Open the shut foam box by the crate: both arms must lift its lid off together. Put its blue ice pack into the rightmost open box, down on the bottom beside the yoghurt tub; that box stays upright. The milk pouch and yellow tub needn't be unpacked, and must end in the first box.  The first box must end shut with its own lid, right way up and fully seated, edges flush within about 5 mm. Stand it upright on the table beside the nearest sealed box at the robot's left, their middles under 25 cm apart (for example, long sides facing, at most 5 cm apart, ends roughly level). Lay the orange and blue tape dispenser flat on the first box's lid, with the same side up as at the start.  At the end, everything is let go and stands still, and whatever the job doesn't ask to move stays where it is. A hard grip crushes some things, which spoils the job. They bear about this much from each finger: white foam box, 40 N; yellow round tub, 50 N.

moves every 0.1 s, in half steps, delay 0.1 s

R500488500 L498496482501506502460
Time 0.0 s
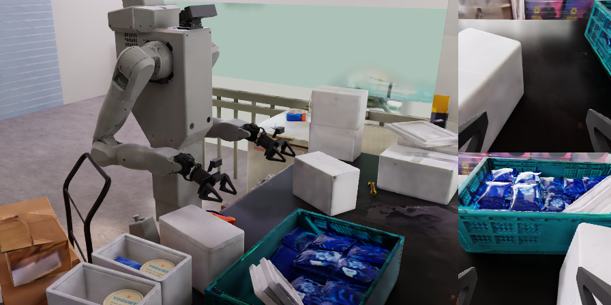C520 R501683633577536447444497417089e372673726 L568685735575538446442499419090e437673823

R501478502 L495488467503514501460
R496458498499496503500 L491474433506528501460
R492444491499492506500 L492466416510536501460
R480442477497482509500 L491456390510546501461
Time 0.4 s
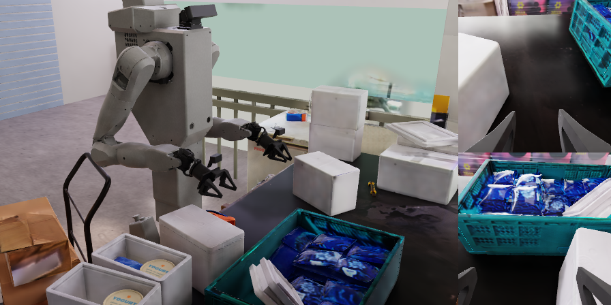C520 R500676633577538449446497416089e371673722 L565683723563543435429498430022e446675823

R472450469497474514500 L492450377512550499478
R458468456496468519500 L488448371512554499500
R456478453496462522500 L482450363513558501500e688512475
R449490450496456527500e409440332 L471452353514562500500e701502461
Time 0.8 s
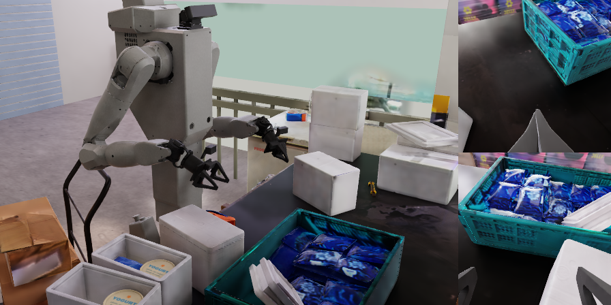C520 R495669627581544462461493408089e364672707 L561677704544547423413500451000e466679823

R440494439497450531500e401416314 L458454340516568502500e713492443
R430500432497444536500e397388297 L439458331517572500500e716482427
R421498423497438538500e397362283 L424460320520576501500e720472407
R413496414497430543500e402336272 L401466314522578500500e711464391
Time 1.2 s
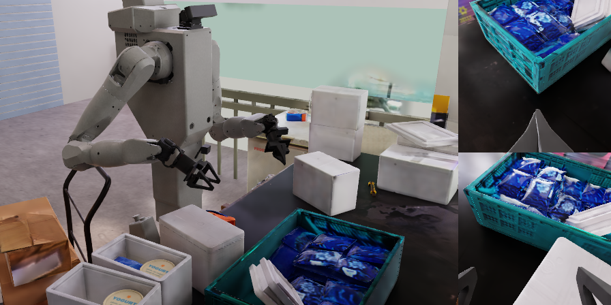C520 R488667620582553479482489402089e353663685 L554672684519551416403500478000e489679816

R406490407497424546500e411316264 L380472308522582500500e705456374
R400488398496418548500e425300264 L357480309522582497500e687452362
R393484391497414553500e441290265 L338488310521582495500e669450350
R391482388495412554500e459290274 L321496317523580494500e645450342
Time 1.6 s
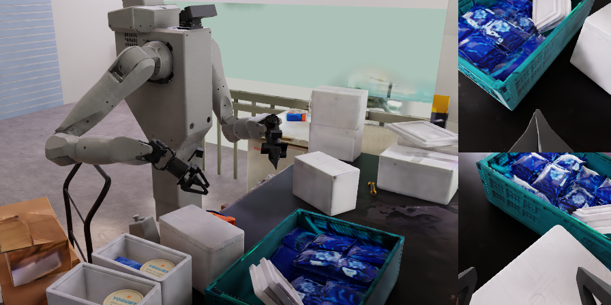C520 R482668614579561493502487401089e345652670 L544670668500555417400499500000e504677807

R390478386496410555500e476294285 L308502323522576493500e623450335
R390476386495412554500e491304301 L305508332519572492500e599452332
R391476388495414554500e507318317 L305508342516568492500e577454332
R397476393496420551500e517336336 L321512360513560491500e557456341
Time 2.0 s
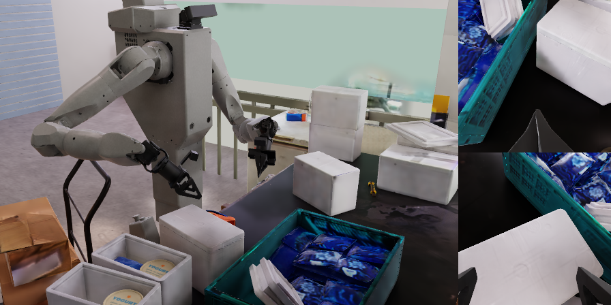C520 R472668605568572514531489406089e341635651 L521672647475561425405499530000e516673789

R403480399496426548500e526354357 L342512377510550491500e538460356
R414488408495436542500e530376381 L379516399507538493500e516470381
R425496418496446537500e532400404 L416516422504524495500e498480412
R445510436495460528500e526430432 L458518449501508497500
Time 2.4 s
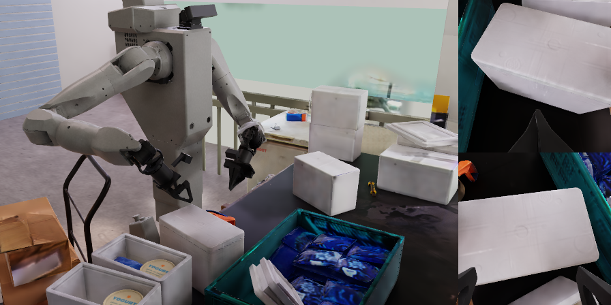C520 R463667596551581529556495418089e343622637 L499676631461567437414499552000e521668772

R467522455495478518500e520458458 L481526472
R488524482497492507500 L493530483
R494524499 L489524488
R494518502 L491512494
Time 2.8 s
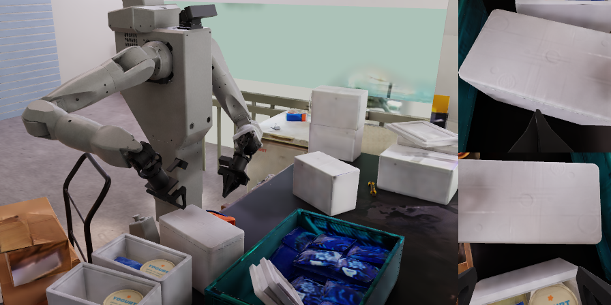C520 R458669589538586533568498427089e346614629 L495680625460567438415499553000e519668765

R496510498 L493502497
R496506498
R496506498
R496506498
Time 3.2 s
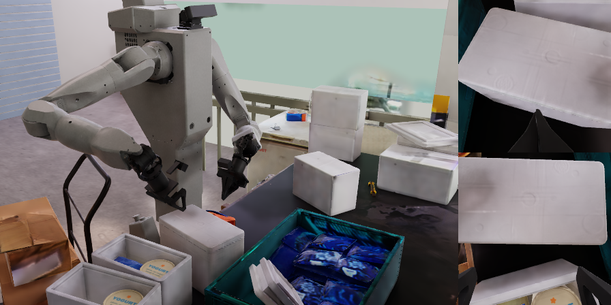C520 R458670590537586534568499427089e346614629 L494681625460567438415499553000e518668764

R494506499
R497504499
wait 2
R500516500 L499510498
R500530500 L499520498
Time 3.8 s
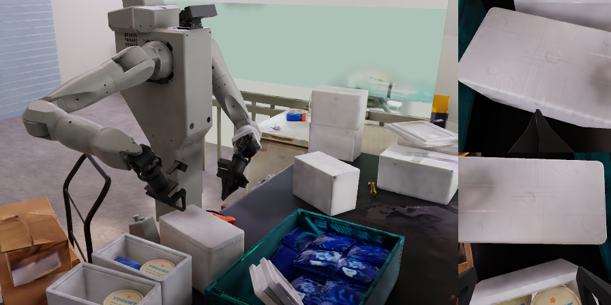C520 R458671589538586533568499427089e346614629 L494681624460567437415499553000e517668765

R499554503 L494536499
R502566503 L494552499
R504570502 L492556498
R506564498 L492552498
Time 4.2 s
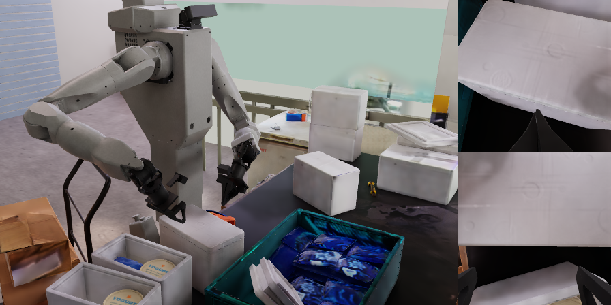C520 R457686591537586535568500427089e347616629 L494690624461567437415500553000e515669766

R507552493 L494544499
R507544493 L496540498
R507536493 L497532499
R507530493 L497528499
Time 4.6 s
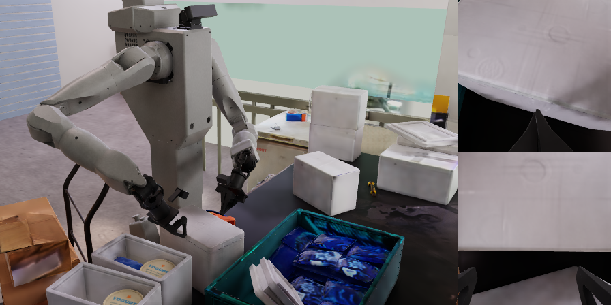C520 R457696591537586534568500427089e349618628 L493697624461567437415500553000e513671766

R507520496 L497520499
R503516498 L499514498
R507506503 L493506493
R512502507 L488502489
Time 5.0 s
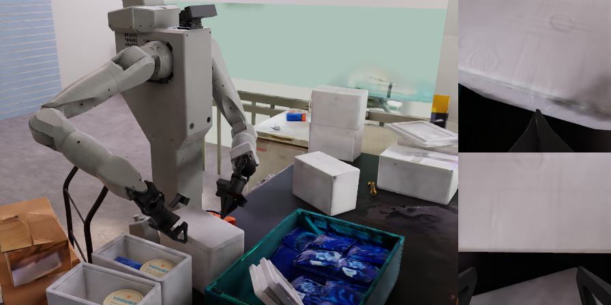C520 R458700591537586534568499427089e351620628 L493701624461567437415499553000e512671766

R514500510 L484498487
R518498512 L483498485
R515498512 L487498487
R513496508 L488500489
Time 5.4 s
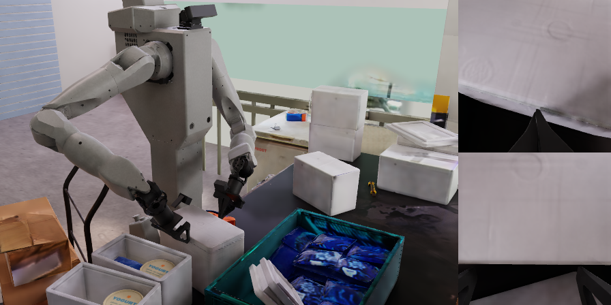C520 R460700592537587533568499427089e352621628 L491701622461567437415500553000e511671764

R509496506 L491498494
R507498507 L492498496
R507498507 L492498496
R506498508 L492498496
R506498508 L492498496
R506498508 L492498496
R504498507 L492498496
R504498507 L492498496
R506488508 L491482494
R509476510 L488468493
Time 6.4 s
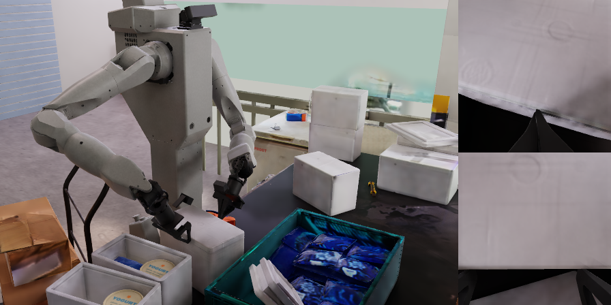C520 R461700592537587532567499426089e352621628 L491701621461568437415500552000e511671764

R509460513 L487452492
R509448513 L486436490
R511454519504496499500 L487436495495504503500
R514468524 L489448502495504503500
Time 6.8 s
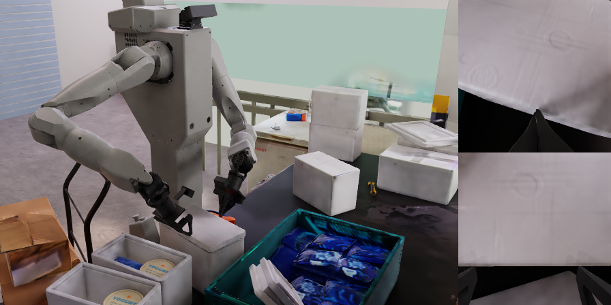C520 R463692594538586533568498426089e351619628 L491695621462568438414500552000e512670763

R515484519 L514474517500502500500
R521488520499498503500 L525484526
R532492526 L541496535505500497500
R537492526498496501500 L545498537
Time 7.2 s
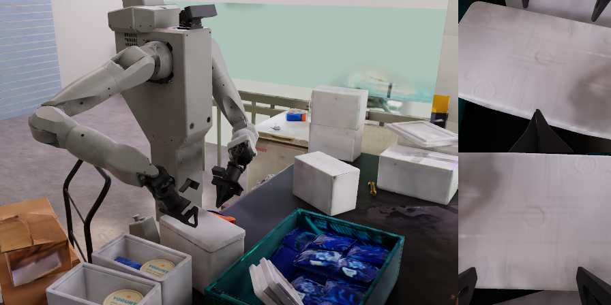C520 R467690600537586535569500428089e352618627 L491688623460567438416500554000e514670765

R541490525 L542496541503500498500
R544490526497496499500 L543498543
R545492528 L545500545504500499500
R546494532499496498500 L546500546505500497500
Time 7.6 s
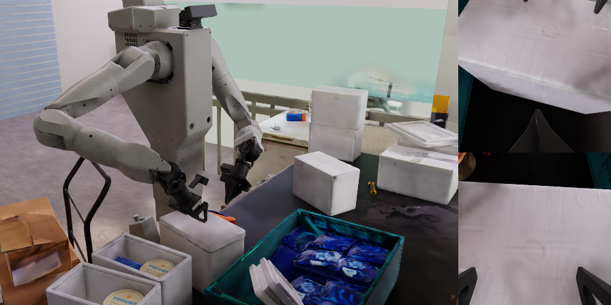C520 R475689607535586536571500430089e356621625 L499688632461569439416500554000e521669772

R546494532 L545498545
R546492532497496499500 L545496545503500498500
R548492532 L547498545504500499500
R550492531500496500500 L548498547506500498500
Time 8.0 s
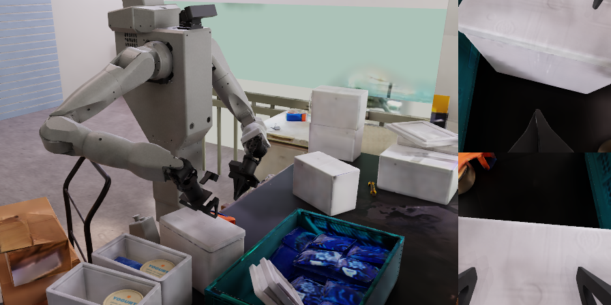C520 R482689614534586537573500432089e361627625 L506689640462571441416500554000e525667779

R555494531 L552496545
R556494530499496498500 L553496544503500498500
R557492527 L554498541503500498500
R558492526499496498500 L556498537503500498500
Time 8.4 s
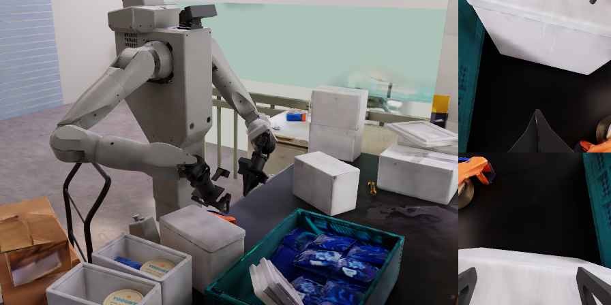C520 R492689622533586538575500434089e369634626 L515689648463573443416499554000e531665786

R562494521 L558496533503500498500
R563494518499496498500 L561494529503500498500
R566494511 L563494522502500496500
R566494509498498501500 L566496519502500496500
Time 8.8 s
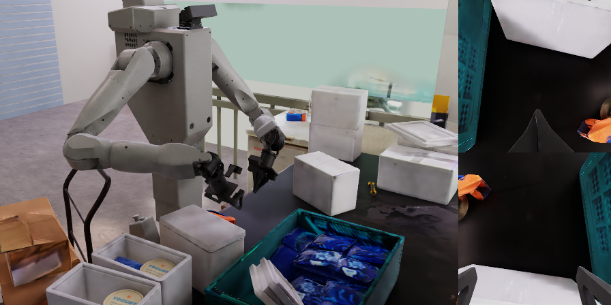C520 R503689628532586539577500437089e379641626 L525688654463575445417500555000e536662791

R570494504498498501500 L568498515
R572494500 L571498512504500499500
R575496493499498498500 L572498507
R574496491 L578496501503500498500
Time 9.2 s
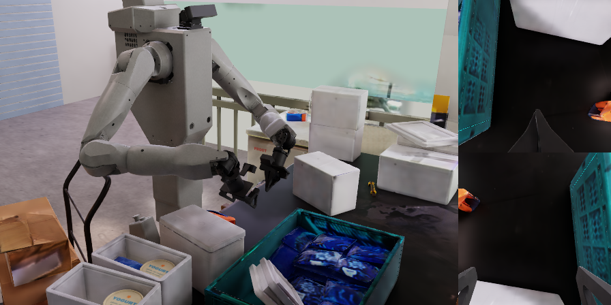C520 R516689629531586540579500438089e393647627 L537689657464576447417500556000e541658793

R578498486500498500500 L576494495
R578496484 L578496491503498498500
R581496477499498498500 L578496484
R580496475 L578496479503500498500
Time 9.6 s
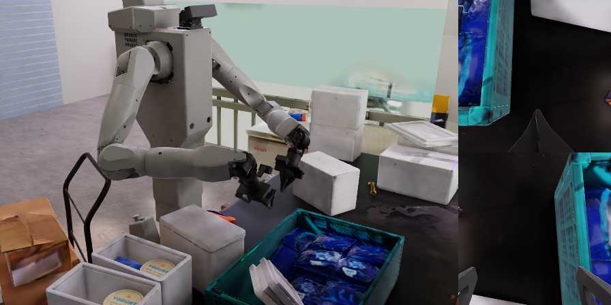C520 R531689628530586540580500440089e408650627 L552689657465578448417499555000e546653790

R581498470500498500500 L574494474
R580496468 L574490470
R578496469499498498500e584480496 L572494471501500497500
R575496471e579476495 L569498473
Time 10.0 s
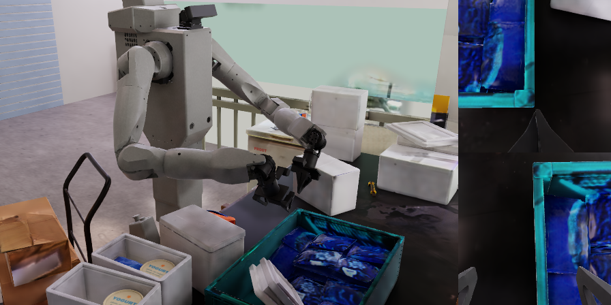C520 R546689623530586541581500442089e425649628 L567689653466579449417500555000e550648783

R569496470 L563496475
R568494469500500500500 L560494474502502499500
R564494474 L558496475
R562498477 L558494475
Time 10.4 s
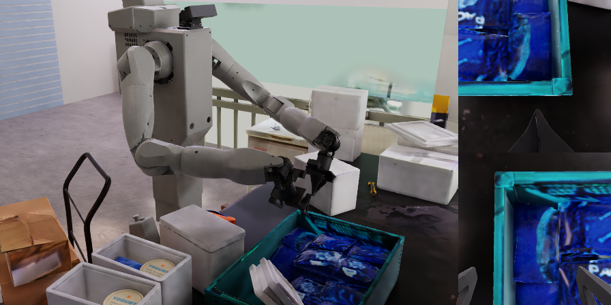C520 R561689617530586541582499443089e441645629 L581690648466580450417500556000e553643773

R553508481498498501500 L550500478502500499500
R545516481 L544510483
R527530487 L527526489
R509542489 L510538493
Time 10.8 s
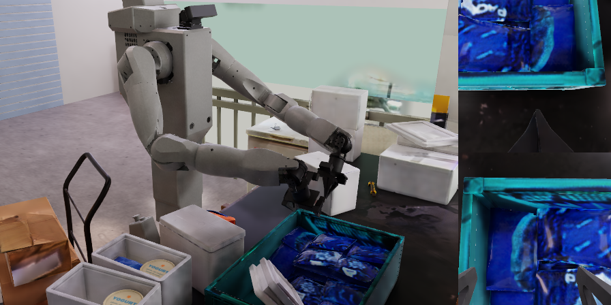C520 R570691615530586541583499444089e452642631 L591691645467580450417501556000e553639766

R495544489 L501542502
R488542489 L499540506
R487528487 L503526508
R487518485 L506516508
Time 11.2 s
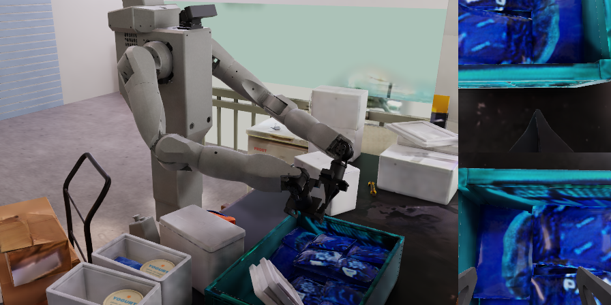C520 R570697614529586542583499444089e454643633 L591699646467580451417500556000e552640764

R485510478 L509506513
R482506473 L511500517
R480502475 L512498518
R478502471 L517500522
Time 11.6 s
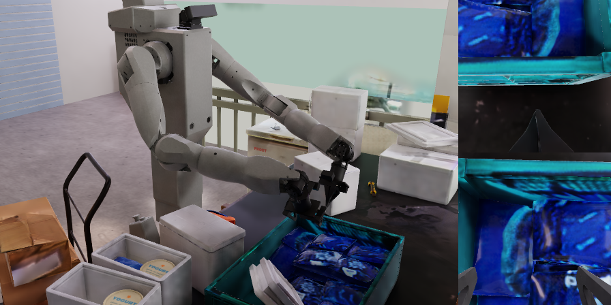C520 R569698613529586542583499444089e454643633 L592700647467581451417500556000e552640764

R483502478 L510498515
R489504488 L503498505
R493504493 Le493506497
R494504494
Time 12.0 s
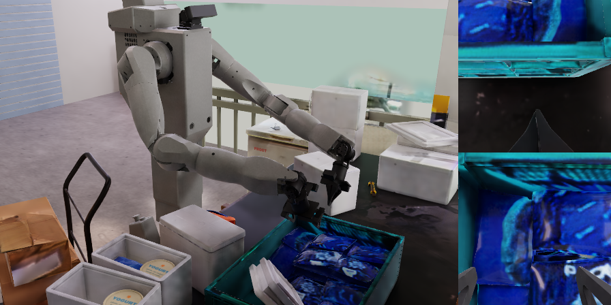C520 R567698610529586541583498444089e453642632 L595700650467581451417500556000e552640766

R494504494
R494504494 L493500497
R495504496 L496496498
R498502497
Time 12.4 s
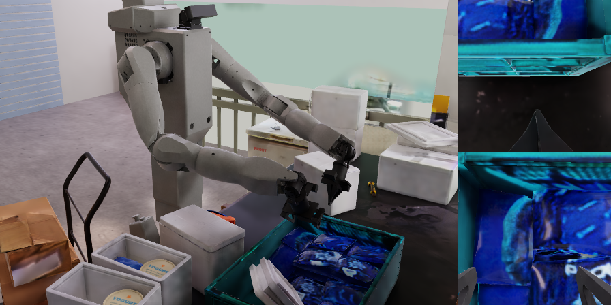C520 R567698610529586541583499444089e453642632 L595700651467581451417500556000e552641766

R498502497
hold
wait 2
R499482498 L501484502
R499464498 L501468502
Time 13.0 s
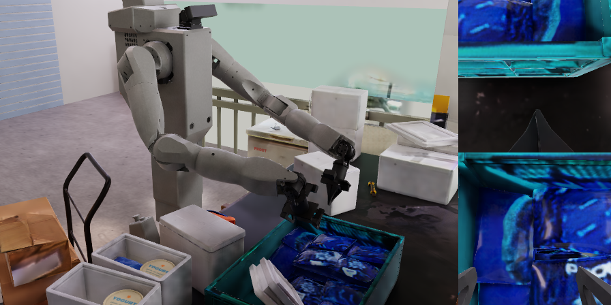C520 R567699610529586541583499444089e452642631 L594699650467581451417500556000e552641766

R492436496 L497440502
R486416493 L497420507
R458418492501502497500 L476420507497498499500
R434436491500504500500 L453432505
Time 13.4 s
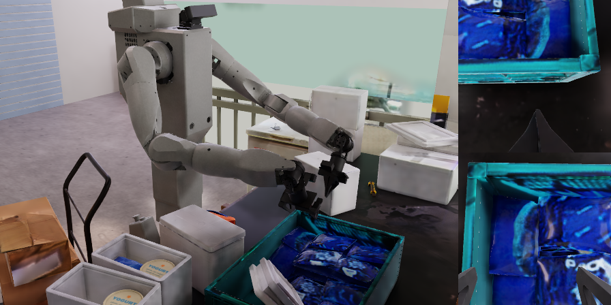C520 R564684610530586542583499444089e445641627 L590686650466580451417500556000e554641771

R392466493499506503500 L410460505497500502500
R364492498499508503500e348498457 L384486506495500503500
R347500502499508503500e330490463 L366496506494500506500
R337492499498510504500e321478467 L364498505494498506500
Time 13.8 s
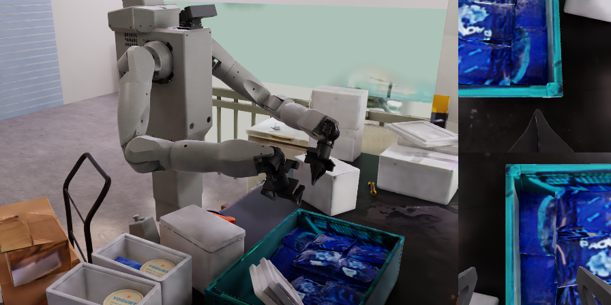C520 R545678610531586541581499441089e425640621 L570679650466578448417500555000e552645779

R326486496499510503500e311466473 L364494495493498504500
R316484489498510501500e302452479 L367492488493500504500
R319490485498510504500e311442485 L369498477494500506500
R351496487498508504500e349446491 L417498481e461534488
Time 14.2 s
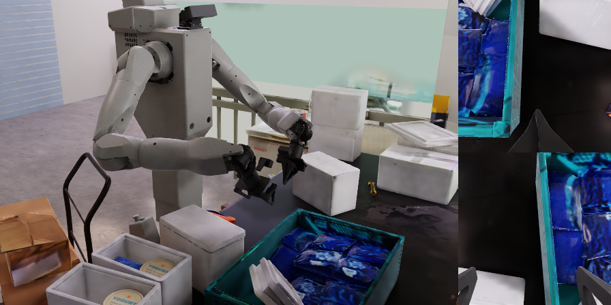C520 R525675609533585540578499438089e403637617 L548678649465575445416500554000e545653784

R361496487498508504500e361440495 L414500476495502503500e456536484
R390498490498506504500e391446496 L448498484
R396500486501506504500e401440497 L429502473497498502500
R412504484 L449506481
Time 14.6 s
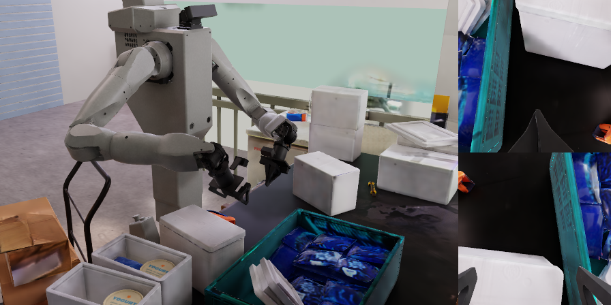C520 R505673607535586538575499434089e382628616 L533677645463573442416500554000e537659781

R419506480499504503500 L424506469495500503500
R430502482 L443504480
R429502485499504503500 L432508471
R433506483499504506500 L455506480
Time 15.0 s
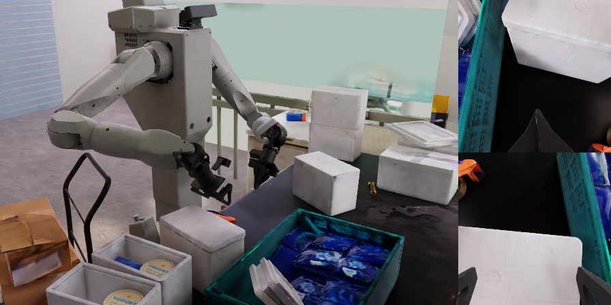C520 R491672603536585538573499432089e369617616 L522679640462571441416499554000e531663778

R439506481 L441506470497498502500
R446504484499502503500 L459504479
R458506487 L474506491
R459508489 L463506484498502501500
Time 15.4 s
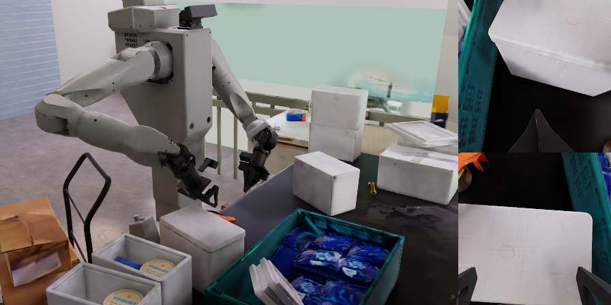C520 R481672599536586536572499430089e361604615 L513679635461569439415499553000e526666774

R463504489499502503500 L477502484
R468504492 L486500490
R466504492 L462506482
R473502492 L470506484
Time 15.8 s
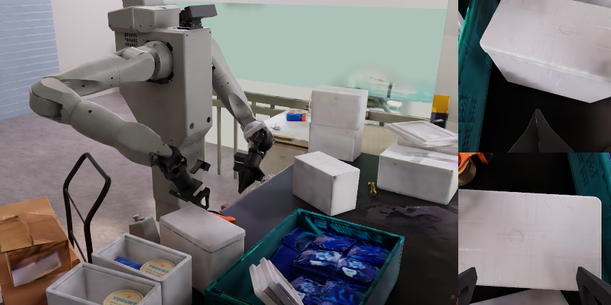C520 R475673597536586536571500429089e359590613 L509679633461569439416500554000e524667772

R469500490499500503500 L480506492
R473500489e515418490 L493502500
R466496482497502502500e516414494 L481504489498498501500
R473496485 L483506490
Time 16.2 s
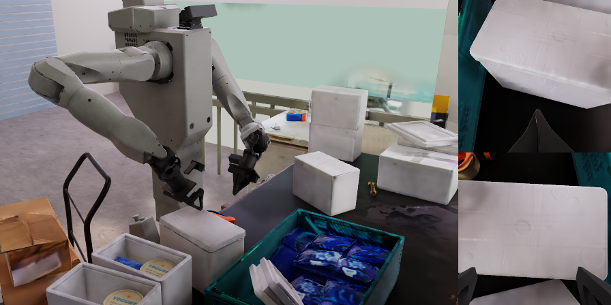C520 R470672595537586536570499429089e361573611 L505680631461568438416500554000e521668769

R455496480498502504500 L464508483
R466484475 L458506480498500501500
R456490474498504501500 L456506477
R471488479 L466506485
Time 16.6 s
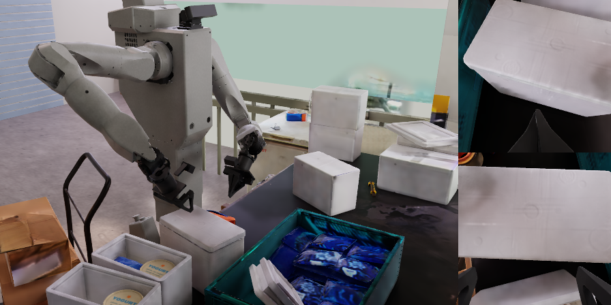C520 R462673593536586536569501428089e362563611 L499681628461567437415500553000e518669768

R482490483 L478508488498500501500
R492494491 L493504493e483506497
R497498495 L499506498
hold
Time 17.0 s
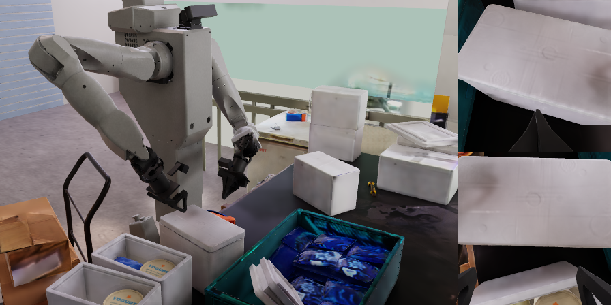C520 R458672591536586535569501428089e363558612 L495682626460567437415500553000e514670766

hold
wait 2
R502518499 L499512496
R503534498 L498522489
R503566498 L495538486
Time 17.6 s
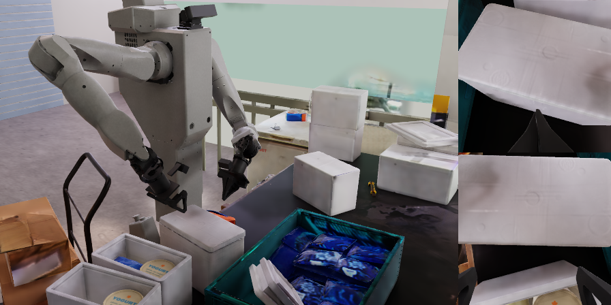C520 R459672590536587534569500428089e362560612 L495683626460567437415499553000e513670766

R502586503 L494550484
R496570508 L493538493
R495568511 L493536497
R499564503 L498536497
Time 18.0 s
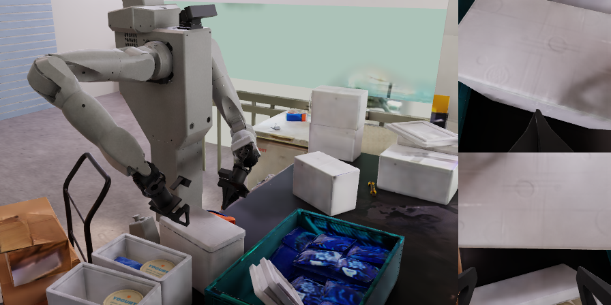C520 R459685590536586535569500428089e360576612 L495691623460567437415499553000e511671765

R508560497 L496536498
R499564510 L496536501
R498550511 L494528502
R502530506 L497522499
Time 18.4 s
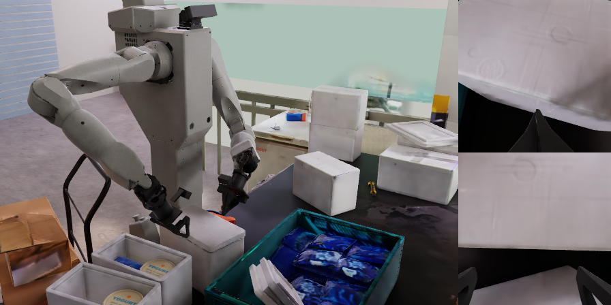C520 R459695590536586535569500428089e357592614 L495696623460567437415499553000e510672765

R509510503 L494510494
R514500503 L489504491
R516498509 L483500490
R514500514 L482500488
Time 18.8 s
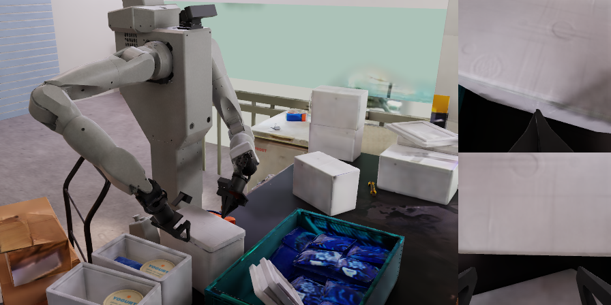C520 R460698590536587534568500427089e357598616 L494698622460567437415499553000e509672764

R513502515 L485500488
R509502510 L489502491
R508500509 L491500494
R506500508 L494500494
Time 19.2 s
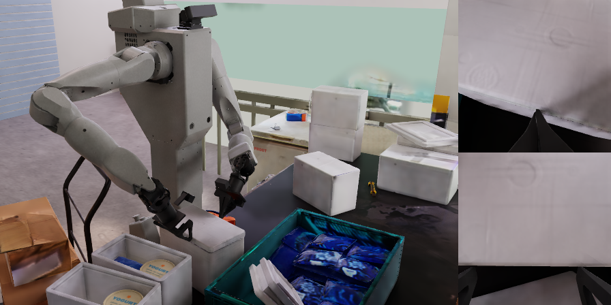C520 R462698591536587534568500427089e357599616 L492698621460567437415499553000e507672763

R506500508 L492500496
R506500508 L492500496
R507500510 L492500496
R506500508 L492500496
R506500508 L492500496
R506500508 L494500494
R505492511 L489488495
R506484516 L487476495
R507468517 L485460496
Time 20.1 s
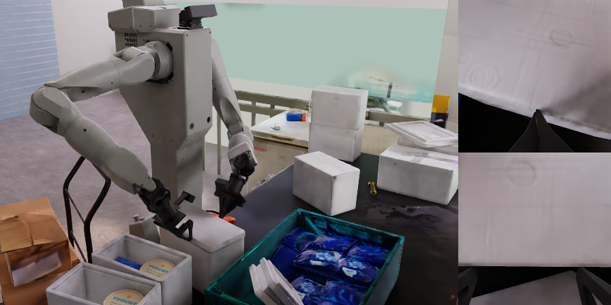C520 R462698591536587533568500426089e357598616 L492699621461568438415499552000e508672763

R507456517 L484448494
R506456516 L483444492
R506460516 L484448491
R507470517e509448489 L483458492
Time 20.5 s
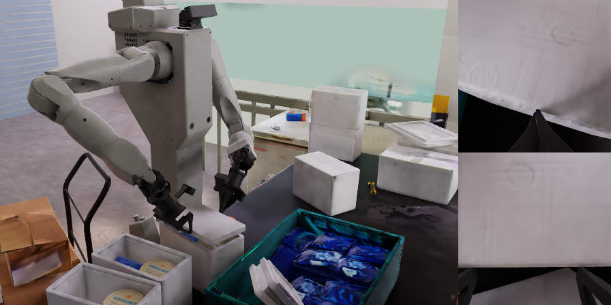C520 R462691591536588532567499426089e358588613 L492692620463569438414500551000e508671762

R505478518 L481466493
R502492521 L479476495
R503496519 L479482495
R505496518 L479484495
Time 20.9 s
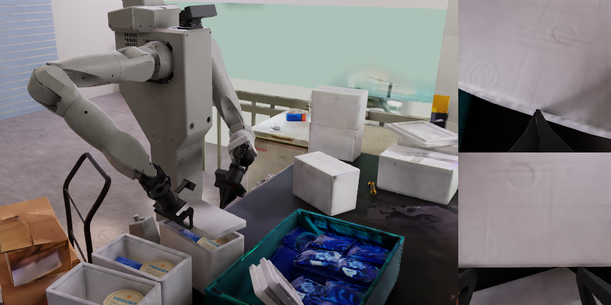C520 R463687591536588531567499426089e359582612 L493689620463569438414500551000e509671761

R505498518505498497500 L479484495
R505496518505498497500 L479484495
R507496517 L479484495
R507496517 L479484495
R505498518 L479484495
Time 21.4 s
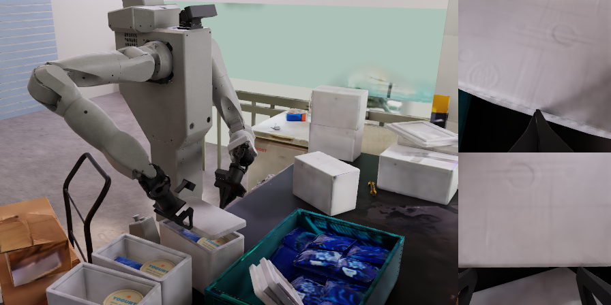C520 R463687591536588532567499426089e359582612 L493689620463569438414500551000e510671761

R505498518 L479486495
R511498524 L486484500
R516498530503496498500 L493484507498504501500
R526498538505496497500 L500486514
R531496542505496497500 L503486519
R536496546507496496500 L510486522498504501500
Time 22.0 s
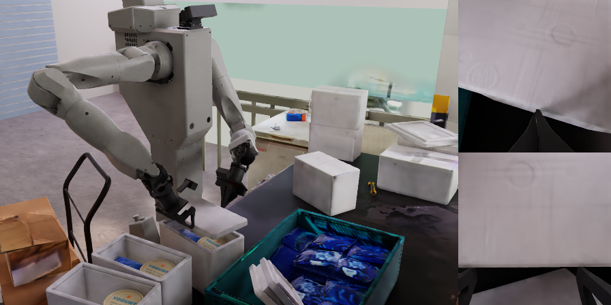C520 R465688593535588531568499427089e358587613 L495689623463569438414500551000e512671764

R538496549507494496500 L511488527
R545494552507494496500 L517488529500504500500
R548494557507494496500 L520486533
R554490558506494494500 L523486535500502500500
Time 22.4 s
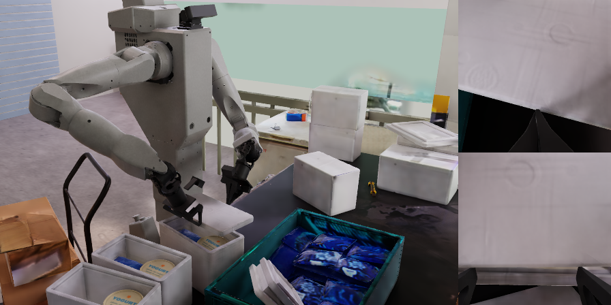C520 R470688598534588532569499428089e357598615 L500689628463570439414500552000e515670768

R554490558506494494500 L523488538500502500500
R555492560507494496500 L524490539500504500500
R557492563507494496500 L525490541503504501500
R561490562506492494500 L530488540
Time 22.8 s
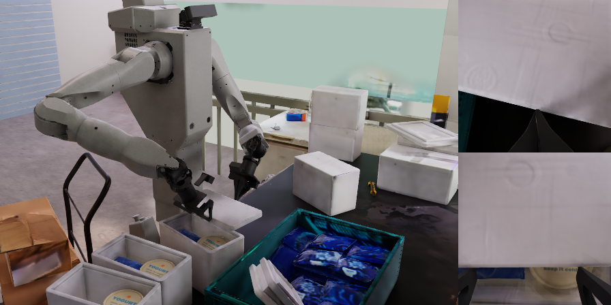C520 R478688606534588533571499429089e360610618 L507688636464572441414500551000e520670775

R563488561506492494500 L531486539500504500500
R565488560507492496500 L533488538500506500500
R566490559507492496500 L535488537
R570488557507494496500 L538488535500504500500e519492528
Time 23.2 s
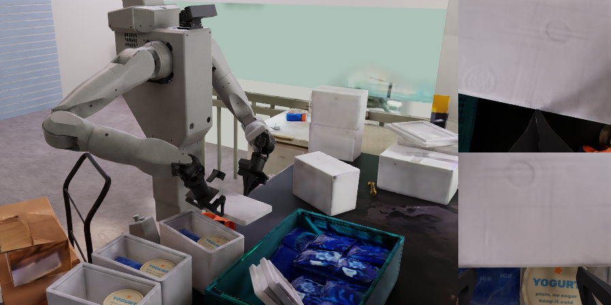C520 R488688613533588534573499432089e366621619 L516688645465574443415499552000e526668782

R570488554507494496500 L538488532501504497500e518492527
R571490551505492497500 L538490528
R572490550507492496500 L541492528500504500500
R577488547507492496500 L544490523500504500500
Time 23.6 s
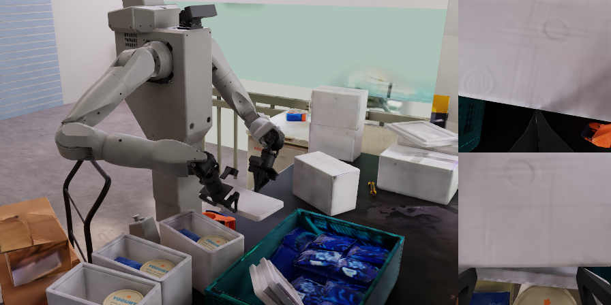C520 R499687619532588535575499434089e376630620 L526688652466576445415500552000e530665788

R578488541507492496500 L547490519502504499500
R581490537505494497500 L551490514
R584490535505494497500 L554488509500504500500
R587492528505494497500 L555490504
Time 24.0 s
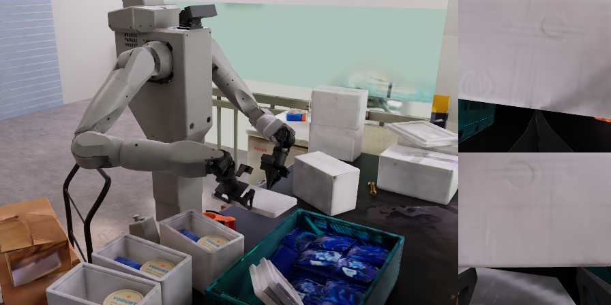C520 R514687624531588536577499436089e390639621 L540688657467578447415500553000e537661791

R587490521507494496500 L557490498500504500500
R588490516507494496500 L559490491
R590492512505494497500 L560490486501504502500
R590492505503494498500 L561490480
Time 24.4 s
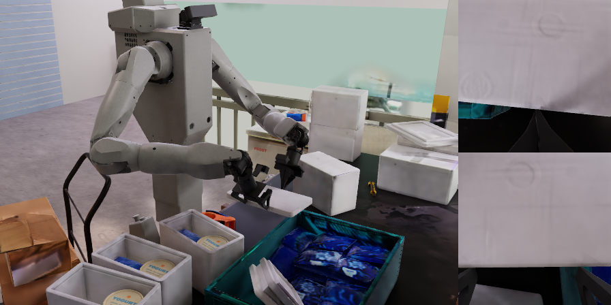C520 R527687624531587538578499438089e404643622 L552688658467579448415500553000e541657789

R591492499503494498500e597518514 L564490474500504500500
R589492493503494498500e595512516 L561490469
R588496491503496498500 L561492466499502498500
R582496493503496498500 L557492466
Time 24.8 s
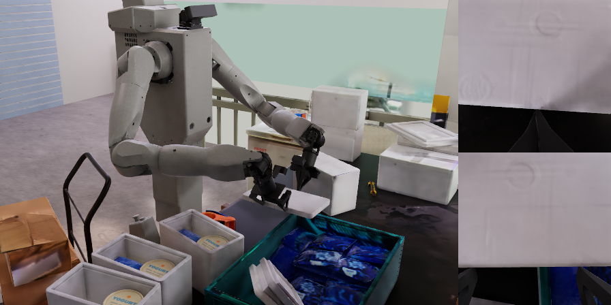C520 R543687620530587538580499440089e421645623 L567688655467580449416499554000e546652783

R579494492503496498500 L553492467500502500500
R575494493503496498500 L551492468
R575494493 L549492469502504499500
R570494494502496499500 L546494469
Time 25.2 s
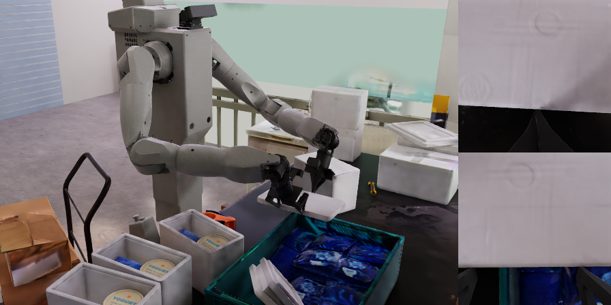C520 R556688616530587539581499441089e436643625 L580689651468581450416499554000e549647775

R568496493 L545494470
R560504496503496498500 L537502473
R552514499 L530512477
R532532505 L513528484
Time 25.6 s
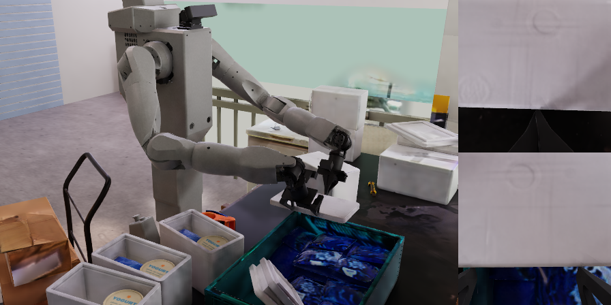C520 R567688612530587540582499442089e449640628 L591689647468581451416500554000e551642767

R516544509 L498540489
R503544508 L491540497
R496538505 L489536498
R496524501 L494524502
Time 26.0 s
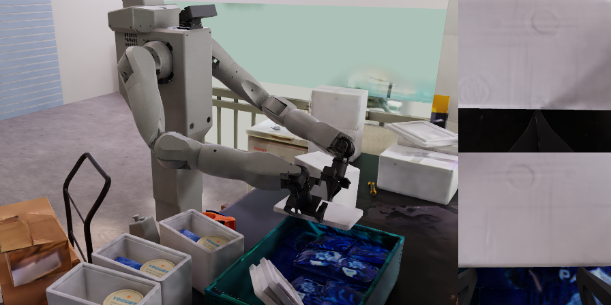C520 R569696612529586541582499443089e453641630 L593697647467581451416500555000e550642763

R496516498 L498516504
R493510490 L504508509
R489504483 L510504515
R487502480 L512500518
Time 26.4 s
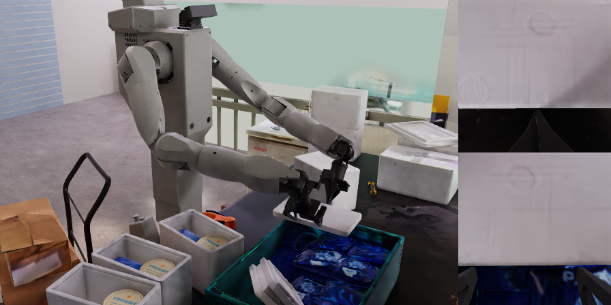C520 R569697611530586542583499444089e453641631 L592698647467580451417500556000e550642763

R484502480 L513500520
R487504485 L510502518
R491504490 L503502508
R497502495
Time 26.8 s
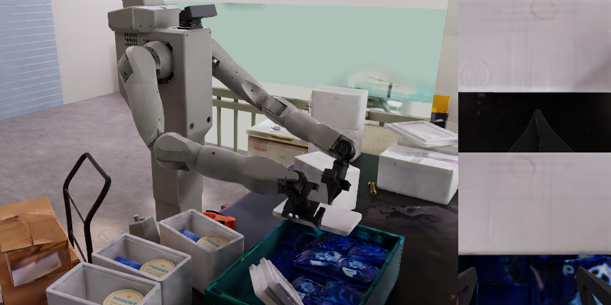C520 R568697609530586541583499444089e453641630 L594699650467581451417500555000e550642765

R498502497
R496502498
hold
hold
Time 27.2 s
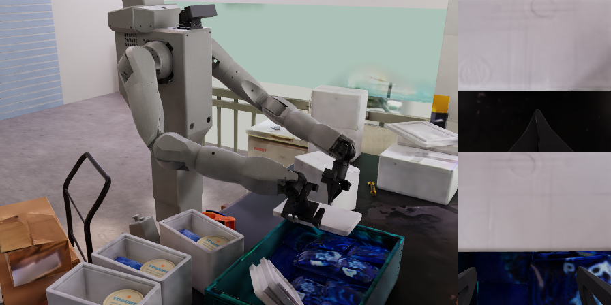C520 R567698609529586541583499444089e452641630 L594699650467581451417500555000e550642765

R499492498 L498482501502500499540
R500482500 L500464500502500499540
R502466499 L494438499499500498536
R501454497 L494422499499500498516
R498440494 L466430496497502499500
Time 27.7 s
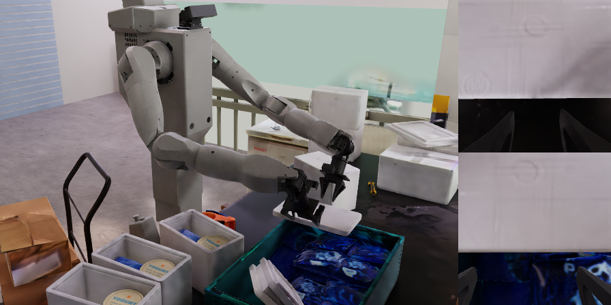C520 R567694610529586542583500444089e452640629 L592692650466581451417499556043e551642767

R494436492 L443448490497502499500
R482444488 L400476483495504503500
R474454486502502499500 L375502486497506507500
R456470481503506498500 L356512484497506507500
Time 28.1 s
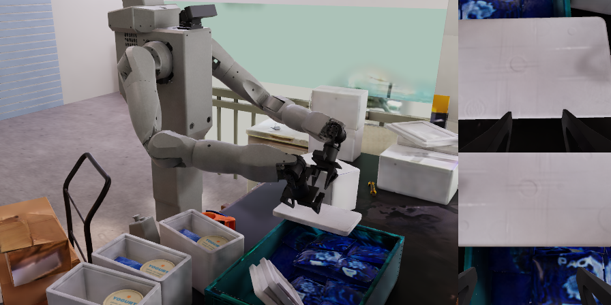C520 R566682609530586542583499444089e448638626 L580681647465579449418501557045e551644772

R444484478505508497500e429498470 L355510482496506505500
R422502473507508496500e411502471 L355500477494508506500
R409506462505508497500 L356498476494508506500
R402508462507510496500 L358498475494506506500
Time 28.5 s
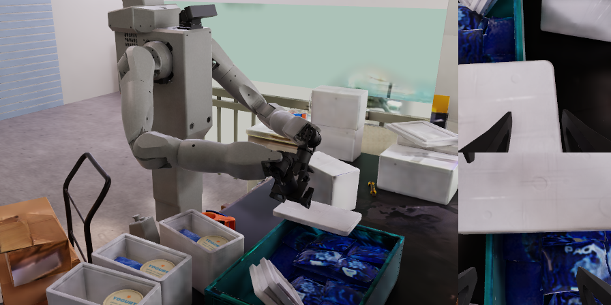C520 R555677605535582545581498441089e436638621 L552682644460576449421499561045e544653775

R404508466507510496500 L356498476494506506500
R405510470507508496500 L355500477494508506500
R403510471507508496500 L353498479493508504500e436544483
R405508470507508496500 L356496476493506504500e432542481
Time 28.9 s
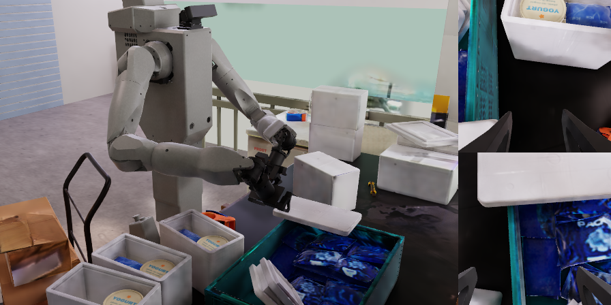C520 R538677599542578547577498436089e417639618 L525681639455572448424499564045e534660774

R408510471508508497500 L351498475494506506500
R414510473508508497500 L353498476494506506500
R421508476507508496500 L356494476494506506500
R428508479505506497500 L359492477494506506500
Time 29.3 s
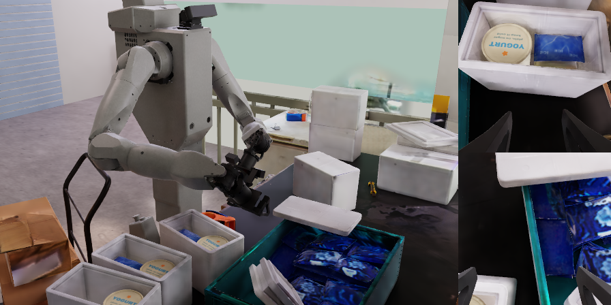C520 R522677593548573549573499431089e401637618 L498680635451569447426499567045e522667770

R429508480505506497500 L359494477494508506500
R437512482503506498500 L367494478495506503500
R441516484504504499500 L376494480495506503500
R452524486504504499500 L388494481495504503500
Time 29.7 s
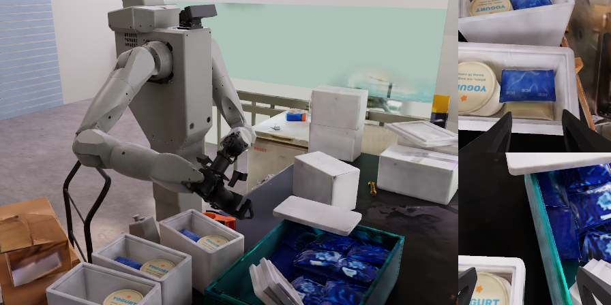C520 R510677589552570549570499428089e389635618 L471680631446565447429499571045e510672765

R462530490 L400498481496504505500e434514477
R474534493502502499500 L421514486
R482534498 L430524489497504502500
R492530498 L455540494
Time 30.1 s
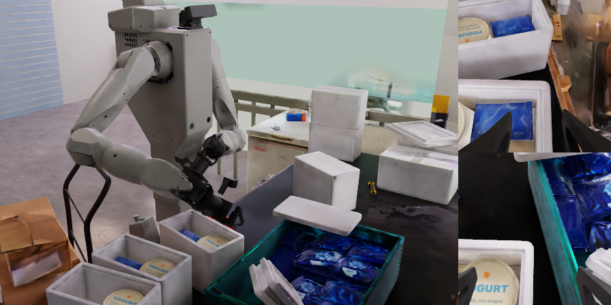C520 R503683587553568550569500428089e384634619 L451679627442561446432500573045e498674761

R496526498 L479546497
R500520500 L496540498
R501516502 L502530499
R501510502 L502516499
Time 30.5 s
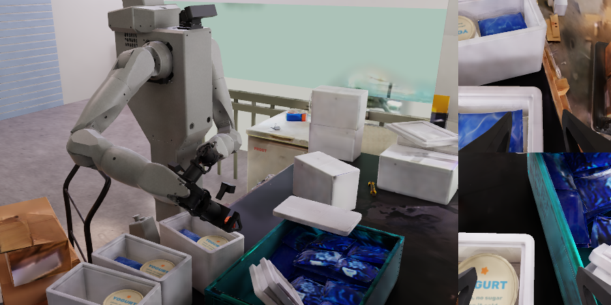C520 R502685586554568550569499427089e384635620 L448686627442561446432500573045e494675761

R501508502 L502508499
R501504502 L502506499
R501504502 L502504499
R501504502 L500504500
R499504503 L500504500
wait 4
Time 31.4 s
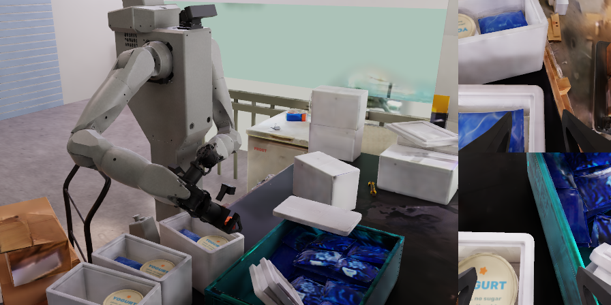C520 R502686586554568550568499427089e385636620 L448687627442562446432500573045e494676762

hold
R501518502500500500460 L503518501
R502536503500500500460 L504536502
R503558508503500501471 L505558504
R503570508503500501491 L504570507501498502500
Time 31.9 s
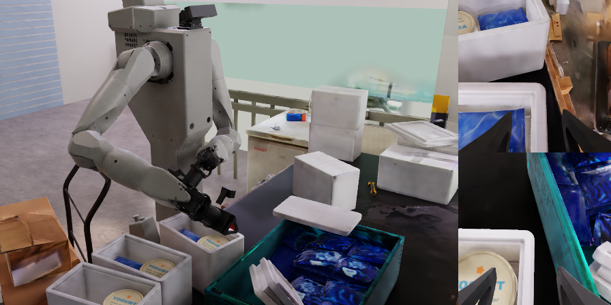C520 R502692587554568550569499427045e386638621 L449693627442561446432501573045e493676763

R505562504 L503566505
R504550502 L501556504
R503530498 L501536502
R505518497 L502522499e511498498
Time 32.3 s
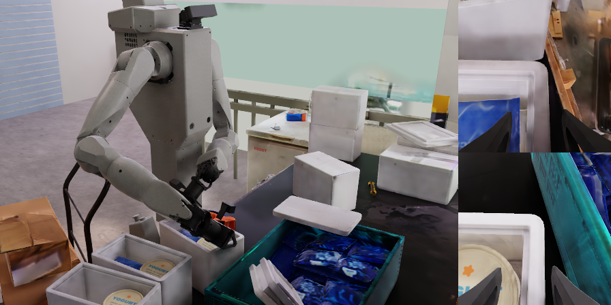C520 R502705588553568551569501427045e389642624 L449704627442561446431499573045e491677765

R504508495 L500510500e512496497
R504498495
R503496498 L506500498
L504500499
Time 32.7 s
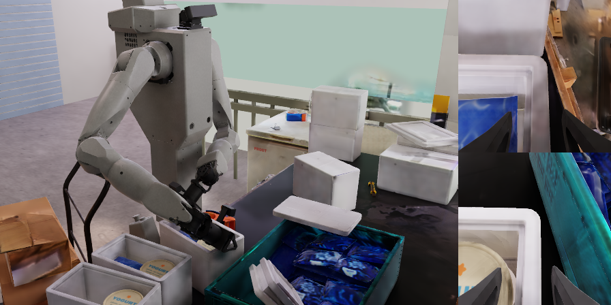C520 R502705587553568550568500427045e390643624 L448705627442561446431500573045e492677765

L504500499
L504500499
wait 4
R500500500500500500495 L500500500500500500495
R500500500500500500495 L500500500500500500495
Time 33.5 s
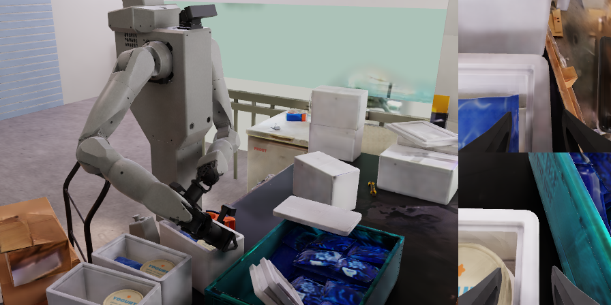C520 R503705587554568550568500427043e390643624 L449705627442561446431500573044e492677765

R500500500500500500491 L500500500500500500491
R500500500500500500491 L500500500500500500491
R500500500500500500491 L500500500500500500491
R500500500500500500491 L500500500500500500491
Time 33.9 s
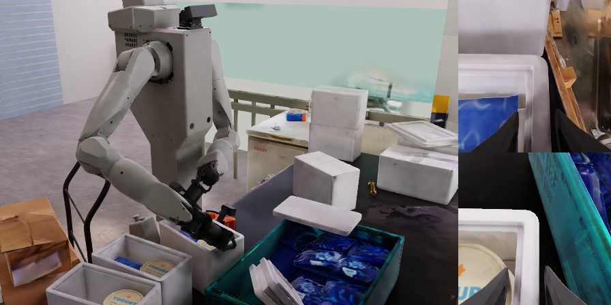C520 R503705587554568550568500427030e390643624 L448705627442561446431500573031e492677765

R500500500500500500491 L500500500500500500491
R500500500500500500491 L500500500502500499491
R500500500500500500491 L502500499502500499491
R500500500500500500491 L500500500500500500491
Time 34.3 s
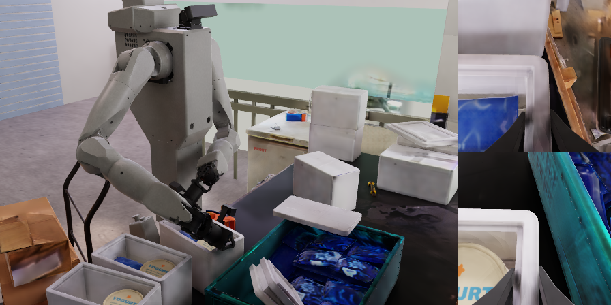C520 R503705587554568550568500427020e390643624 L449705627442561446432500573021e493677765

R498500501500500500495 L500500500500500500495
R500500500500500500495 L499500498500500500495
R498484501500500500495 L498484501500500500495
R499468503500500500505 L499470503500500500505
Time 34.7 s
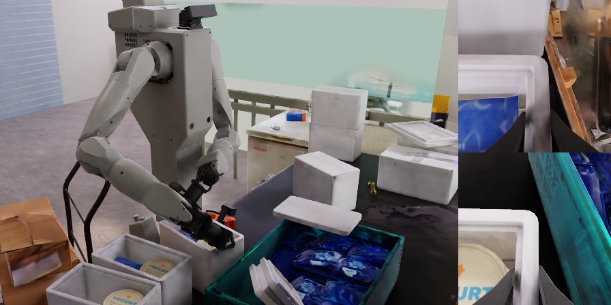C520 R503705587554568550568500427020e389643624 L449705627442561446432500573020e493677765

R499446510 L500448507
R498424508 L501422504
R504394507 L509400506
R508382509 L516388509
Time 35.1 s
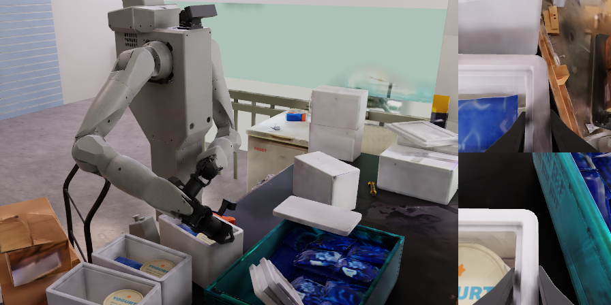C520 R502697591552569550568502427020e385640623 L448697631443564448432498573020e495677767

R518398531499502496500 L527404533
R527422551 L535424551497502502500
R539456575 L546456575
R545474585499502496500 L554476587498502501500
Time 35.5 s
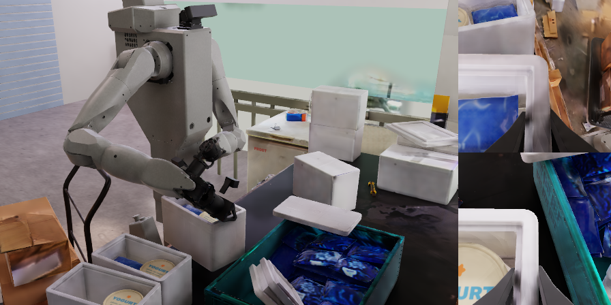C520 R505684598553570549567502426020e381635621 L451684639442563448433499574021e500676771

R550482592 L560486592
R551484593 L559488595497502502500
R554482591501498494500e523540523 L561488591
R558478589e530542523 L562488588
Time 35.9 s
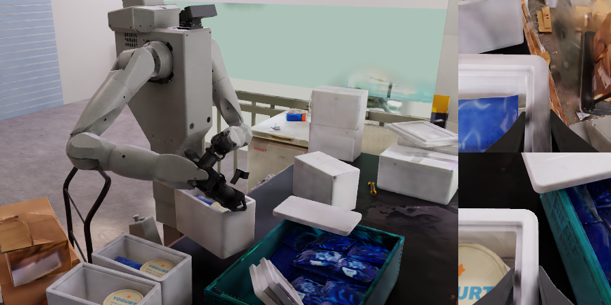C520 R515685617554570547565501424020e383641625 L463684660440562450435498576021e509676791

R561476591501498494500 L564486587
R561478591 L564488587
R565476589 L567488585
R566474588500498493500 L569488584
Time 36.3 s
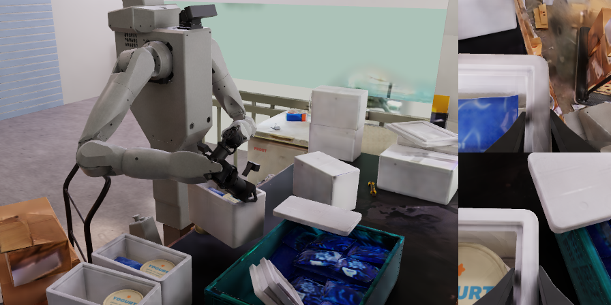C520 R524685632554570547564502424020e389648629 L472684675440562450435498576021e514673808

R566474588501498494500 L568486582
R566476588501498494500 L565486582
R565476586501496494500 L564488580
R564476585500496493500 L564488580
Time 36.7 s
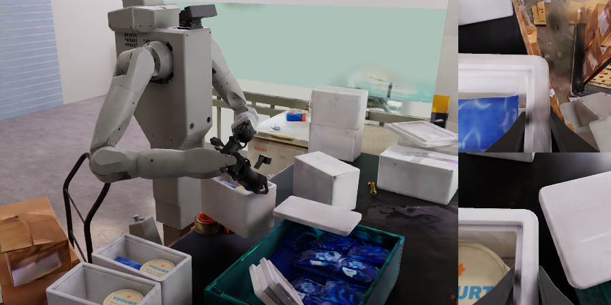C520 R537685651554570547564502423020e400656634 L485684694439562450435498576021e519665828

R564476585500498493500 L564488580
R561476584501498494500 L564488580e509450585
R563476583 L561488577e506448580
R562476581 L560490575
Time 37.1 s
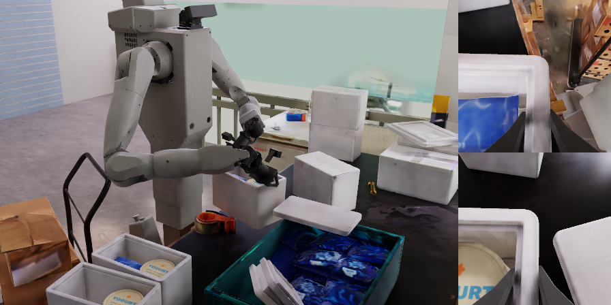C520 R547685665554569547564502423020e409661640 L495683708439562450435498576021e521657843

R565478582 L562490574
R566478581 L566490576
R575476579 L575490575
R580476579 L579490574
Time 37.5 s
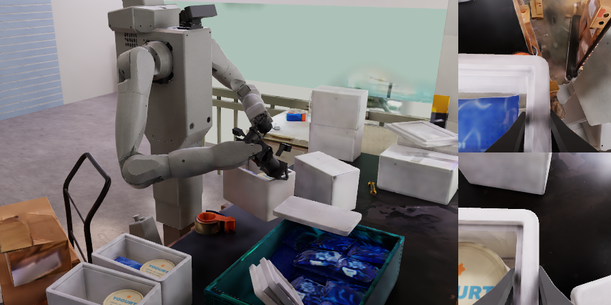C520 R558685681554570547565502424020e422665647 L506683723439561449435498576021e523645858

R593476577499498496500 L591490574
R602476576499498496500 L600492573
R604476568498498494500 L601492564
R600476558500498493500 L597492555e514450524
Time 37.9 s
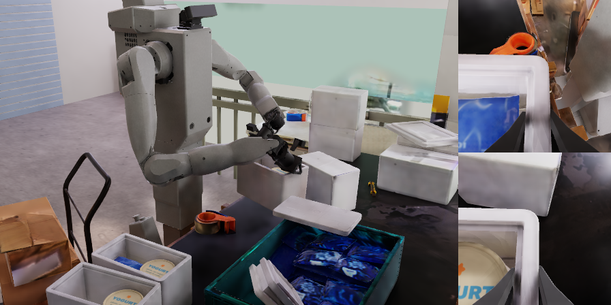C520 R577685697554570547565502424020e441667657 L525683740440561449435499576020e526630869

R583492548501498494500 L581506542e506474513
R571506541 L566520533
R545534528 L539542519
R527548515 L526558509
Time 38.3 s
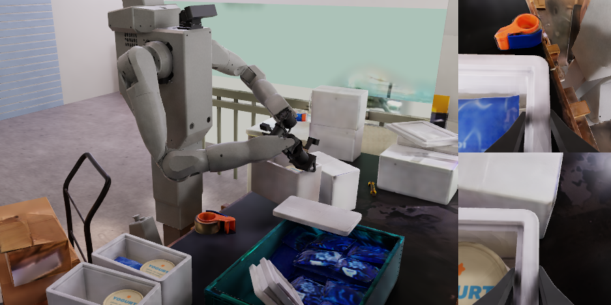C520 R589688705554569548565501424020e452666664 L537687747440562449434499575020e527625871

R515552504 L513560501
R504550499 L503554493
R506534498 L503540491
R509522496 L507528493
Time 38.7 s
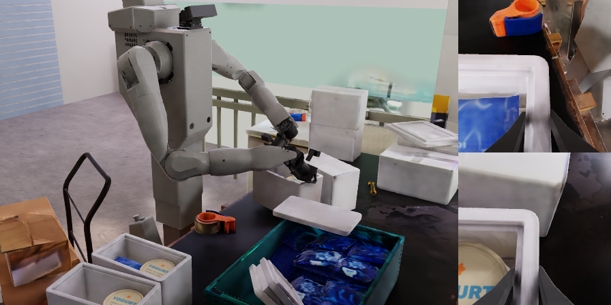C520 R590702706553570548566502425020e453668668 L538700748440562449434499575020e525631868

R512508497 L509516492
R511500498 L509510492
R511496495 L509502492
R511492495 L511500495
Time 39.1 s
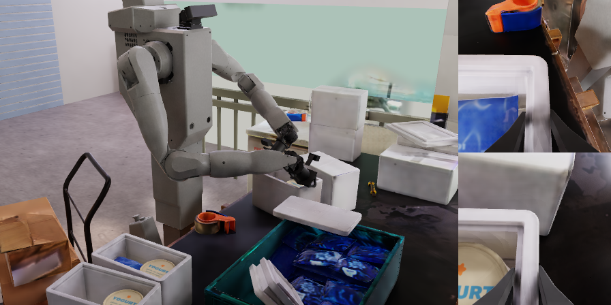C520 R590705706553569549566502425020e453668669 L538704748439561449435499576021e524634867

R510492493 L510496493
R510494493 L510496493
R510492493 L511496495
R510492493 L511498495
R508494494 L508496494
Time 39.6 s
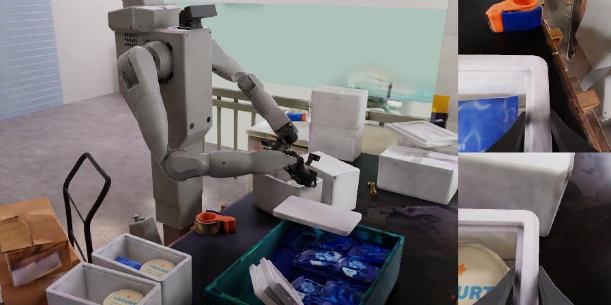C520 R590705706554568549566502425020e453668669 L538705748440561449435499576020e524635867

R506494494 L507496496
R504494495 L505496497
R502496496 L503496498
R502496496 L503496498
R502496496 L502496496
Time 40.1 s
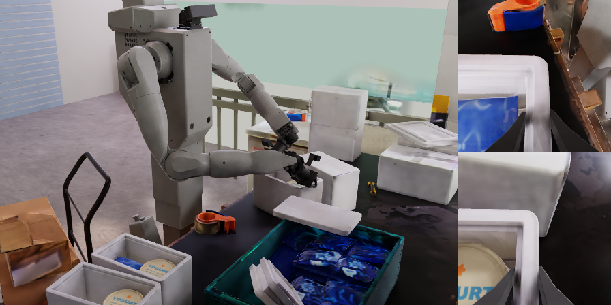C520 R591705706555568548566501425020e453668669 L538705748440561448434499575021e524635867

L501496497
hold
hold
hold
R501498502500498500536 L498498501500500500540
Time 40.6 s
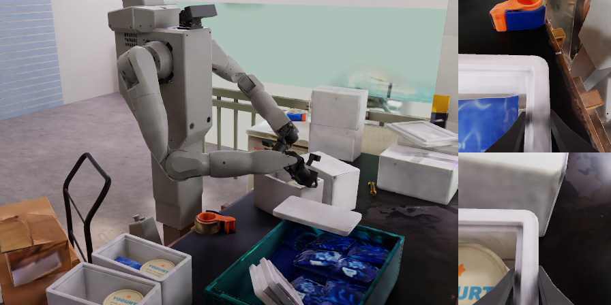C520 R591705705555568548565501424020e453668669 L539705747440561448434499575021e524635866

R500498500500498500536 L499496503500500500540
R497488499501500502524 L496486508502504499540
R491482504501500504505 L484476508503504501527
R488450508 L483446507504500502515
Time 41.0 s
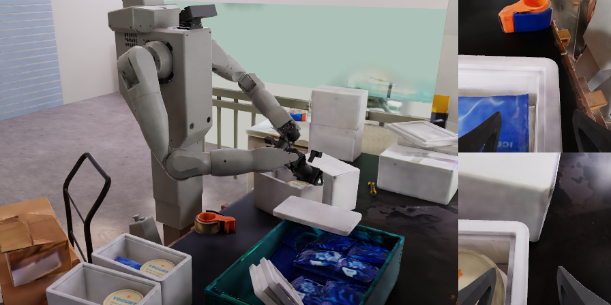C520 R593700705557567548566498425055e454667668 L542701746442561446432501574070e525633867

R491424504 L487424509507496503505
R480408485495490496500 L491440511514484503500
R467406469491482490500 L493466512521472503500
R438430440483468485500 L487492513522472504500
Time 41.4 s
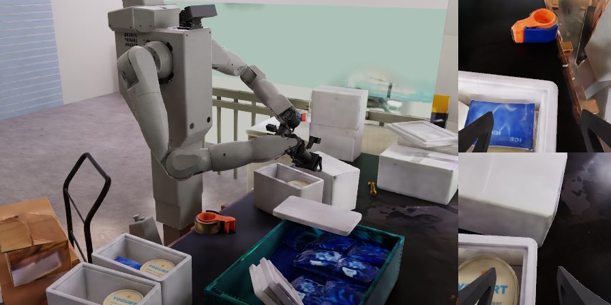C520 R589680705555566551571494430055e453664660 L545685745450564442422496563079e528623872

R421450423475460481500 L481504515521476505500
R412462412471456479500 L485506510516480506500
R435476433481470486500e447466422 L484508508511490505500
R431474433480468485500e445464426 L487510509509490503500
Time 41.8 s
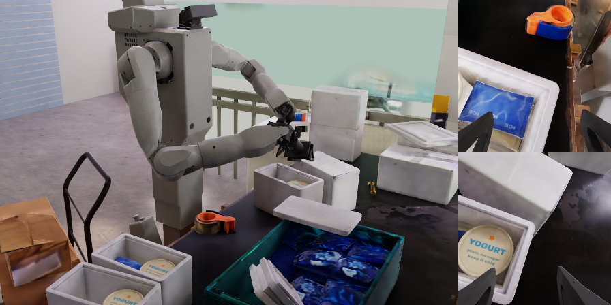C520 R579671694552566554582477448055e446658645 L544683746457569441414489550079e528617875

R452486458486478490500 L487510506507494503500
R442476453482470488500 L484510508509492503500
R425468432478460481500 L488510508512486504500
R409454419473454477500 L487510506513482505500
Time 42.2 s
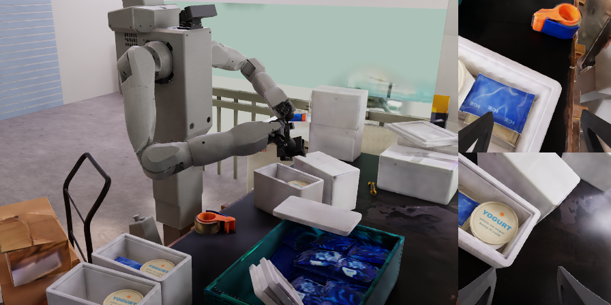C520 R568664686548566558588462471055e438651633 L545683746462571441410486542079e528616876

R411452401473458477500 L488510508512484504500e487504506
R413456407474458479500 L487512506512484504500
R418460421475458481500 L483514507512482507500
R424466430478462481500 L479514505512482507500
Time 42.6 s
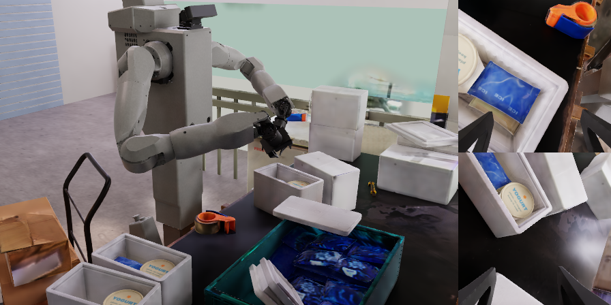C520 R549652668540570559581443513055e423639619 L547683746470576442405482525079e527616877

R430468436480466485500e444464470 L483514504513482505500
R439474445484472487500e451472478 L488512503513482505500
R446480452487476487500 L488510501513478505500
R453496466490478492500 L488512501513476505500
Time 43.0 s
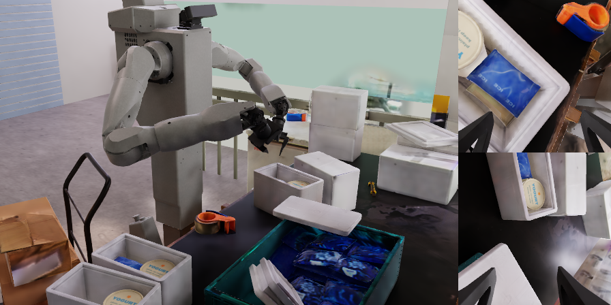C520 R539644658537572559568436536055e415632614 L548683746477580445403479510079e525618877

R461504471489482495500 L484514501514476507500e493514497
R473512482492486496500 L486516500514476507500e498510497
R481520489492488496500 L491510501515478504500
R491544504494492499500 L502506499513476501500
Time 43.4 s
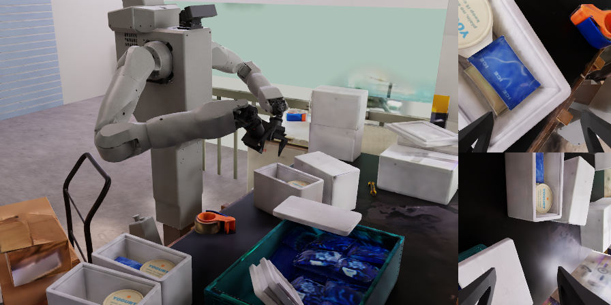C520 R533643654534574558558435549055e410629612 L548684746484585450404476489079e524621876

R500560517497494499500 L488510496511476505500e533472492
R503562522 L486510500513480505500e545458491
R505558528 L510500501514480500500
R506542520 L514500495513476498500
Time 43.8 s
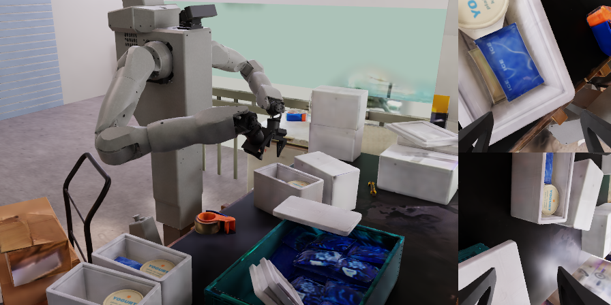C520 R533651656533575557555435553055e409632613 L548686746490589456408476470079e528618874

R505534514 L503506493513476501500
R500522507 L490514492513478505500e514516481
R498516504 L492514491512476507500e512522478
R497512499 L502512489511474502500
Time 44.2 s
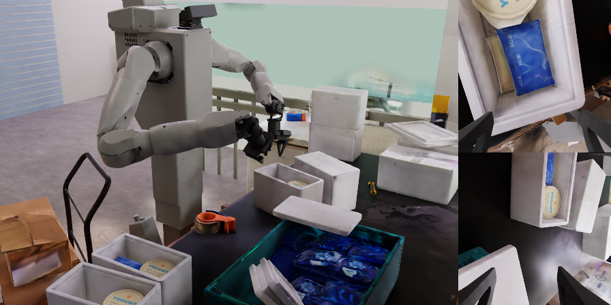C520 R534654658533575557554435553055e410634615 L550687746497594465415479452079e532619871

R497512499 L504518488511476502500
R497512499 L491532487508480504500e513526472
R498512501 L488540486508484504500e517516474
R498508501 L498530489506492501500
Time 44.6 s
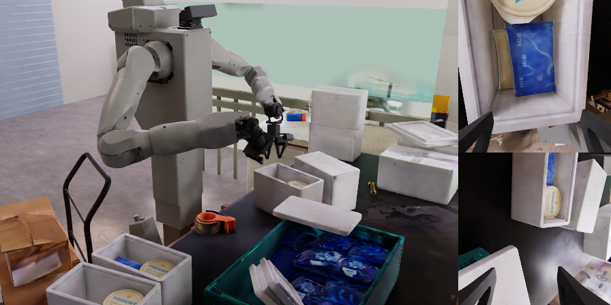C520 R534655658533575558555436553055e410635615 L548691745499596474425482437079e534625866

Re497488492 L508518487
Re499488491 L497516492e508496494
R501496497 L486518500e507492500
R502492492 L493508500
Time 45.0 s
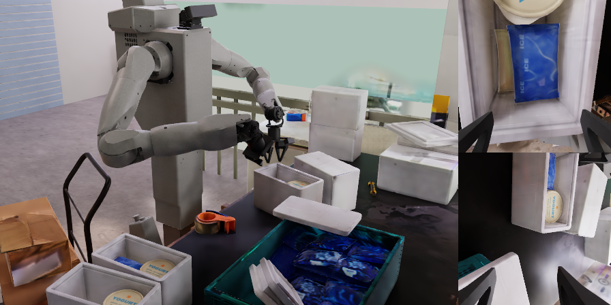C520 R534656659532575558555435552055e410634615 L549693743499596473425482436079e536626864

hold
L492510503
L492510503
L492508503
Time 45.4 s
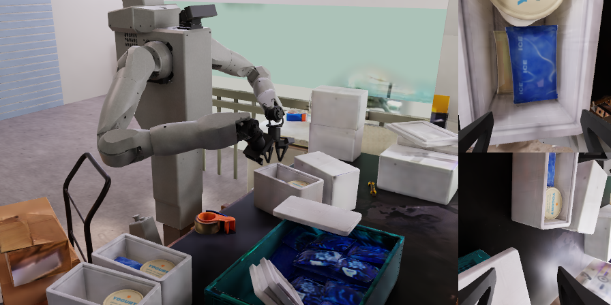C520 R534656659532575558555435553055e410634615 L551692742501596473425483436079e537625863

L494506502
L496504501
hold
hold
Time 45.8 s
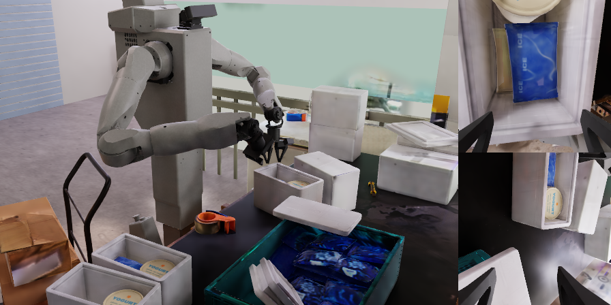C520 R534656659532575558556436553055e410634615 L550693743501596474425483436079e536625863

hold
L500516500
L500530500500502500500
L500542500e509498492
L497546495498504501500e514498488
L510538486
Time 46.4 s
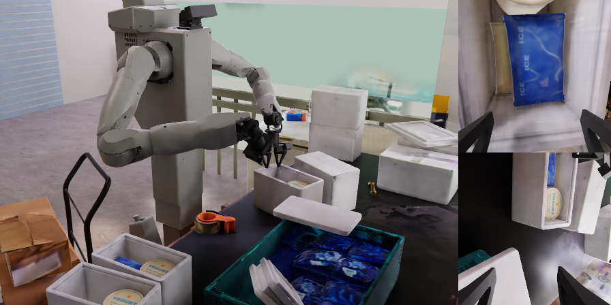C520 R534656659532575558556436553055e410634615 L548701743499597474425482437079e536626863

L522532483
L508540483
L494544480e510516476
L494542484e516508477
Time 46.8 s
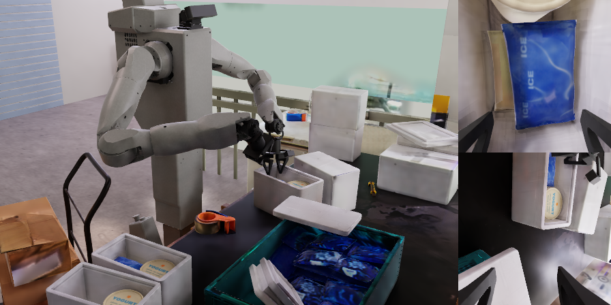C520 R534656659532575558556436553055e410634615 L549710741500596473424483437079e537629860

L510532483
L510528491
L504526495
L504518502e509498492
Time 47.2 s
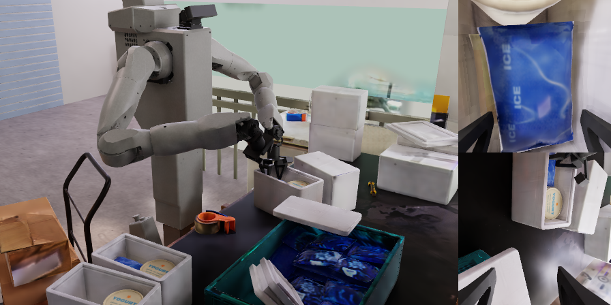C520 R534656659532575558556436553055e410634615 L550714738500596472424482438079e539631857

L505512504e510494493
L503510505
L503508505
L503508505
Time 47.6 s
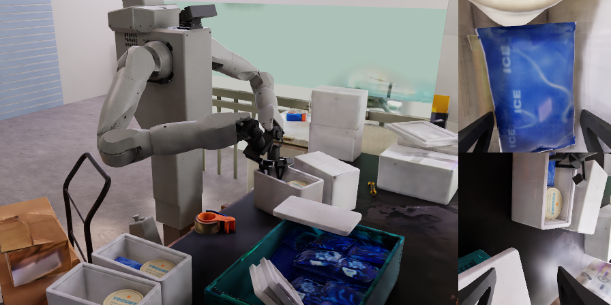C520 R534656659532575558556436553055e410634615 L550714738500596472424482438078e540630856

L503508505
L503508505
L503508505
L503508505503498501494
L503508505503498501494
L502506503502498499488
L502504503502500499488
L502502503502500499494
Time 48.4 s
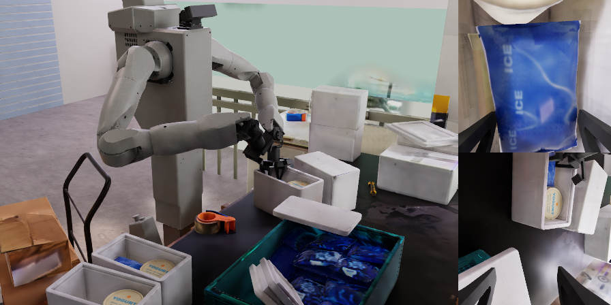C520 R534656659532575558556436553055e410634615 L551715738500596473424482437074e540630856

L500500500500500500494
L500500500500500500494
L500500500500500500504
hold
L501484502
L501468502
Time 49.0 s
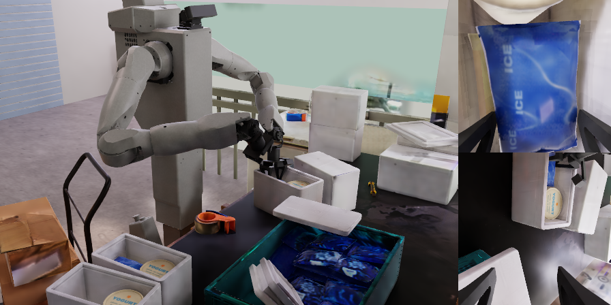C520 R534656659532575558556436553055e410634615 L551715738500596473424482437074e540630856

L502446499
L502428499
L503410493e527448511
L506402491e530442509
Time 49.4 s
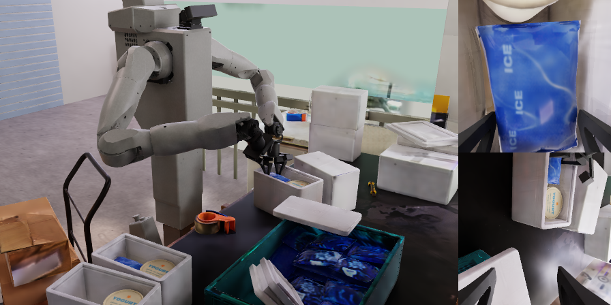C520 R534656659532575558556436553055e410634615 L550707740499597475425483437074e542625858

L510392479492506498500
L512388468488512496500
L506418455482522498500
L492446445478530500500
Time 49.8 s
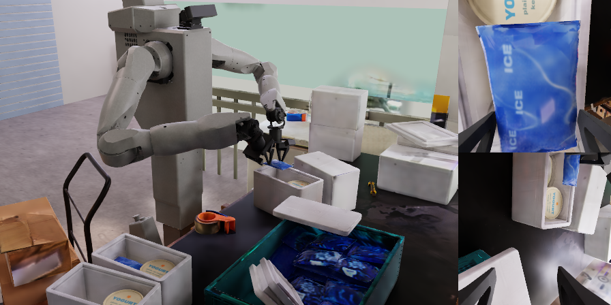C520 R534656659532575558556436553055e410634615 L551691737499596471421481441074e545619859

L493468432473538499500e522494478
L492478421469544501500e526500468
L498472405464552500500
L506470397460554498500
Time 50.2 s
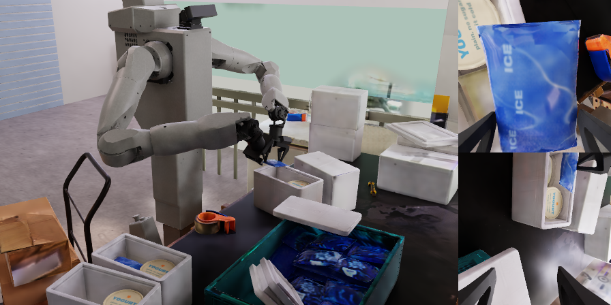C520 R534656659532575558556436553055e410634615 L549687724486589456409471471074e549618855

L494474395460558501500e538510438
L486480394459560504500e543508428
L489472387457564500500e547512415
L501464379453564498500e546516404
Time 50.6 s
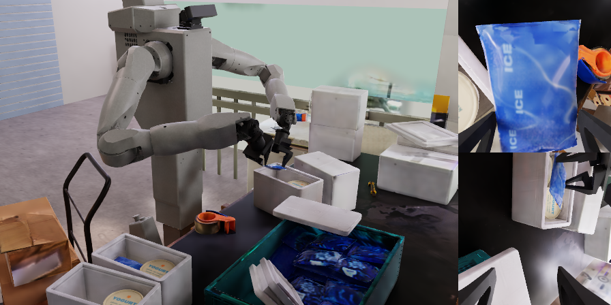C520 R534656659532575558556436553055e410634615 L547687712471579446406467503074e553621846

L498464383456562499500e542522397
L492468392460558501500e535526394
L493472404465548502500
L492476416469542501500
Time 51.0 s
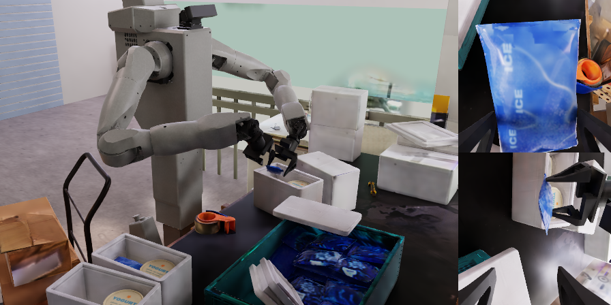C520 R534656659532575558556436553055e410634615 L547684693449564442416474547074e560625829

L489476426472538502500
L490476432474536501500
L490478442477532501500
L491478448481526501500
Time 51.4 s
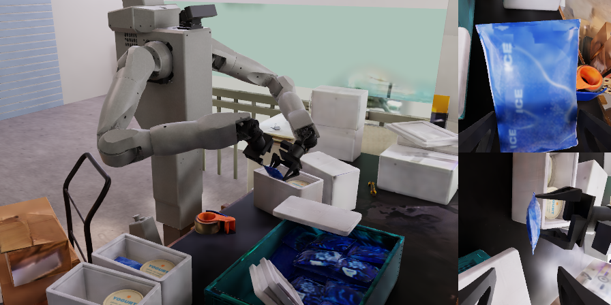C520 R534656659532575558556436553055e410634615 L546683680434554447431484570074e563629813

L492480460484522501500
L494480466487518502500
L495482472489514502500
L494482477491512501500
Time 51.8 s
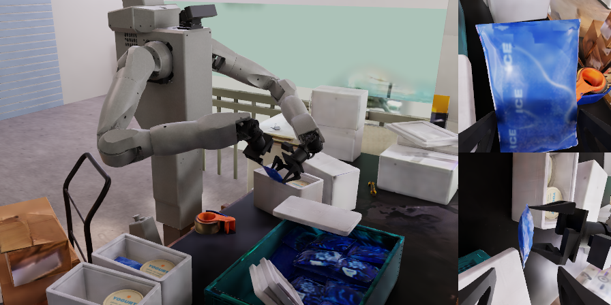C520 R534656659532575558556436553055e410634615 L546682674427549452441490580074e563631804

L494484487494508499500
L496484493
L497482495e498506497
L498482497e496506498
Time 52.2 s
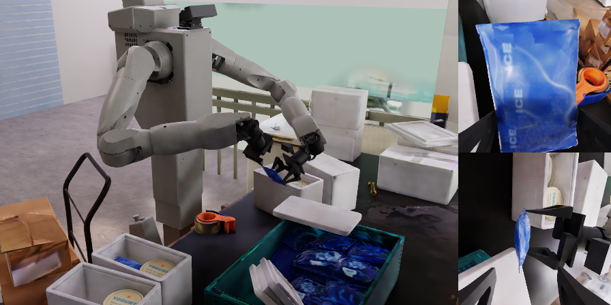C520 R534656659532575558556436553055e410634615 L546682672426548453443492582074e563631801

L495484496
L493490497
L496492498
L499494498
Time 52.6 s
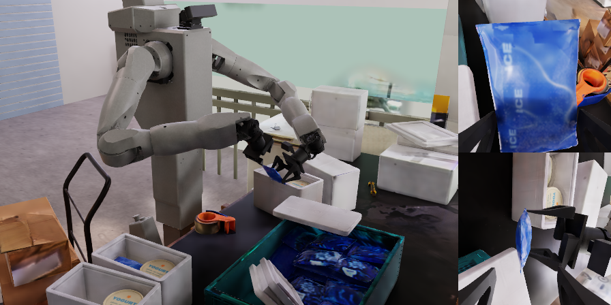C520 R534656659532575558556436553055e410634615 L545681672425548454444493582074e563632801

L502496499
hold
hold
hold
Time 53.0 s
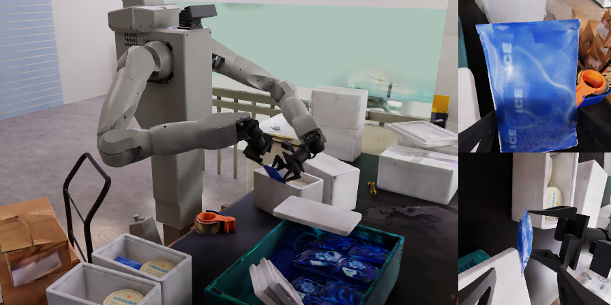C520 R534656659532575558556436553055e410634615 L545680671425547453444493583074e563632800

hold
R502512506
R505524514
R507540524
R509550535500498500500
R512544535
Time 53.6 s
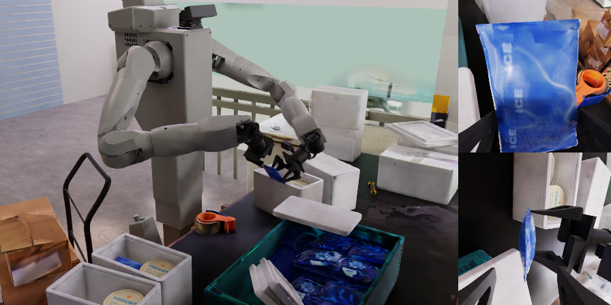C520 R535660660533575557555436553055e410636616 L545680671425547454444493583074e563632800

R513534530
R511522519
R507516514e510500501
R506508508e507496496
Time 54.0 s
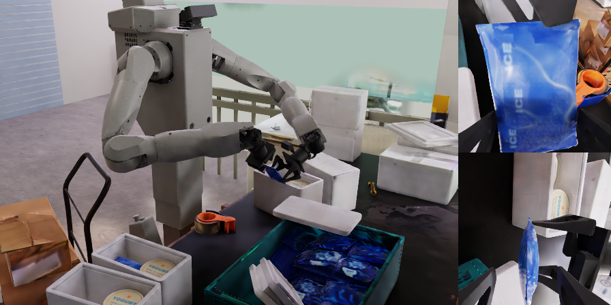C520 R537667666532575558555435553055e412640619 L545680671425547454444493583074e563632800

hold
R503494493
R502496496
hold
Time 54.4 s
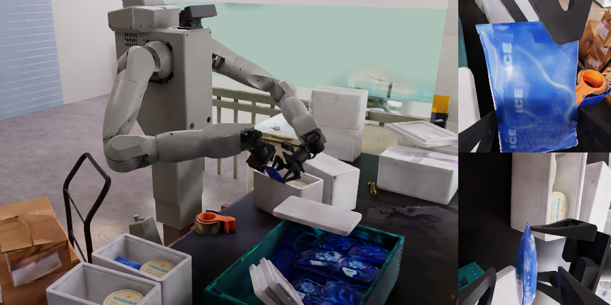C520 R537668667532575558555435553055e413640619 L545680671425547454444493583074e563632800

hold
R501498497500500500494
R500498500500500500494
R500500500500500500488
R500500500500500500488
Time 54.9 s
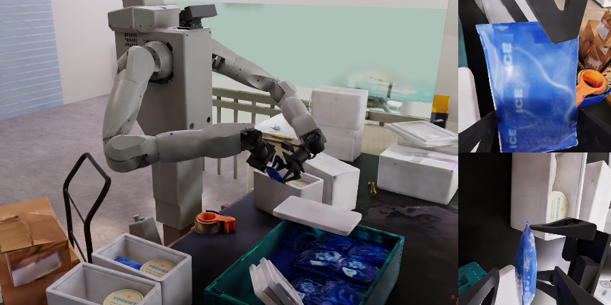C520 R537668667532575558555435553047e413640619 L545680671425547454444493583074e563632800

R500500500500498500488
R500500500500498500488
R500500500500500500488
R500500500500500500488
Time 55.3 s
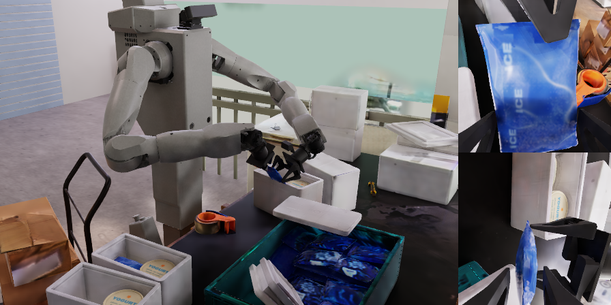C520 R537668667532575558555436553027e413639619 L545680671425547453444493583074e563632800

R499500503500500500488
R501500502500500500494
R501500502501500502494
R501500502500500500494
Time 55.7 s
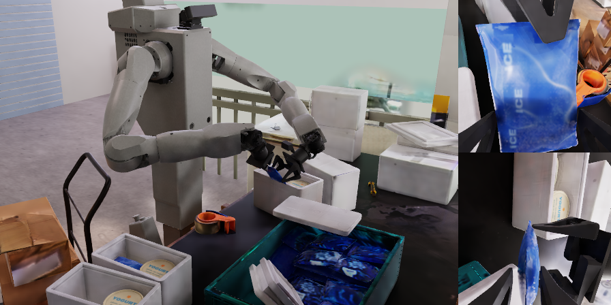C520 R537668666532575558555436554025e413639619 L545680671425547453444493583074e563632800

R500498500500500500504
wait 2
L500500500500500500516
L500498500500500500516
L498500501500500500512
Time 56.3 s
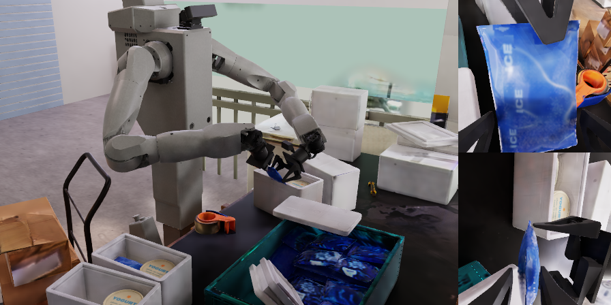C520 R537669666531576557555436554025e413639618 L545680671425547453444493583083e563632800

R503494501 L498500501
R496482491 L513496508
R491470480 L524488515
R473452456500504500500e469452468 L548474521
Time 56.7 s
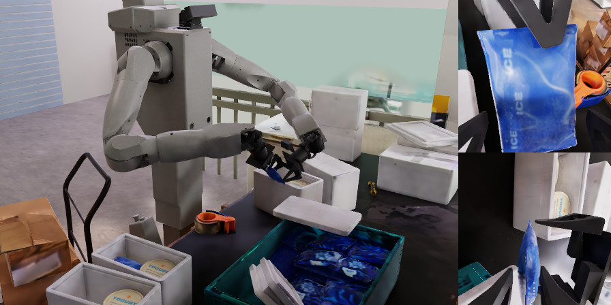C520 R536668666531575558556436553025e412638618 L545679672424547454445493583089e563631801

R458440434498506501500e450438461 L568466526501496497500
R432450413498516504500 L585470505508488490500
R414470401498526508500 L593476483512484485500
R391494402501534512500e363416479 L597480454516478477500
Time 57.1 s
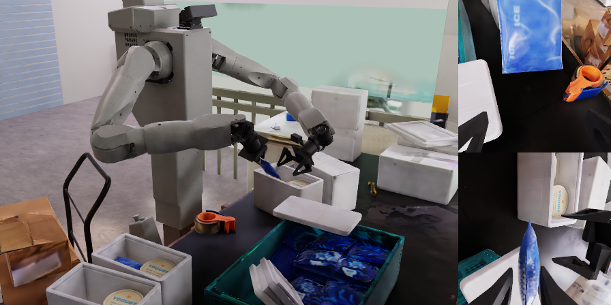C520 R529657654535576556559436549025e402628612 L557674674428550452442492581089e565627801

R374510399501538516500e351402487 L594480432518476473500
R366508390501544516500e343378492 L588480426518476473500e510482433
R367506392501542516500e354370497 L581482431515478476500e506486431
R386502406499538513500e377378501 L543494459508488487500
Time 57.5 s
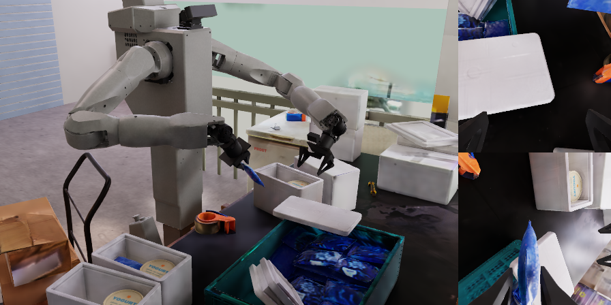C520 R513658641539577550571440537025e384616610 L577669663447567449428495569089e568621792

R386502406500536514500e385370505 L539506472511490488500
R400504420499530513500e406384508 L526508485508492494500
R402502419499530513500e416378511 L545500474509488489500
R417502431498526511500e433394511 L530496480506492491500
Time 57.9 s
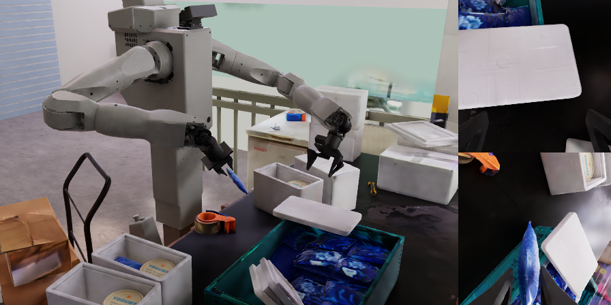C520 R499658629543579544579444524025e368600610 L584670657455574450423496563089e569619785

R414502430498526511500e438390515 L533498470505492489500
R433494439497522507500 L518504483504494495500
R436486434497522507500 L528516481509490492500
R454486449499518503500 L519516489506494494500
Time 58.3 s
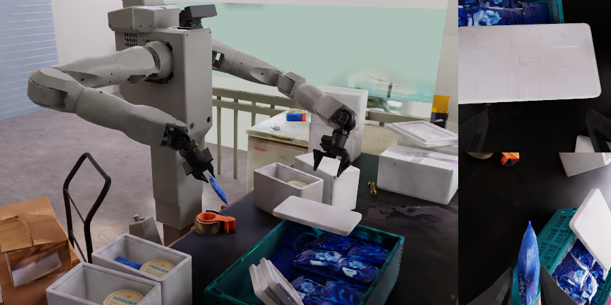C520 R485659618544582537586449510025e358583613 L590669652462578450419498559089e569617780

R434500445500522507500e475410517 L518520488504496495500
R445504455500518507500e485422513 L508514494
R419510437501526512500e482398520 L512518492502496496500
R423512443501524512500e483412518 L508516497
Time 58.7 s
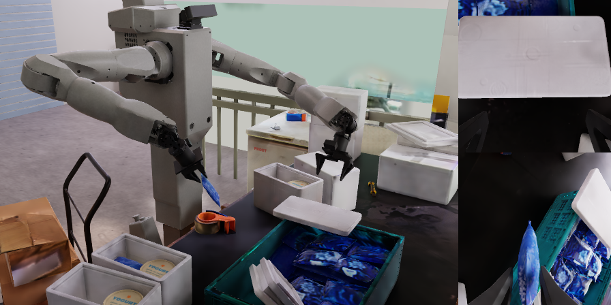C520 R478657610548582533586449500025e353570616 L592672650466580451417499556089e569617777

R396512418498530516500e480398528 L504520499
R389504406498534516500 L501522502
R382500401500536514500 L501520502
R385498401500536514500 L499516503
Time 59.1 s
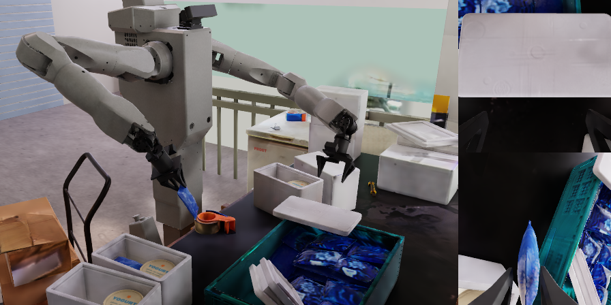C520 R460659596546585524589457482025e350556620 L593674650467580451417500556089e568618776

R388498402499536513500 L499510503
R389498403499536513500 L502506503
R389498406499534513500 L501504502
R387498405499534513500e506460513 L501504502
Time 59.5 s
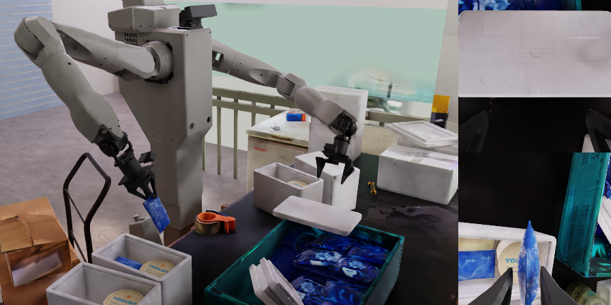C520 R439659578544589513584464460025e348545625 L593675650467581451417500556089e568618776

R389502406501530512500e509472506
R385508408501526512500
R391514417501518509500
R401516425500512507500
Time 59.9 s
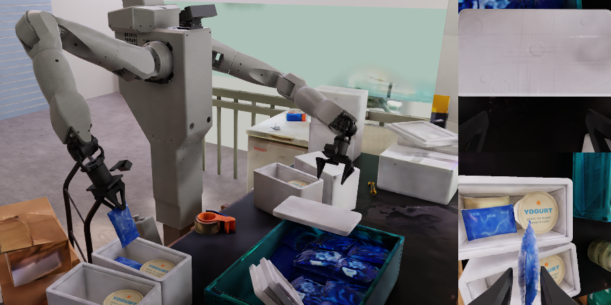C520 R418660560540592505577470444025e349541626 L593675650467581451417500556089e568618776

R415516432499506503500
R428518440
R438524450
R445528455
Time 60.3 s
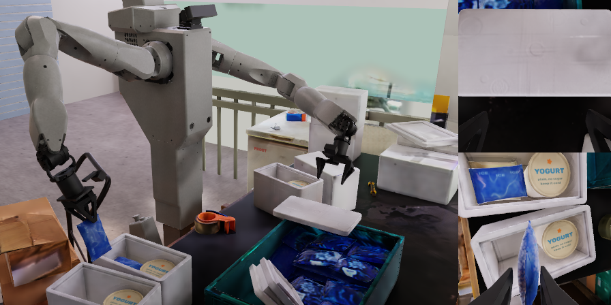C520 R402662546539592503575470441025e349545624 L593675650467581451417500556089e568618776

R468536471
R482544481
R496538493
R503528498
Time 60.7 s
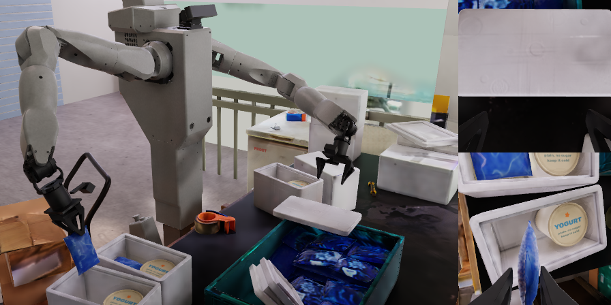C520 R397671541538592503575471440025e349553621 L593675650467581451417500556089e568618776

R502514499
R496500493
R494496494
R496496498
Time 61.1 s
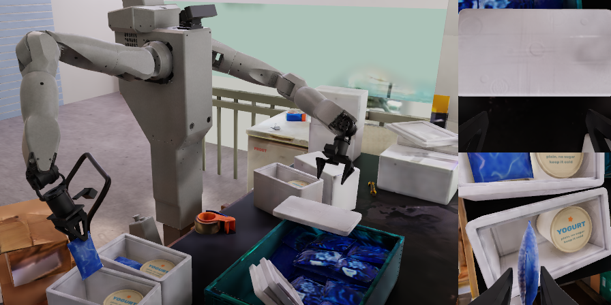C520 R398673541539592504575471440025e350556620 L593675650467581451417500556089e568618776

R494496499
R494498499
R496498498
hold
hold
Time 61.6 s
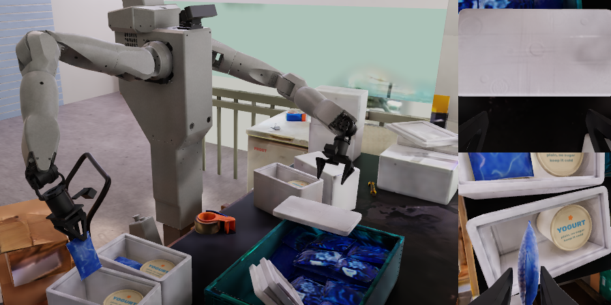C520 R397672540538592503575471441025e350556620 L593675650467581451417500556089e568618776

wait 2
R503512491501496502500 L500500500500500500494
R505522479500492500500 L500500500500500500494
R515552468499492498500 L500500500500500500488
R521582474502490499500 L500500500500500500488
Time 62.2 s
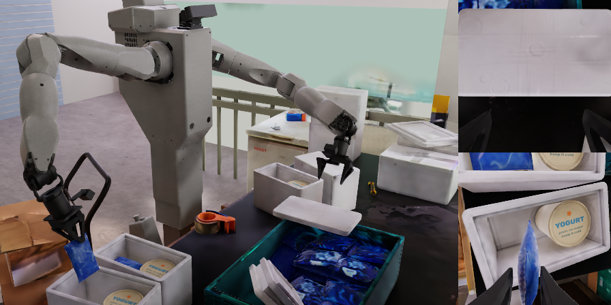C520 R397673536537593504577471444025e351560619 L593675650467581451417500556081e568618776

R529608483503494498500 L500500500500500500488
R532618490 L500500500500500500488
R530612494 L500498500500500500488
R530602494 L500500500500500500488
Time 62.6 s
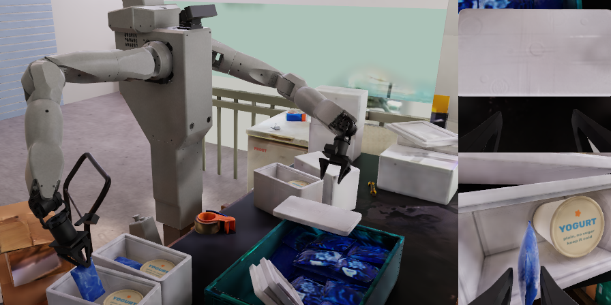C520 R402694532537593506580472446025e355582615 L593675650467581451417500556058e568618776

R530588494 L500500500500500500488
R529574490 L500500500500500500488
R526562492 L500500500500500500488
R524556493 L500500500500500500488
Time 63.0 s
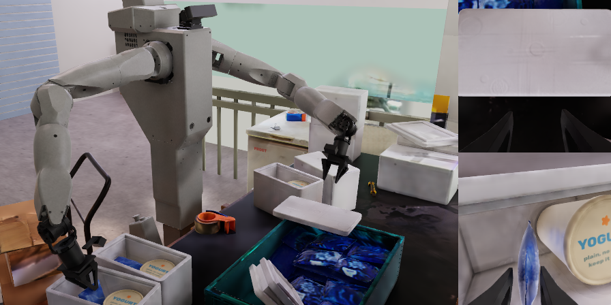C520 R405707530537593506580472446025e359597614 L593675650467581451417500556041e568618776

R521544495 L500500500500500500488
R518536495 L500500500500500500488
R515526497 L500500500500500500488
R512522497 L500500500500500500488
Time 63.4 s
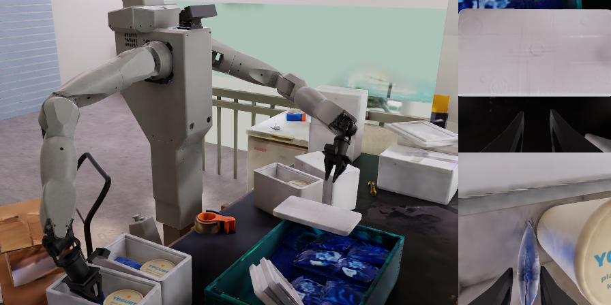C520 R407716529537593506579472446025e364607614 L593675650467581451417500556021e568618776

R512512499 L500500500500500500489
R509506499 L500500500500500500492
R507504500 L500500500500500500494
R507502500
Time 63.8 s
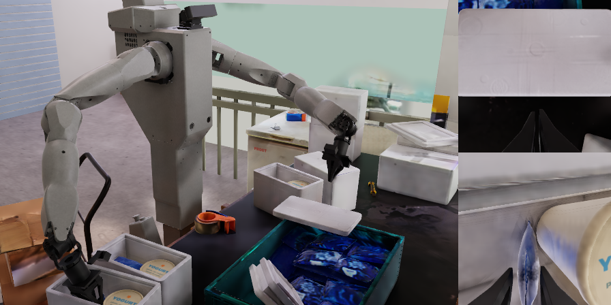C520 R408717528537592507580472446025e365609614 L593675650467581451417500556000e568618776

R507502500
R507504500
R504502499
hold
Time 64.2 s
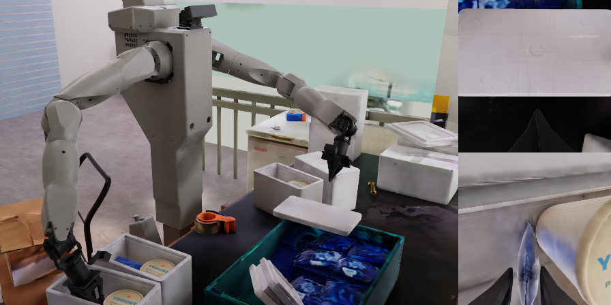C520 R408717528538592506579471446025e365609614 L593675650467581451417500556000e568618776

hold
hold
R500500500500500500521
R500500500500500500521
R498500501501500502514
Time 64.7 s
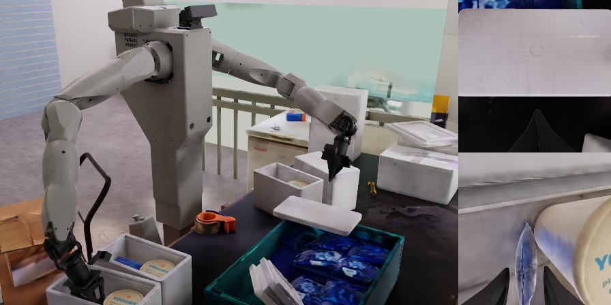C520 R408717528538592506579471446037e365609614 L593675650467581451417500556000e568618776

R497502502
hold
hold
hold
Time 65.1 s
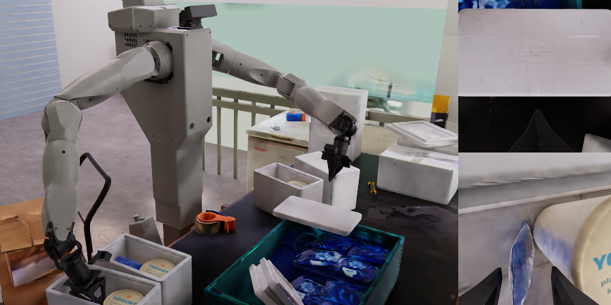C520 R408717528538592506579471446044e365609614 L593675650467581451417500556000e568618776

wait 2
R493500504503500505500
R488500508507500510500
R487498509508500512500
R490498509509500513500
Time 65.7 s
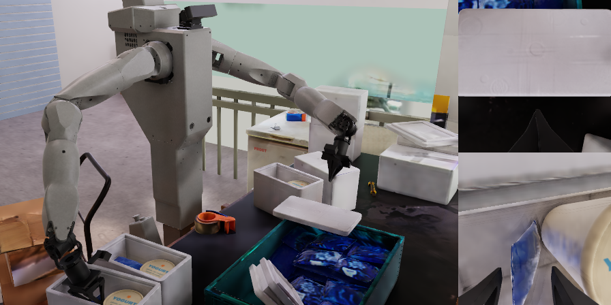C520 R407717529533594509580477445044e366609614 L593675650467581451417500556000e568618776

R487498509509500513500
R490498509508500512500
R488496511509500513500
R485494513510500515500
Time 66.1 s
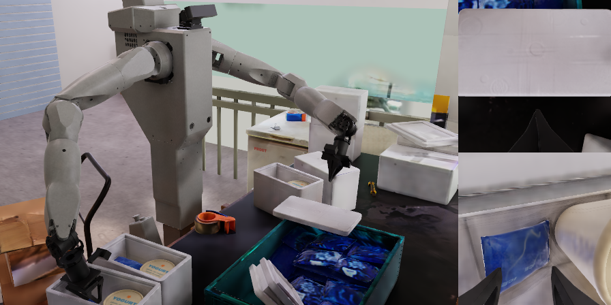C520 R403716531522596516583490444044e366609613 L593675650467581451417500556000e568618776

R491472508508500509500
R494454506503500505500
R496424501
R486400493
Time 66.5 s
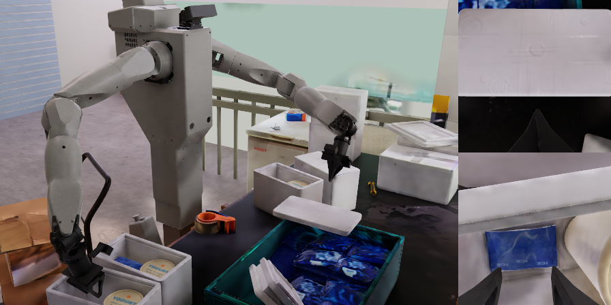C520 R404711534518596521583496444044e365605613 L593675650467581451417500556000e568618776

R494398492
R509406496
R549434508
R580458518
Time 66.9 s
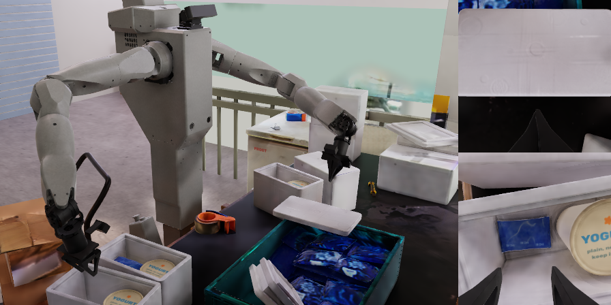C520 R403693533517597519582497443044e359592613 L593675650467581451417500556000e568618776

R617476530
R633482533
R643484534
R647484536
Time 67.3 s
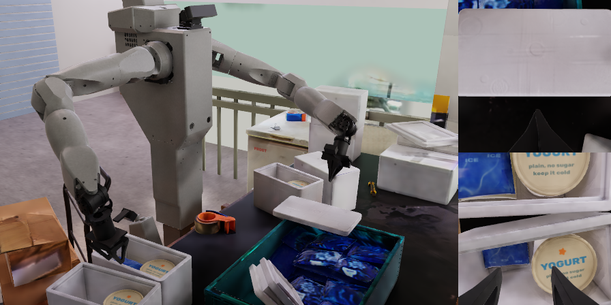C520 R425686538516597519582497443044e362593612 L593675650467581451417500556000e568618776

R644484535
R644482535e555568492
R647484539502498496500e560570493
R640496550505498497500
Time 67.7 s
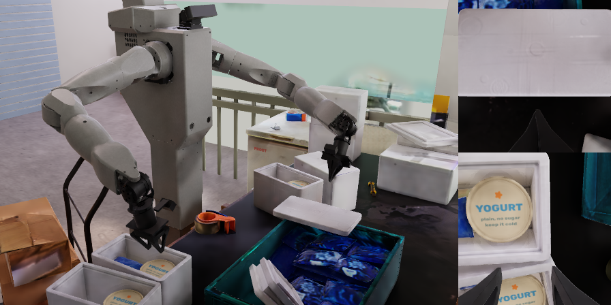C520 R452680543518597518582495443044e371602610 L593675650467581451417500556000e568618776

R632508560507498500500
R645490557504498495500
R643482558504498495500
R638484561506498494500
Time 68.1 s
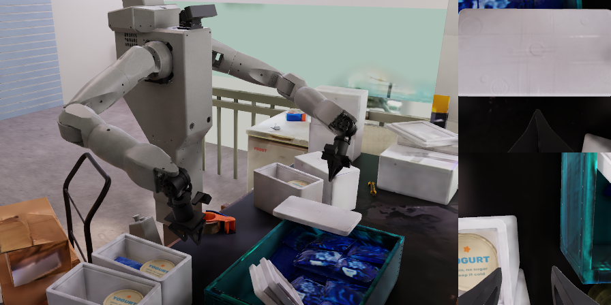C520 R477680553518596522582498443044e384613609 L593675650467581451417500556000e568618776

R633488569507498493500
R629494577508496494500
R627496581508496494500
R626496584508498494500
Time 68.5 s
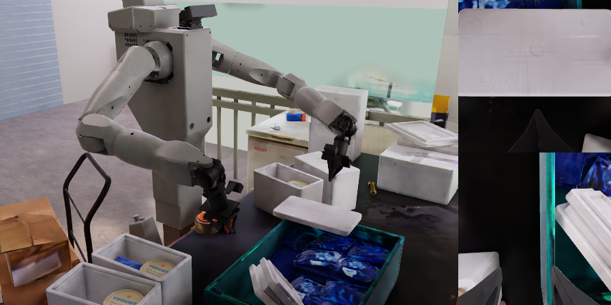C520 R502678566521594526582498443044e398621609 L593675650467581451417500556000e568618776

R625492585508498494500
R625494585508498494500
R625494585508498494500
R624494583508498494500
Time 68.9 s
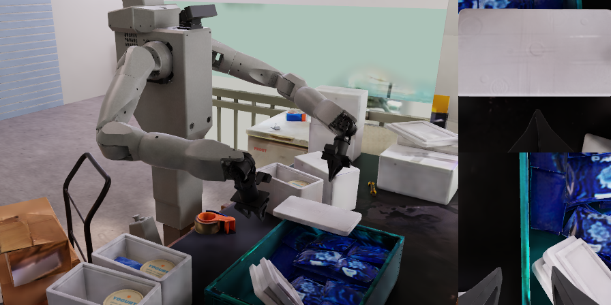C520 R525676582524592532582498443044e414627611 L593675650467581451417500556000e568618776

R616494579508498494500
R610494573508498494500
R597494565507498496500
R588496559505498497500e572498517
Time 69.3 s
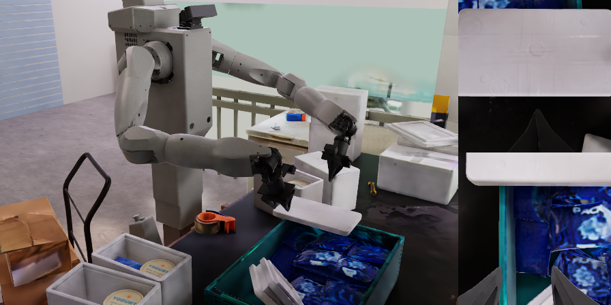C520 R546675596527589537582499443044e431631615 L593675650467581451417500556000e568618776

R575496551505498497500e561494515
R567492542
R553490529502502496500
R545494528503500498500
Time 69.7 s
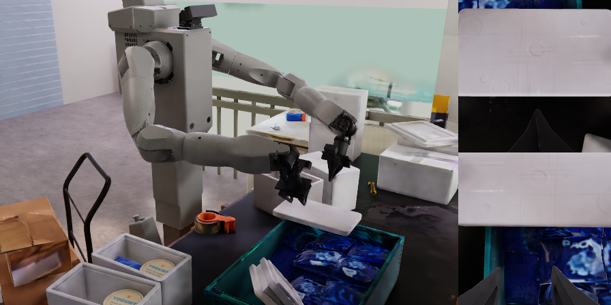C520 R561674606528587540583499444044e443631618 L593675650467581451417500556000e568618776

R532500522
R524502518
R513502513
R505502504
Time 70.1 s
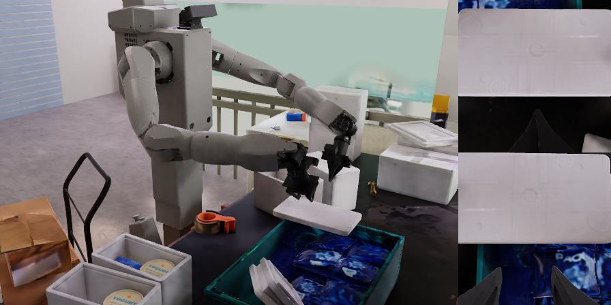C520 R566674610528586542583500444044e447631620 L593675650467581451417500556000e568618776

hold
hold
hold
hold
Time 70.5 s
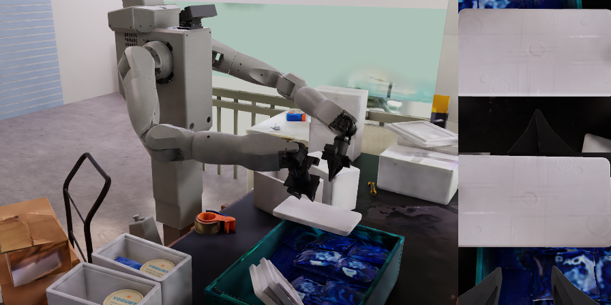C520 R566674610528586542583500444044e448631621 L593675650467581451417500556000e568619776

hold
R500518500502500499540 L500516500
R500534500502500499540 L498532501
R500560500502498499531 L496562501
R500580507500496500511 L491584501
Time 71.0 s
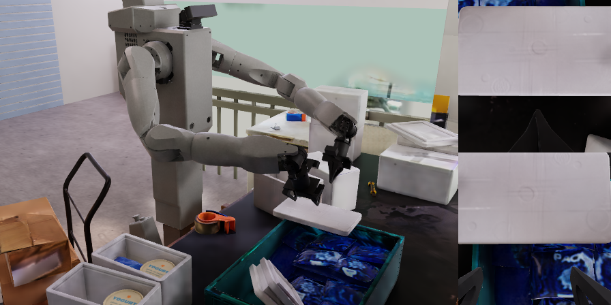C520 R566678608529586541583499444082e448632621 L594678650468581450417501555000e567620775

R502584511 L488586501
R502574511 L490578499501498502500
R502556506 L493558497
R501548504 L498546497
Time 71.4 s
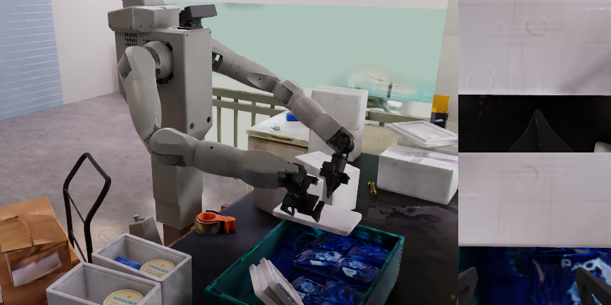C520 R566693609528587542583499445088e450636625 L593694650467581451416500555000e564626772

R502534503 L498534497
R503526505 L498526497
R507512510 L493512493
R508506516 L489506488
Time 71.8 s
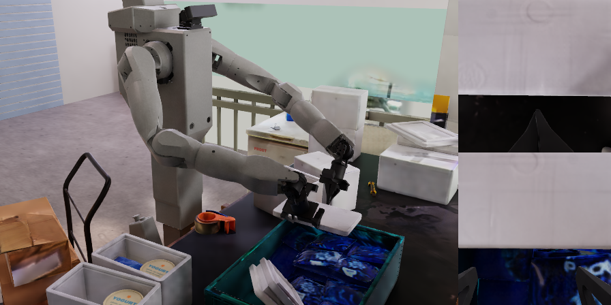C520 R567698609528586541583499445088e452637627 L593699650468581450416500555000e562628770

R510502518 L489502483
R511502519 L488500482
R510502518 L490500485
R510502518 L492502488
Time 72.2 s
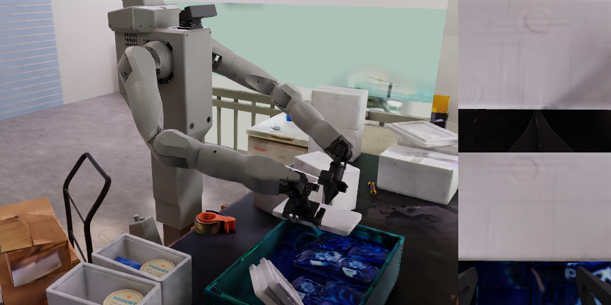C520 R568699611528587541583499445088e453638627 L591700647467580450417500555000e561628768

R506502513 L496502493e493510493
R505500511 L496500493
R505500511 L492502496
R502500511 L492500496
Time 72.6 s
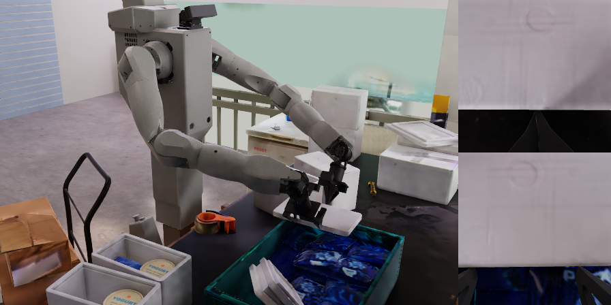C520 R569699611529587540583498444089e453638628 L591700647469581451416501555000e560629767

R502500511 L493500497
R502500511 L493500497
R502500511 L495500496
R503500508 L496500498
R503500508 L496500498
R501502509 L496500498
R502502506 L496500498
R502500506 L496500498
R502500506 L496500498
R502502506
R502500506
R497500499 L501500504
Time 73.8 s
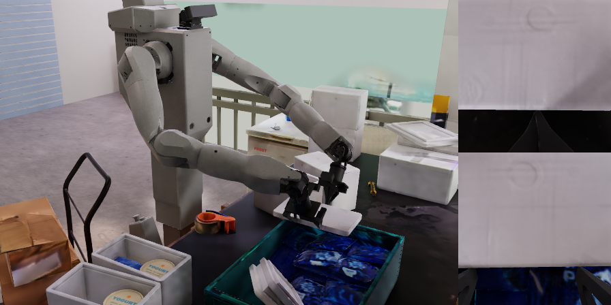C520 R569699611529587540583499444089e453638628 L591700647469581451416500554000e560629768

R494502494 L505500511
R492502491 L509498513
R491502490 L510496515
R492502488 L511492509
R494504487 L512488507
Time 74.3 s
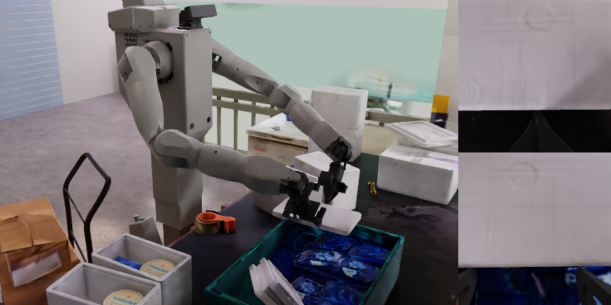C520 R569699612529586542584499445089e453638628 L591700648468581451416500555000e560630768

R498502489 L508490502
R500502493 L505492497
R503502498 L504494492
R506500501 L502494489
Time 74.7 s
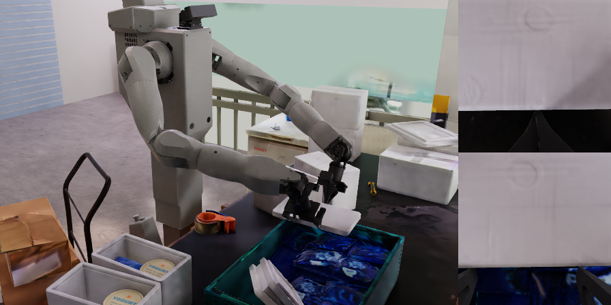C520 R568699612528586542584499445089e453638628 L590700648468581451416499554000e561630769

R504500499 L502494492
L502492492
L502492492
L502492492
L502492492
L502492492
L502492492
L502492492
R497500492 L507492500
R492500484 L513492508
R490502478 L516492513
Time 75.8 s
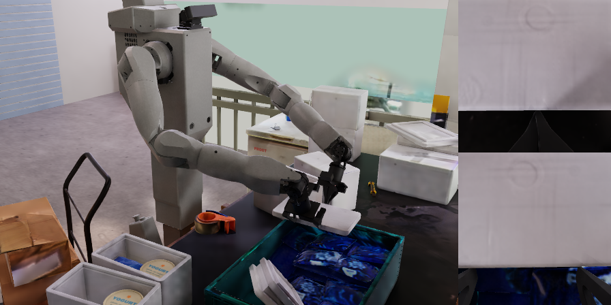C520 R568699612528586542584500445089e453638628 L591700648467581452416499554000e561630768

R488500475 L518492517
R489500473 L519488514
R490500475 L518484509
R494500480 L515484504
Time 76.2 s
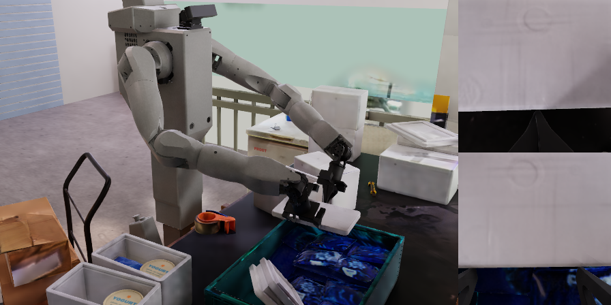C520 R568699612528586543584499446089e453638628 L590699649467581451417499555000e561629769

R495498482 L514484503
R498498487 L511488498
R503500498 L507490493
R507500503 L506492491
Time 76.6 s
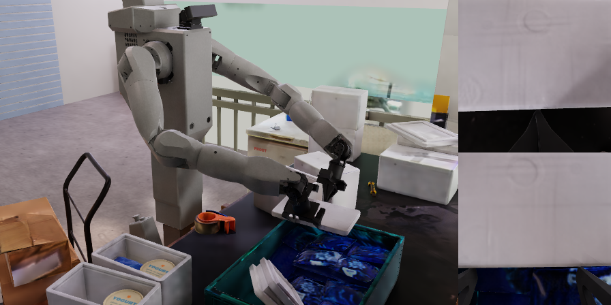C520 R568699612528586543584500446089e453638628 L590698648467581451417499555000e561629770

R507500503 L504492488
R507498503 L505492489
R507496503 L506492491
R508496504 L506490494
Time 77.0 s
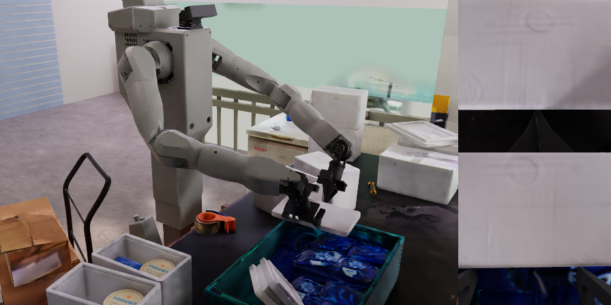C520 R568700612527587541583500445089e453638628 L590699648468581452416499554000e561629769

R508496504 L504490495
R507496503 L504490495
R507498503 L504490495
R505498504 L504490495
R503498505 L502492496
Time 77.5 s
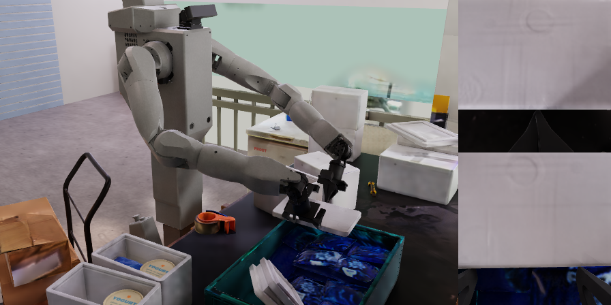C520 R568700612528587541583499444089e453638628 L591698647468581452416499554000e561629768

R503498505 L501496497
R503498505
R502498503
R503486508 L498488497
R504472509 L496478493
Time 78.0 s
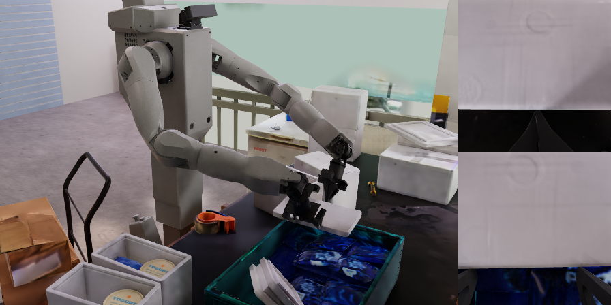C520 R569700611528587540583499444089e453638628 L591698647468581451416499554000e561628769

R505452511 L496462493
R505438511 L493450490
R502442525505498497500 L492452503
R501450538505500497500 L488460515498504501500
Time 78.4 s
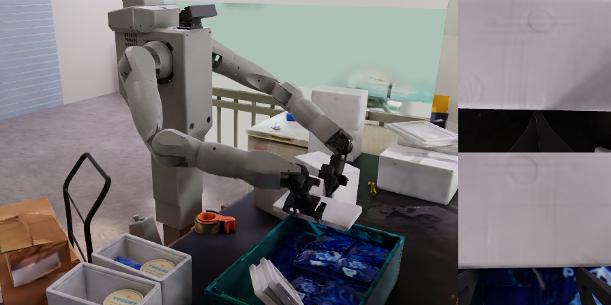C520 R568693612528588539582499443089e451637626 L591692648469582452416499554000e563626771

R496470558507502496500 L485478534498506501500
R490488572509502496500 L481492547499506503500
R484498583509502496500 L477500559498506504500
R481500590509502496500 L474502566498508504500
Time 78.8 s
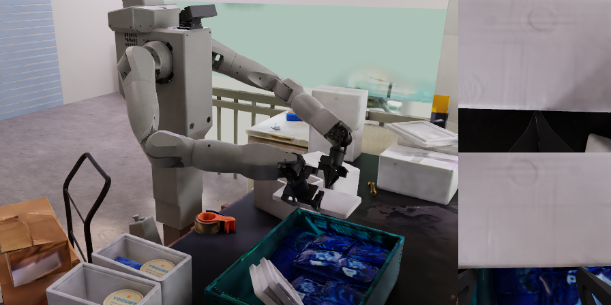C520 R567687622531586540580498441089e444639625 L591687656469582452417501556000e566624781

R482496594509502496500 L473500571498508504500
R482496594509504496500 L475496570498508504500
R482494599508504494500 L473496574498510504500
R480496603510504493500 L472496577499510506500e494508577
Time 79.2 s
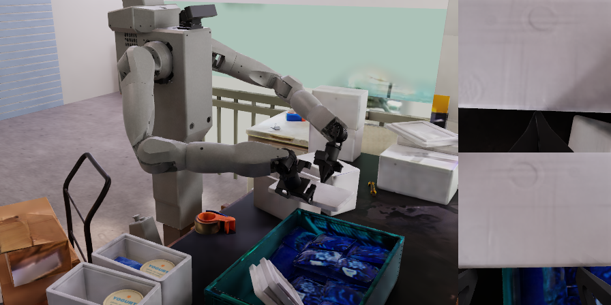C520 R564687635535584541578498438089e438644627 L589687669467582453419501559000e567624794

R477496605511504495500 L468498582497510507500e490508579
R476498608509504496500 L467504583496510505500
R476498611509502496500 L464504587499510506500
R477494612510502493500 L467500587499510506500
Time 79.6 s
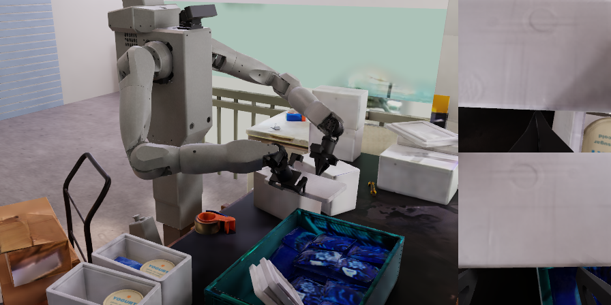C520 R560687653539582543575499433089e431651631 L587686685464581454422501563000e566624809

R477494612510504493500e472548548 L468500589499510506500
R477494617510504493500e474550554 L468502592499510506500
R478498618508504494500 L469502593499510506500
R477498617508504494500 L466502593499510506500
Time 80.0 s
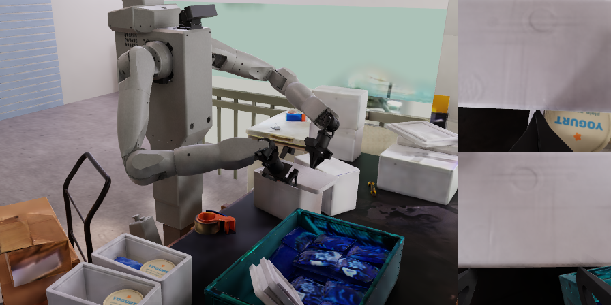C520 R556686672544578544571499430089e425659639 L584686703461581456426501567000e564620825

R478494614507504493500 L467500590499510506500
R478492614507504493500 L467498590499510506500e471486575
R478492611508504494500 L465500588499510506500e470486571
R478494607508502494500 L464506587499510506500
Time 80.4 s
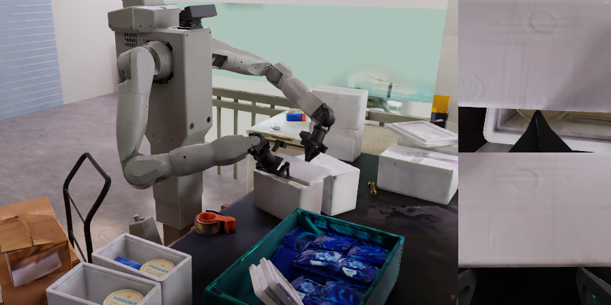C520 R551686694550575543566499425089e420668651 L582684722459580457430502571000e559615841

R481496597508502494500 L465506577499510506500
R484496588507502493500 L468504567499508506500
R486504569506502494500 L470512552499506506500
R489514558 L470520542500506507500
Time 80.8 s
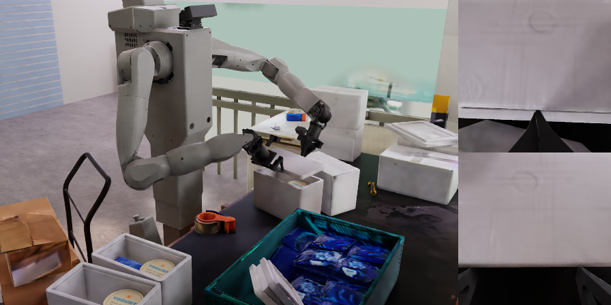C520 R548686708554572544564499423089e417673660 L580685735457580459433502574000e556612850

R492526534 L472534523500504507500
R498534518 L477542508
R501530509e488508522 L480536499
R501524504e491508518 L481530496
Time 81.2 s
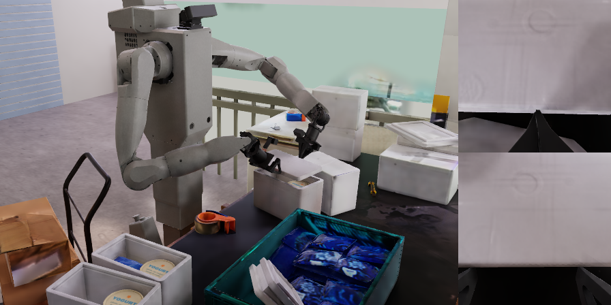C520 R547691713554572544564500423089e414676665 L579690740455580460434501575000e554612852

R502512506 L482516495
R501504504 L482508495
L481504493
R502500503 L484504494
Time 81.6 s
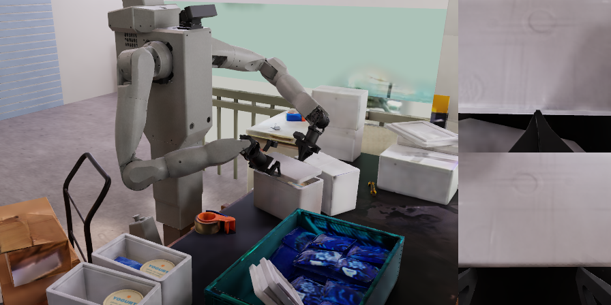C520 R547693713554572544563500423089e413677668 L578693740455580460434500575000e554613851

R502498503 L484504494
R502498503 L483504492
L481504493
R504498502 L482504495
R502498503504498499500 L484512494502502506500
R503496505507498503500 L483520497506502508500
R503498505508498504500 L483528497507502510500
R505502504508498504500 L486528497507502510500
R504506499507498503500 L489524495506500508500
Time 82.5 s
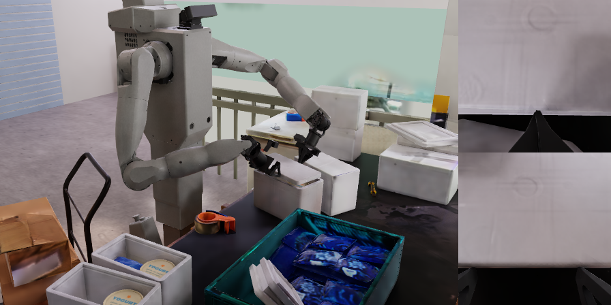C520 R547693714552571547563505423089e414677668 L578696741453580463434495575000e554614850

R503514498 L488520493502500506500
R506512494 L493512490
R509508489 L497508488
R513504487 L499506484
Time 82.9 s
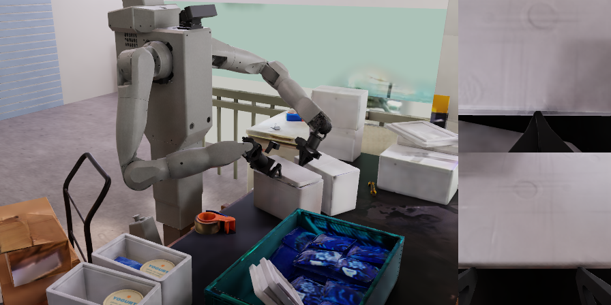C520 R548695713551571549564507423089e415677668 L579699740451580465434492575000e555617847

R513502484 L502502482
R507504486 L502500489
R501508487e496502505 L505500497
R497514488e490502507 L507500503
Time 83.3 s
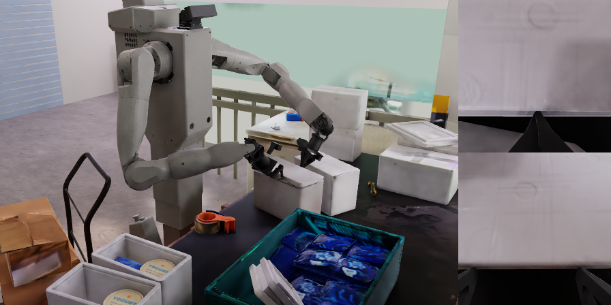C520 R549694711551570550564508424089e416676667 L580699738450579465435492575000e556618845

R493518490 L510500508
R494520492494502499500 L520496515495500496500
R499516491494500499500 L530492523492498491500
R500516493494500499500 L529476514494496492500
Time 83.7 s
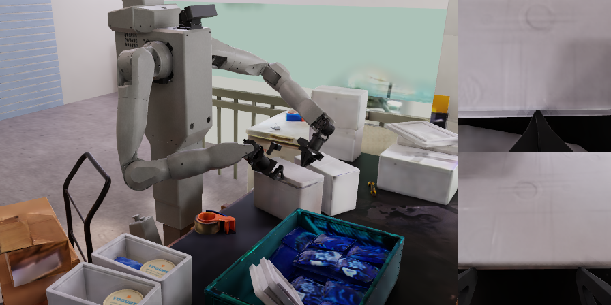C520 R549695711553569549564506423089e415677669 L582698737450578462436497577000e556617845

R501516494494500499500 L523462506498496494500
R502516489493502500500 L510466483
R504516485492502498500 L505470465
R504518485492502498500 L496488452
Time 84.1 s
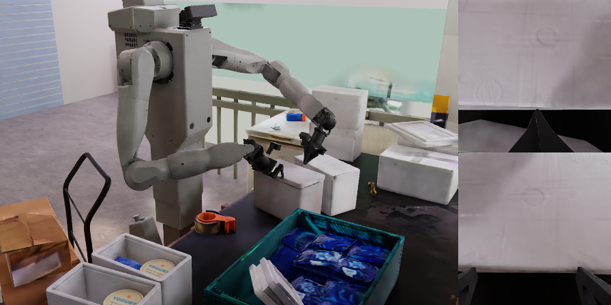C520 R550695713553569550565504424089e415677669 L584692735453578459435500576000e556616846

R504520485493502500500 L491504443e508532461
R503520486493502500500 L492512452e504532463
R503522486493502500500e498504511 L491520465
R503522486493502500500e499504513 L494524484506498501500
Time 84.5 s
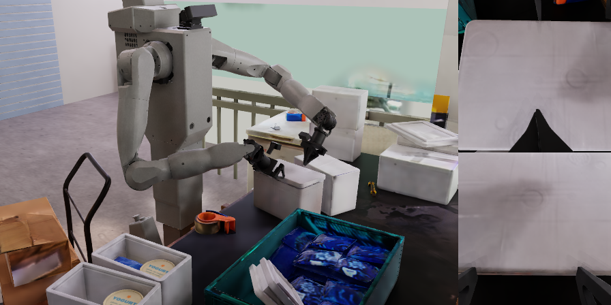C520 R551695713555568548566501424089e416677670 L581688722452577458436502577000e558620839

R503522491495502503500 L504518492506498498500
R493520483495502503500 L511522505506498498500
R488518475495502503500 L509528510
R481518472495502503500 L508534512
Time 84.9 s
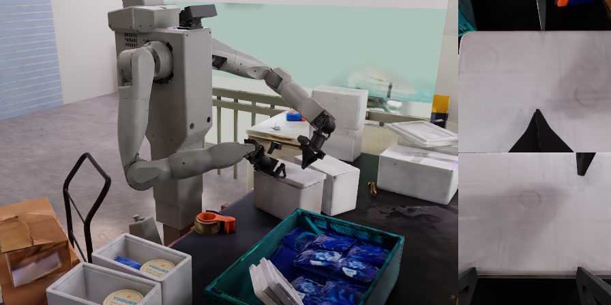C520 R552695713555568548565500424089e416678672 L579691719452578459436501577000e559622835

R479516468495502503500 L505536511
R480516470495502503500 L503536512
R485514471495504503500e483500500 L505532514
R488514475e485502503 L506530516504496499500
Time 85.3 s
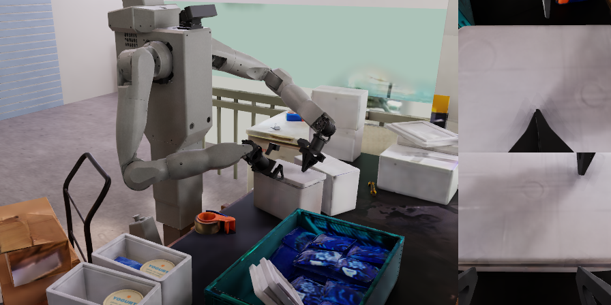C520 R549696711555569547565500424089e414678671 L579694718451577459437501578000e559623834

R488514479 L501530516504496499500
R489510481 L505514521505496497500
R490506478 L510498525505496497500
R488504475 L521486549506496498500
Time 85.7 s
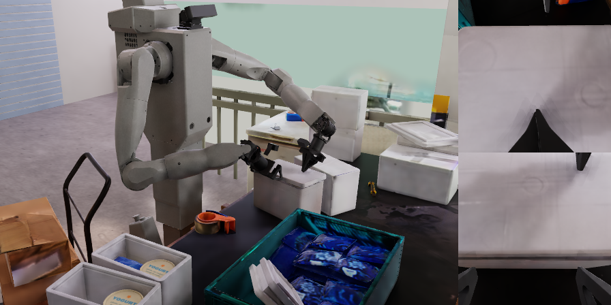C520 R548695711555569547565500424089e412678672 L579693718452577459437501577000e559623835

R485504471 L529474565506496498500
R484506470 L539478580506496498500
R485506471e486500500 L542480580503496498500
R486508476e488500503 L535488570503496498500e485482542
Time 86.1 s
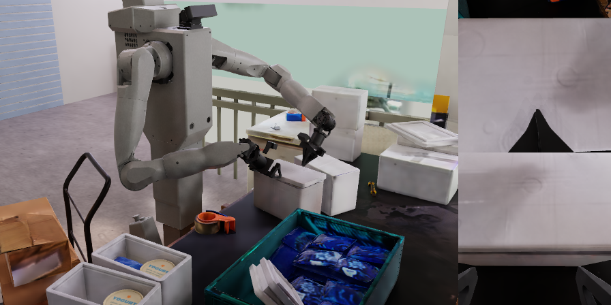C520 R546693709555569547565500424089e411678671 L581689727451577460437501577000e558619841

R488510479 L530494562506496498500e485488534
R490510482 L519504550506496498500
R492510481 L513510544504498499500
R492512481 L510508529
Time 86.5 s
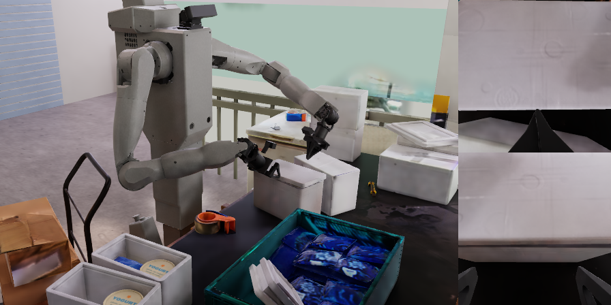C520 R545692708555569547565500424089e410678671 L586686736452578459436501577000e556616846

R493512483 L510508522
R493514483 L510508518504496499500
R495514482 L510508518504496499500
R496514483 L506506513
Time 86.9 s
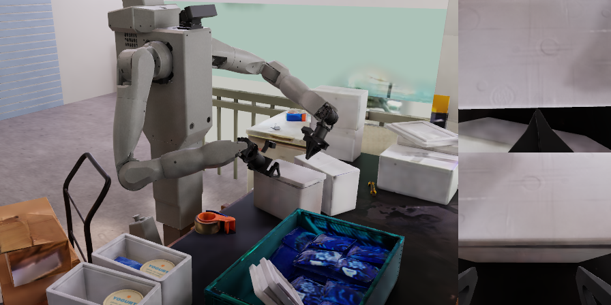C520 R545692708555569547565500424089e410678671 L586686737453578459436501577000e555616847

R495512486 L503504508
R499508491 L502502503
R498504494
hold
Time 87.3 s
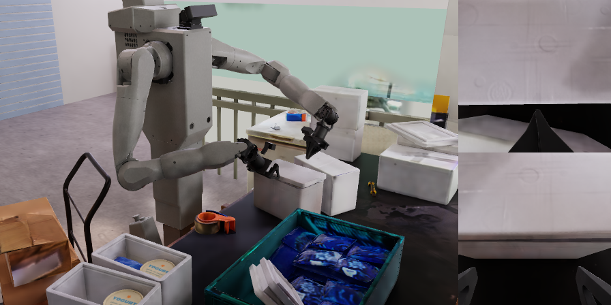C520 R545693707555570546565500424089e409678670 L586686737453578459436501576000e555616848

hold
hold
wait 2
L503500483
L506498469
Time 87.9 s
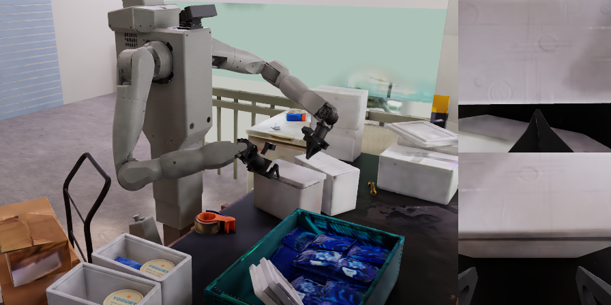C520 R545693706555570546564499424089e409677670 L587686738453578459435500576000e556616847

L512496436
L514492403
L515490379
L518490372
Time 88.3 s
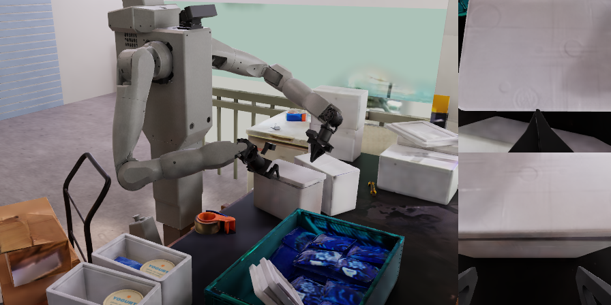C520 R544693706555570546564499423089e409677670 L590687727453579460434499575000e558620838

L518496380
L514502389
L508504405
L505506415e505528415
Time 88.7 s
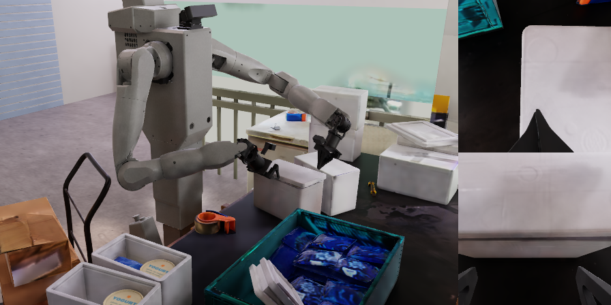C520 R544693706555570546564499423089e409677670 L594687706453579459435500576000e563625820

L502518436e500528432
L498532451
L490546475
L491548490
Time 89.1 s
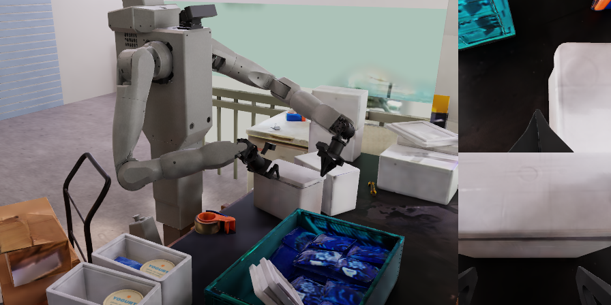C520 R544693706555570546564499423089e409677670 L594691694453578459435500576000e563630808

L491536504
L490526509
L488512511
L487506513
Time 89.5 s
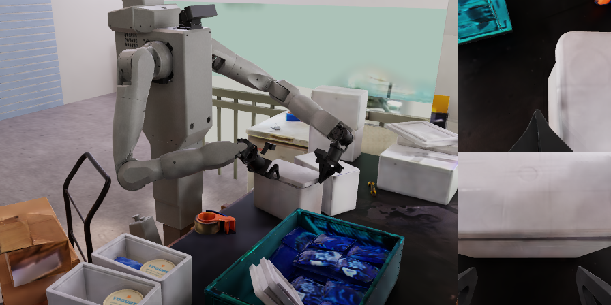C520 R544693706555570546564499423089e409677670 L593697696453578460435500576000e562632807

L489502512
L490502509
L490502509
L490500509
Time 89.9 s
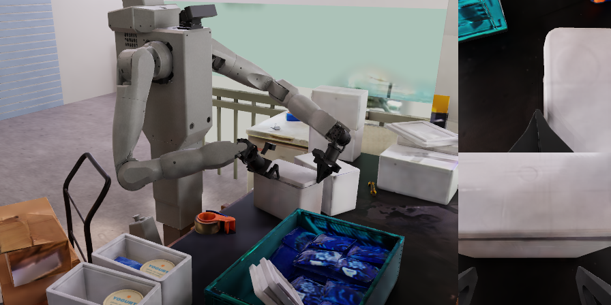C520 R544693706555570546564499424089e409677670 L592698698453578459435500576000e561632810

L490502509
L490504509
L492502506
L497500502
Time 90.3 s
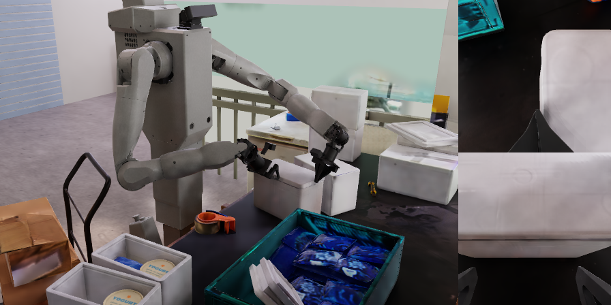C520 R544694706555570546564499424089e409677670 L590698700453579460435500576000e561632812

hold
hold
R494486494500500500494 L505486489
R485470488500498500494 L514474481
R463452474497492499488 L512446482
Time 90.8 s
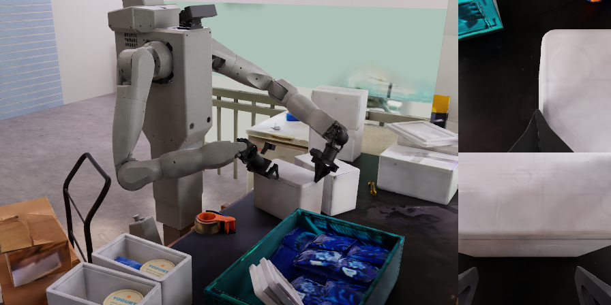C520 R544692706554570546565500424085e408677669 L590698700453579460435500576000e561632813

R444442463496486501488 L509420484
R419456455488468501488 L503410501
R407476452481456501488 L508416519497502502500
R391494453478444503488 L523444559494502506500
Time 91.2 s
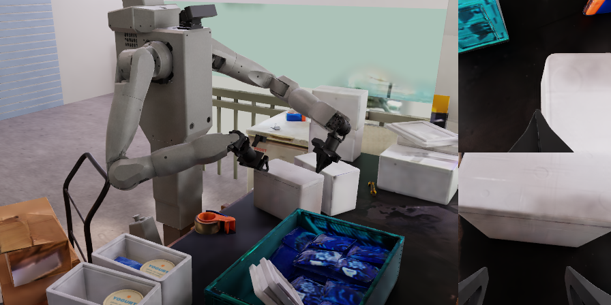C520 R532684700547572550574498433066e402671657 L590684698452578460436500577000e563628814

R377500453476436504492e448418388 L533468584494502509500
R367500450475430505500e447412393 L539492616492504513500
R367502445473428503500e449410399 L543502632490504514500
R367504445473428503500e451408410 L544506630490502514500
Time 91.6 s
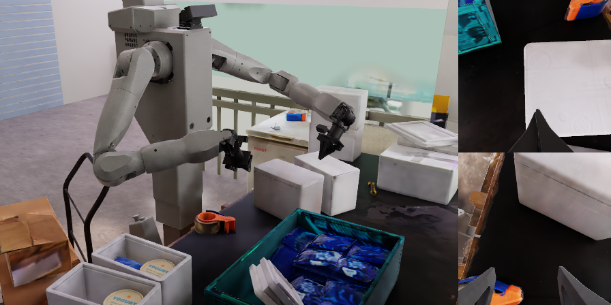C520 R513684695526579555593493465056e395659639 L596677714445571457439500579000e563623824

R369504446473430503500e454410420 L542504623492502513500
R376502448475434505500e457414430 L537500605491502511500
R387502453476438504500e463418441 L531500592491502511500
R409508458479450502500 L525500577492502510500
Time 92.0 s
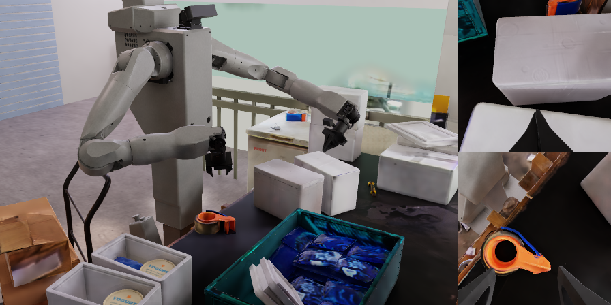C520 R488685687499588548599494511056e386644626 L604677738438563454440499580000e560621835

R422518466484456501500 L523502569494502509500
R438542476489466502500 L520500554494500506500
R449564486492474503500 L517500544496500505500
R471572493497486502500e492494498 L512500535498500504500e506480508
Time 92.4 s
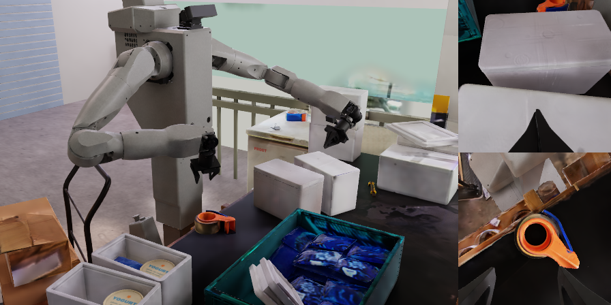C520 R474690680487593535592498540056e381635621 L607677750433557453442499581000e559620837

R486570500e501502502 L511498524497500502500e509478506
R501556494 L512492511
R509544492 L512484497
R503534505 L504492495
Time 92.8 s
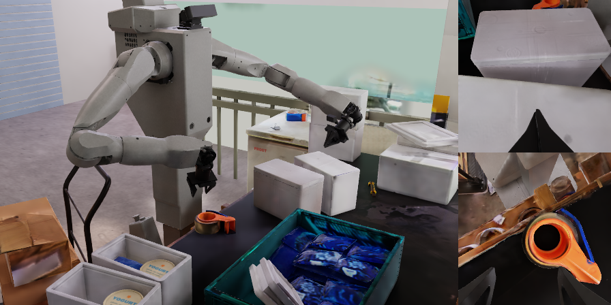C520 R471703679484593533590500543056e380636622 L609678755432556453442499582000e559618839

R499526510
R500514507 Le507484500
R502504503 Le507484500
R502500503 L507492500
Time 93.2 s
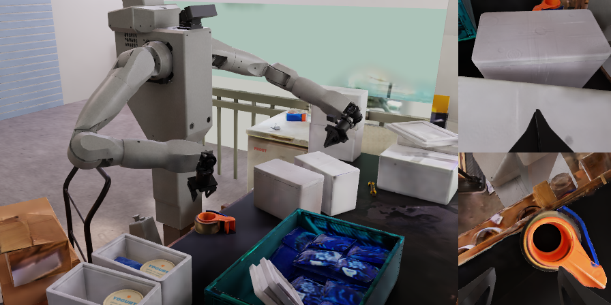C520 R471707679484593534590500543056e380637623 L608678755431555453442498582000e560617839

R503500505 L508488497
R502500503
L494508502
L497506502
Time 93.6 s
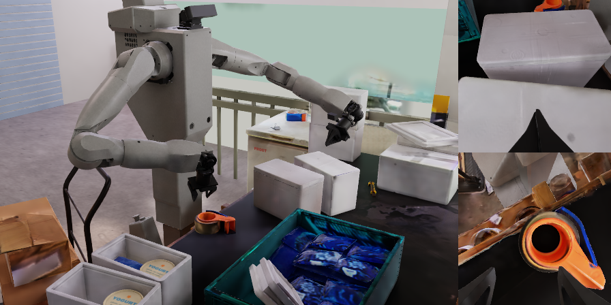C520 R471708680485593534590499543056e380638623 L610676754432556452442500582000e560616839

hold
hold
hold
R496514505
R494528509
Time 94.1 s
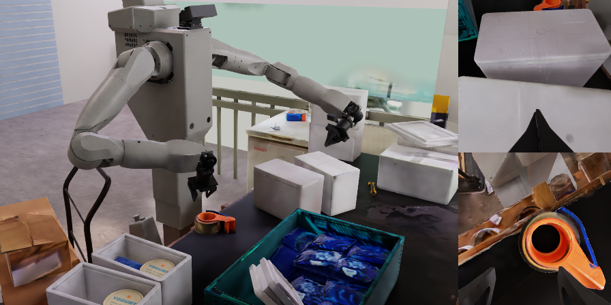C520 R471708680485593534590499543056e380638623 L609677754432556452442500582000e560616839

R487554516
R483570521
R483578521
R487576516
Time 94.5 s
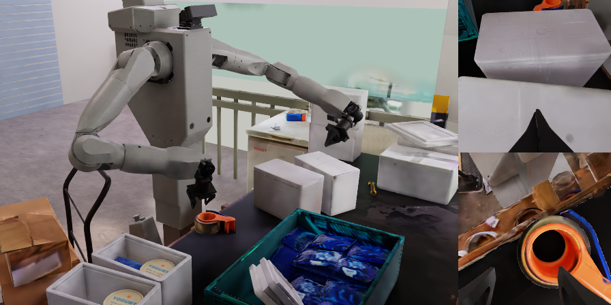C520 R469721683485593534590499543056e380642626 L609677754432556452442500582000e560616839

R494566509
R498560504
R499548503
R499540503
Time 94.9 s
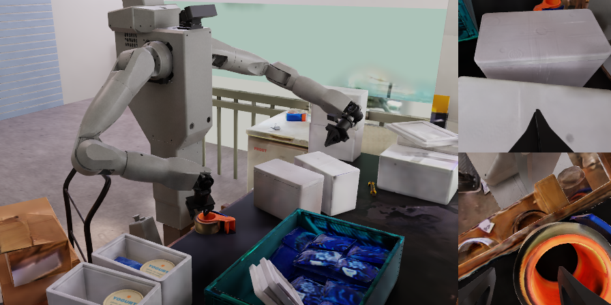C520 R468732683485593534590499543056e380646630 L609677754432556452442500582000e560616839

R499528503
R501522502
R500512500
R500504500
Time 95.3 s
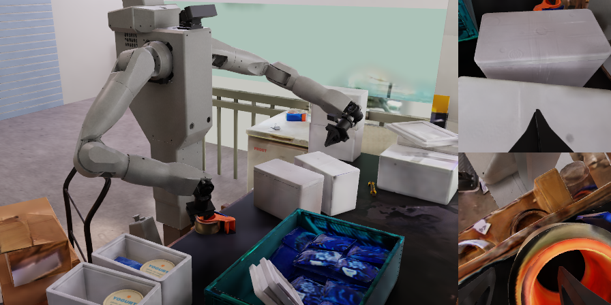C520 R468737683485593534590499543056e381648631 L609677754432556452442500582000e560616839

hold
hold
R500500500498500501494
R500500500498500501494
R501500502500500500488
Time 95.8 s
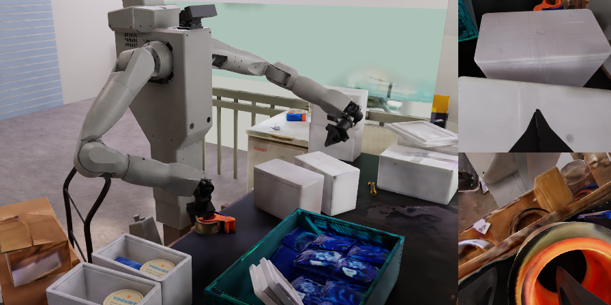C520 R468737684485593534590499543051e381648631 L609677754432556452442500582000e560616839

R500500500500500500488
R499500498500500500488
R499500498500500500488
R500500500500500500488
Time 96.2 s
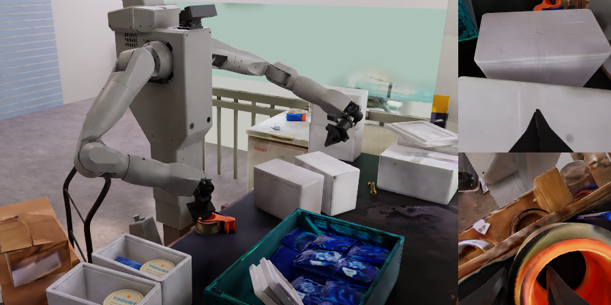C520 R468737684485593534590499543033e381648632 L609677754432556452442500582000e560616839

R500500500500500500488
R501500502500500500488
R502500499500500500488
R500500500500500500494
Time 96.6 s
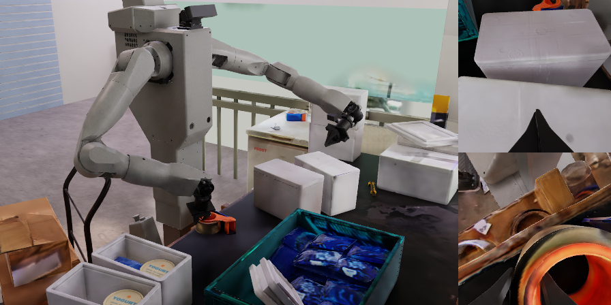C520 R468737684484593534590500544024e381648632 L609677754432556452442500582000e560616839

R500500500500500500494
R500482500500500500494
R500464500500500500504
R502444503
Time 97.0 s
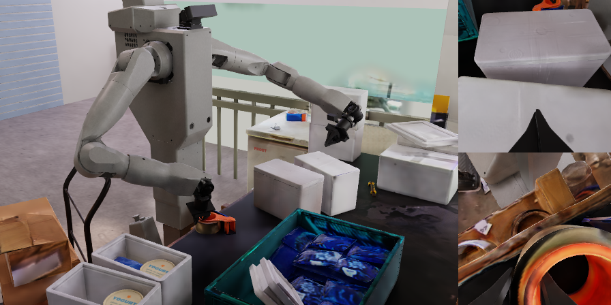C520 R467735685483593534590501544024e381647631 L609677754432556452442500582000e560616839

R504430499
R508420494
R508416494
R505410497
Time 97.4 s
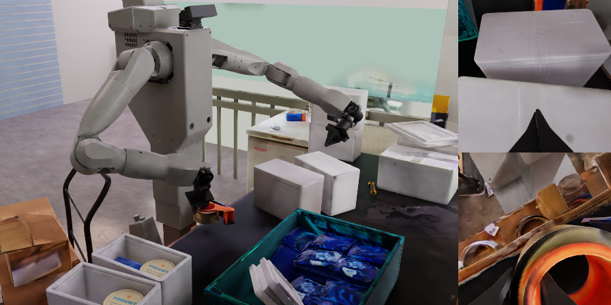C520 R467724685483592534590501544024e379643628 L609677754432556452442500582000e560616839

R506406498
R506398498
R508394497
R505388497
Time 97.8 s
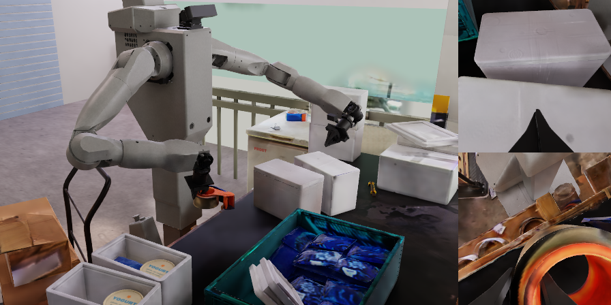C520 R467703685482592534590501544024e378637623 L609677754432556452442500582000e560616839

R505386497
R506392498
R510400501
R531426513498502497500
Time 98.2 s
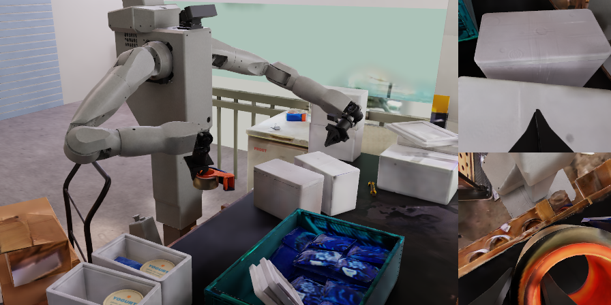C520 R467685685482592534590501544024e380632619 L609677754432556452442500582000e560616839

R550446527e563512486
R585470551502506496500e604542500
R613478564502508496500e637558509
R642484575501510494500e664568522
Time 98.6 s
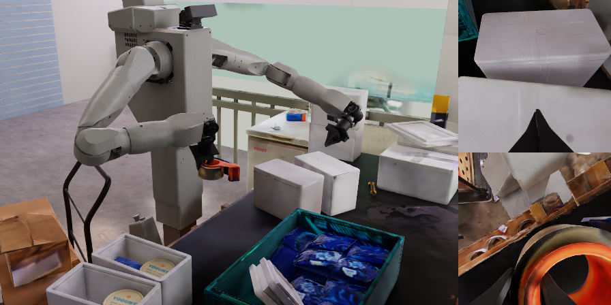C520 R474678690482592534591503541024e390634618 L609677754432556452442500582000e560616839

R656486585501510494500e683562531
R663486595501512497500e694552538
R676486601499512496500e704540546
R688486607499514496500e714526553
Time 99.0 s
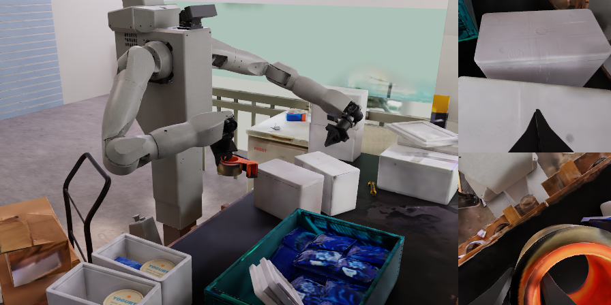C520 R496678701485592535594502534024e415643622 L609677754432556452442500582000e560616839

R695484614499514496500e720514562
R700484618499514496500e719500567
R701482620499514496500e716488574
R693482618499514496500e704478577
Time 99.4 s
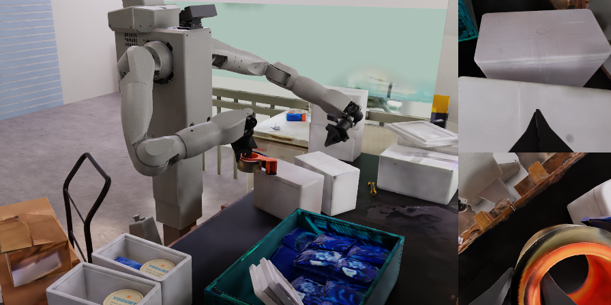C520 R517679713488593536596502528023e439646629 L609677754432556452442500582000e560616839

R684480612499514496500e691470579
R667482602499512496500e667468576
R649484592499510496500e645466571
R613504571499508496500e604474558
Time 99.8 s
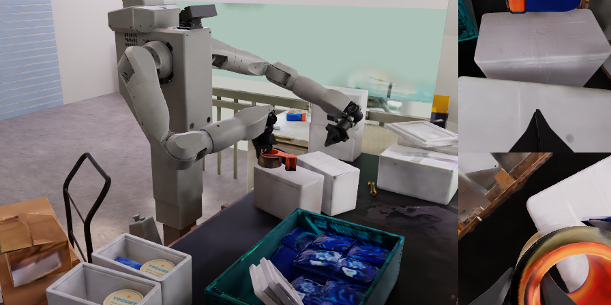C520 R540679726491593536598502521023e460644638 L609677754432556452442500582000e560616839

R577522550e565486543
R532532522
R505532504
R502530496
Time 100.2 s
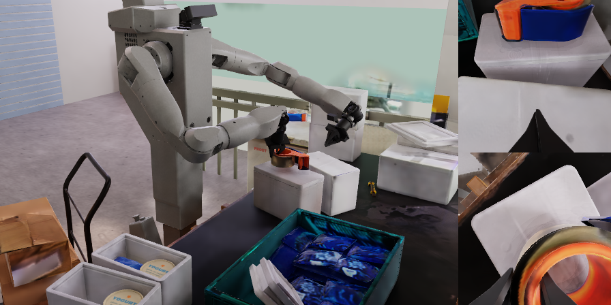C520 R549684733493593536598500519023e470642644 L609677754432556452442500582000e560616839

R502522499
R504506499
R504500499e504492495
R506498498e506490494
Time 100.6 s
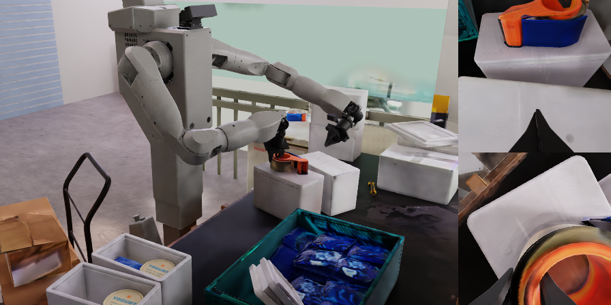C520 R549688733492593537598501519023e469643645 L609677754432556452442500582000e560616839

R508496497
R506498498
R504500499
R503500498
R503500498
R503500498502500499529
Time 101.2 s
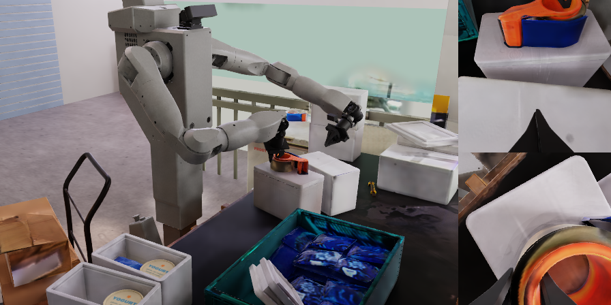C520 R549688733492593536598501519023e469643644 L609677754432556452442500582000e560616839

R503498501502500499529
R497498499499500503519
R494500502
R496484501
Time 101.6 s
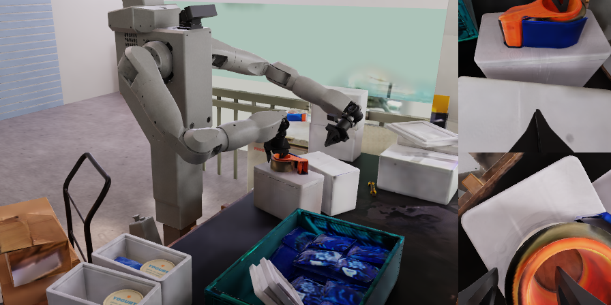C520 R550687732494593537598499519051e470642644 L609677754432556452442500582000e560616839

R498470501
R499442498e515466480
R502418496e521452474
R508406476504500499500
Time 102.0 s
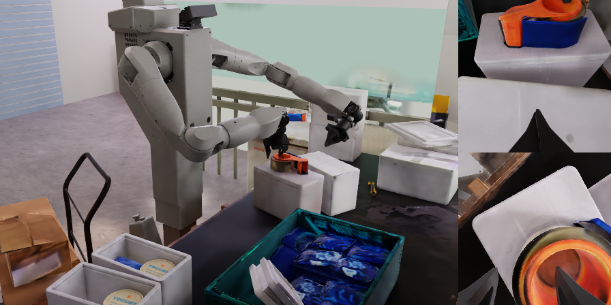C520 R549681733492592537598500519051e471639642 L609677754432556452442500582000e560616839

R513410455509502499500
R512434439511502502500
R507456432512500504500e481464455
R507468439512500504500e483464456
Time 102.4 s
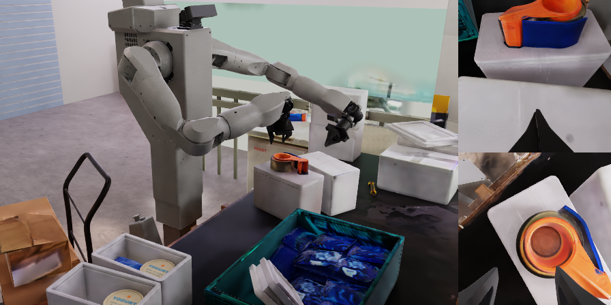C520 R551663726492589544598499519051e471632636 L609677754432556452442500582000e560616839

R512468439508502502500
R514470449507502500500
R506476462508500502500
R502486474507500503500e494474477
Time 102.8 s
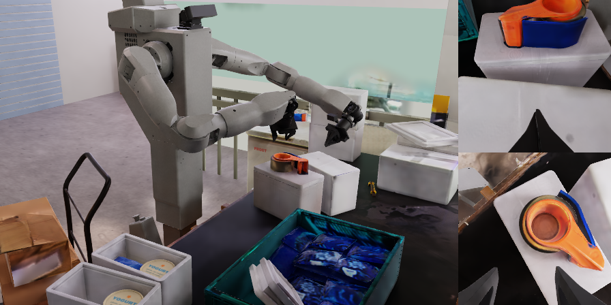C520 R554657716492586550598498519051e469627630 L609677754432556452442500582000e560616839

R499492481e497470478
R503494483
R504490492
hold
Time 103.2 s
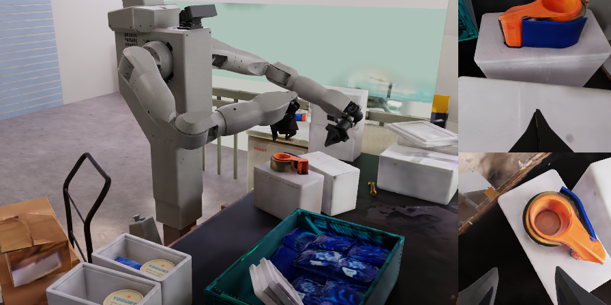C520 R553656713490585552598500519051e468624627 L609677754432556452442500582000e560616839

hold
hold
hold
hold
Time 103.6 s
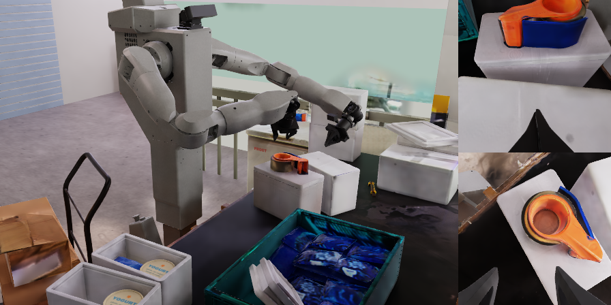C520 R554655712491585552598499519051e468623627 L609677754432556452442500582000e560616839

hold
hold
hold
hold
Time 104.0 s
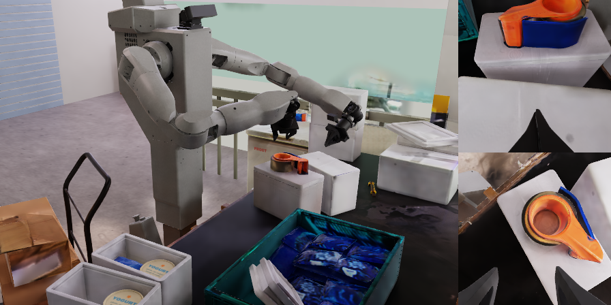C520 R554655713491585552598499519051e468623627 L609677754432556452442500582000e560616839

hold
hold
hold
hold
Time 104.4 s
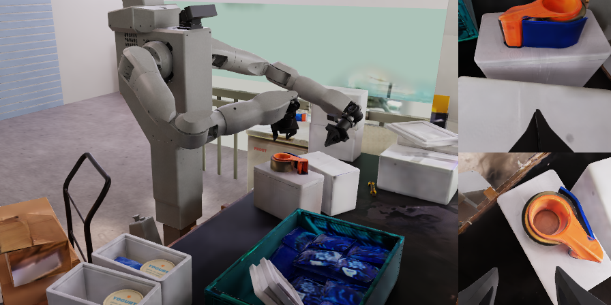C520 R554655712491585552598499519051e468623627 L609677754432556452442500582000e560616839

done
